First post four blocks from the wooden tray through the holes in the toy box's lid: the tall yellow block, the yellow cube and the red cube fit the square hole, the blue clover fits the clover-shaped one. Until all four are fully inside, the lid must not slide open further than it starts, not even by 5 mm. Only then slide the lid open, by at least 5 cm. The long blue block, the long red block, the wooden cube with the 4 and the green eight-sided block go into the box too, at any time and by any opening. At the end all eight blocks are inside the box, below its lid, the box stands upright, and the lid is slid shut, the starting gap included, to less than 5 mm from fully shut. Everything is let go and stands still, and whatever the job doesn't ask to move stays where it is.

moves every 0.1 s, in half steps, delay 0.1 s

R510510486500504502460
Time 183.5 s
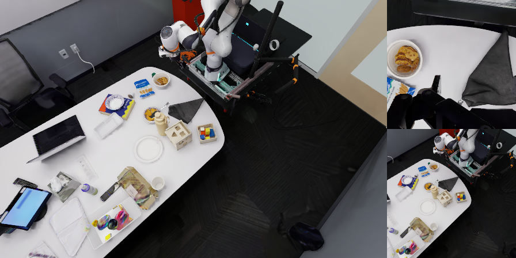C563 R476779515512596525576507436088e562681566

R517520472498506502460
R543548429496514506464
R562572391492522510473
R581594360492530512482
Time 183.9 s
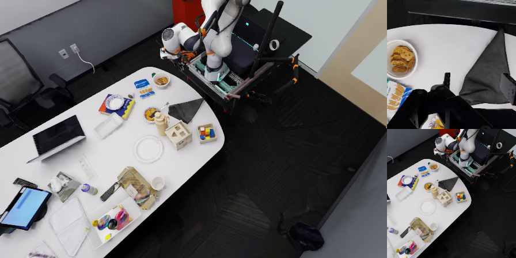C563 R480782510513596523574507433061e561681565

R591606348492534514492
R593612344492536514500
R593614344492536512500
R593614342490536510500
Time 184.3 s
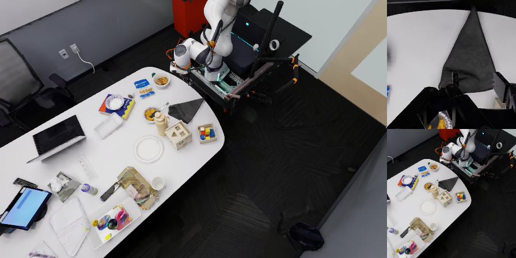C563 R492794491509598518564508424048e558679561

R593614340490538510500
R593614338490538508500
R595614334490538506500
R596614328488538504500
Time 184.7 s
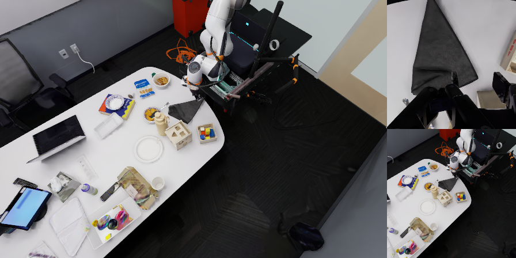C563 R508812466503599511548508412048e548677545

R594616322488538504500
R592618324488538502500
R594618324488538500500
R577620352490532498500
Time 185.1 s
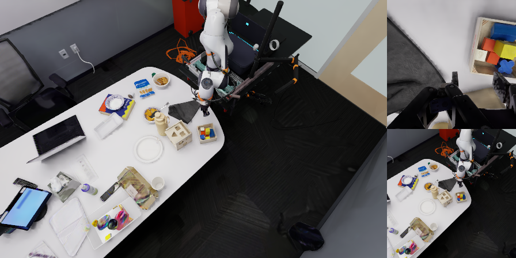C563 R520825446500600505533505406048e536680527

R558622381492526498500
R526604421496516500500
R507584448498510500500
R497550466498506500500
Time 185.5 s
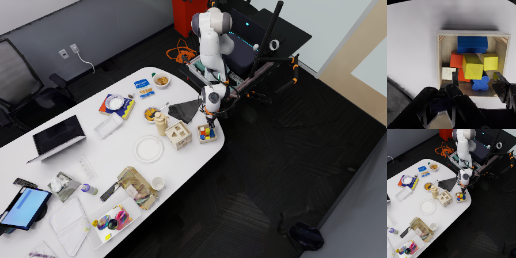C563 R532843429501600501521501402048e527691505

R493524472
R494506478
R494500480496502504500
R496498484
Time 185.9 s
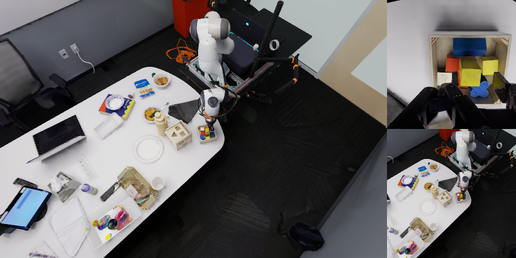C563 R532848427501600502519502402048e525695500

R496500486
R498500488
R498500492
R498502496
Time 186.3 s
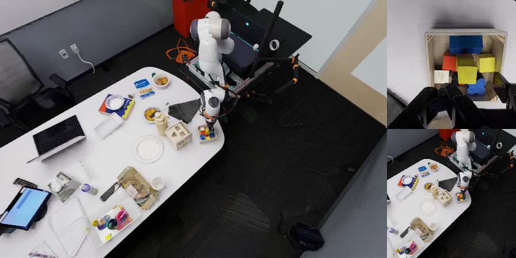C563 R532847426500600501519501402048e525695500

hold
hold
hold
hold
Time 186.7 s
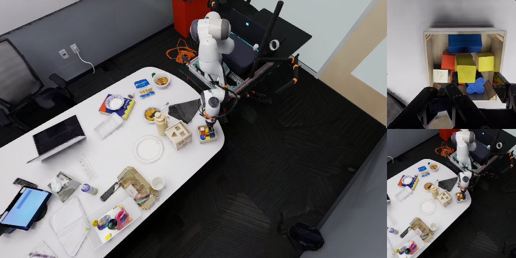C563 R531848426500600500519500402048e525695500

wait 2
R494516502
R488532504500496500500
R484554504500494500500
R482572504500492498500
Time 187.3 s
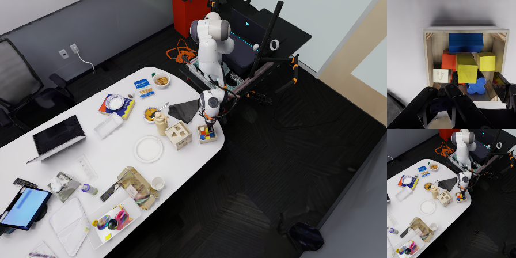C563 R530850426499600500520500402048e525696498

R488568504
R494558502
R498536500
R500516496
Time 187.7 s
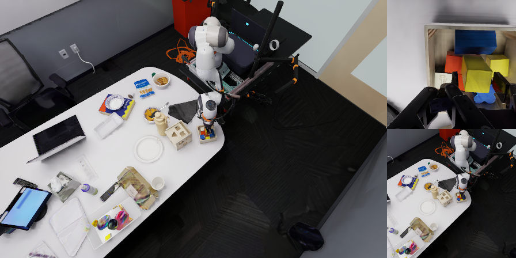C563 R528859427500600500522500402048e523701493

R500502496
R500496496
R500496498
R498496500
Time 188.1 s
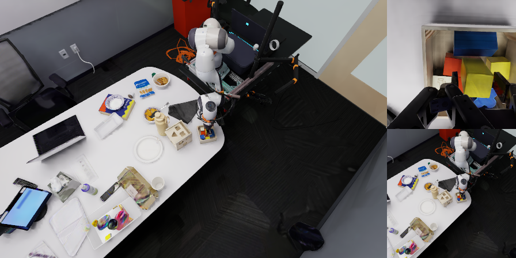C563 R528861427501600500522500403048e522703492

hold
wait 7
R500496502500500500460
R500496502500500500460
R500498502500500500460
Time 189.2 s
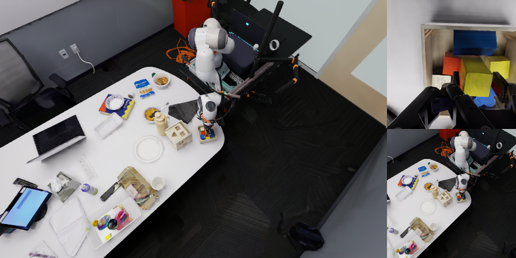C563 R528861427500600500522500403045e522703492

R500498502500500500465
R500500504500500500471
R500500504500500500471
R500500504500500500471
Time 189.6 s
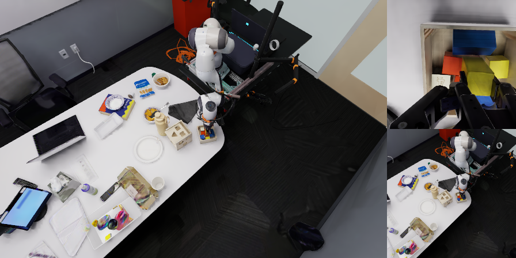C563 R528860427500600500522500403030e522703492

hold
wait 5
R502488504
R502476508
R500454508
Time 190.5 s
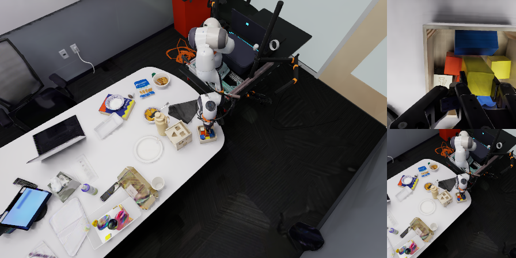C563 R528860427500600500522500403030e523703492

R498434508
R470416511500492500490
R438406515502486502490
R392386522502476504490
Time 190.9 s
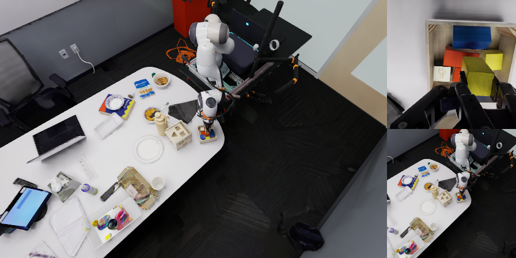C563 R526852427499600497524498403030e523697498

R360372525502468506490
R338374521502462506490
R328382516502458508490
R330424500502458506490
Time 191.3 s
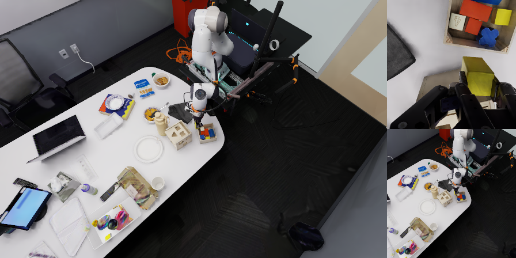C563 R504835428495600495538498408030e521689511

R336462481502460504490
R365502469504468500490
R389530460504474498490
R431552463504482496490
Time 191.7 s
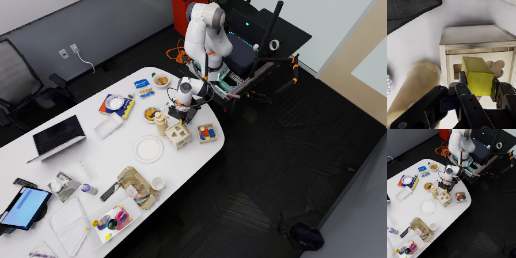C563 R480826428490599493554499416030e518687517

R461564469504488496490
R481552472504492496490
R489536474502494496490
R489520474
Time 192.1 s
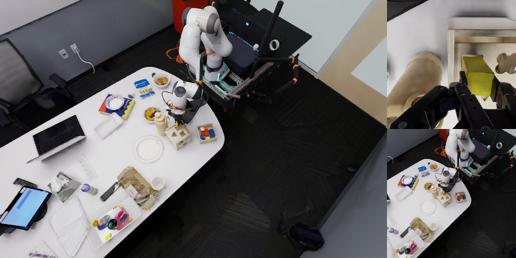C563 R474832427491599494558501419030e512691513

R490512476
R490510478
R492512480
R494512482
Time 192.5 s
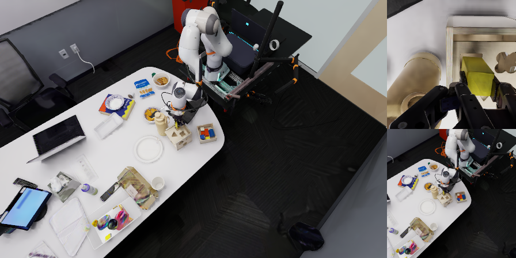C563 R473832426491599494559501419030e511692512

R496512488
R498508494
hold
hold
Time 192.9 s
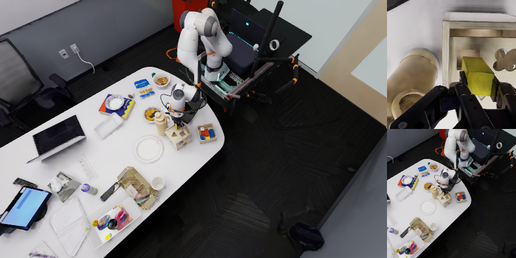C563 R473834424492599494560500420030e510694510

R502494504
R502494504
R502494506
R502494506
R502494504
R502494504
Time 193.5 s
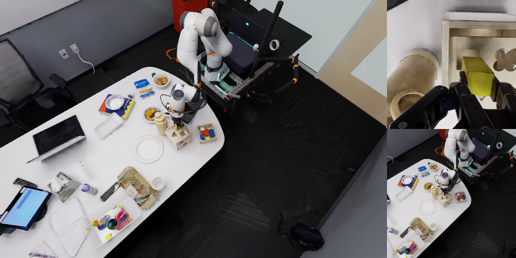C563 R473835424492600494560500420030e509694510

R502494504
R500494504
R500496504
R500498504
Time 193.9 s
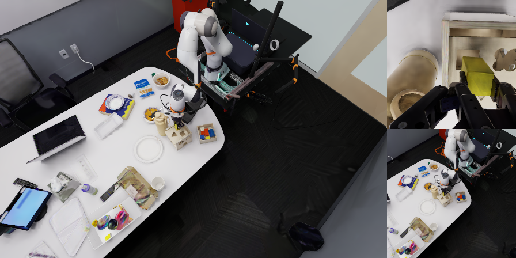C563 R473834424492600494560500420030e509694510

R502500504
R502500504
R502500504
R502504504
R502506504
R502508504
R502510504
R502508502
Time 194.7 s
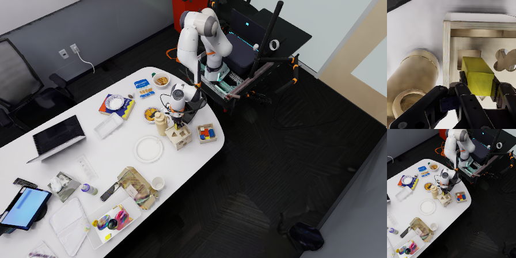C563 R473834424492600495560500420030e509694510

R500508502
R500506500
R500506498
R500506498
R500506498
R500506498
R498504498
R498504496
R498504496
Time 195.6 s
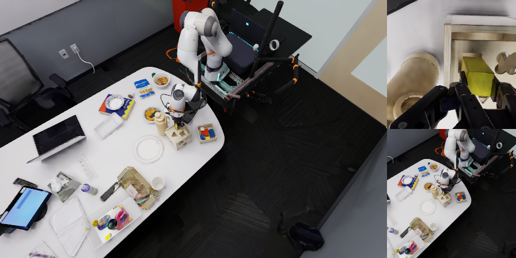C563 R473835425492600495560501420030e509694510

R498504496
R498504496
R498504498
R498504498
hold
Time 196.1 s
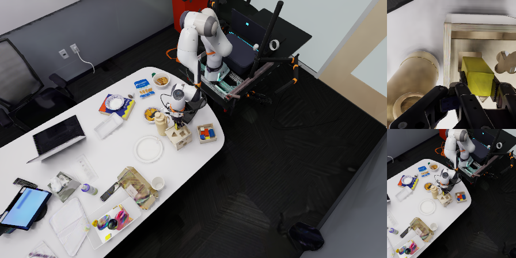C563 R473835425492600494560500420030e509694510

hold
hold
hold
hold
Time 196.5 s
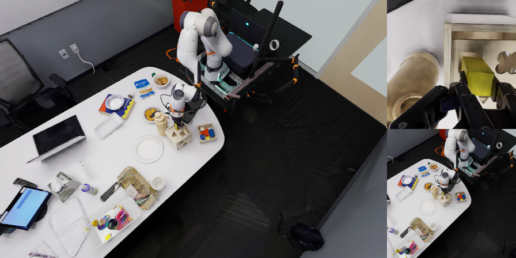C563 R473835425492600494560500420030e509694510

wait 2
R498502498
R498504498
R498506500
R500510500
R502512500
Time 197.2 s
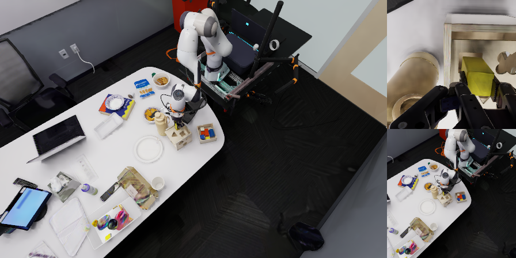C563 R473836425492600494560500420030e509694510

R502510500
R502506500
hold
hold
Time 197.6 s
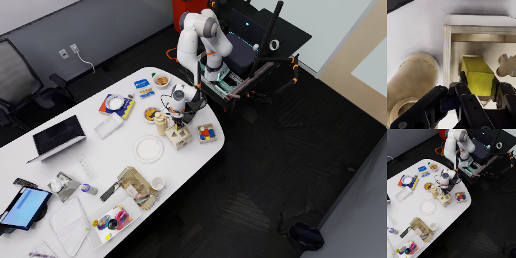C563 R473837425492600494560500420030e509695509

hold
R500500500500500500515
R500500500500500500515
R500500500500500500515
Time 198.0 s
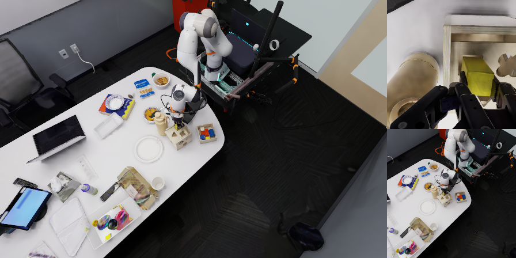C563 R473837425492600494560500420030e509695509

R500500500500500500508
hold
hold
hold
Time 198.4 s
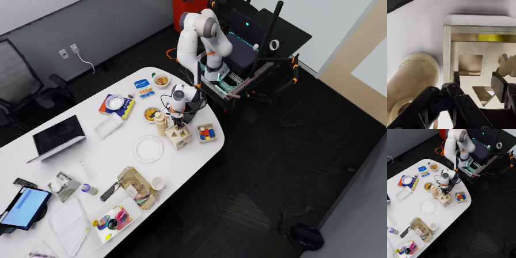C563 R473837425492600494560500420045e509695509

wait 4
R504488502
R508476504
R538474507500508500500
R568472511500516500500
R620484516502526498500
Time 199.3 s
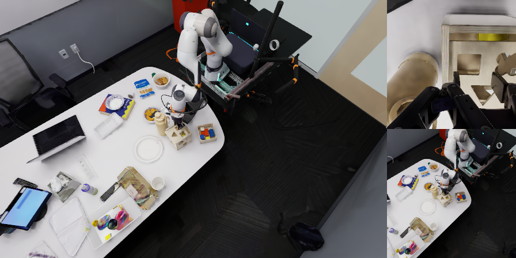C563 R474836424492599494558500419045e510694509

R658496519502534498500
R674522510502540498500
R674542500502544498500
R654560491502542498500
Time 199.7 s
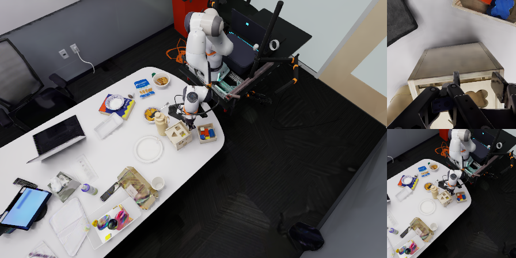C563 R497838423493600496543500410045e518693507

R636574479502540498500
R596588480502532498500
R562596479502524498500
R524582480500514500500
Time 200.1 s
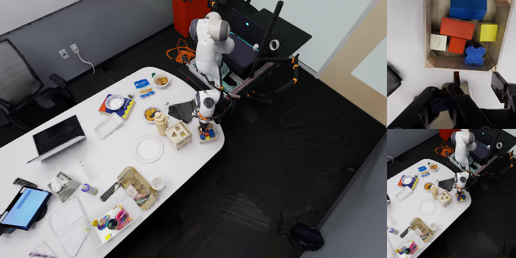C563 R519848422493600498526500403045e525696499

R500568482500508500500
R490542486
R490520488
R494506488
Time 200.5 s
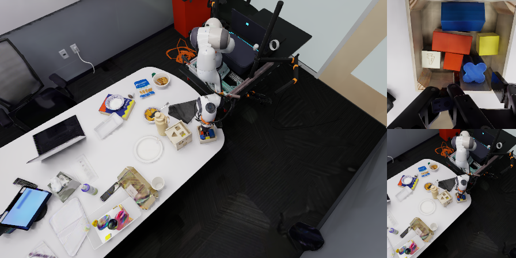C563 R521858421493600499522501402045e525702492

R498500490
R500500492
R500500494
hold
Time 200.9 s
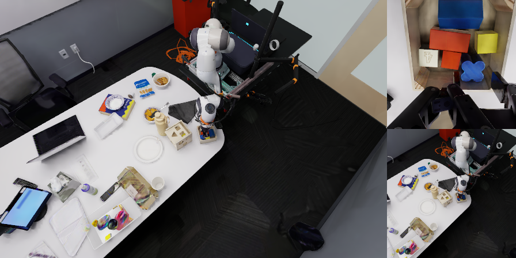C563 R521858420493600499521500402045e525703491

hold
hold
hold
hold
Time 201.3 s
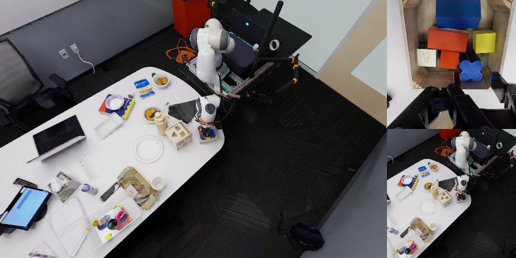C563 R521858419493600498521500402045e525703491

hold
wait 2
R498516504500500500506
R496532504500500500506
R496550504
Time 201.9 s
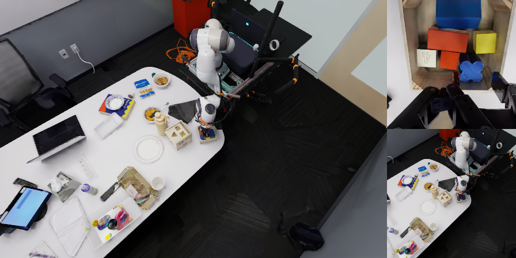C563 R521859419493600499521500402048e525704490

R496562498
R498556496
R500548494
R500528492
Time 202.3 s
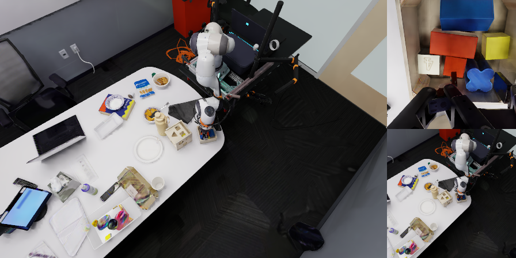C563 R520865421493600500521502402051e525708487

R500518496
R500516500
R500516502
R498516504
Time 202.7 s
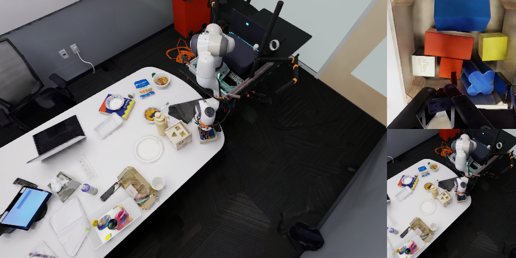C563 R520867419493600499521501402051e525709486

R498516504
R498516504
R498516504
R498516504
R498516504
R498516504
R498516504
R498516504
R500500504
R502484504
R502472504
R502462506
R502462506
R502464506
R504468510
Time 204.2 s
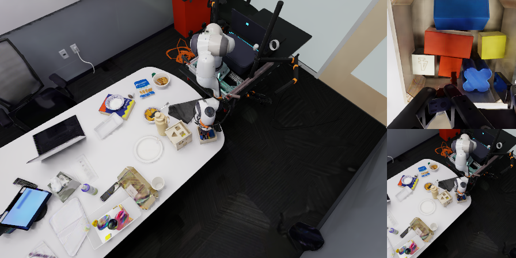C563 R520866419492600498521500402051e525709486

R504470512
R504472514
R504472514
R504474514
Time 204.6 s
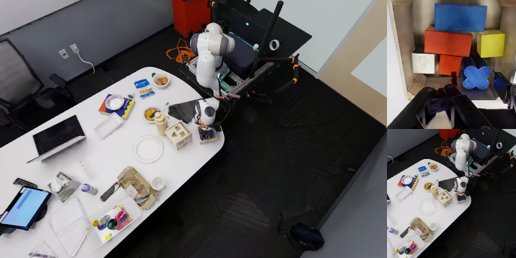C563 R520865418492600498521499402051e525708487

R504482514
R502490512
R500498508
R500504502
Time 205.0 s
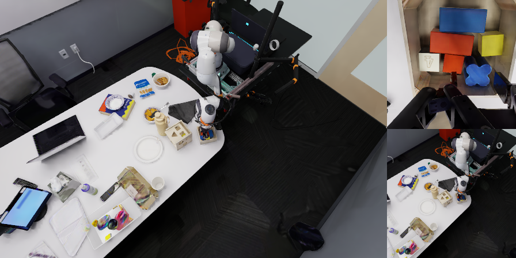C563 R520861420493600498521500402051e525705489

R500506498
R500506496
R500506496
R500506496
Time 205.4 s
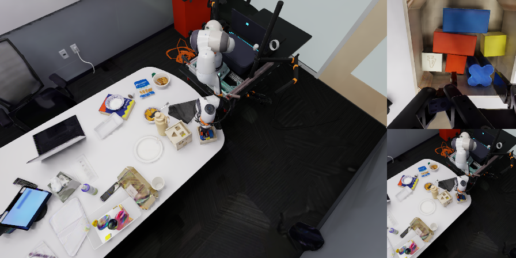C563 R520861421493600499521500402051e525705489

R500506496
R500506496
R500506496
R500506496
R500520484500502500493
R501534474500504500493
R500544476
R500550482
R500538486
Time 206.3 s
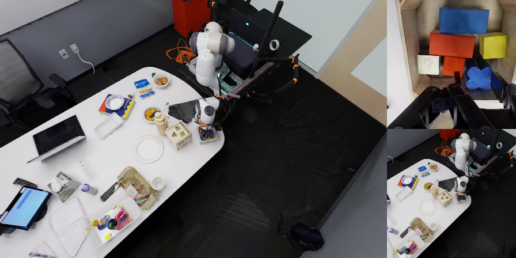C563 R520865420494600499521501402043e524708487

R500524486
R498518488
R498520492
R498520492
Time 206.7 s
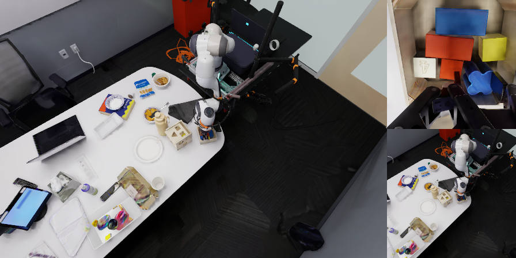C563 R521866419494600499521501402043e524709486

R498518492
R498518494
R498518496
R498518498
R498518498
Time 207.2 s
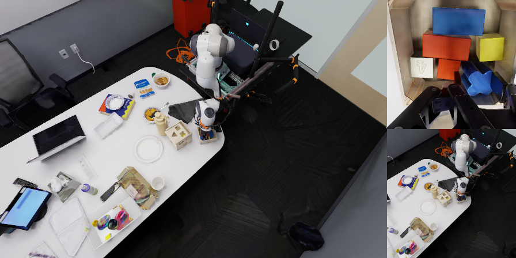C563 R521866418494600499521500402043e525710486

R496518500
R496518502
R496518502
R496518502
R496518502
R496518502
R498502502
R498486502
R500474502
R500462502
R500462504
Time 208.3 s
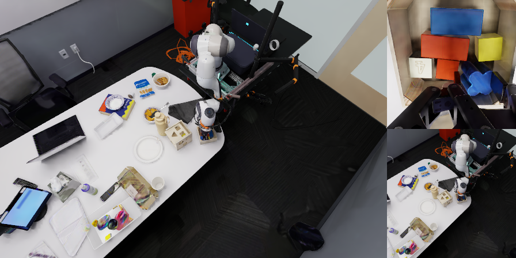C563 R521866418494600499520500402043e525710485

R500464504
R500464504
R502466506
R502466506
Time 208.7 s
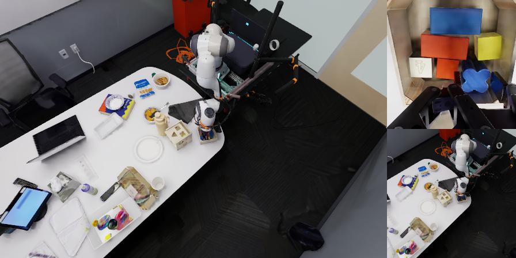C563 R521866417494600499519500402043e525709486

R502468506
R502470508
R502478510
R502488510
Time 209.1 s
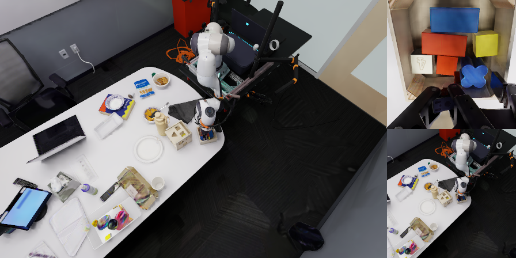C563 R521863417493600498519500402043e525708487

R500498508
R500504506
R498506502
R498506498
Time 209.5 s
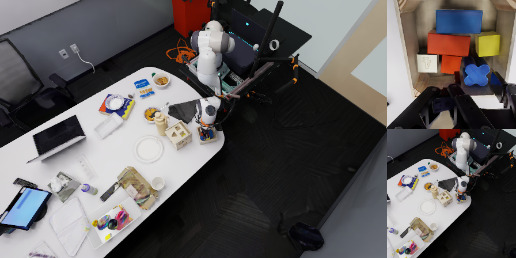C563 R521861419493600499519500402043e526706488

R498504496
R500504494
R500504494
R502504494
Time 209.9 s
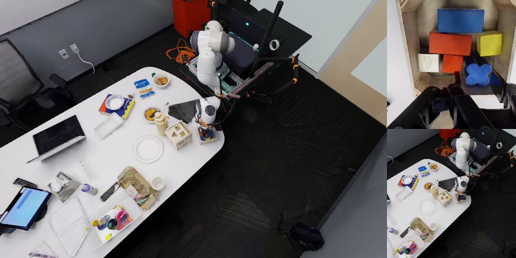C563 R521861419493600499519500402043e525706488

R500504494
R500504494
R498522490500502500506
R498538488500506500506
R498548488
R496552490
R496540490
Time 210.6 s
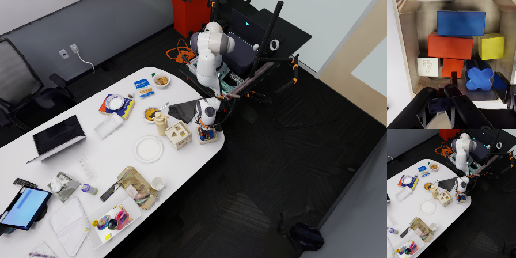C563 R521864419494600500519502402050e525708487

R496528488496504502500
R496516488496504502500
R496516490
R496516490
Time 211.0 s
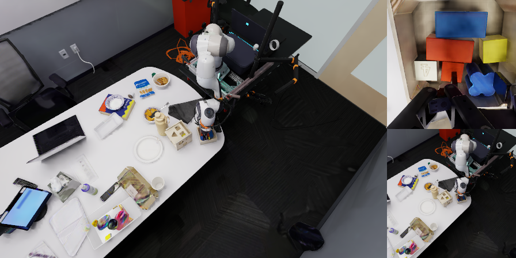C563 R521867419494600500519501402050e525710486

R496516490
R496516494
R496516498
R496516498
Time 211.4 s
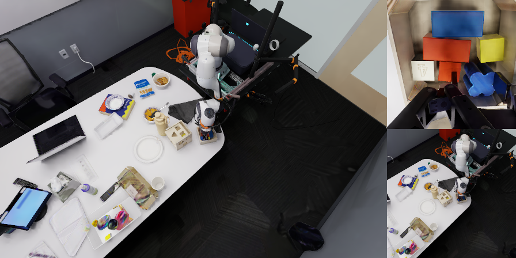C563 R521867418494600499518500402050e525710485

R496516498
R496516498
R496516498
R496516498
R496516498
R496516498
R496516498
R496516498
R498500498
R498484498
R500474498
R500462500
R500462500
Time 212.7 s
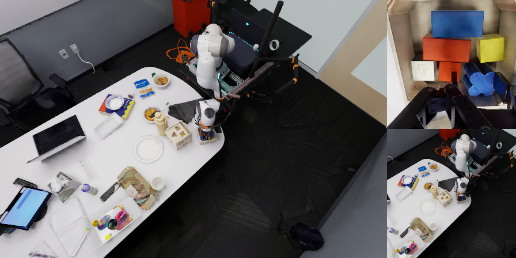C563 R521867418494600499517500402050e525710485

R500464500
R502468504
R502472508
R502474508
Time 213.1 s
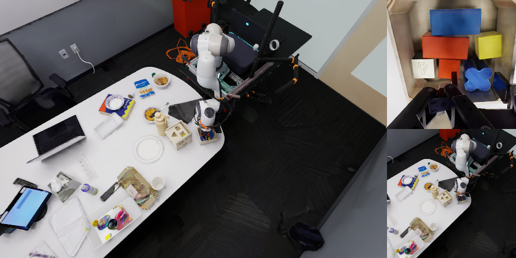C563 R521865417494600498517499401050e525709486

R502474508
R504476510
R504482512
R502490514
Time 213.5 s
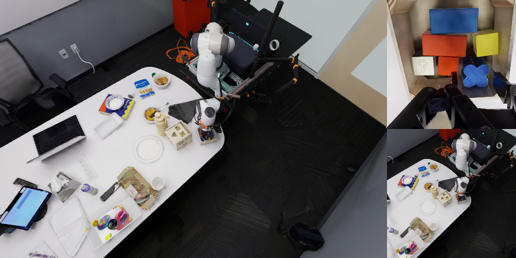C563 R521863416493600498517499401050e526708487

R500498510
R500504506
R500506502
R498506498
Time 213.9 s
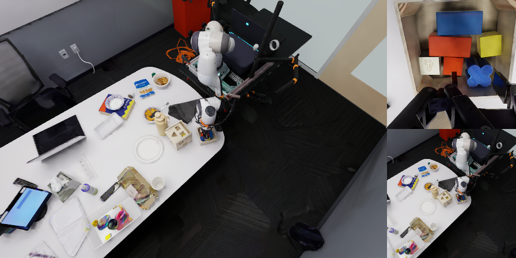C563 R521861418493600499517500401050e526706488

R498504496
R498504496
R498504496
R498504494
R500504494
R500504494
R500504494
R500520488500498500500
R500534480500496500500
R498544482
R498550486
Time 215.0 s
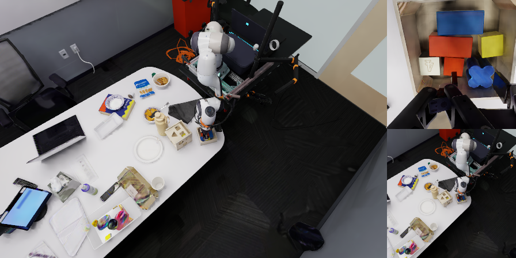C563 R521862418493600500517501401050e526707488

R498540488
R498528488
R496516488
R496516492
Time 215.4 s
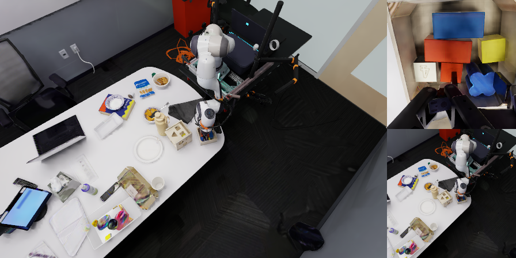C563 R521867417494600500517501401050e525710485

R496516492
R496516492
R496516494
R496516496
R496516496
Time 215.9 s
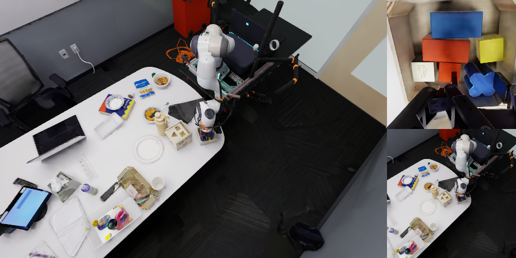C563 R521867417494600500518501402050e525710485

R496516496
R496516496
R496516498
R496516498
R496516498
R496516498
R496516498
R496500498
R498484498
R498474498
R498462498
R498464498
R500464500
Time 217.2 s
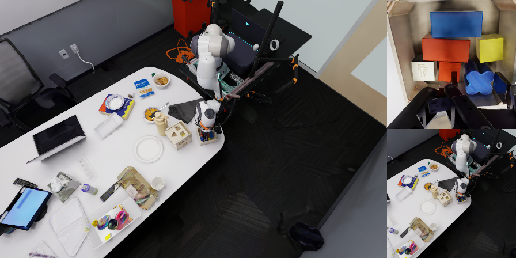C563 R521866416494600499518501402050e525710485

R500468502
R500472506
R502474506
R502474508
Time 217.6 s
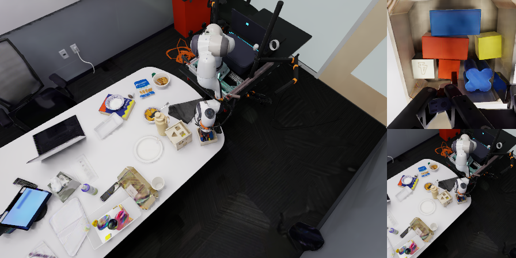C563 R521865415494600499518500402050e526709486

R502476508
R504482512
R504490512
R502498512
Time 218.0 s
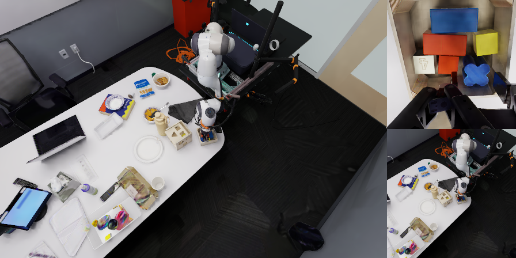C563 R521862415493600499518500402050e526708487

R500504508
R500506502
R498504498
R498504496
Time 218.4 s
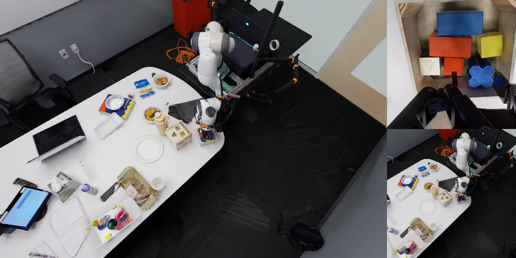C563 R521862417493600500518501402050e526707488

R498502496
R498502496
R498502496
R498502496
R500502496
R500502496
R500502496
R500518488498498500500
R500534480
R500544482
R498552486
R498544486
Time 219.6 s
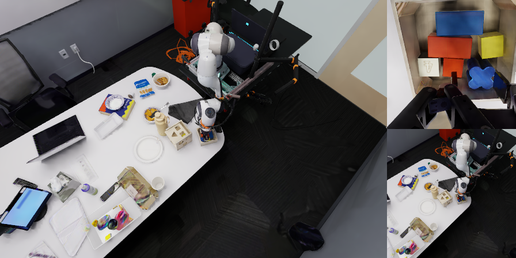C563 R521864417494600500518501402050e526708486

R496532486
R496520486
R496516488
R496516490
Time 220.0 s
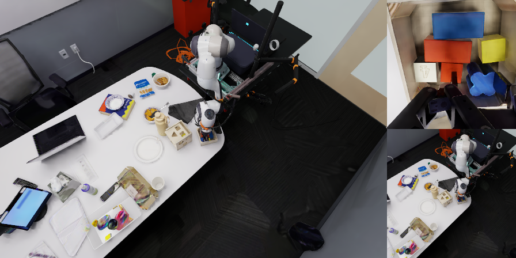C563 R522867416494600500518501402050e525710485

R496516492
R496516496
R496516498
R496516498
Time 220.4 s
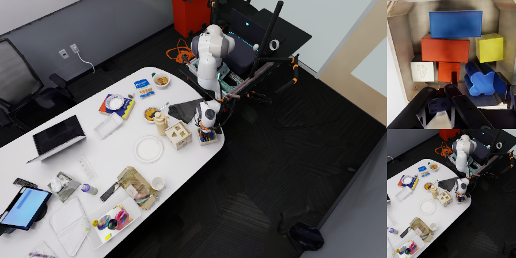C563 R521867415494600499519500402050e526711484

R496516498
R496516498
R496516498
R496516498
R496516498
R496516498
R496516498
R498500498
R498484498
R500474500
R500462500
R500464500
R500464502
R502468504
R502470506
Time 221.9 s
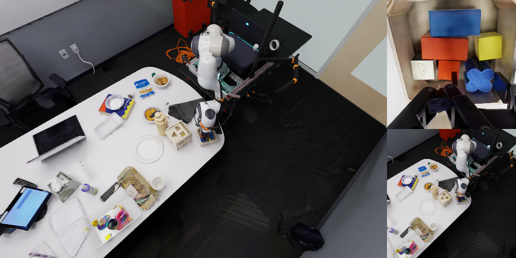C563 R521866414493600498519499402050e526710485

R502472508
R502472508
R502474510
R504480512
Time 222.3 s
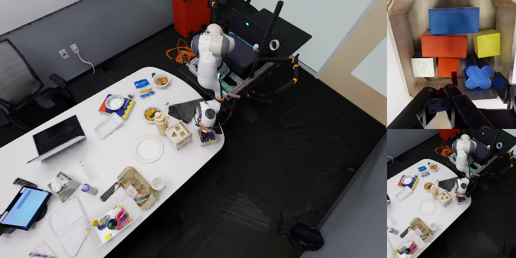C563 R521864414493600498519499402050e526709485

R506488514
R504498514
R502504510
R500506504
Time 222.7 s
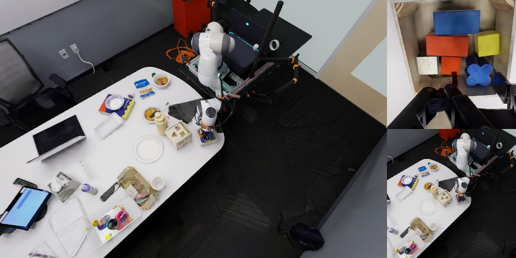C563 R521861415493600499519500402050e527707487

R500504498
R500504494
R500502494
R500502494
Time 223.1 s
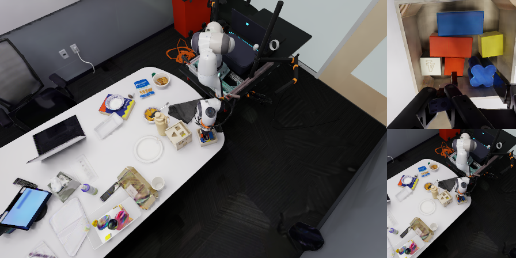C563 R521862416493600499519500402050e526707487

R500502494
R500502494
R500502494
R500502494
R500502494
R508506510500498498500
R517508526500498494500
R529512549502496492500
R539514569502496488500
R538510575500498488500
R532502573500498490500
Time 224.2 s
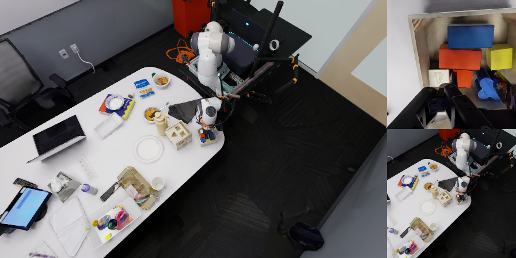C563 R525864421497600501521501402050e526707488

R521494564
R513488552
R511486546
R509486542
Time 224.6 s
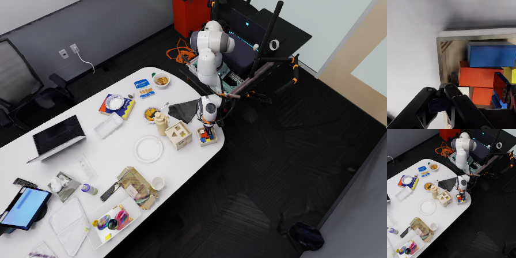C563 R529866428500600502522501402050e525706489

R503488528
R496490514
R486490484
R477492460
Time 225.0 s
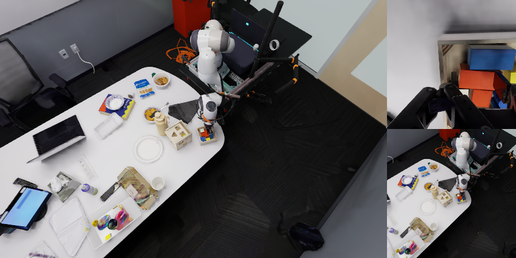C563 R529865430501600501522501402050e525705490

R475492449
R477498448
R487504466
R496512482
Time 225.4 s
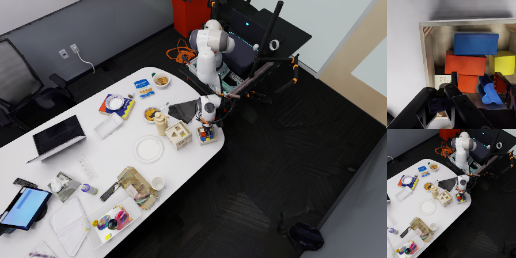C563 R526862424500600499522499402050e524705490

R500514496
R502514500
R500512502
R500510500
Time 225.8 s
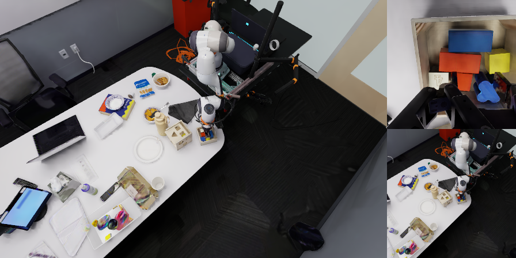C563 R526863422500600499522499402050e524706489

R500508500
R500506500
hold
hold
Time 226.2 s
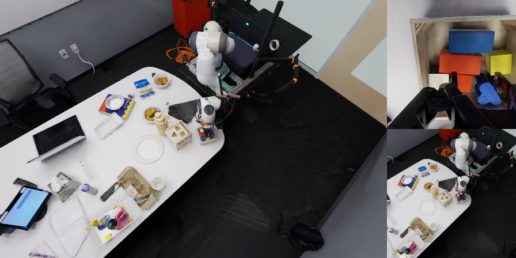C563 R526864422500600500522500402050e524706488

hold
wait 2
R500502494500496500500
R500504488500492500500
R502508482500490500500
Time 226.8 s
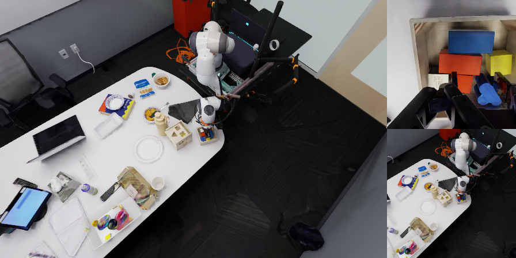C563 R526864422500600501522500403050e524707488

R504512480500488500500
R504516482500490500500
R502518484500490500500
R500518488500494502500
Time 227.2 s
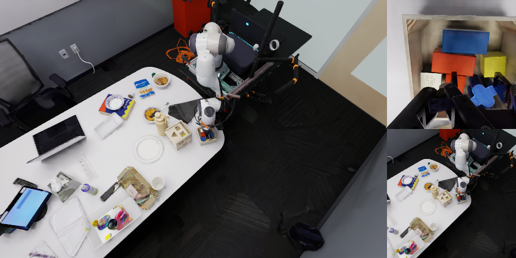C563 R527865420501600501527500404050e523708487

R498516490
R498512494
R498510496
R498506496
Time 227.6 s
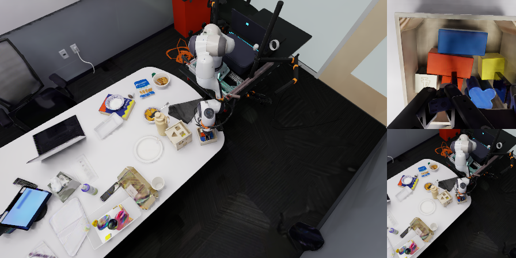C563 R527867419501600501528500404050e523710486

R498504498
R498502498
hold
hold
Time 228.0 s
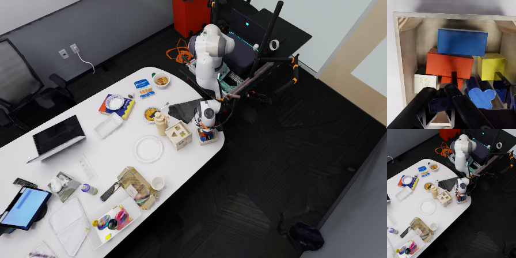C563 R527867418501600501528501404050e523711485

hold
hold
hold
hold
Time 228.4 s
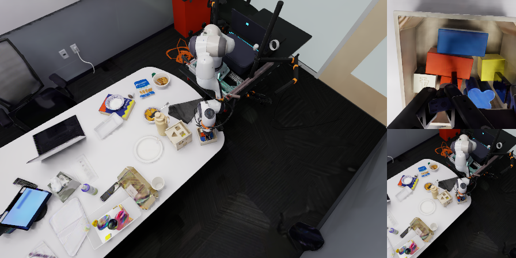C563 R527868418500600501530501405050e523711485

hold
hold
hold
hold
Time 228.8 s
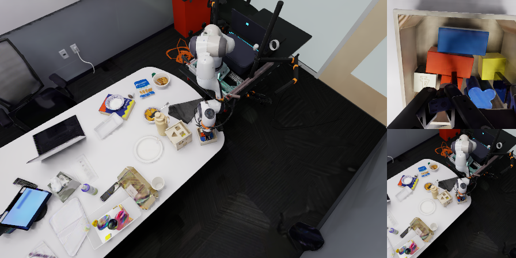C563 R526868418500600501530501404050e523711485

R498500498
R494502496
R492502494
R492502494
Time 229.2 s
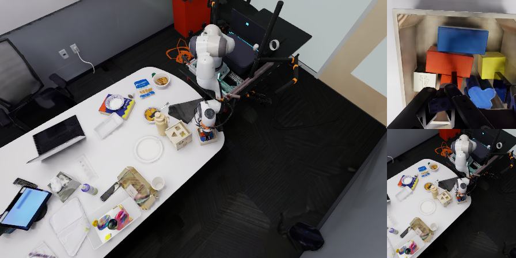C563 R526868418499600501529501404050e523711485

R492502496
R494502500
R494502504
R494500506
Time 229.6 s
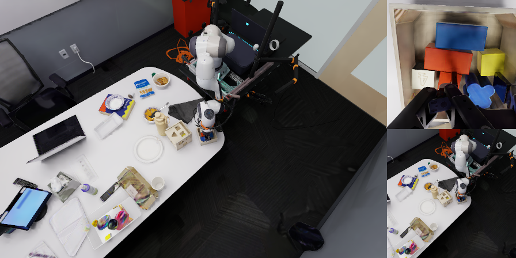C563 R525868418499600501529501404050e523711485

R494500508
R494500512
R494500514
R494500516
R496500514
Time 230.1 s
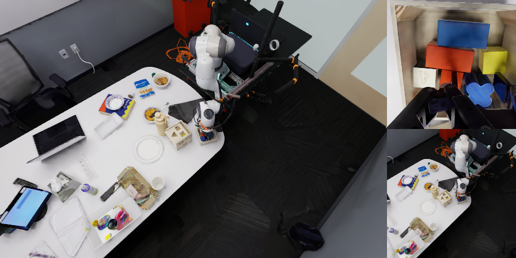C563 R524868418499600501528501404050e523711485

R498498514
R500498512
R500498512
R500498512
R500498512
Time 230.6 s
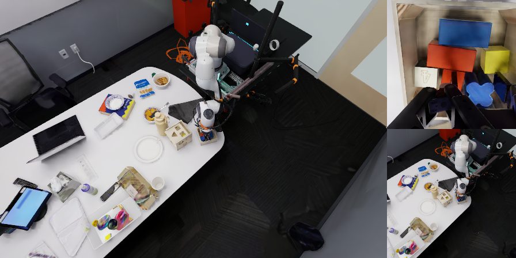C563 R524868418499600501528501404050e523711485

R500496508
R502494504
R502494502
R504494502
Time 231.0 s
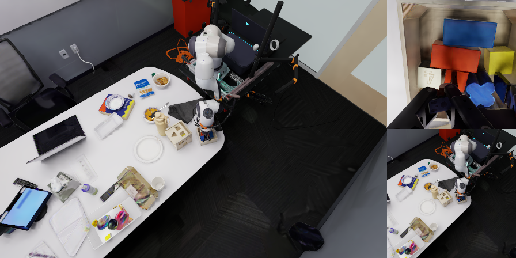C563 R523869419499600501529501404050e522711485

R504492502
R504494500
R502494500
R500496500
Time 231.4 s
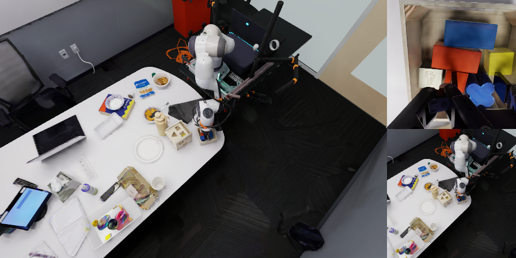C563 R524868420500600501529501404050e522711485

hold
hold
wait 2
R500500494500494500500
R500500490500490500500
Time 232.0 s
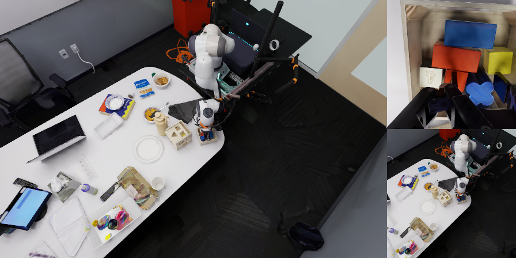C563 R524868420500600500530500404050e522710486

R494502486500490500500
R490502484
R484502482
R480504480
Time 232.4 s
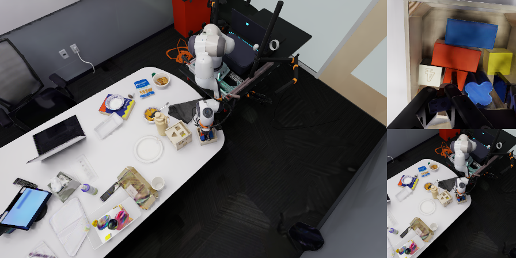C563 R524868419500600500533500406050e522710486

R482506482
R484508484
R488510486
R492512488
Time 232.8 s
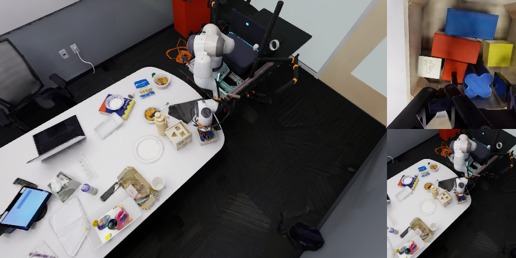C563 R521867418500600499534499406050e521710486

R496512488
R498512488
R498512488
R498512488
R498514490
R498514492
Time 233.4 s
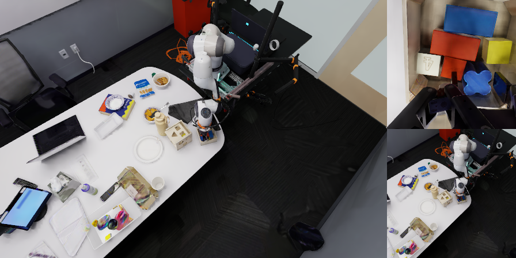C563 R521867418500600499534499406050e520711486

R500512496
R500508498
hold
hold
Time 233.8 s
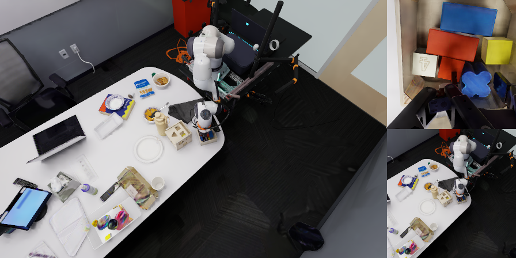C563 R520869417500600500534500406050e520713485

hold
hold
R500498502500500500460
R500498502500502500460
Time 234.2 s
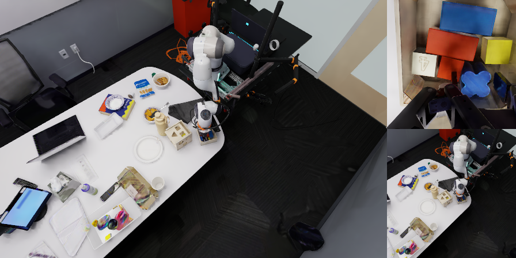C563 R520869417500600500534500406050e520713485

R500498502500502500460
R502500504500502500463
R502502504500502500465
R502502504500502500465
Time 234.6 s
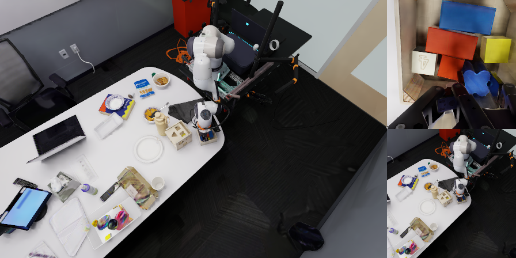C563 R520868416500600500534500406036e520712485

R502502504500502500465
hold
hold
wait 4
R502490508
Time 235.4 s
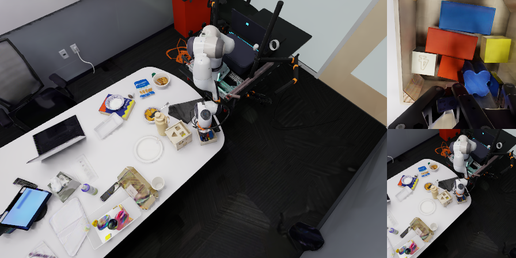C563 R520868417500600500534500406036e520712485

R502480512
R504458516
R504434516
R504412512
R502394510
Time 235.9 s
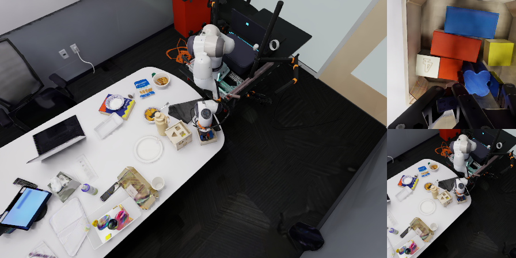C563 R521868418500600501533501406036e520711486

R488366516498494502490
R476346522496486504490
R453330527496478508490
R435324531494474510490
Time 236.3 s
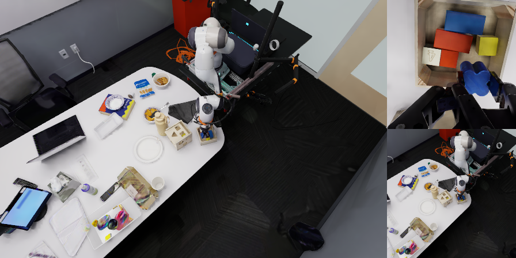C563 R521852418499600499535499406036e522701495

R396350518494470512490
R366378507494466514490
R344422489494466514490
R337454475496468514490
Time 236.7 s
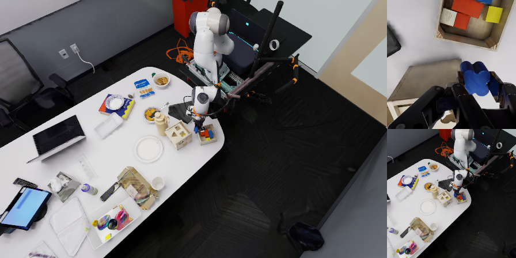C563 R509834419494600495545499411036e524691507

R357484469496474512490
R381500462496476510490
R423518464498482506490
R451528465498486504490
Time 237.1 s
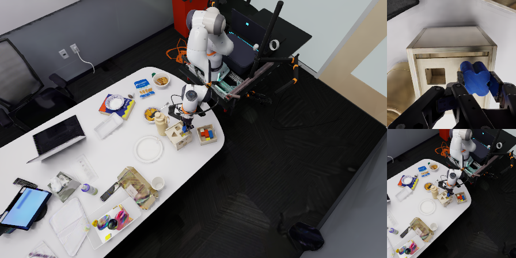C563 R487831418489599493555500417036e519691508

R471520469496490502490
R477508470496490502490
R477496472496492504490
R477488474494492504490
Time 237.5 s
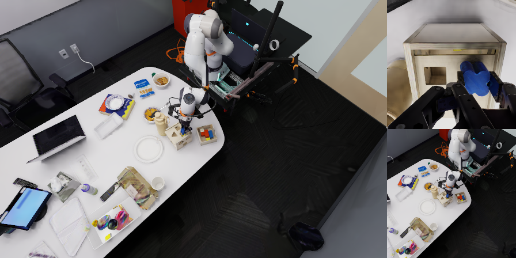C563 R486835417489599493557501418036e516694505

R478486476494492504490
R478486478496494504490
R480488482496494502490
R486494488
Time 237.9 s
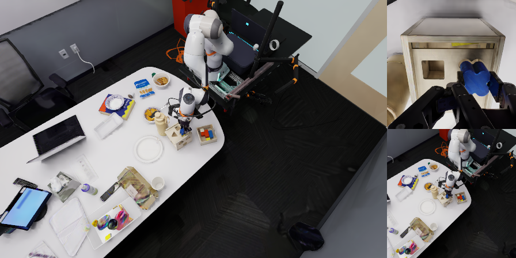C563 R484834415488599492559500419036e516694505

R494498494
hold
hold
hold
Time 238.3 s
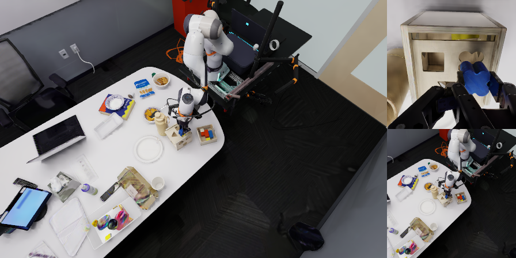C563 R482834414488599491560500420036e515695505

hold
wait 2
R502504502
R502508502
R502512502
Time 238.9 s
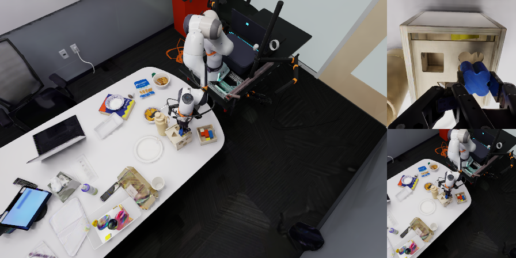C563 R482834414488599491560500420036e515695505

R502516502
R500512502
R500508502
R498504502
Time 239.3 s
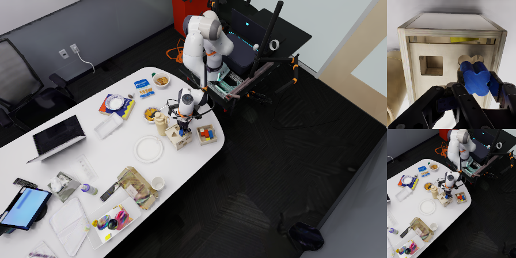C563 R483836414489599490560499420036e514696504

hold
hold
hold
hold
hold
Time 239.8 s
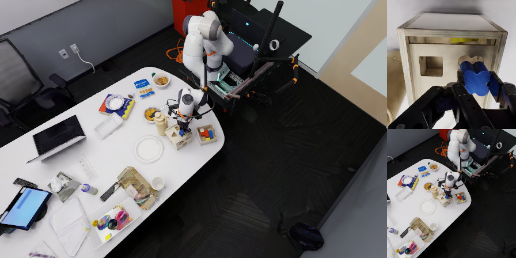C563 R483836414489599490561499420036e514696504

hold
R496500502502502500490
hold
hold
hold
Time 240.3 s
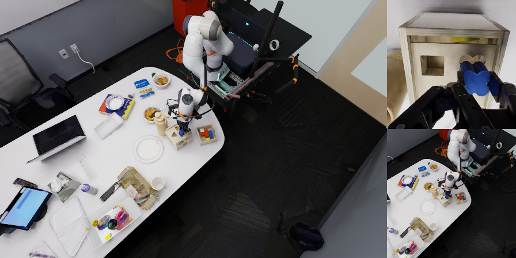C563 R482836414488599490560499420036e514696504

hold
R500502500
R502502498
R502504500
R504506500
R504508502
R506508502
R506506502
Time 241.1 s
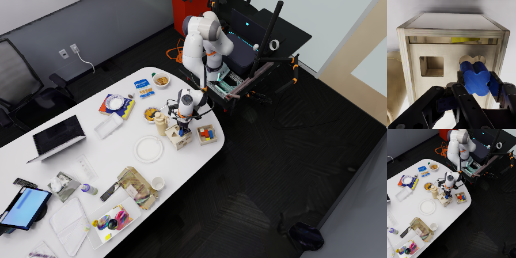C563 R482837414489599491560499420036e514696504

R506506502
R512506506
R516506510
R520506514
R522506518
R526504521
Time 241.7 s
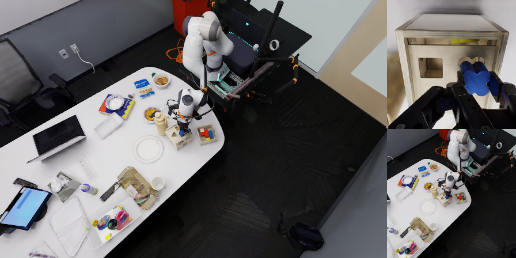C563 R483837414488599491560499420036e514696504

R530504523
R530504523
R528504523
R526504521
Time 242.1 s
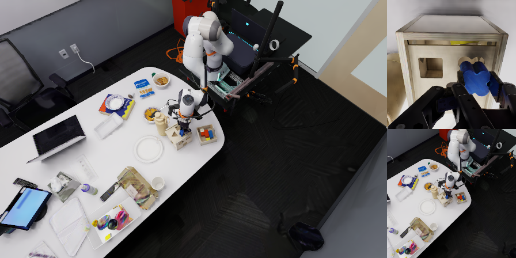C563 R484837415488599491559500420036e514696504

R524504519
R522504520
R522504520
R520504518
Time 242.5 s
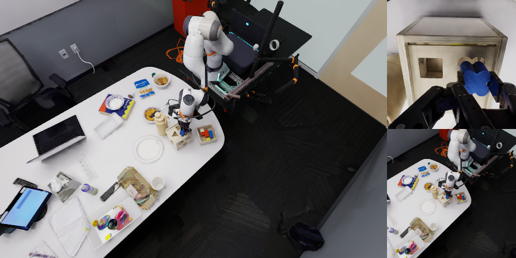C563 R485837415488599491559500420036e515696504

R514504514
R506504508
R502504504
hold
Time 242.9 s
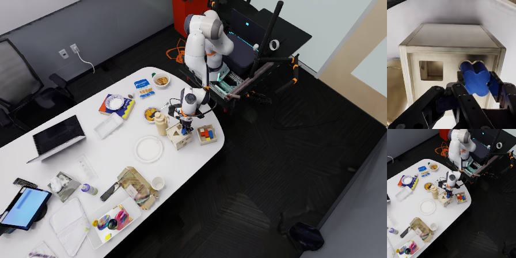C563 R487838418488599492560500420036e516695505

R494498492
R490496490
R490496490
R490496490
R492496490
R492496490
R492496492
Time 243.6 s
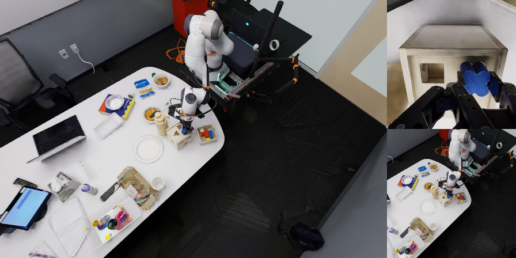C563 R488838418489599492560500420036e516695505

R496498494
R498500496
hold
hold
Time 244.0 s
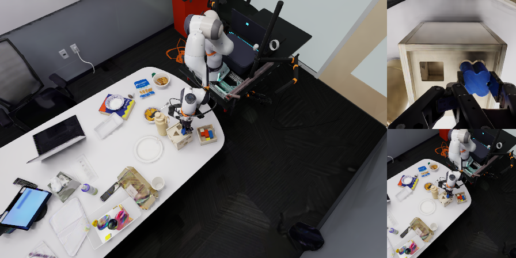C563 R487837417488599491560500420036e516695504

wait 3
R504502502
R506502504502496498490
R508500506
R508500508
R508500508
R508502510
R510504510
R510506510
R508506510
R508508510
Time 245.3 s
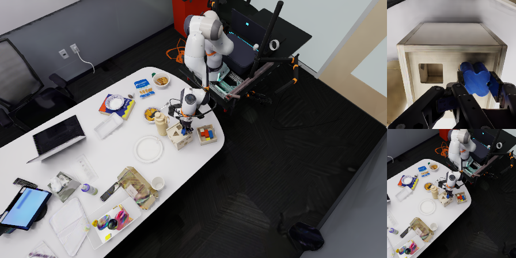C563 R487838417489599491560500420036e516695504

R508506510
R506504508
R506502508
R506500506
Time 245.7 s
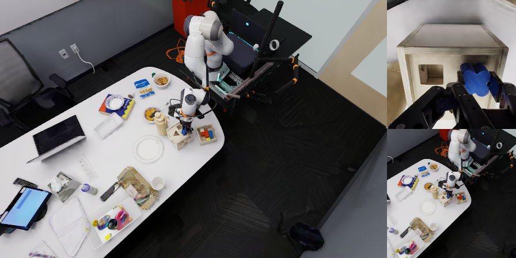C563 R487839417489599492560500420036e516696504

R506500506
R506500506
R506500506
R506500506
R504500506
R504498506
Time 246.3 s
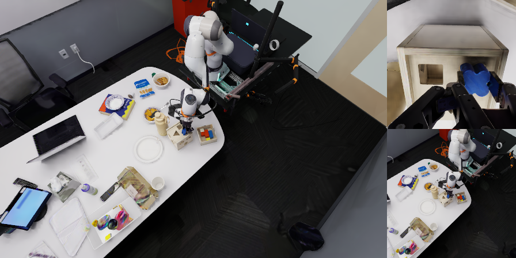C563 R488839418489599492561500421036e516696504

R502498504
R500496502
R500496502
R500496502
R500496502
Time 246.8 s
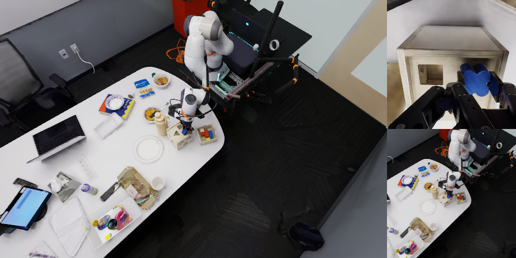C563 R488839418489599492561500421036e516696504

R500496502
R500496502
R500496502
hold
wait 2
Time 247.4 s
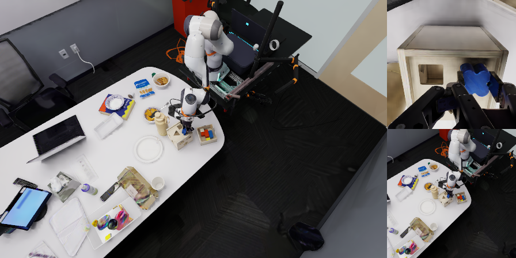C563 R488839418489599492561500421036e516695504

hold
hold
hold
R500502500502500500514
R500502500502500500510
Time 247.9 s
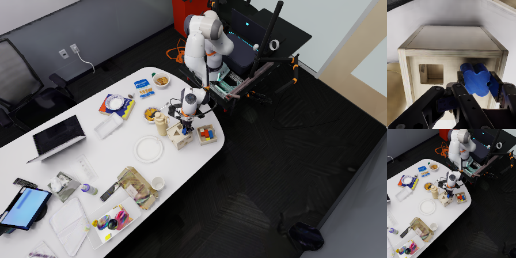C563 R488839418489599491561500421036e516695504

R500502500502500500510
hold
hold
hold
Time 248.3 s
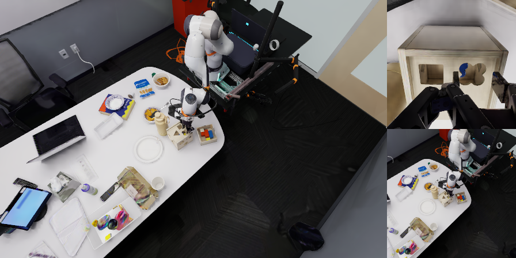C563 R488839418489599491561500421046e516695504

hold
hold
hold
hold
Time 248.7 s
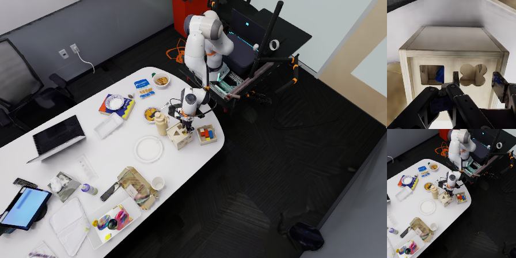C563 R488839419489599492561500421046e516695504

hold
R504486498500496500500
R510474498500492500500
R546472495502466498500
R578476494504440498500
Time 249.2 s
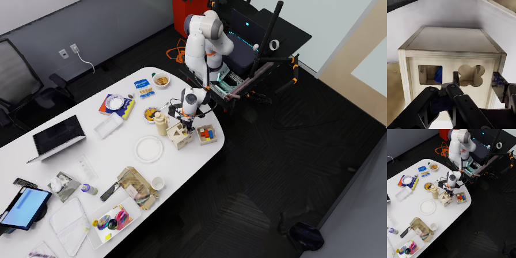C563 R490838418490599492564501423046e516695505

R628492495506402498500
R662510499506374498500
R670546500506358498500
R662576499502352498500
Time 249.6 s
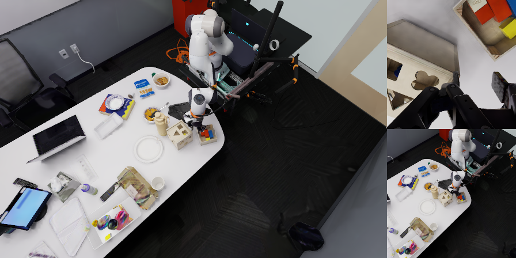C563 R509837415496600492593501464046e518694505

R620604496500378498500
R586622488498406496500
R548610481496444494500
R525590473494470494500
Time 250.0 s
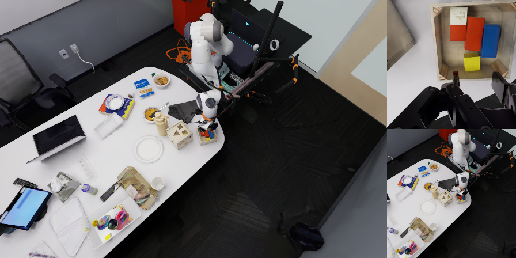C563 R529849418500600495597501524046e516699499

R507558470492486496500
R499534472492492500500
R498518476492496500500
R500510480492496500500
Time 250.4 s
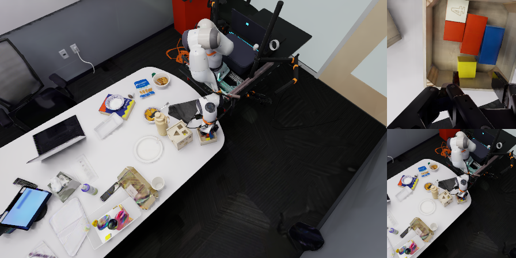C563 R531857417503600495595499532046e513706494

R500510482494496500500
R500510484494498500500
R500512488
R502510492
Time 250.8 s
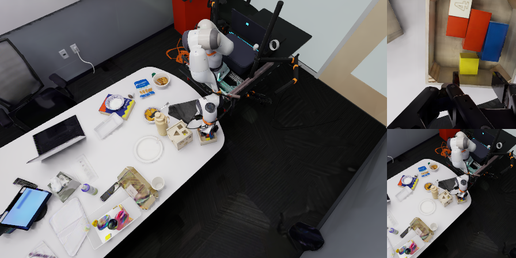C563 R530857415503600493594500533046e513706493

R502508496
R502502498
hold
hold
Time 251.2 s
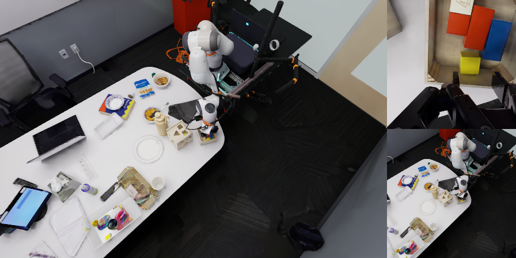C563 R531858414503600492594500534046e513707492

hold
hold
hold
hold
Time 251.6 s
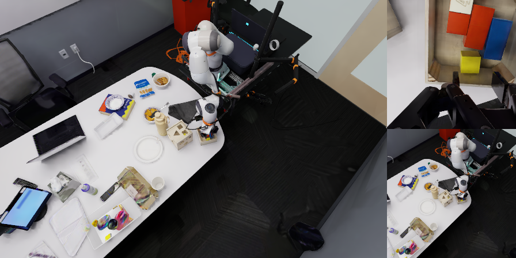C563 R531858414503600492594500533046e513707492

hold
R500514500500502500500
R500530498500506500500
R500544496500508500500
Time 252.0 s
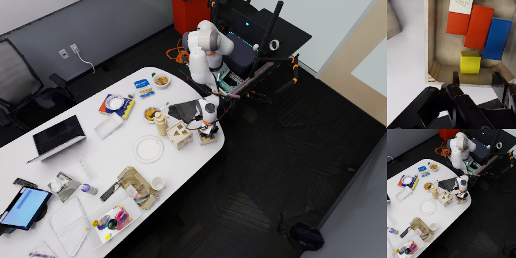C563 R530858414503600492595500532046e513708491

R502556492500508500500
R502554490
R502548490
R500538492
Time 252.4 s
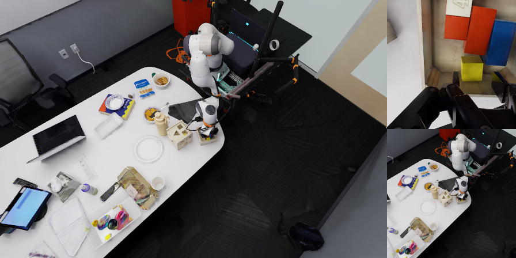C563 R531864414502600492596500529046e515711488

R498532494
R498526496
R498522496
R500518496
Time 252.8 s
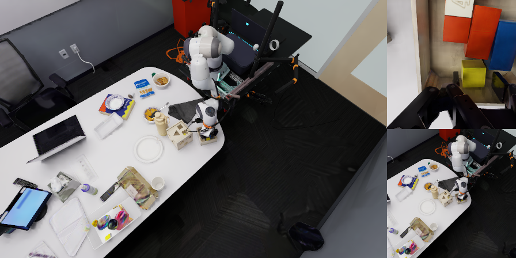C563 R531868414502600492596500529046e515714486

R500514496
R500512496
R500510496
R498508496
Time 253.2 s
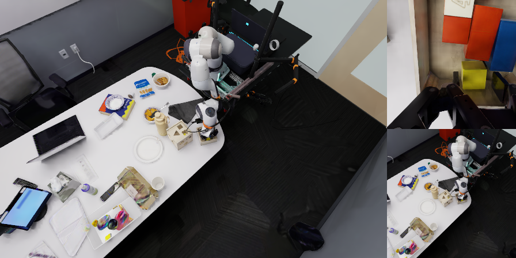C563 R531869414502600492596500529046e515715485

R500508498
R500506498
hold
hold
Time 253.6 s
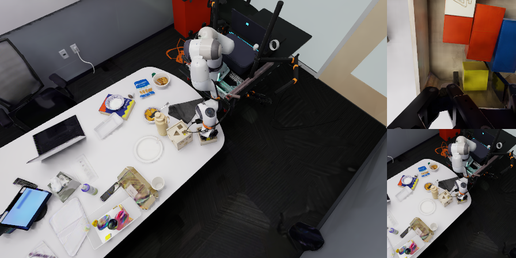C563 R531870414502600492596500528046e515716485

hold
hold
hold
R500498502500500500460
R500498502500500500460
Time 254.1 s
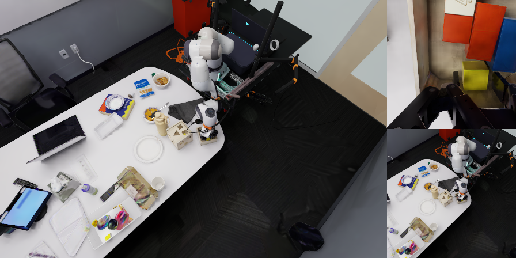C563 R531871414502600492596500528044e515716484

R500498502500500500460
R500498502500500500467
R500498502500500500471
R500498502500500500471
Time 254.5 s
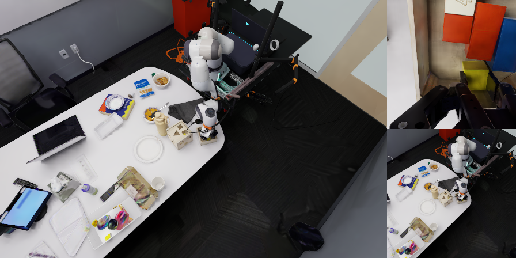C563 R531870414502600492596500528029e515716484

R498498502500500500471
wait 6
R500488506
R500480512
R500458516
R498438522
R499422526
R499412530
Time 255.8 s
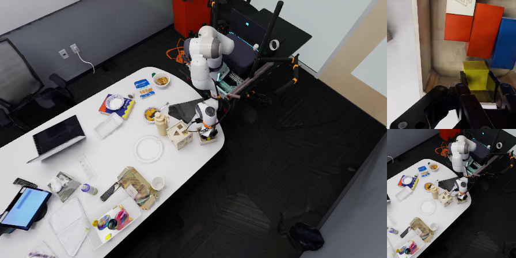C563 R530868414502600491596500529029e515714486

R489406536504508500490
R477404538506516502490
R447388543504540502490
R419370546504562504490
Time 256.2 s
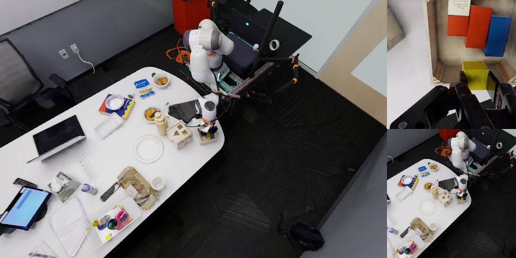C563 R528855415502599489598500522029e515704494

R387362552502586504490
R369360559502598506490
R353392565500606504490
R341424567498608502490
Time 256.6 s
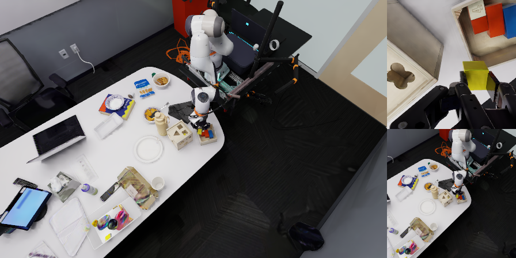C563 R510837417496599487598502480029e518693506

R345466565496600502490
R351496559494592500490
R387520546496574498490
R415532530496556498490
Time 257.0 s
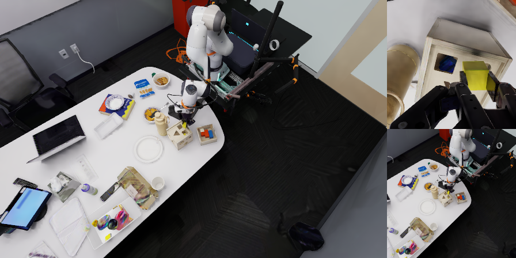C563 R487830425487598487578502438029e519688513

R456540511496534498490
R484548496498518498490
R500540490500508498490
R504528486
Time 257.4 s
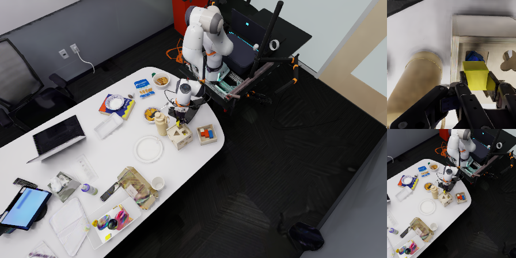C563 R476834430484598488561500421029e517690512

R502516486
R500510486
R498510488
R498510490
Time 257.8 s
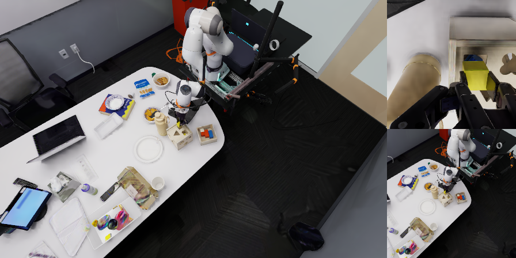C563 R477836429485598488560500420029e516691511

R498510492
R500508494
R500506498
hold
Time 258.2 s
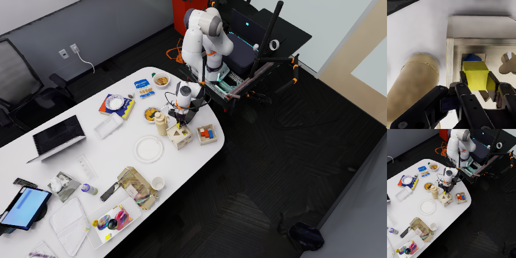C563 R476837428485598488561500420029e515692510

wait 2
R500496502
R500496502
R500496502
R500498504
R500498504
R500498504
R502502502
R504506502
R504508502
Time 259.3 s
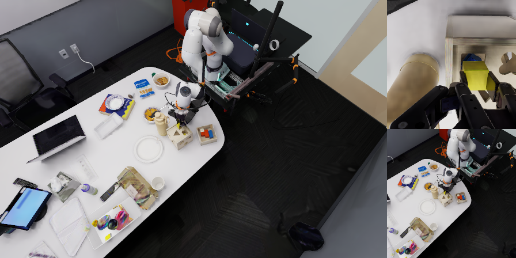C563 R476837428485598489561500420029e515692509

R504512502
R506514504
R508516506
R508516506
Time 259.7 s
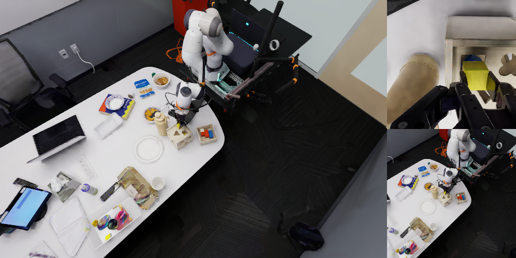C563 R477838428485598489561501420029e515692509

R510516506
R508514506
R508510504
R506508504
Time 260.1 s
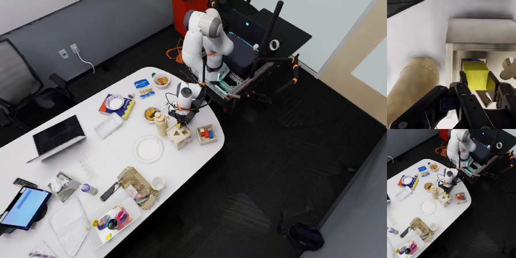C563 R477839429484598490560501420029e515693508

R506506502
R506506502
R506506502
R506506502
R504506502
R502504500
hold
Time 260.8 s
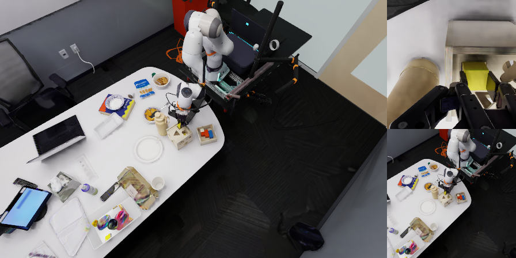C563 R478840429485598490560501420029e515693508

hold
hold
hold
R502500500500502500528
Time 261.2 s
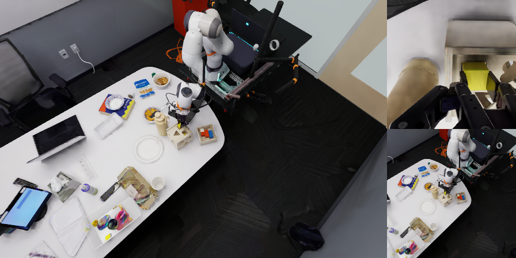C563 R478840429485598489560500420029e515693508

R502500500500502500528
R502500500500502500528
R500498500500500500520
R498498500500500500511
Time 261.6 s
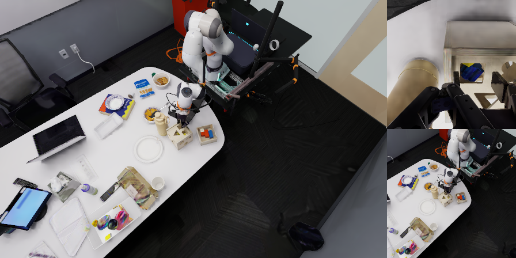C563 R478840429485598489560500420049e515693508

hold
hold
hold
hold
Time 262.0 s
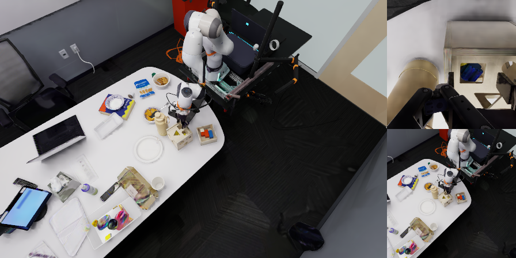C563 R478840429485598489560500420057e515693508

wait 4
R502482504
R508468508500502500500
R533448525500510496500
R557434545502518492500
R597450562506528488500
R624470575510534486500
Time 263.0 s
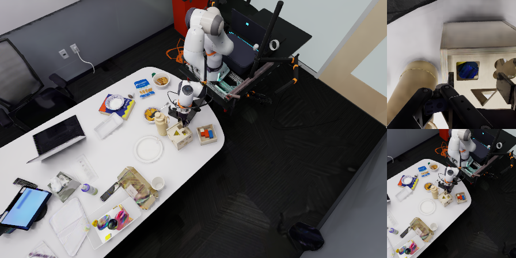C563 R480836429486598488557498418057e517691510

R652514575512542484500
R669552571514546482500
R673580562514546482500
R669592553514546482500
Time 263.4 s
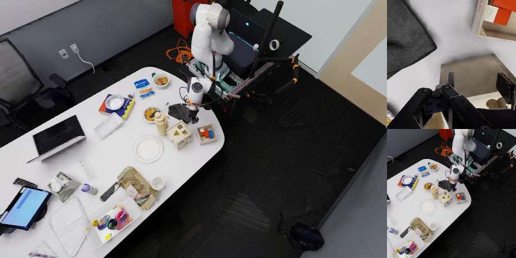C563 R502838439492600494539498408057e525687514

R633600535510538484500
R596606522506530488500
R550594511504520492500
R520578506502512496500
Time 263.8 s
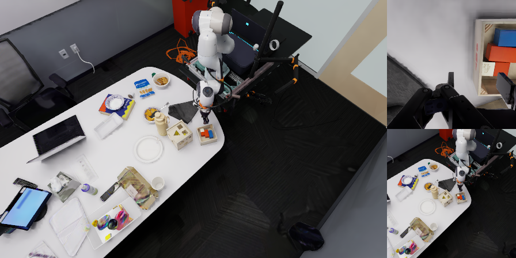C563 R523850445499600499522500403057e527690506

R504552498502508498500
R498530490
R498516488
R500508488
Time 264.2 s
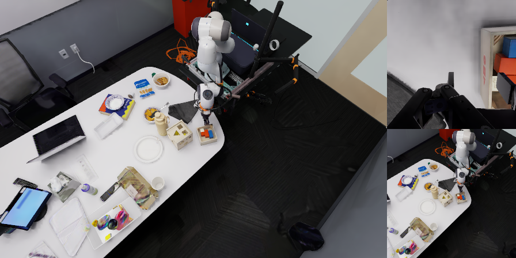C563 R524857446501600500518500402057e526695500

R502506490
R502508492
R502508494
R502508496
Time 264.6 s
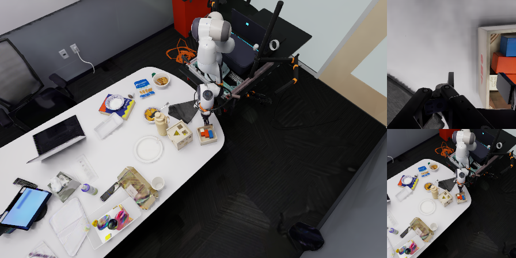C563 R524857445500600500518500402057e526695499

R500506498
hold
hold
hold
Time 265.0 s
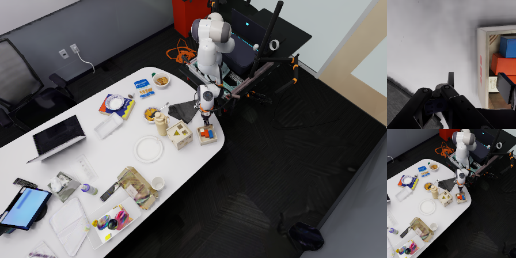C563 R525859445500600500518500402057e526696498

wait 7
R502512502504498502500
R504526502508496502500
R504540502508496502500
R502552500506498502500
R500554502
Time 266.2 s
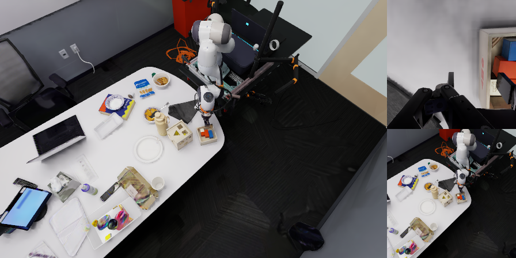C563 R525861445500600502519502402057e527698496

R498552500
R500544498
R500538496
R500530496
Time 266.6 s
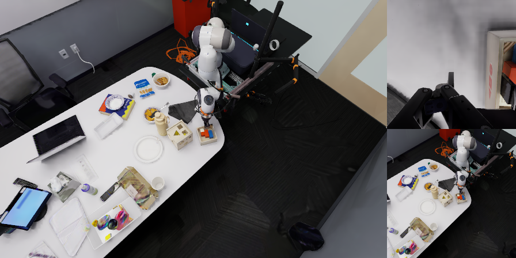C563 R525867446499600505519505402057e528702492

R500526494
R502520488
R504516482
R505512472
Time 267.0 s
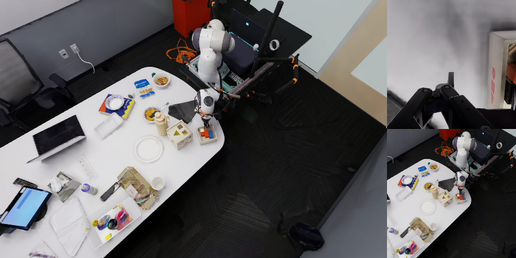C563 R525870446499600505520505402057e528704489

R507510466
R509508462
R511508462
R513510466
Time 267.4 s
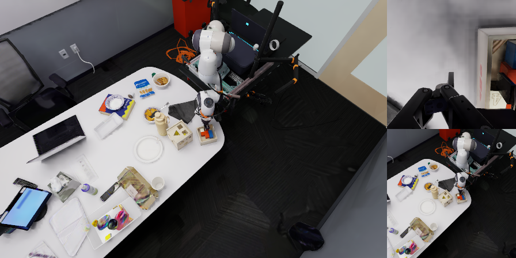C563 R525870442498600503520503402057e528705489

R515510468
R515510474
R514510478
R512508486504504496500
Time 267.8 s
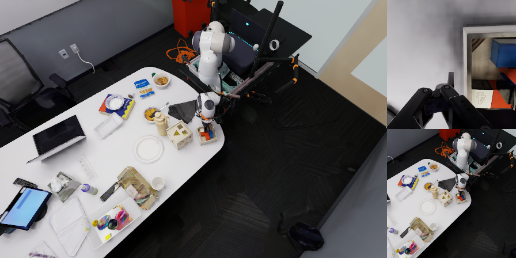C563 R525870437498600502521502402057e528706487

R512508492504504496500
R510508496504504496500
R510508500
R508506500
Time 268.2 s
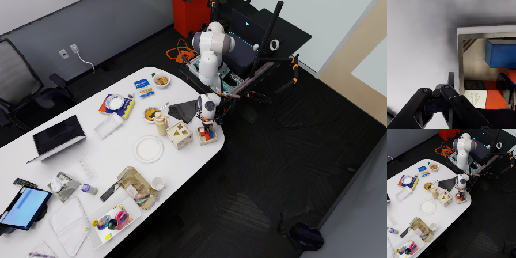C563 R526870435498600502520503402057e528707487

R508506500
R506504500
R502504500
hold
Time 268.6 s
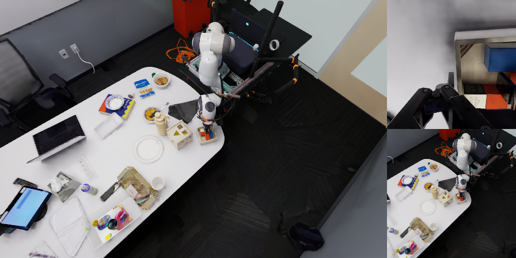C563 R527871435499600504518504402057e528707487

hold
hold
hold
hold
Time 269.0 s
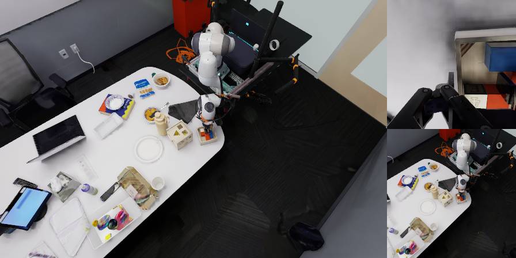C563 R527871435500600504518504402057e527708486

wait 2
R498488506
R496476514
R496448518
R494418522
R494408522500492502500
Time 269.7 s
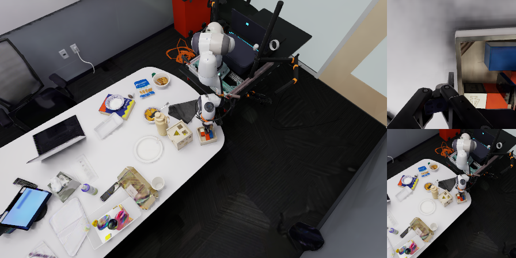C563 R526870435500600504519504402057e527707488

R494408522500482502500
R494430516502454504500
R494452510502428506500
R490470502504402508500
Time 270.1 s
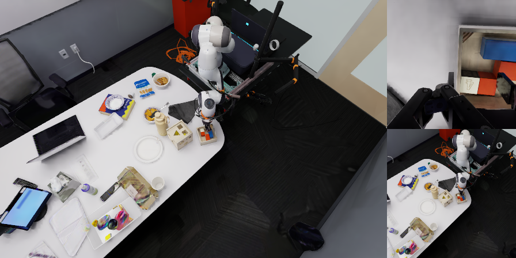C563 R526861435499600504528504404057e527700494

R488482494504388510500
R486484486504380510500
R484486478504378510500
R481486474504376510500
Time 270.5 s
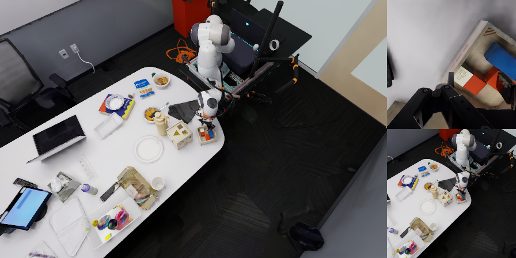C563 R525858434493600504578508438057e526699495

R483488472504376510500
R485492474504390508500
R488496476504404508500
R492504482502432506500
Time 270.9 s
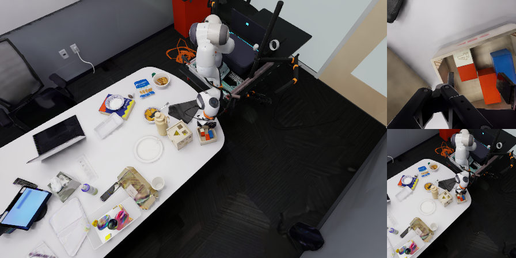C563 R523856430488599500599512493057e524699496

R496510488500454504500
R500512492500474502500
R502510494500486500500
R502506494498492500500
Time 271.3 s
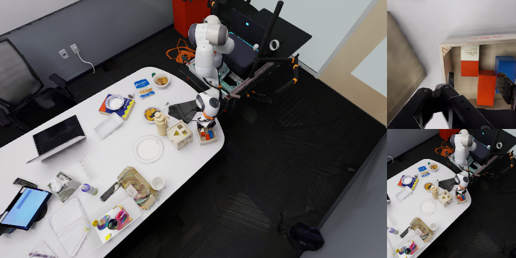C563 R522856429486599499598514516057e523699496

R502504496
R502502496
R502502496
R502502496
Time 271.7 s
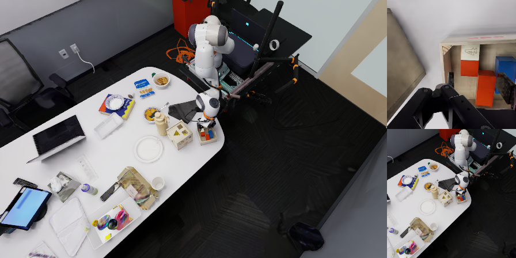C563 R522856428486599499597514519057e522700495

R502502498
hold
hold
hold
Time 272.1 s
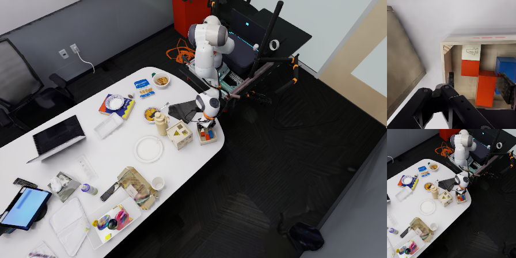C563 R522857428486599498597514520057e522700495

hold
hold
hold
hold
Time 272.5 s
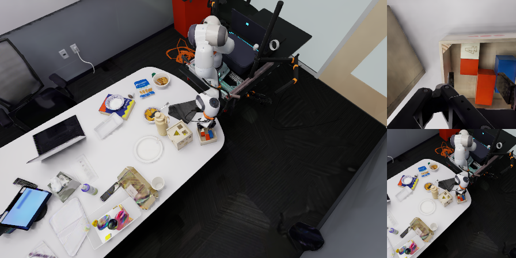C563 R522857428486599497597514519057e522700495

hold
R496522498500500500481
R494544496500502500481
R490556496500502500484
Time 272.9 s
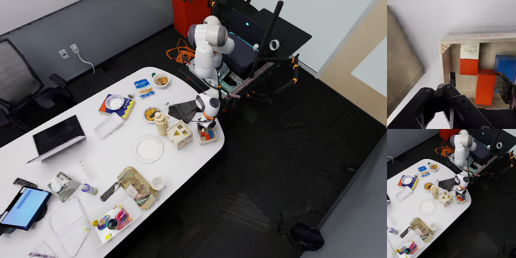C563 R522858428486599497597514519049e522701494

R490562494500500500494
R492554490
R494544488
R496534488
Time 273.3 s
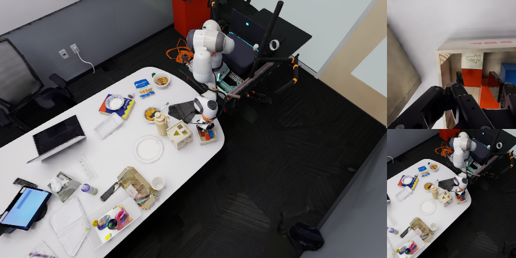C563 R521865429488599498598512518037e520706490

R496526488
R498518490500500500500
R500512490502500496500
R500508492502500490500
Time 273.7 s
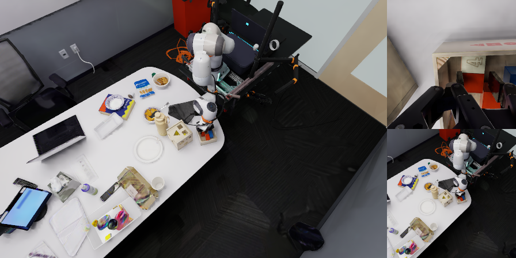C563 R521869428488599498598512518037e519709488

R502506494504500486500
R500504496504498486500
R500504496504496490500
R500502498504496494500
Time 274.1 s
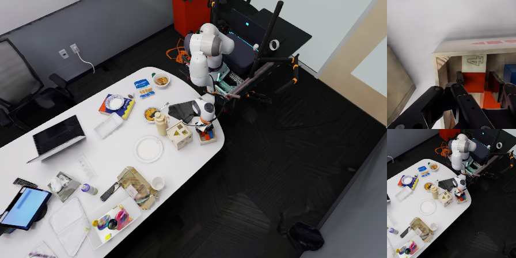C563 R521870428493600498598507517037e516711488

R504502498
R506500498
R504500498
hold
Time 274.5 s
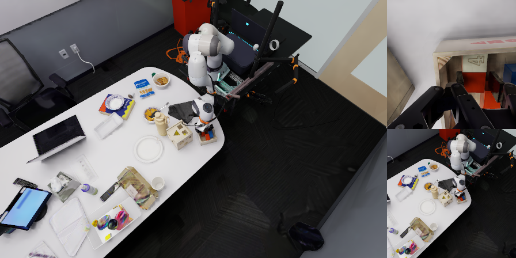C563 R521870427496600498598505518037e514711488

hold
R496500502
R496500502
hold
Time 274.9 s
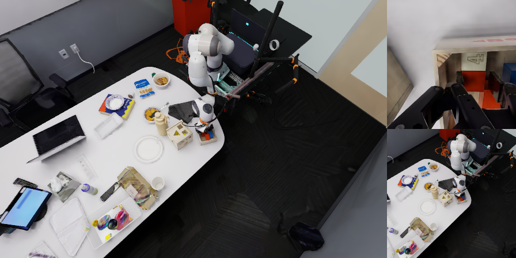C563 R521870427496600499598504519037e514711488

hold
hold
hold
hold
R500500500500500500463
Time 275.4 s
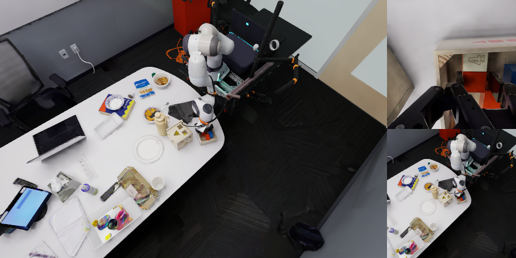C563 R521870427496600500598504519037e514711488

R500500500500500500463
R500500500500500500466
R500500500500500500471
R500500500500500500471
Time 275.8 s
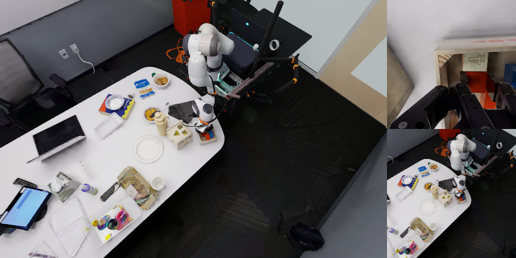C563 R521870427496600500598504519029e514711489

R500500500500500500471
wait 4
R502492502
R502484504
R504466506
R504448508
R502430512
R502416516
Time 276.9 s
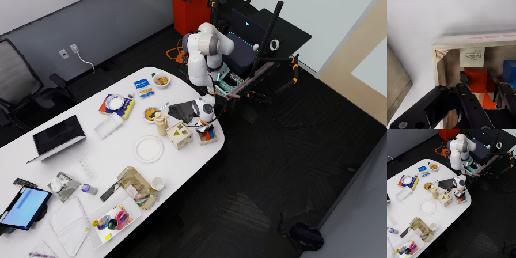C563 R522868426497600500598503519029e513710490

R500408524500502502490
R499404528
R475394529498524504490
R451384529496544504490
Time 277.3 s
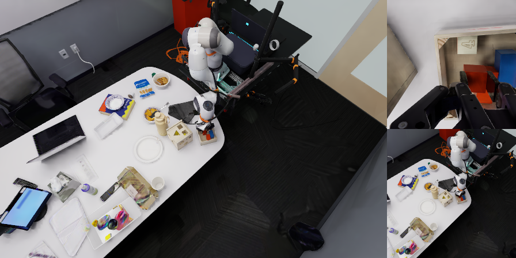C563 R522858425498600499599502516029e514703496

R417364528494570506490
R393348528492590506490
R367364529490604506490
R353388529488610506490
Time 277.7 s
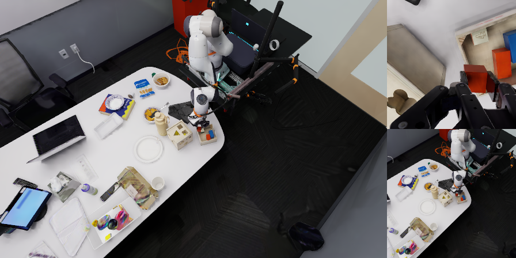C563 R513844425498600498599502489029e516694505

R351436529490604506490
R352476525490598504490
R378508517492580502490
R404524504492564500490
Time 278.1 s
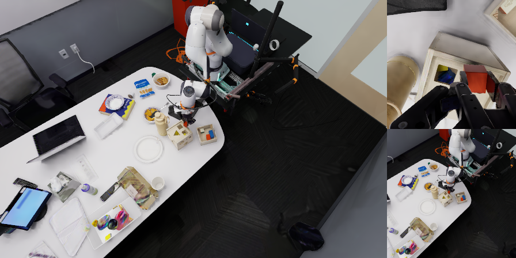C563 R487831429493600495577502437029e517689514

R444534493494542500490
R472540485494526500490
R488532482494514502490
R494518482494508504490
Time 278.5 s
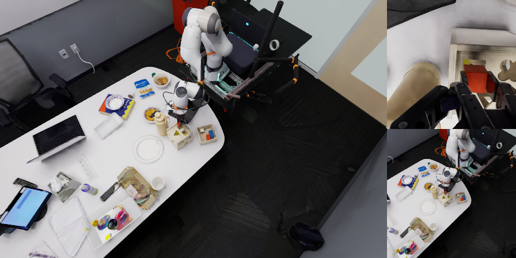C563 R478834431493600496563501423029e513691513

R494508484494506504490
R492500486494504506490
R492498486494504506490
R492498488494504506490
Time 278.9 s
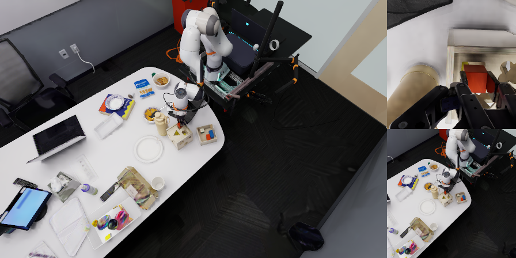C563 R478837430494600496562500421029e512692511

R494498492496504504490
R496500496
hold
hold
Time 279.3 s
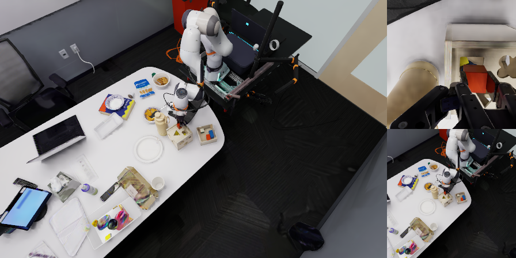C563 R477837428492600494560500420029e512692510

hold
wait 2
R502502502500498502490
R504504502
R504506504
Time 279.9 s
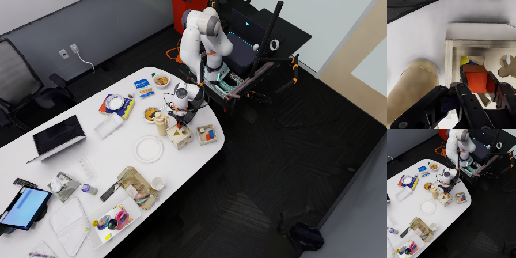C563 R477837428491599494561500420029e512693510

R506508504
R504510506
R504510506
R506510508
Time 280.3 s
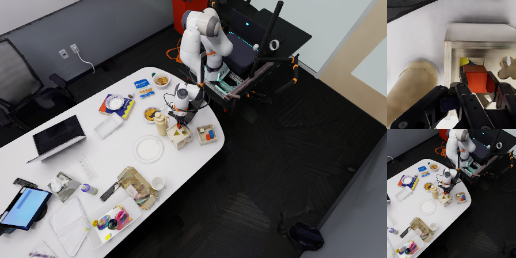C563 R477838428491599494561501421029e512693510

R506508508
R508508510
R510508512
R510506512
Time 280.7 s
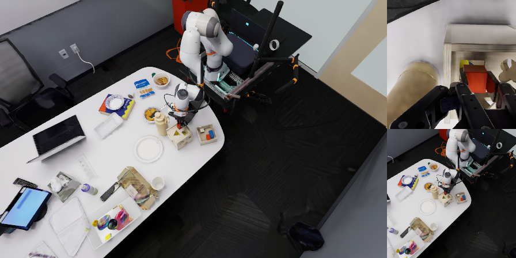C563 R478839428491599494561501421029e512694509

R510504512
R510504512
R510504512
R510504512
R510504512
R510504512
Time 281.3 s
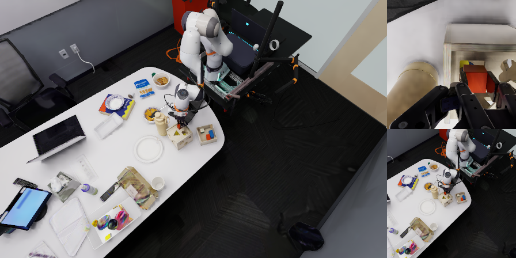C563 R478839428491599493561500421029e512694509

R510504512
R508504512
R506502508
R496494498
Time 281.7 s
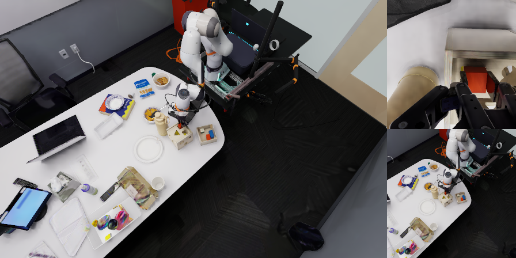C563 R479841430491599494561501421029e512694509

R492492494
R492492494
R492492494
R494492494
R494492494
R494492494
R496494496
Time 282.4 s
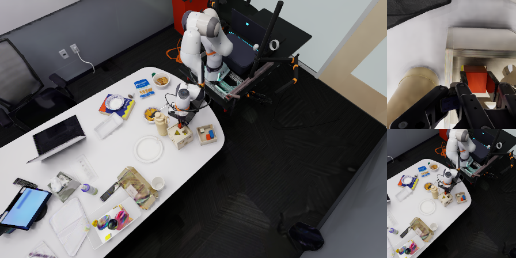C563 R480841430491599494561501421029e512693509

hold
hold
hold
hold
R500502502500500500518
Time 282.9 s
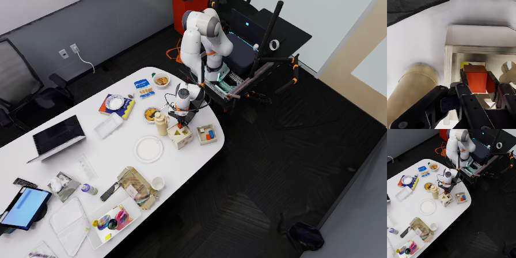C563 R479840430491599493561500421028e513693509

R500502502500500500518
R500502502500500500518
R500502502500500500511
hold
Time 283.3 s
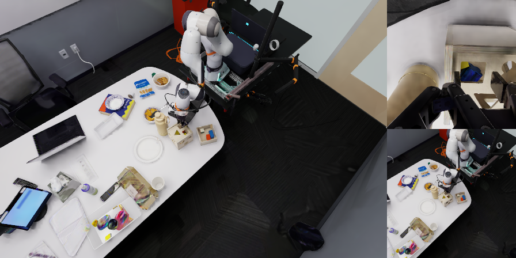C563 R479840430491599493561500421045e513693509

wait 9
R502492498
R504482496504500500500
R514480480516502498500
R523480464526504497500
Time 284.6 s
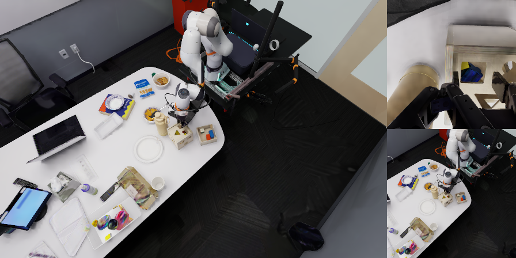C563 R479840430491599493561500421046e513693509

R525482453528506495500
R527490447524506496500
R517502460516506496500
R509512472510504496500
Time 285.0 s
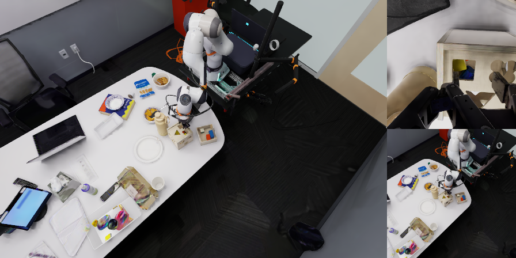C563 R482836426490599507560511421046e515694507

R504514482506504494500
R502510486504504496500
R502506488502504496500
R502504488
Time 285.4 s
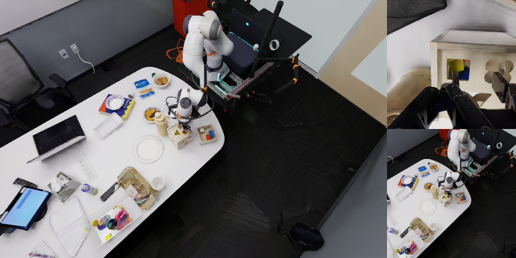C563 R482837425491599509560513421046e515695505

R504502490
R504502492
R504502496
hold
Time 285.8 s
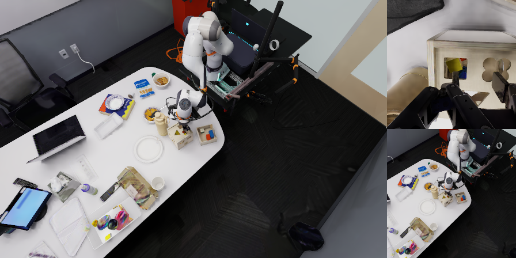C563 R483837423492599510559513420046e514696504

hold
hold
hold
hold
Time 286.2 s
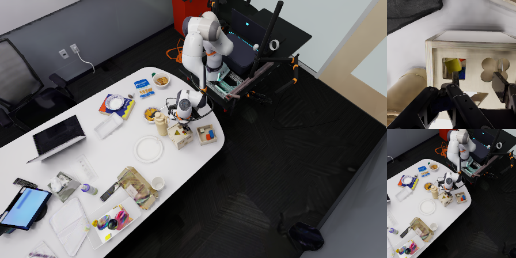C563 R483838423493599510559512420046e514697503

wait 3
R500516502
R500532502
R500554502
R498570498
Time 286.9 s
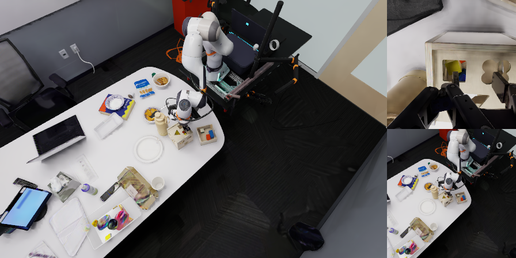C563 R483839424493599510559512420046e513697503

R478560482
R459546469
R500500500500500500500
R500500500
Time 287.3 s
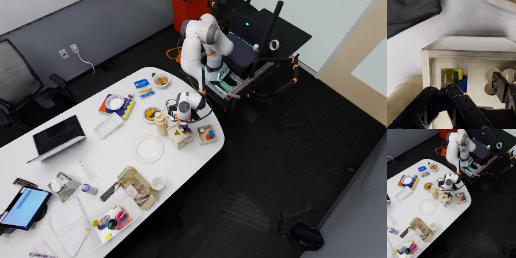C563 R483844424495599511558512419046e511700501

R504496506
R504494506
R502494508
R502494508
R502494508
R502494508
R502494508
R502494508
R502494506
R500494506
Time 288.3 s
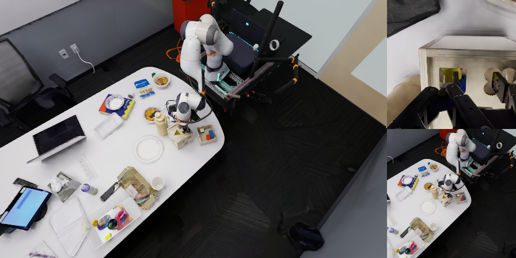C563 R483845424495599511558512419046e511701500

R500494504
hold
hold
hold
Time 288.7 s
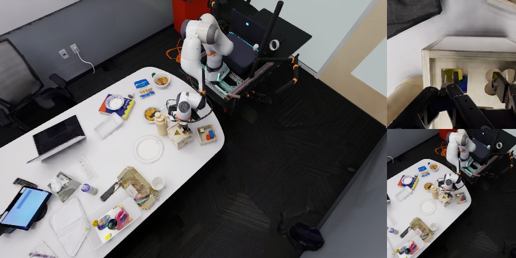C563 R483844425495599511558512420046e511700501

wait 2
R500494502498498502500
R500484506498498504500
R496482502496498504500
R492482498496498504500
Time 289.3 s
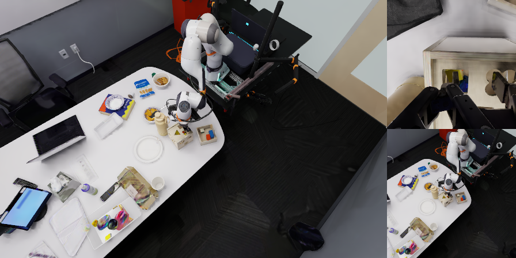C563 R484843425495599511558512420046e512699502

R490488494
R490496492
R492500494
R492502496
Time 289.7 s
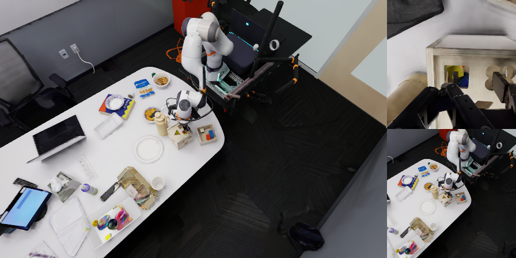C563 R483841425494599511558512419046e512698503

R494502496
R494502494
R494502494
R494502494
R496502494
R496502494
R498502494
R498502494
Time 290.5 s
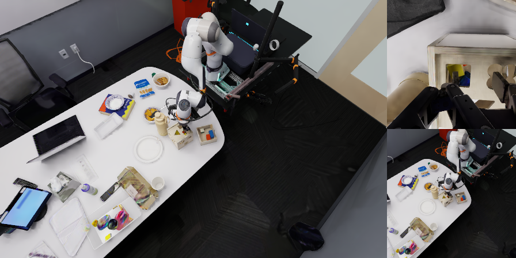C563 R482841425493599510558512420046e512698503

R498502496
hold
hold
hold
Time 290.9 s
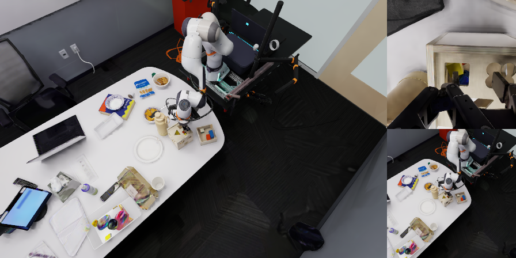C563 R482841425493599510559512420046e513698503

R498506494
R498512490502500500500
R498516490
R498522490
R498526490
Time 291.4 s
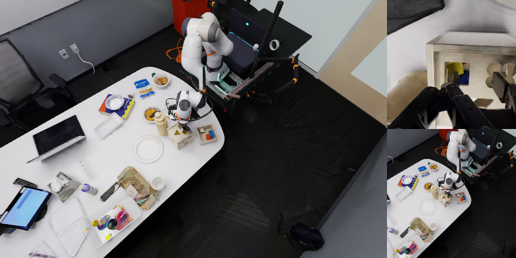C563 R482841425493599510559512420046e513698502

R496530490
R496532490
R496536490
R482532478
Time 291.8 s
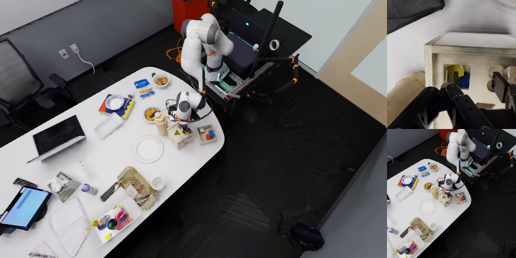C563 R482844425493599510560513421046e512700501

R469528465
R449520449
R437516439
R437512441
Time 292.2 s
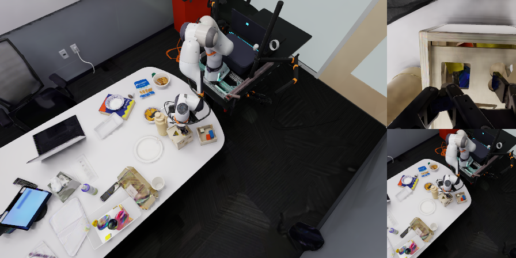C563 R479847422492599510559512420046e510702499

R443510447
R467482465
R488456480
R516444500504502496500
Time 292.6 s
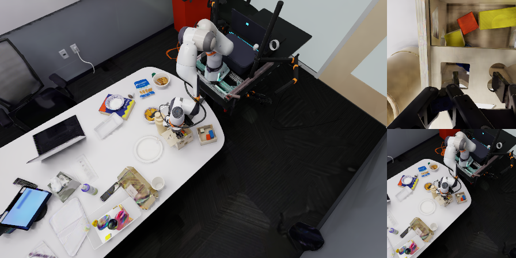C563 R470846415490599509559513421046e507707496

R540442517504502494500
R573454540504502494500
R597470564504502494500
R591504566504504494500
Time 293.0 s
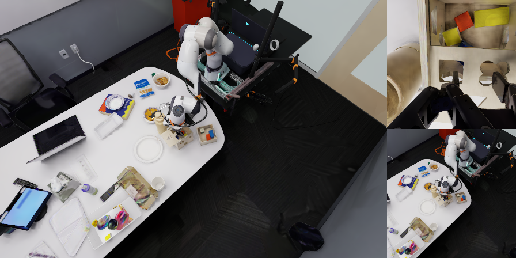C563 R473840415490599509560513421046e509704498

R575532556502506496500
R547548537500508496500
R520556522500506498500
R484542496500506498500
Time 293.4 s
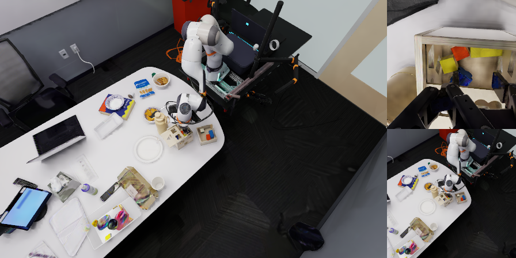C563 R483844421492599510561513422046e512701499

R461528475500506500500
R445516457
R437510445
R445510453
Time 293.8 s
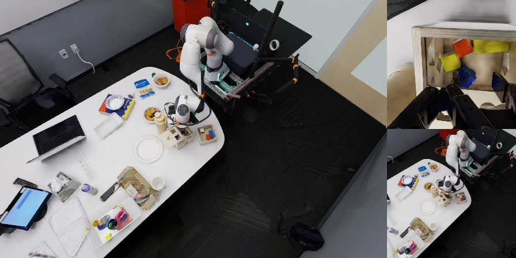C563 R478847419491599509560513421046e510704497

R455510461
R471510475
R484510486504502496500
R494508492504502494500
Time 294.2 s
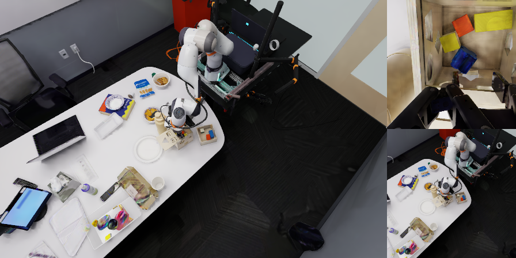C563 R472847414490599509559513421046e508707495

R496506498504502494500
R498506500504502494500
R498506500504504494500
R502504498502504494500
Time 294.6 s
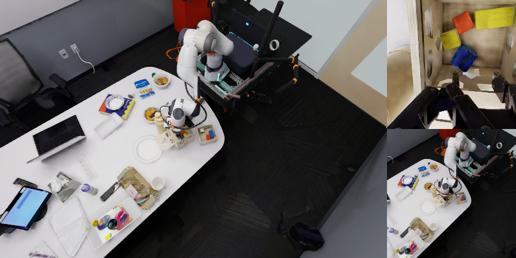C563 R471848414490599509560513421046e508708494

R504504496
R506502496
R506500498
R504500500
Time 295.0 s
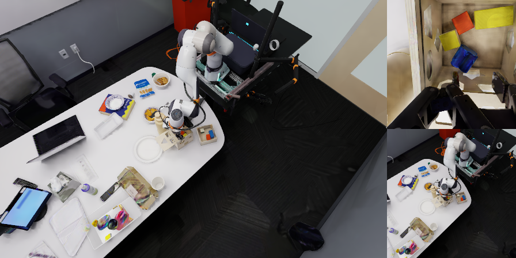C563 R471848414492599510559513420046e507709494

hold
hold
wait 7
R502480504500500502506
R504460506500500502506
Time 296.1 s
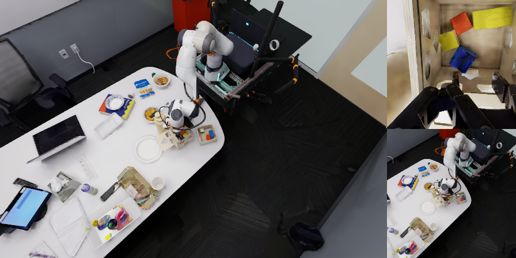C563 R471849413493599510559512420047e506709494

R508434514
R514410524500502500500
R529418549500510502500
R542432573498516502500
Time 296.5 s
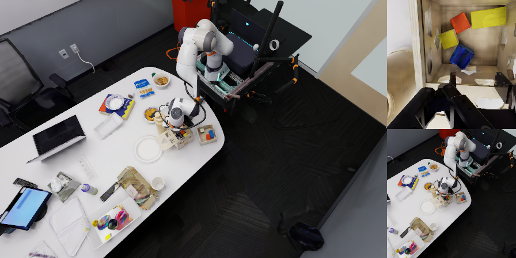C563 R472842413493599510558512419053e508706496

R528456619498528502500
R509472654496538502500
R474484683492546504500
R444490701490552506500
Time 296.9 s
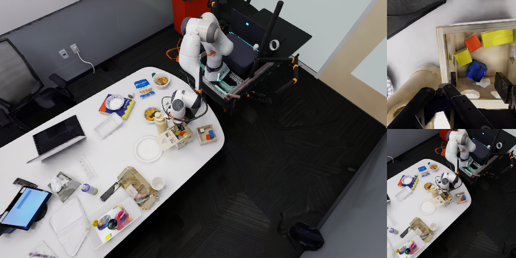C563 R475837424495599512550513415053e511698503

R428492710490556506500
R424494708490556506500
R426492702490556506500
R426494696488556506500
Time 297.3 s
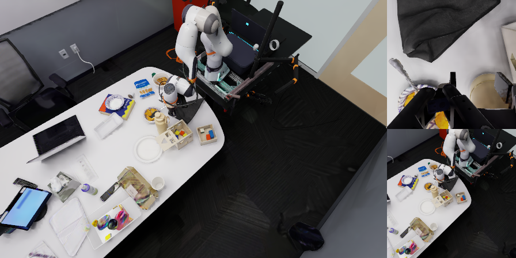C563 R462839458498599512524512404053e511690516

R426494692488556506500
R426494690490554506500
R422496690490552506500
R420496686490550508500
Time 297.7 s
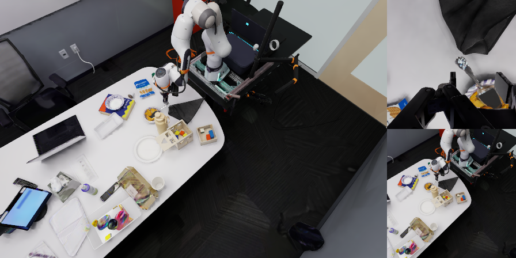C563 R451840484500600510498510401053e510687525

R418498686490550508500
R418498684492550508500
R416500684492550508500
R412504682494548508500
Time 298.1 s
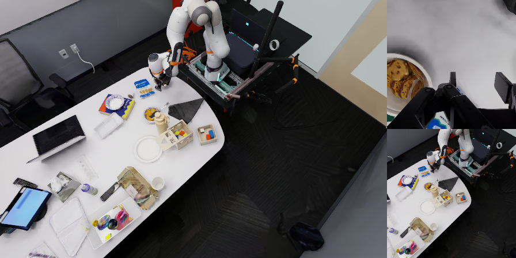C563 R437840518502600506468507405053e506687535

R404510682494548506500
R396514684496548506500
R394520682496548504500
R396524680498548502500
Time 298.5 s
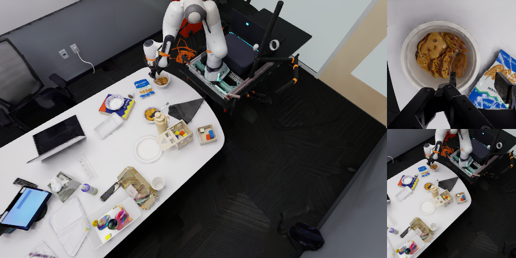C563 R427840543501600502447503415053e502688542

R413546652498540500500
R429568626500534500500
R456594579500522500500
R475612545500514500500
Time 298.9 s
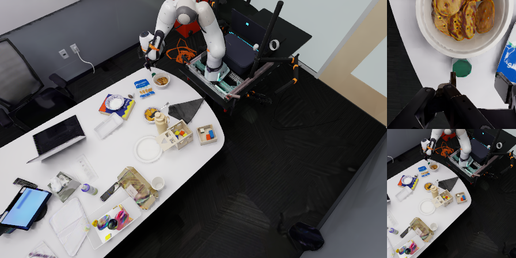C563 R415845569501600500428501431053e491695549

R482600518502506502500
R482582508
R478548504502500506500
R476522506502500508500
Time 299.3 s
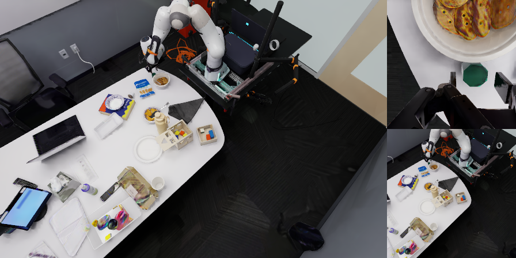C563 R416859572504600499425503434053e481704551

R476504508502500508500
R478498510502500508500
R480498510502500506500
R482498510502500506500
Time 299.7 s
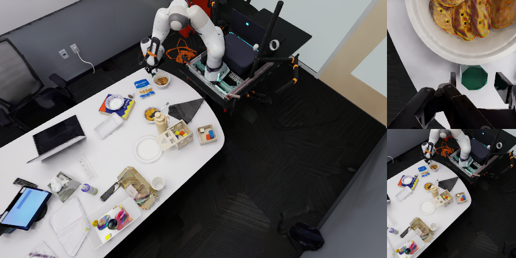C563 R415861572503600499425502434053e480705551

R486500508
R490502504
R496504502
R498504500
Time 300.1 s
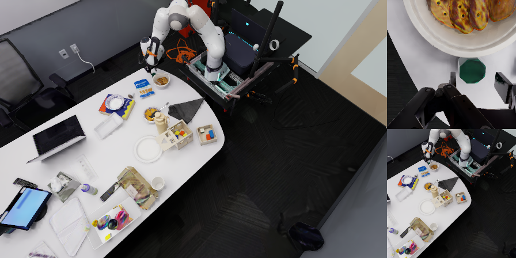C563 R413861573501600500425501434053e480706551

hold
hold
hold
hold
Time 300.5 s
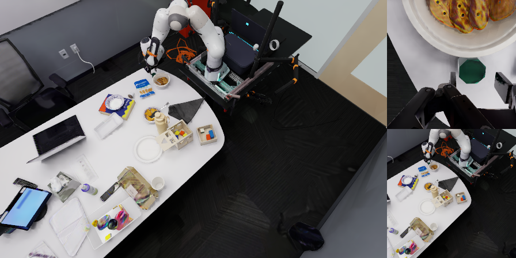C563 R413861573501600500425501434053e479706551

hold
R498506500
R496512502500496500500
R496520502
R496524502500494500500
R496528502
R498528502
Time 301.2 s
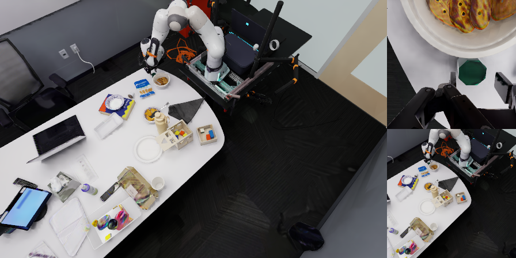C563 R413864573501600500426501432053e478708552

R498526500
R500524500
R500520500
R502516500
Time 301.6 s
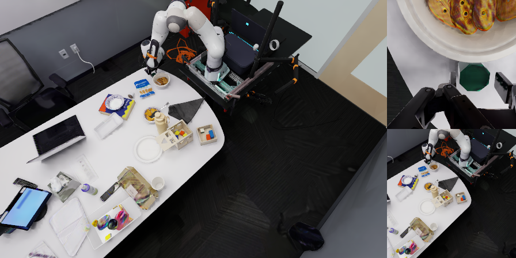C563 R413867573501600500427501432053e476710552

R500510500
R500506500
hold
hold
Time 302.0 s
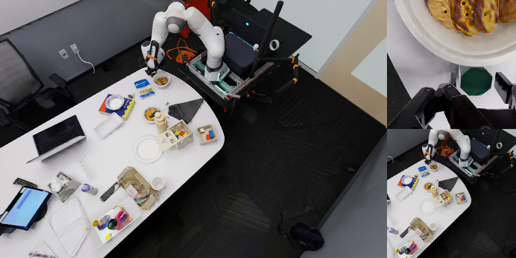C563 R413869573501600500427501432053e475712552

hold
hold
R500500502500500502460
R500500500500500502460
R502500500500500500460
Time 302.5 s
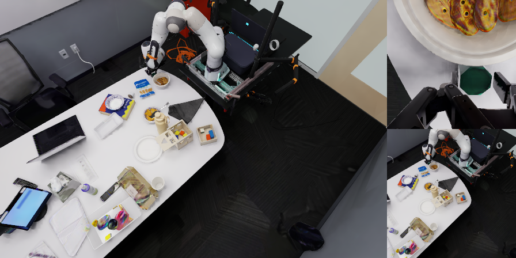C563 R413869573500600500427501432045e475712552

R504500500500500500460
R504500500500500500463
R504500500500500500463
R504500500500500500463
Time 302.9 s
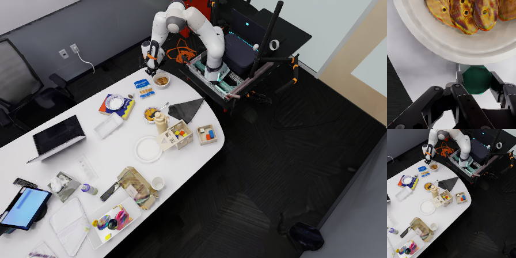C563 R412869574500600500427500432037e476711553

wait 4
R502482500
R502466502
R500422504
R498378508
R500340508
R508318506
R526328481500494494490
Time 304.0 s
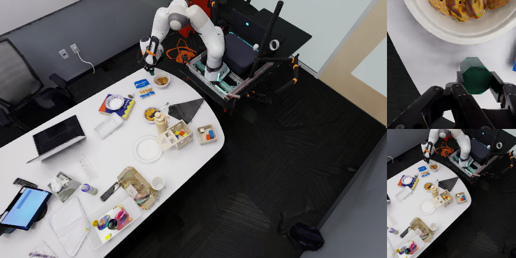C563 R409860575498600500427499432037e479706552

R541348461500490494490
R570392417502480492490
R592426384502472492490
R611452352502464494490
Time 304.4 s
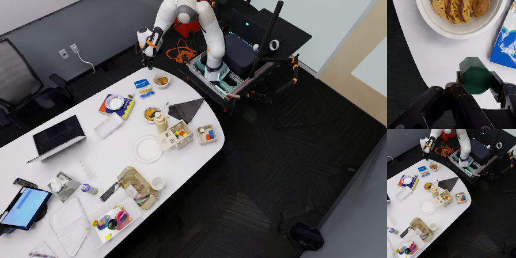C563 R411838570498600499433498426037e494692549

R623464335502460494490
R622466327502456498490
R620466327502456500490
R618466330502454502490
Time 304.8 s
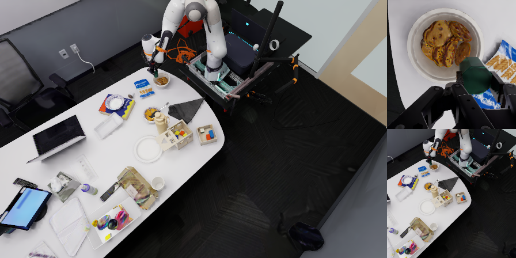C563 R424835548501600499449500414037e504686544

R617466334502454502490
R613466336502454504490
R611468338502456504490
R609470338502456504490
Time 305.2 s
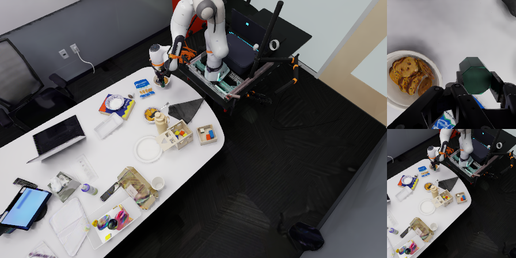C563 R440833521502600499474500403037e514682540

R607470340502456504490
R599472338502456504490
R593474338502456502490
R583478336502456502490
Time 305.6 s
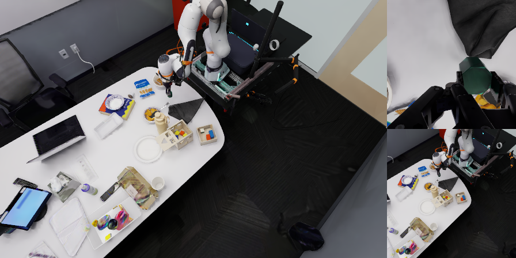C563 R458831490501600499503499400037e522680535

R573480330504456502490
R554484325506458502490
R544490319506460500490
R526500315508462498490
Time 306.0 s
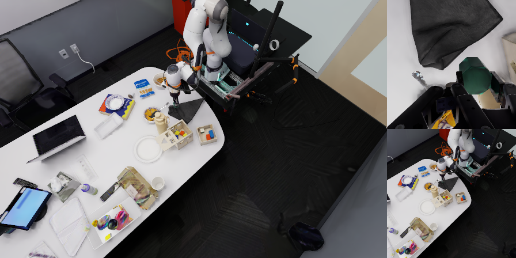C563 R471827464499600497529497404037e524681529

R510506312508464498490
R498512314508466498490
R490516316510468498490
R487520344510472498490
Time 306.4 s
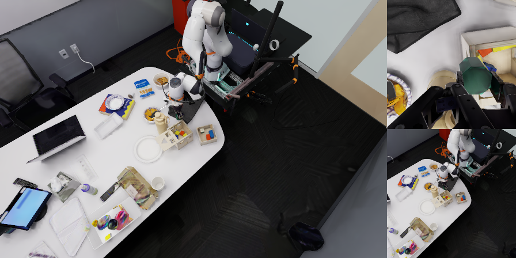C563 R475826437499600496548497412037e518686519

R483522366510476500490
R482530412508484500490
R483534448508490502490
R484526476510494502490
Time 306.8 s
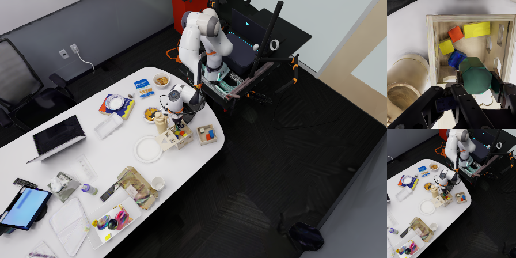C563 R475829418501600496558496418037e512694509

R486514490510496504490
R486502496508498504490
R488494498508498504490
R490492500508498504490
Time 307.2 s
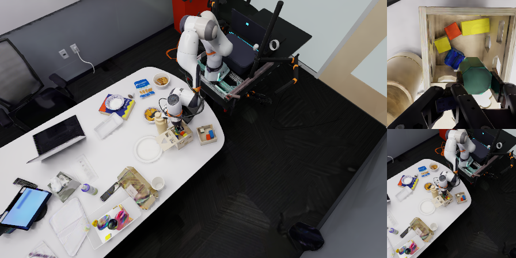C563 R475832416502600497559496419037e509697506

R490494502508498504490
R492496502508500504490
R494500502506502504490
R496502502
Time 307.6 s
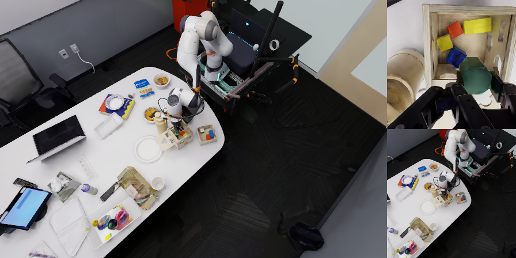C563 R474831416501600499560499420037e510697506

R498504502
hold
hold
hold
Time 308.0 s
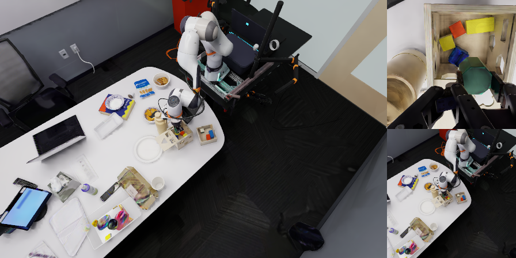C563 R473832416500600501559501420037e510697505

hold
hold
R514498510
R528498519
R551498535
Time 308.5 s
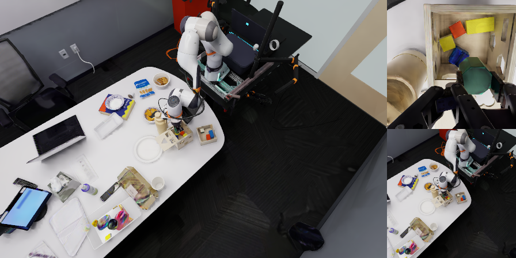C563 R474832416500600501559501419037e510697505

R569496553
R561506549
R549514541
R529534527494498500490
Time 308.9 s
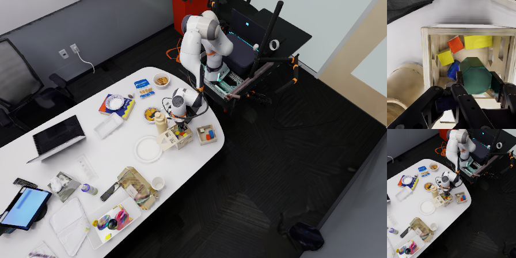C563 R480834420501600503559502419037e512696505

R514554518494498500490
R506570510494500500490
R502582506
R504580504
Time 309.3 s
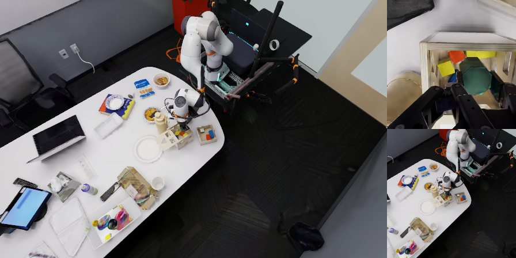C563 R483840423500600503559502420037e512697504

R506572502
R504554500
R502540498494500502490
R500522494494500502490
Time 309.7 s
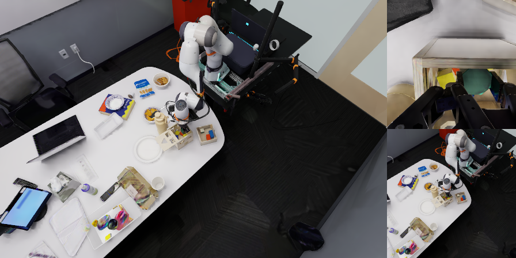C563 R484851425501600503559502419037e509702500

R500510492494500502490
R500502492
R498500492
R498500492
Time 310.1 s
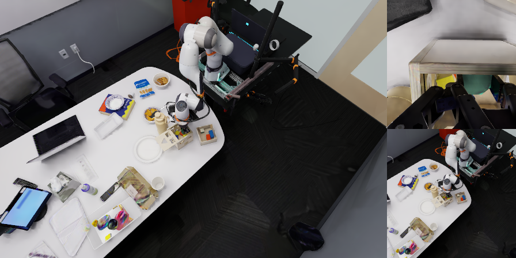C563 R484854425501600503559502419037e509704498

R498500494
R500502496
hold
R504502502
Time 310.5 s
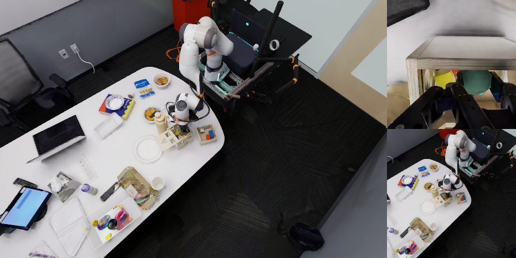C563 R483854424500600501559500419037e509704498

R504502504
R502500504
R502498506
R502498504
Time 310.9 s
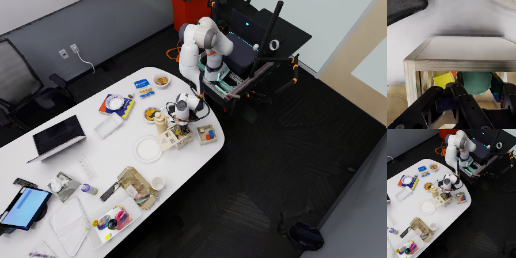C563 R484854424500600500559500419037e508704498

R500498504
R500496502
R500496502
R500496502
R500496502500500500514
R500496502500500500513
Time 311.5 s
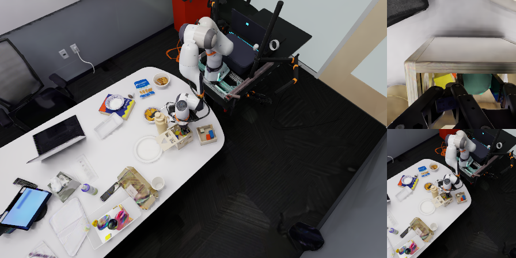C563 R484854424500600500559500419037e508704498

R500496502500500500513
R500496502500500500507
R500496502
R500496502
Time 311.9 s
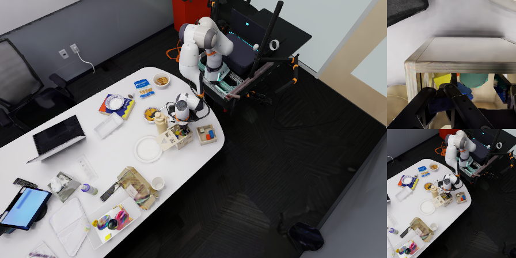C563 R484854424500600500559500419050e508704498

hold
hold
hold
hold
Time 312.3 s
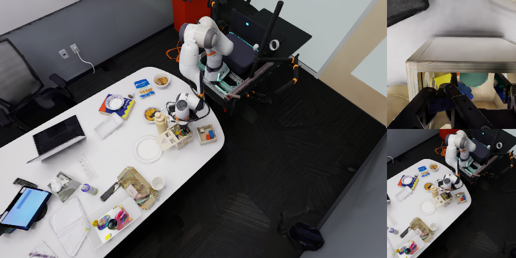C563 R484854424500600500559500419050e509703499

hold
R500484500
R500468502
R502434506
R506404510
R520404522502502496500
R535412533504504496500
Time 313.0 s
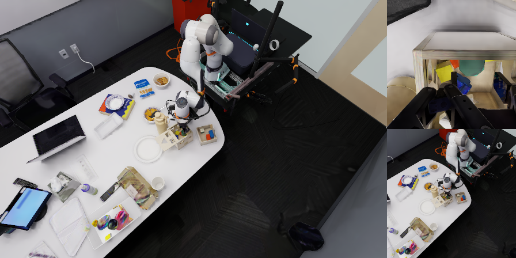C563 R483848423498600499559500419050e510700501

R565438553504510496500
R587460564504516496500
R627492555504526494500
R655514537502532496500
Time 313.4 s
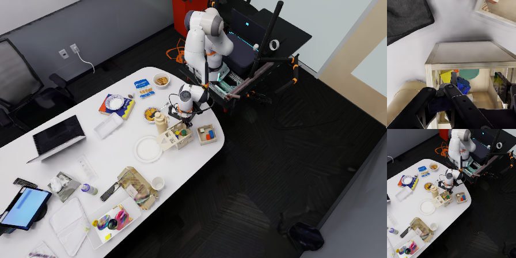C563 R490837429498600500554501416050e518692508

R674540504500536496500
R682558482498538498500
R669568468498538498500
R651578461498536500500
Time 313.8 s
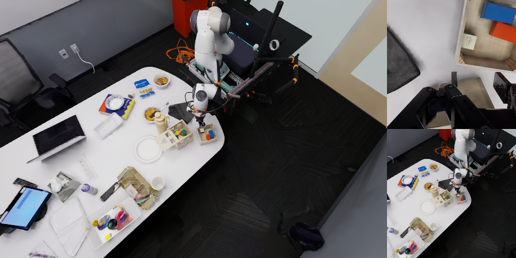C563 R516841432500600500538500407050e526690507

R609590464500528500500
R575600466500520500500
R533592467500512500500
R509580470500508500500
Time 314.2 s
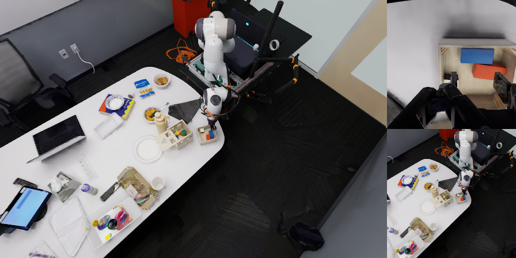C563 R535851430500600500525500403050e532694499

R495558472
R493538472
R497524474
R501518474
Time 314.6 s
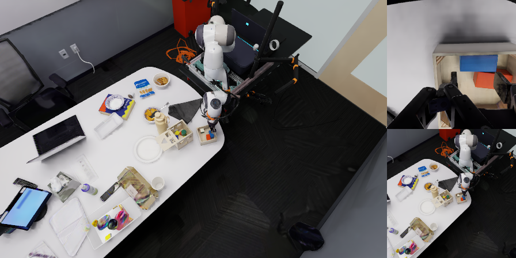C563 R535857429500600500522500402050e532699493

R502516478
R502516480
R502516484
R502514488
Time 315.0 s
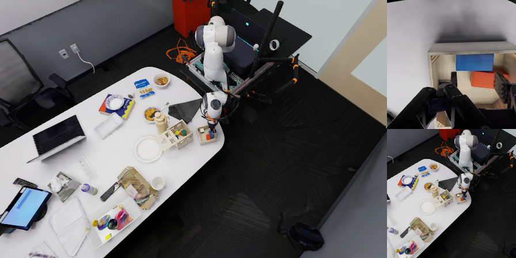C563 R535858428500600500522500402050e532700493

R500510494
R500504496
hold
R500496502
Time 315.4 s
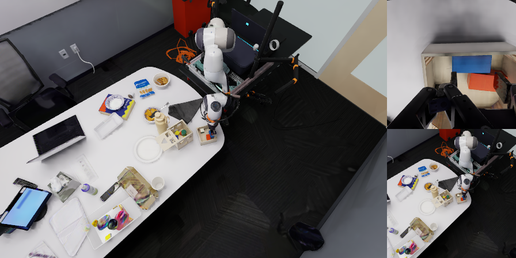C563 R536860426500600500522500403050e532702491

R500496502
R500496504
R500496504
R500496504
R500496504
R500496504
R500496504
R504512504500500500523
R508526504500500500523
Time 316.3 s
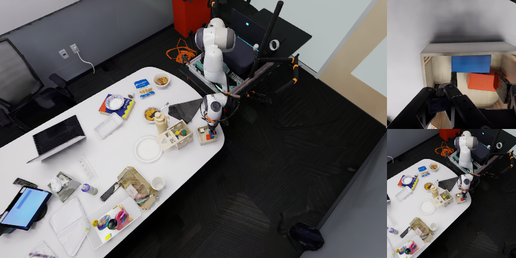C563 R536860426500600500522500403050e532702491

R508542504500500500520
R508556502500500498511
R506556502
R502552496
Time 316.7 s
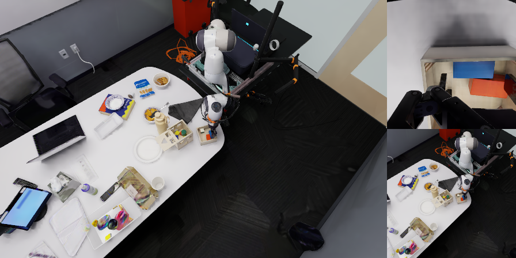C563 R537864427500600500522500403074e533704489

R500544492
R500536490
R500530490
R500528490
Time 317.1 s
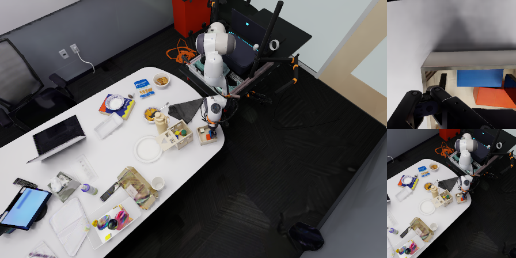C563 R537868428500600500522500403074e533707486

R500524490
R500520490
R500518490
R502514490
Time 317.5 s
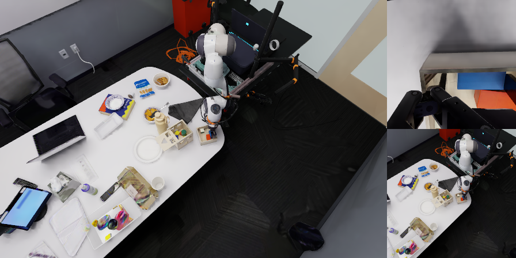C563 R537870428500600500522500403074e533708485

R502514490
R500512492
R500510494
R500506498
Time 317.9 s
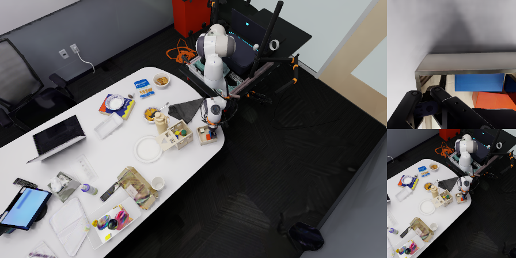C563 R537871427500600500522500403074e533710484

hold
hold
hold
hold
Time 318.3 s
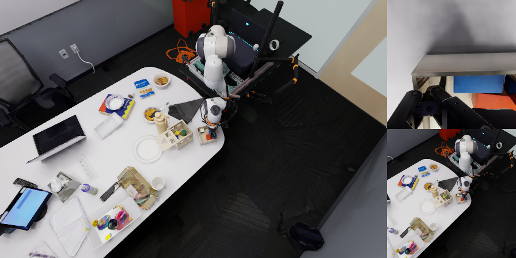C563 R537872427500600500522500403073e533711483

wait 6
R500496500500500502460
R500496502500500502460
R500496500500500500460
R500496500500500500460
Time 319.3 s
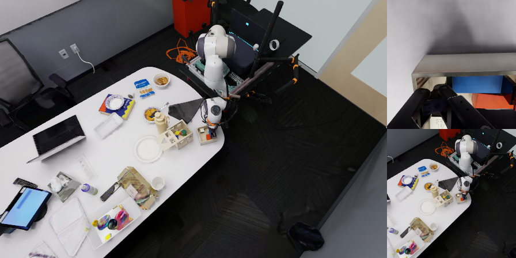C563 R537872427500600500522500403060e533711483

R498498502500500500460
R498498502500500500460
R498498502500500500460
hold
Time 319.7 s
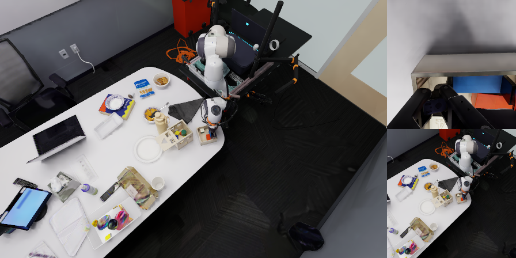C563 R537872427500600500522500403059e534710483

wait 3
R500488504
R500480506
R500462510
R498444512
R498430516
R498422520
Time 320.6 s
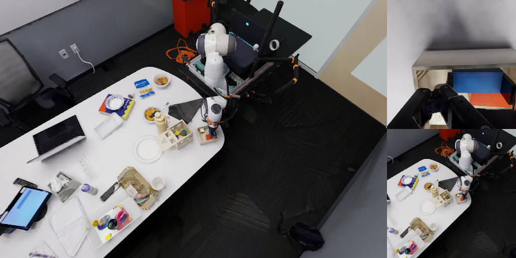C563 R536868426499600498522498403059e534707486

R490420520506498498490
R482420518506496498490
R442414511506486498490
R408406502506478496490
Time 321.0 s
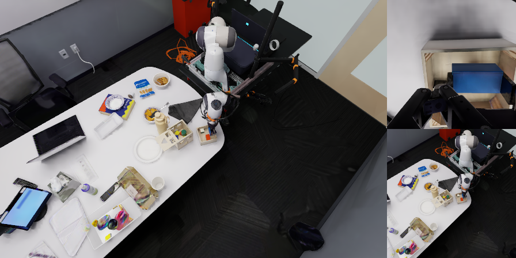C563 R534857426498600498523498403059e532699493

R372392495506472496490
R350382487506468496490
R340386479506464496490
R337396471504462496490
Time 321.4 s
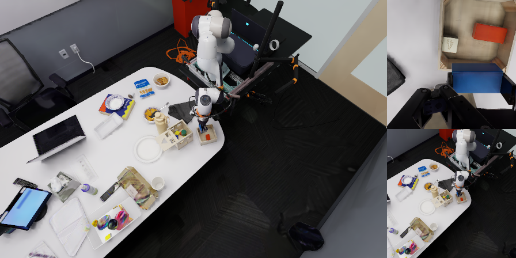C563 R517844425498600498533499406059e527693502

R339432465504462494490
R341468461504462494490
R365504463504468492490
R385530460504472490490
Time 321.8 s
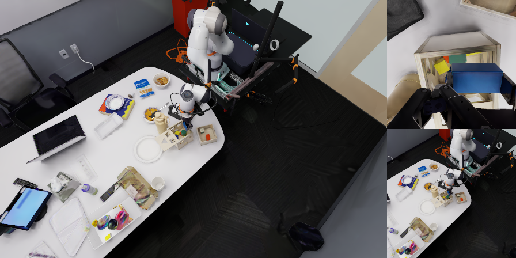C563 R486828421496600498550501414059e520691509

R429550463506480490490
R463558467504486490490
R489548472504490490490
R500534478504492492490
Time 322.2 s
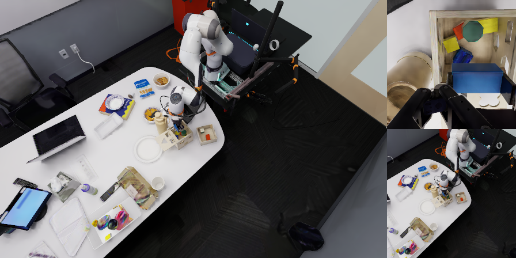C563 R474831419497600499557501418059e513695506

R502520480502494494490
R502512484502496494490
R502510486502496494490
R504510486502496494490
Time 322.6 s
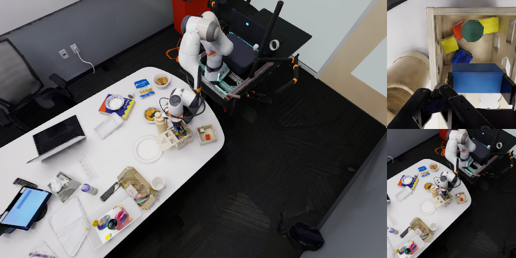C563 R473834418498600499558501418059e511697504

R504510488502496494490
R506508490
R504506494
hold
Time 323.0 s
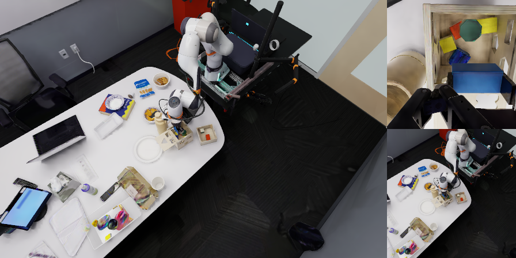C563 R474835417499600500559501420059e511698503

hold
R498496504
R500496504
R500496504
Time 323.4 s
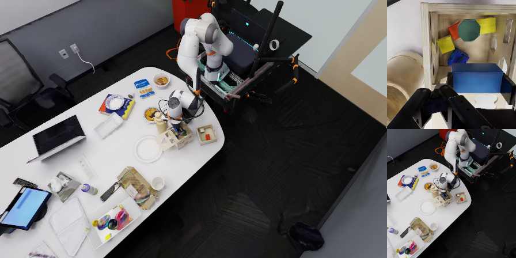C563 R474836416500600500559500420059e510699503

R502496502
R502498502
R502498502
R500498504
R500498504
R514496512
R528496521
R549494535
R567490549
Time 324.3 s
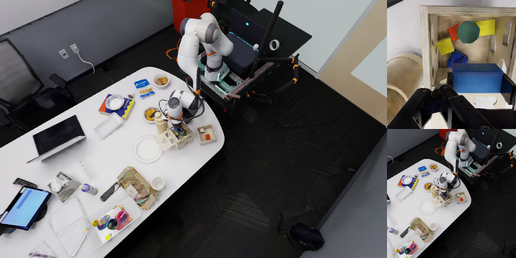C563 R474836417501600500560500420059e510699503

R559500543
R545512533496504504490
R526532519496504504490
R512552510494504504490
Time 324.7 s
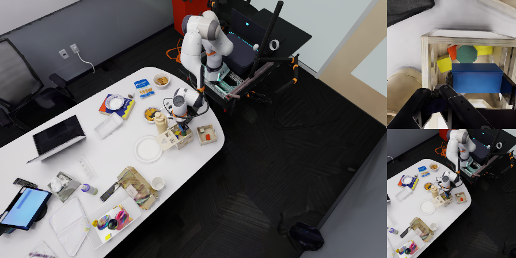C563 R483837422502600502561501421059e513696505

R504560504494504506490
R498568500496504506490
R498562498496504506490
R496552498496504506490
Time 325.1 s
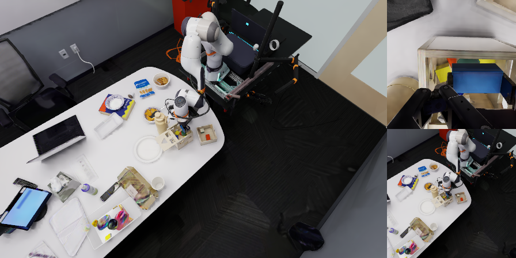C563 R485844424503600502561500420059e512698503

R496542496496504506490
R494534496496504508490
R494524494496502508490
R494518492496502508490
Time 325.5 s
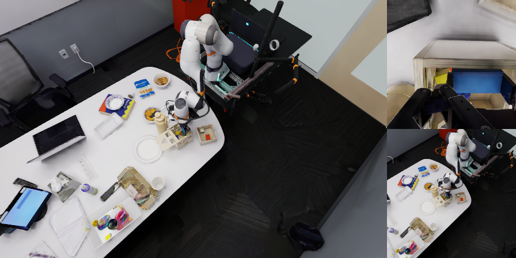C563 R485848425503600502560499420059e510700501

R494512492496502506490
R492510492496502506490
R492510494496502506490
R492510494496502506490
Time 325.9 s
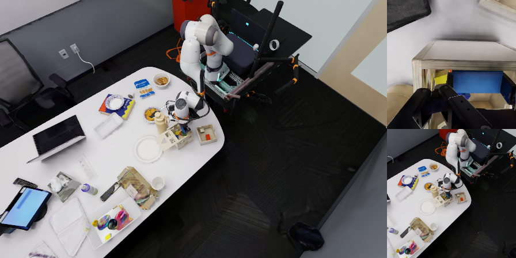C563 R485849425503600501560499420059e510701500

R494510496498502506490
R498510498
R500506498
hold
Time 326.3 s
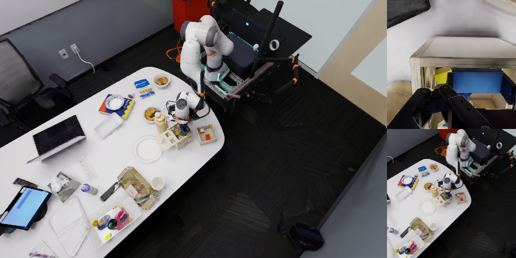C563 R484851424500600500560500420059e511701499

hold
hold
hold
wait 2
R500498500500500500514
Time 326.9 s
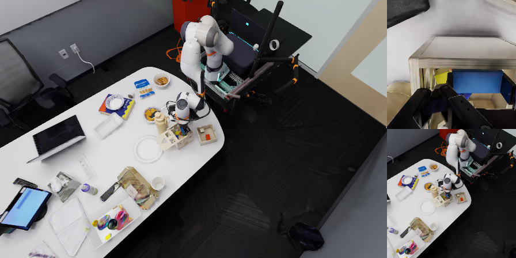C563 R484851424500600500559500420059e511702499

R500498500500500500512
R500498500500500500512
R500498500500500500506
hold
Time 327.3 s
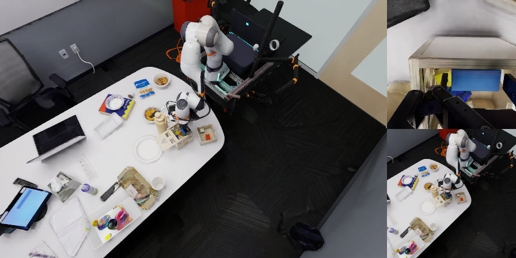C563 R484851424500600500559500420071e511702499

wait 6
R502482502
R502466504
R506440508
R512420514502498498500
R542426521504484498500
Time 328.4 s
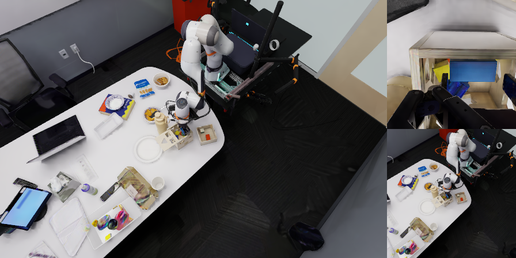C563 R483848422499600499559500420071e511700500

R571440527504468496500
R619458530504440496500
R655472531506418496500
R675496522506398496500
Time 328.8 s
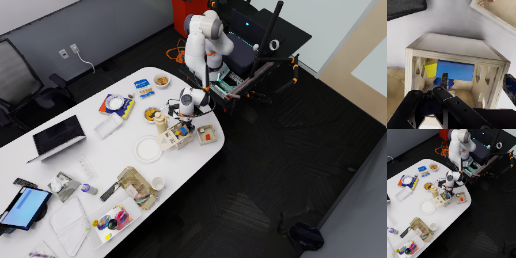C563 R490839421498600498569500428071e516695505

R680514512504388498500
R662548497504388500500
R642576479502392500500
R601600474500416498500
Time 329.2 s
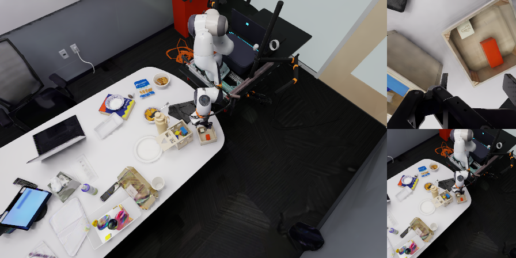C563 R519840422498600500598502479071e522693504

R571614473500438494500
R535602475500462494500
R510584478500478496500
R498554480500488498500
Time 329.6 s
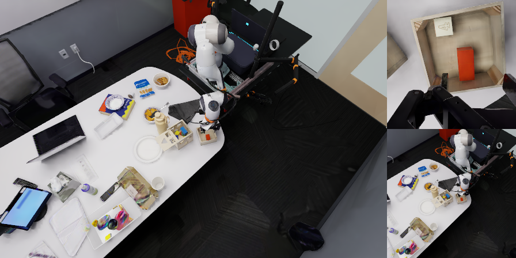C563 R531852420499600500600501508071e522700495

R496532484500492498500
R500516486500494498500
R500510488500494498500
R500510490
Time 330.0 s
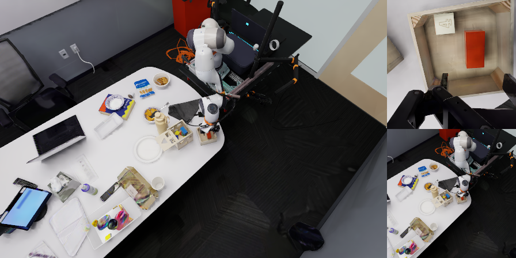C563 R531856419500600500599500510071e520704492

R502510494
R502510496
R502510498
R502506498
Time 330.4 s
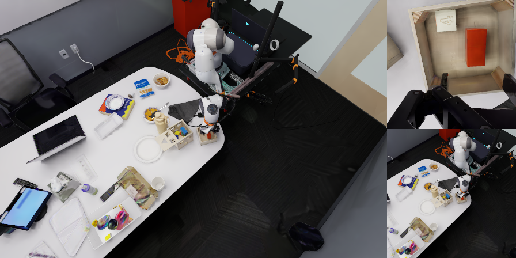C563 R531857418500600500599500513071e520704492

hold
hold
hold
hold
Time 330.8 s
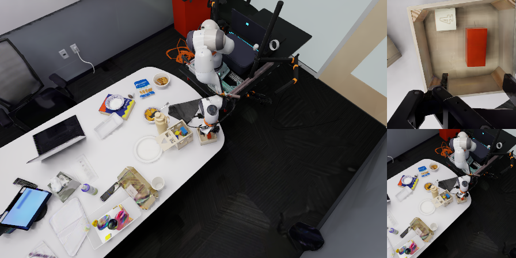C563 R531858418500600500599500513071e520705491

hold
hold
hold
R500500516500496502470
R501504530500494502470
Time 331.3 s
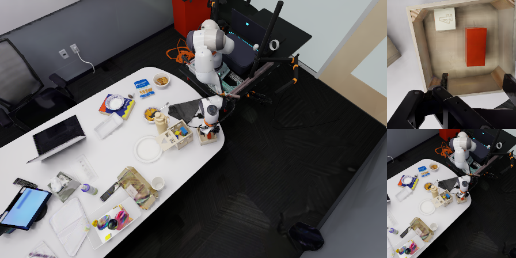C563 R531858418501600501599499513071e520705491

R503510542498492500473
R503514548498490500483
R501522542498492502492
R501526532498494502500
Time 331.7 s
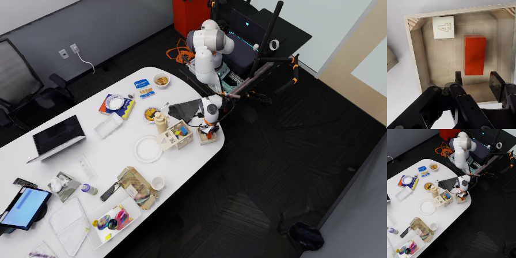C563 R531860422501600501599499515040e520705491

R502532520
R504536512
R504538508
R504536506
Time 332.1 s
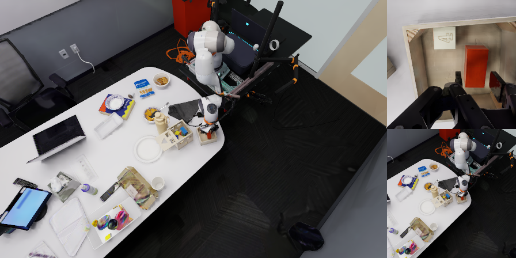C563 R531864424500600501598500518040e521706489

R504532502
R504528500
R504524498
R504520498
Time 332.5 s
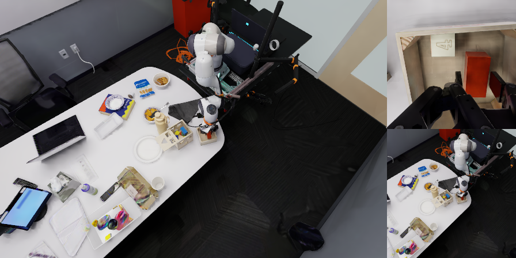C563 R531868426500600501598500519040e521709487

R504516498
R504512498
R504510496
R504508496
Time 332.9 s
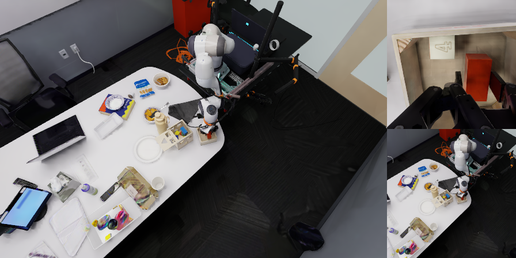C563 R531870426500600501598500519040e521710486

R504506496
R504506498
R502504500
hold
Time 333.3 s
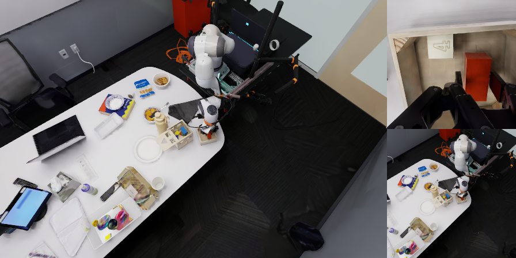C563 R532871425500600500598500518040e521711486

hold
hold
hold
R500498500500500500460
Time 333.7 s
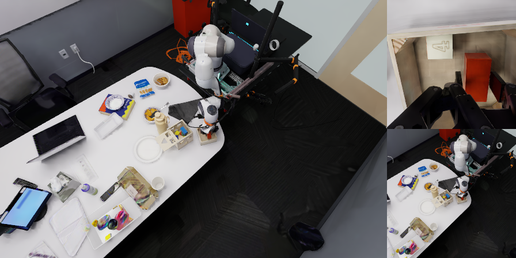C563 R532871425500600500598500517040e521711485

R500498500500500500460
R500498500500500500463
R500498500500500500471
R500498500500500500471
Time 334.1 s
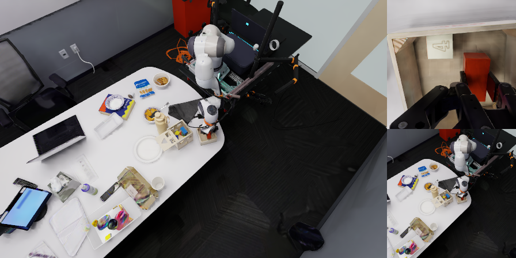C563 R532871425500600500598500517029e521711485

R500498500500500500471
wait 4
R500490502
R500482504
R500462506
R498444508
R498426514
R496416524
R491410530506502500490
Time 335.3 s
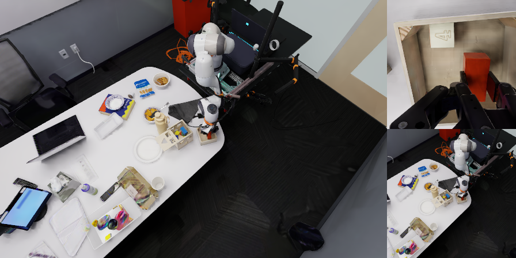C563 R532866423500600497599501517029e521708488

R485406534508504500490
R457388529510526502490
R431374525510546504490
R400358518512568508490
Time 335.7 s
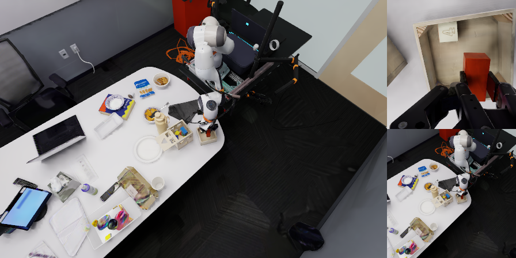C563 R528853422500600498600501508029e521700496

R382348516512582510490
R362368511512592510490
R348394501510598510490
R338442495508596510490
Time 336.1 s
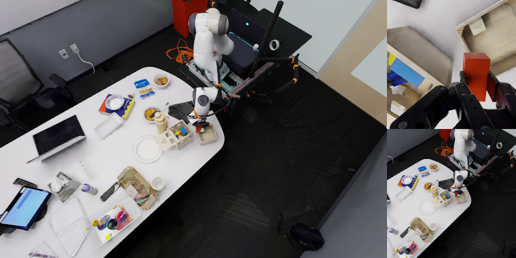C563 R511836421495600502596505473029e523691506

R336484489508592508490
R364514489508578504490
R388532484508564502490
R434544485508542498490
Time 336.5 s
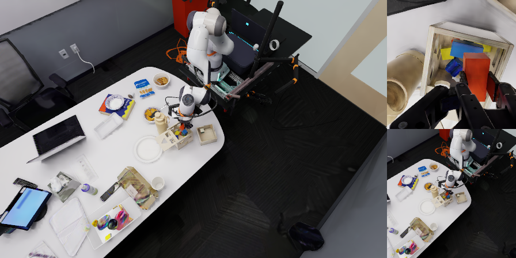C563 R483827420489599507570512430029e519692507

R468548489506526496490
R494536492506514496490
R506522496506508496490
R506510498504504496490
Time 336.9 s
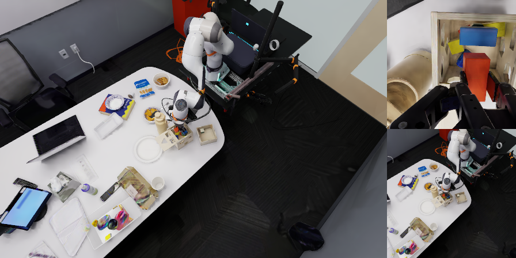C563 R475833418490599509560513421029e515697502

R508504500504502496490
R508502502504502496490
R508502504506502496490
R508502504506502496490
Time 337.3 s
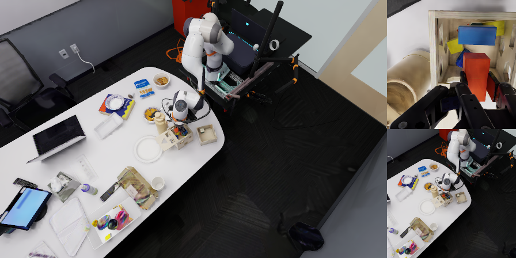C563 R475833418490599510559513420029e515698501

R508502502
R506502500
R504502500
hold
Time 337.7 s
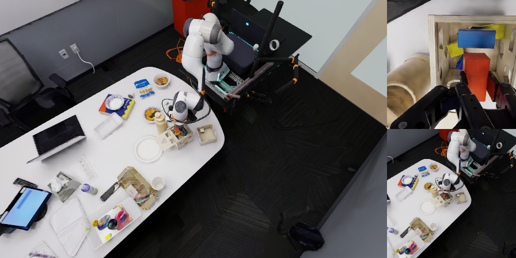C563 R476834418492599512558514420029e515698501

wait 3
R494508498
R488518496502498502490
R484532496504498504490
R480544496504498506490
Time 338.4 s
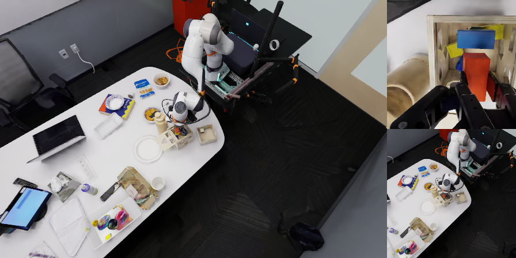C563 R476835418492599512558514420029e515699500

R478548498504498506490
R480548498502498506490
R480542498500498506490
R482536496498498506490
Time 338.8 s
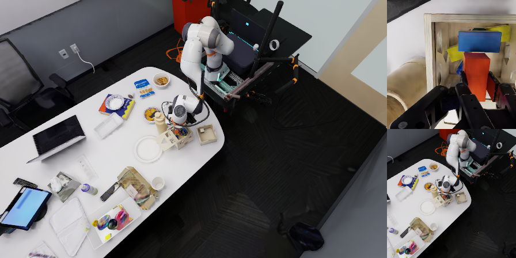C563 R475841419493599515558516421029e513703497

R482532494496498508490
R484530494496498508490
R486534496496500506490
R486542498496500506490
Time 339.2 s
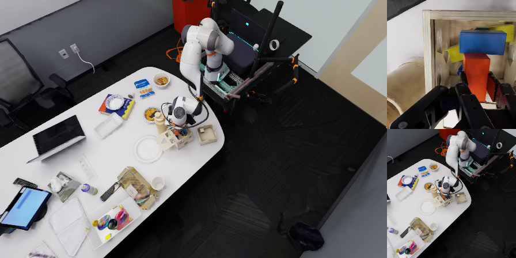C563 R475844419492598516559517421029e512704495

R484548496496500506490
R482554496498500506490
R482556496
R482556496
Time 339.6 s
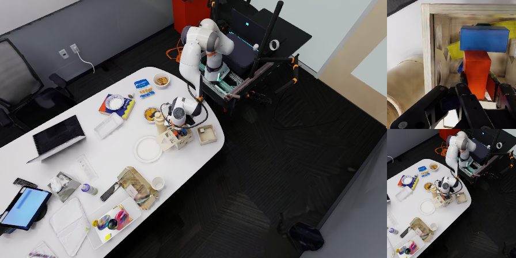C563 R473845418492599515559517421029e511706494

R486552496
R488546496
R486530492496500506490
R484512490494500506490
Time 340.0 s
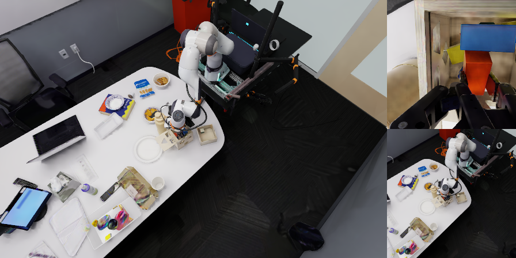C563 R473851419493598516559518421029e510709492

R484502490494500508490
R486500492494500508490
R488500494494498508490
R488502494496498506490
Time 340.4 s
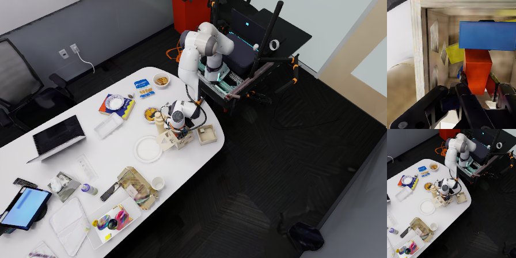C563 R472852418492598516559517421029e510710491

R492502498496500506490
R496502502
R500502504
R502502506
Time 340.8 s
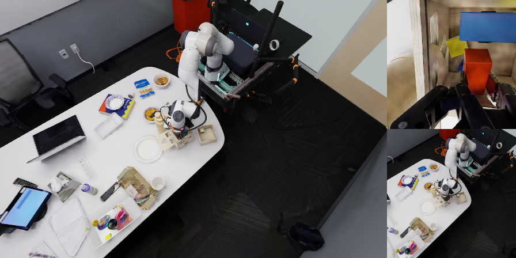C563 R470852417490598514558517421029e510710491

R504500506
R502498504
R500496502
R500496502
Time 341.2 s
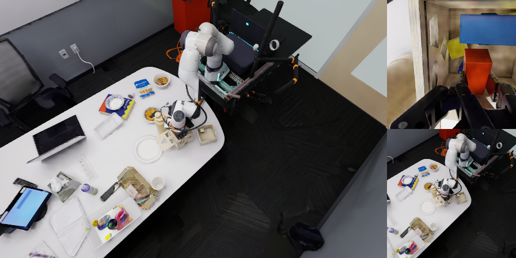C563 R471853417489598514558518421029e510710491

R500496502
R500496502
R500496502
R500496502500500500514
R500496502500500500512
R500496502500500500512
R502496502500500500506
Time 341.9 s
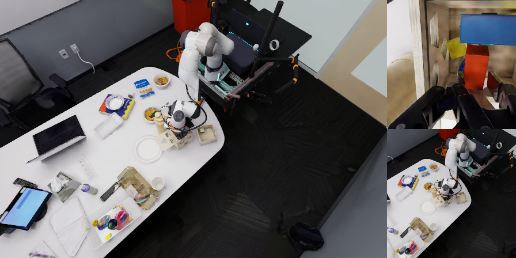C563 R471853417489598514558518421038e510710491

hold
hold
hold
hold
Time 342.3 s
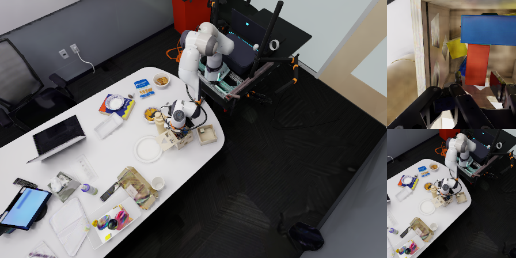C563 R471852418489598514558518421041e510710491

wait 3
R506484500
R510466502
R518428502
R526394505
R530370519504484496500
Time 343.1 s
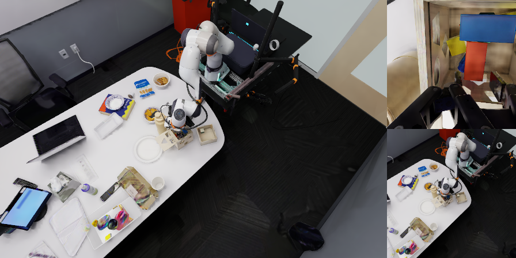C563 R471849417488599513558517421041e511708492

R533360533508468494500
R549390543510452492500
R563422551512442490500
R601484554514428488500
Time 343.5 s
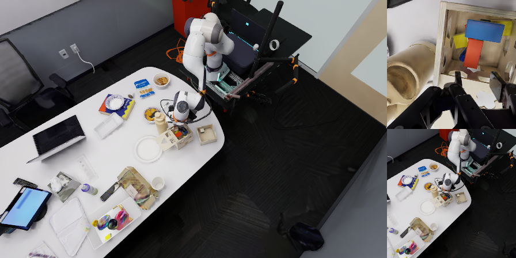C563 R474831417485598512567519428041e516697501

R633532553516416490500
R657572547516406490500
R671594538514402492500
R669598533512404492500
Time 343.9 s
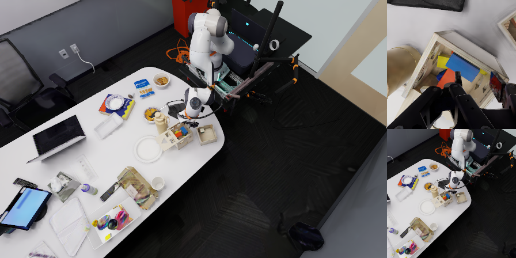C563 R494833425484598513592520466041e522692505

R661598527510408492500
R620600518508426492500
R584602510508442492500
R540588499506464494500
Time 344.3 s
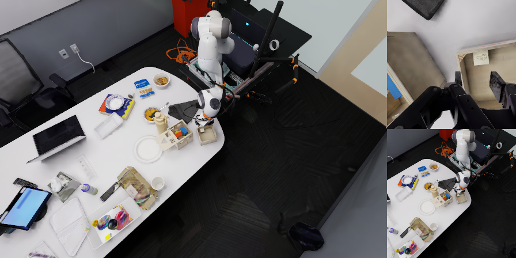C563 R517845431481598511598519505041e526694501

R510576492504480494500
R494552484500488496500
R488532476500492498500
R489518472
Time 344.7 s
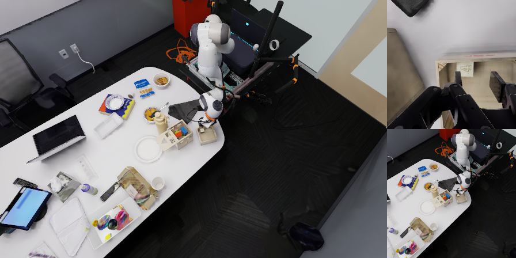C563 R523856435482598511597516519041e525698496

R493512470
R493510472
R493512474
R494512478
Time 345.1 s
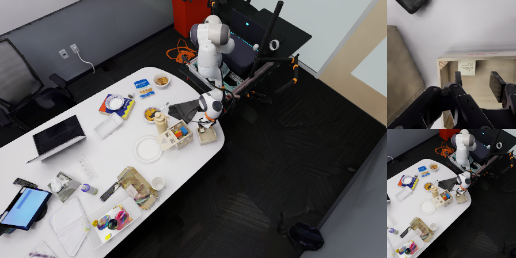C563 R522856433482598510597516520041e525699495

R496512486
R498508492
hold
hold
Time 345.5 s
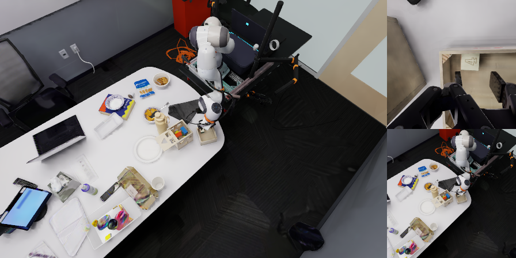C563 R521858431482598510597515521041e524701493

R500496504
R498494504
R498494506
R498494506
R498494506
R498494506
R498494504
R500494504
R500494504
R500494502
R500496504
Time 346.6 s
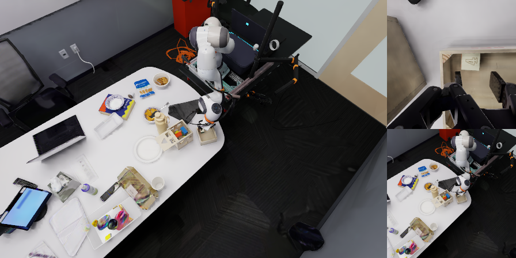C563 R521858431482598511596516521041e524701493

R502498504
R502498504
R502500504
R502500504
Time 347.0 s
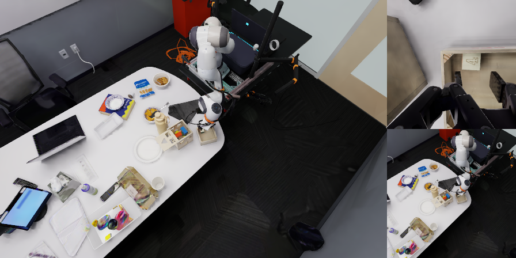C563 R521858431482598511596516521041e524701493

hold
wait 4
R500516496
R496532494
R494552494
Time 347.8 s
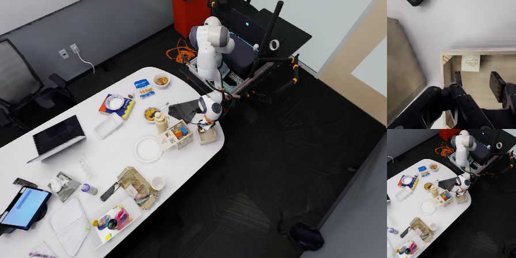C563 R521858431482598511596516521041e524701493

R492568492498502498500
R494570488
R494566484
R496558482
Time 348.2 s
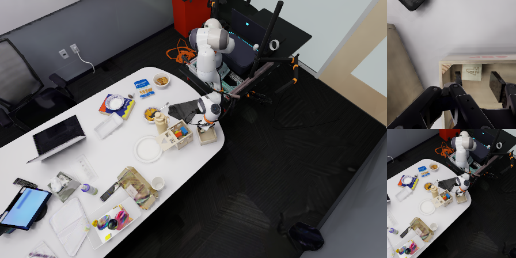C563 R520863434482598512597516521041e524704491

R496550480
R498542480
R498538480
R500534480
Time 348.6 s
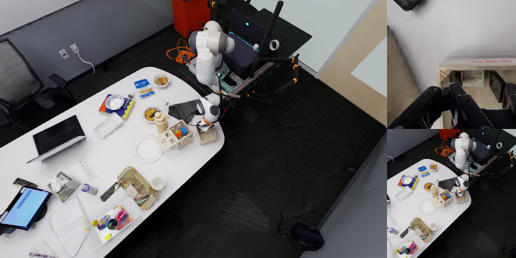C563 R519867434482598512597515521041e523706489

R500530482
R500528480
R500526480
R500524480
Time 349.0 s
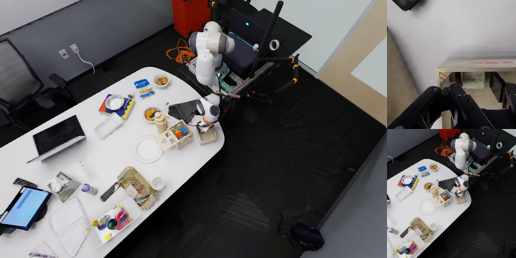C563 R519868434482598512597515521041e523707488

R500524480
R500522484
R500518488
R500510494
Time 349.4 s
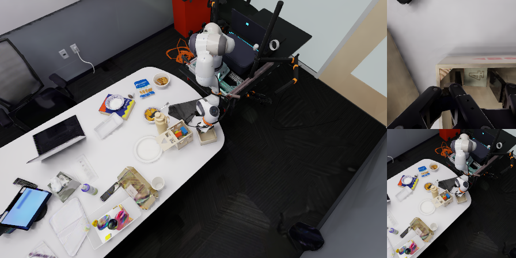C563 R519869433482598511597515521041e523709487

R500502496
hold
R500494500
R500494502
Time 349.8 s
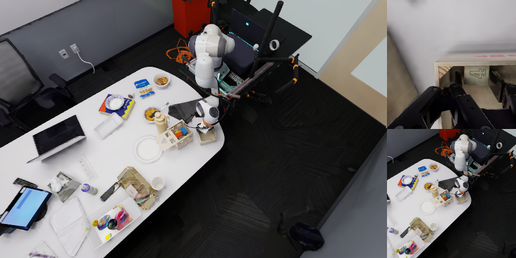C563 R519871431482598510597515520041e523711485

R500494504
R500494504
R500494504
R500494504
R500494504
R500494504
R500494504500500502460
R500496504502500500460
R500496506502500500462
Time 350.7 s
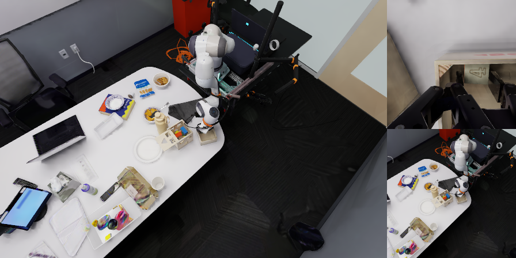C563 R519871431482598510597515520034e523710486

R500498506502500500470
R500498506502500500470
R500498506502500500470
R498498504
R498498504
hold
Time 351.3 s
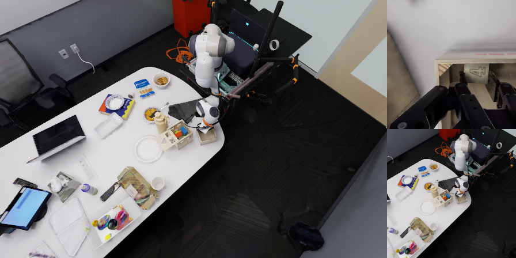C563 R519871432482598510597516520030e523710486

hold
R502492502
R504484504
R510466502
R516448500
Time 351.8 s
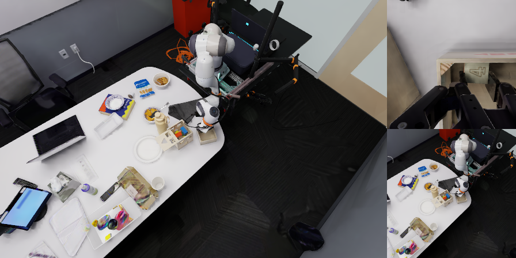C563 R519870432482598510597516520030e523709487

R520434498
R520428498
R514424498500502498490
R508424500
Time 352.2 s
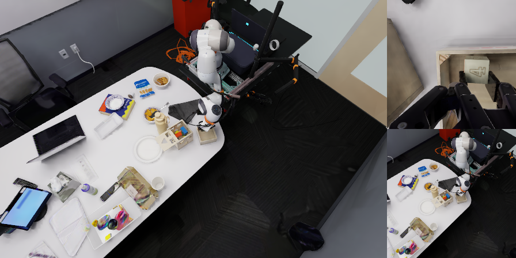C563 R522861431481598511597517519030e525703491

R480412492498522498490
R452402487496540496490
R415382476492564496490
R389366468490582496490
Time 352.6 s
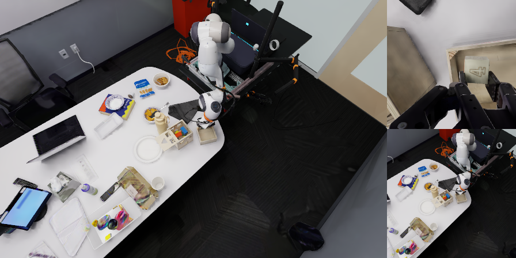C563 R520851430482598512598517509030e526697497

R361380455490594498490
R347402443490602500490
R339450435492600500490
R337492431494596500490
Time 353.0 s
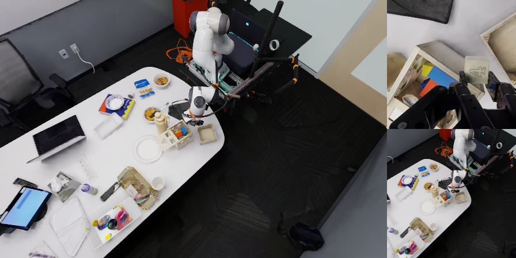C563 R497830426489598514590516459030e523691507

R357526433496580498490
R377548433498568498490
R419562442500546496490
R451564451500530498490
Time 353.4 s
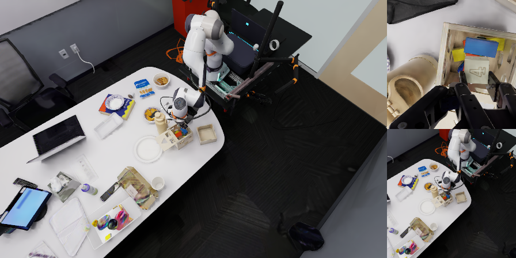C563 R476828421495599515567514427030e517695504

R475552461500516498490
R487536468500510498490
R489522472500506500490
R489514474
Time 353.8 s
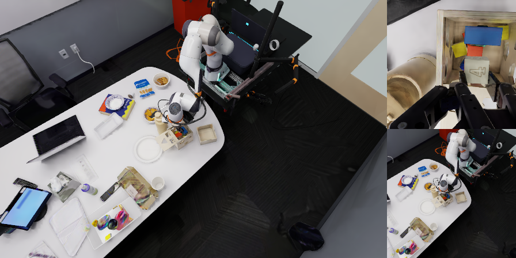C563 R473833419497599516561514422030e513700499

R490514476
R492514478
R494516482
R496514486
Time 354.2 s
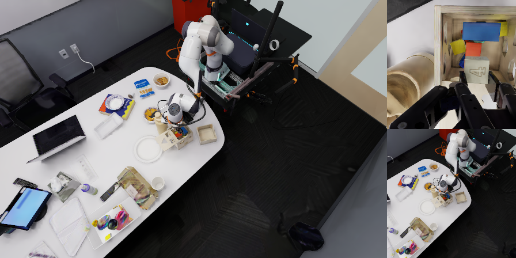C563 R472833417497599515560514421030e512701498

R498508492
R498502496
hold
R500494502
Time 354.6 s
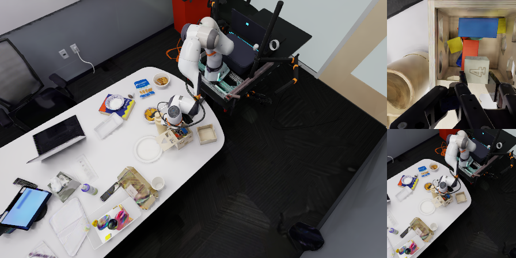C563 R472835415497599516559514421030e512703497

R500496504
R500496506
R500496506
R500496506
R502496504
R502496504
R502496504
R502496504
R502496504
R502508506
R504520508500500498490
R502540510
R500556508
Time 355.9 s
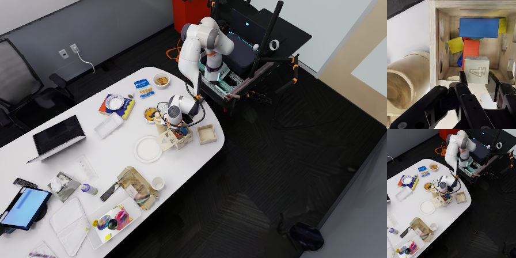C563 R472836416497599516559515421030e512703496

R498566502
R496574496
R496570492
R496564490
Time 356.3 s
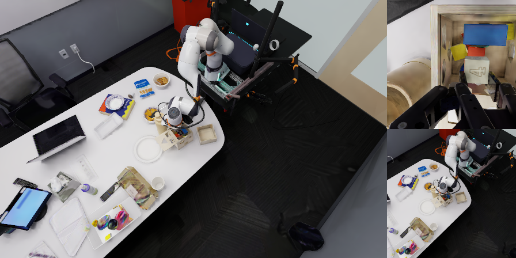C563 R472841419498598518559515421030e511705495

R496550490
R496540488
R496530486
R496524486
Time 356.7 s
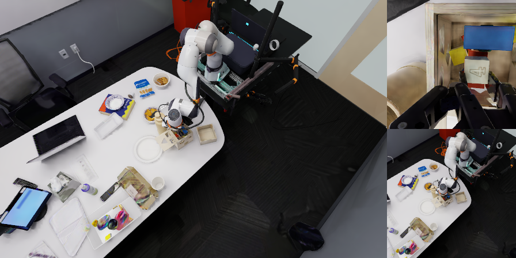C563 R473847420499598518559515421030e510708493

R494520486
R494520486
R494520486
R494520486
R494518490
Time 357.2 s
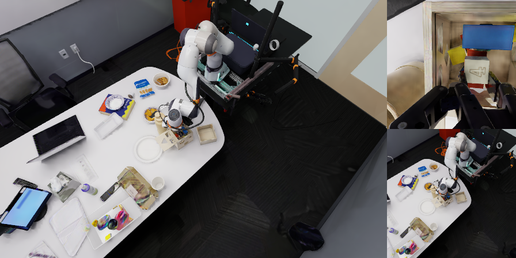C563 R473848419499599517559514421030e509708493

R496512492
R496506494
R496500496
R496496496
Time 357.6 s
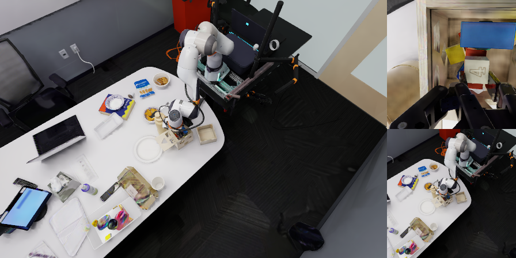C563 R472850418498599516559514421030e509710492

R498496496
R498498498
hold
hold
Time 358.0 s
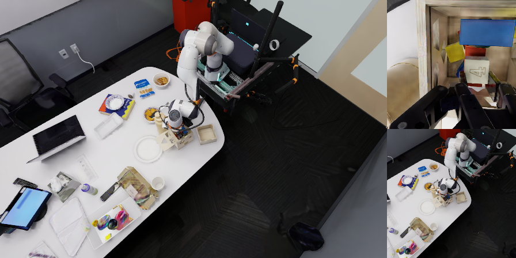C563 R472850418498599515559514421030e509710492

hold
R500500502502500500514
R500500502502500500511
R500500502502500500511
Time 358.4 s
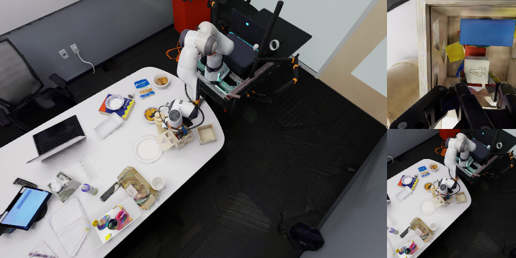C563 R472850418498599515559514421033e509710492

R500500502502500498505
hold
hold
hold
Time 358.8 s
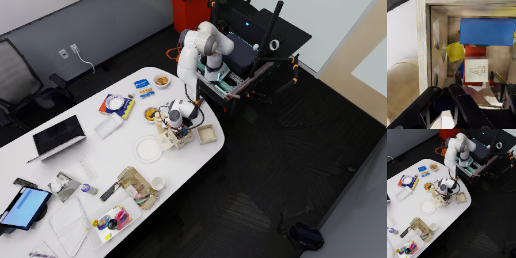C563 R472850418498599516559514421041e509710492

hold
hold
hold
hold
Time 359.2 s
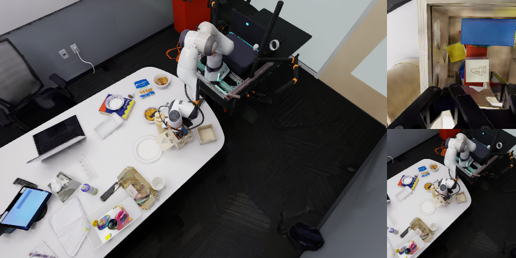C563 R472850418498599516559514421041e509710492

R504480500
R504462502
R506432504
R508404508
R494410494496498498500
R478426480494498498500
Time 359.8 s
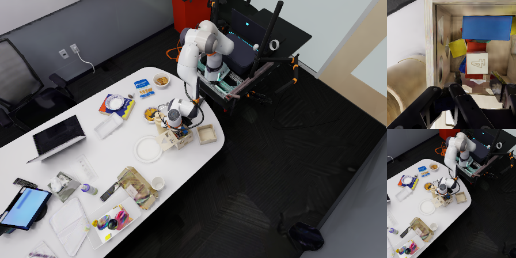C563 R470843417497599517559515421041e509708494

R439456449488498496500
R406482418486498494500
R380500392482498492500
R365514373482498492500
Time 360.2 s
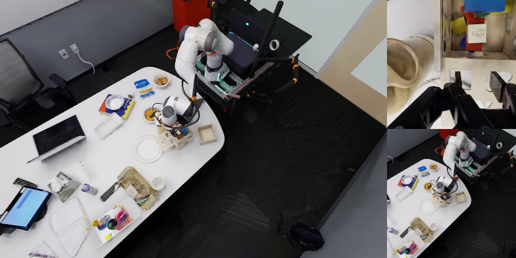C563 R461834410496599512559512420041e508708495

R375522375482498492500
R391524380484498492500
R422522402486498494500
R446516421488498494500
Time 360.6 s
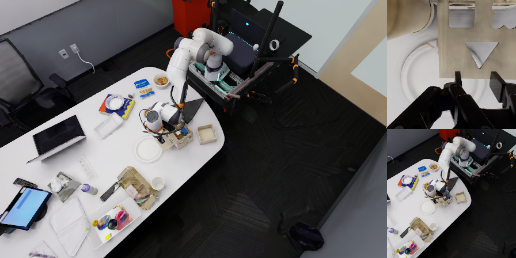C563 R442836396498600504558505419041e500722489

R473510445492498494500
R489504462494498496500
R499500472496496496500
R504496480496496496500
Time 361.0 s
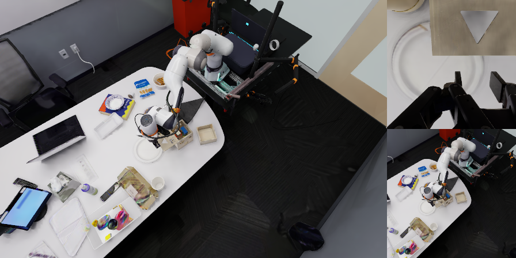C563 R436838390499600502558502418041e497732486

R506496484496496496500
R508496486
R506498490
R504500494
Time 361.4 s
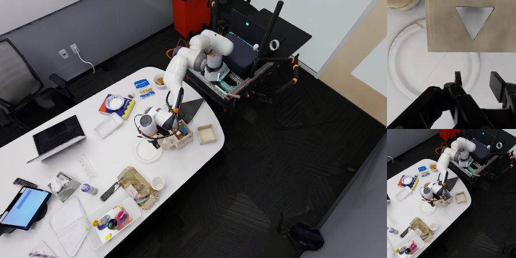C563 R436837388500600501559501419041e497734486

hold
hold
hold
hold
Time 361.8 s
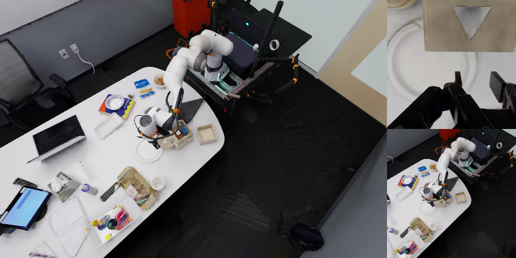C563 R437837388500600500559500420041e496734486

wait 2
R502516502
R504532502
R504554502
R504570500
R516558508
R528542515
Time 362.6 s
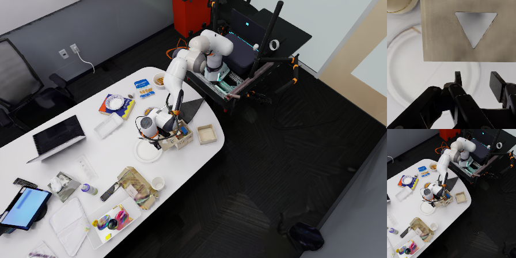C563 R438844389502600502559500420041e496737485

R549520531
R565502547
R577488562
R586480574
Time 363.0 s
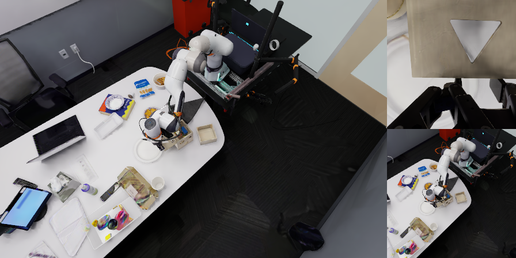C563 R442850390502600500560498420041e496736485

R590478582502504504500
R592478586502504506500
R580480580502504506500
R568482573502504506500
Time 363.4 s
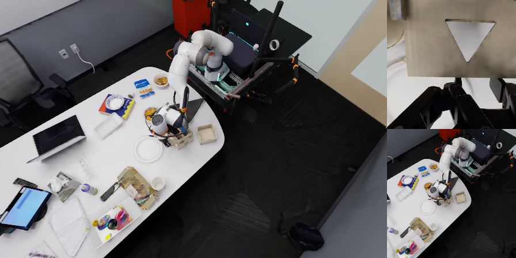C563 R454850397503600500561498421041e499724488

R551482563502504506500
R539484555500504506500
R525484543500504506500
R517486536500504506500
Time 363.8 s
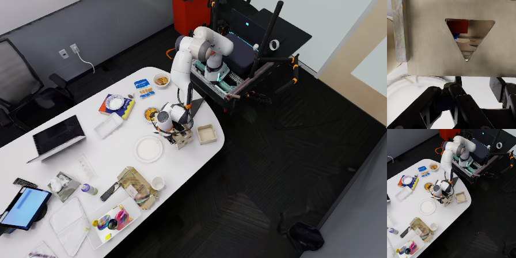C563 R460850402503600500561499421041e502718490

R511486528500506506500
R506488524498506506500
R506488522498506506500
R507492526500504506500
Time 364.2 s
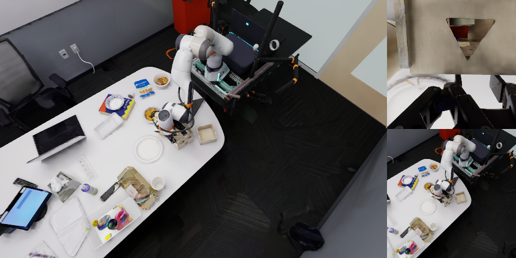C563 R461848403502600499560498420041e503716491

R507500528
R506506524
R504510516
R502510508
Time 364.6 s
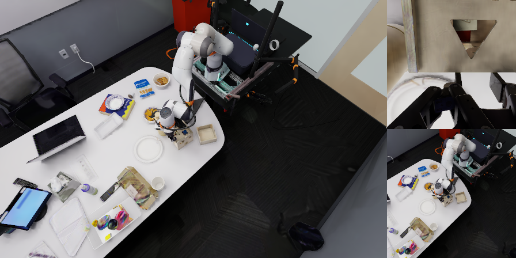C563 R462847406500600499559499419041e504713493

R500508500
R500506498
R500504498
R500504498
R500504498
R500504498
R500504498
R500504498
R500504498
R500504498
R500504498
R492494490
R482482484
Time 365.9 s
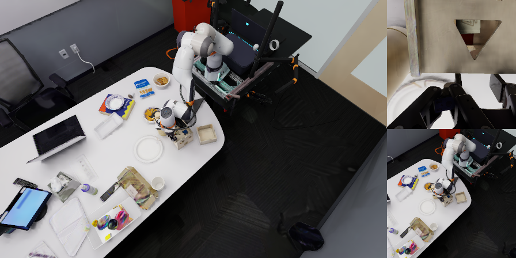C563 R462847407500600500559500419041e504712493

R484448484
R486418486
R516396508
R549380533
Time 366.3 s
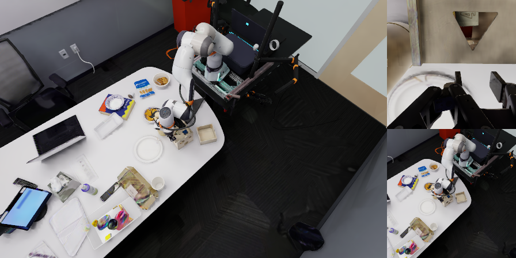C563 R460843405499600500559501419041e505711494

R577384552
R595392570
R585416568
R567434561
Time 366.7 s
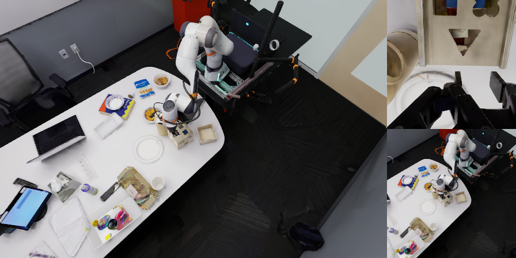C563 R468830408498600500560501420041e510701500

R543456545
R527472529
R516480518
R512484510
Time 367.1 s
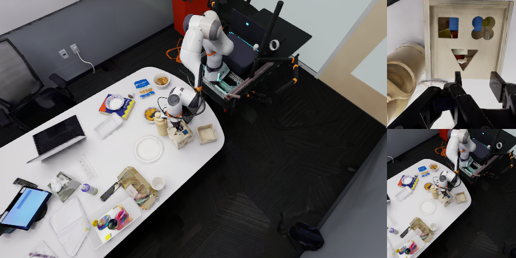C563 R473825414498600501560502420041e515695505

R510484506
R510484506
R508484506
R506486504
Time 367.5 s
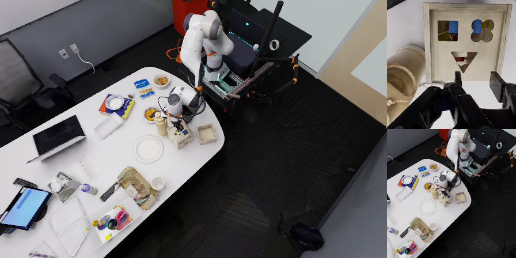C563 R474824414499600501559501419041e515694505

R504492504
hold
hold
R496504498
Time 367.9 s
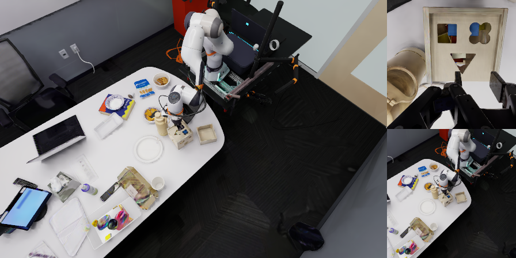C563 R475822415500600500559500419041e516693507

R496504496
R498502496
R498502494
R498502494
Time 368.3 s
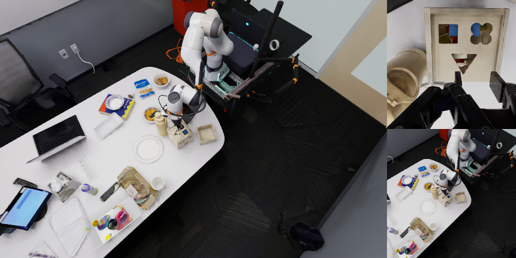C563 R475822416500600500559500419041e516693507

R498502494
R498502496
R498502496
R498502496
R498502496
R498502496
R498502496
R498502496
R498502496
R498502496
R498502496
R498502496
hold
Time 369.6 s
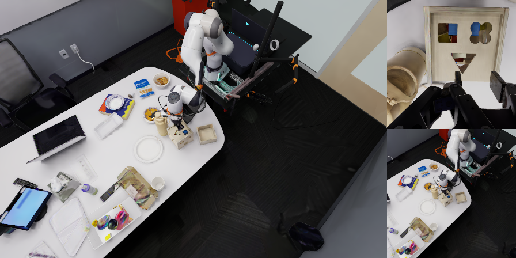C563 R475822415500600500559500419041e516693507

done
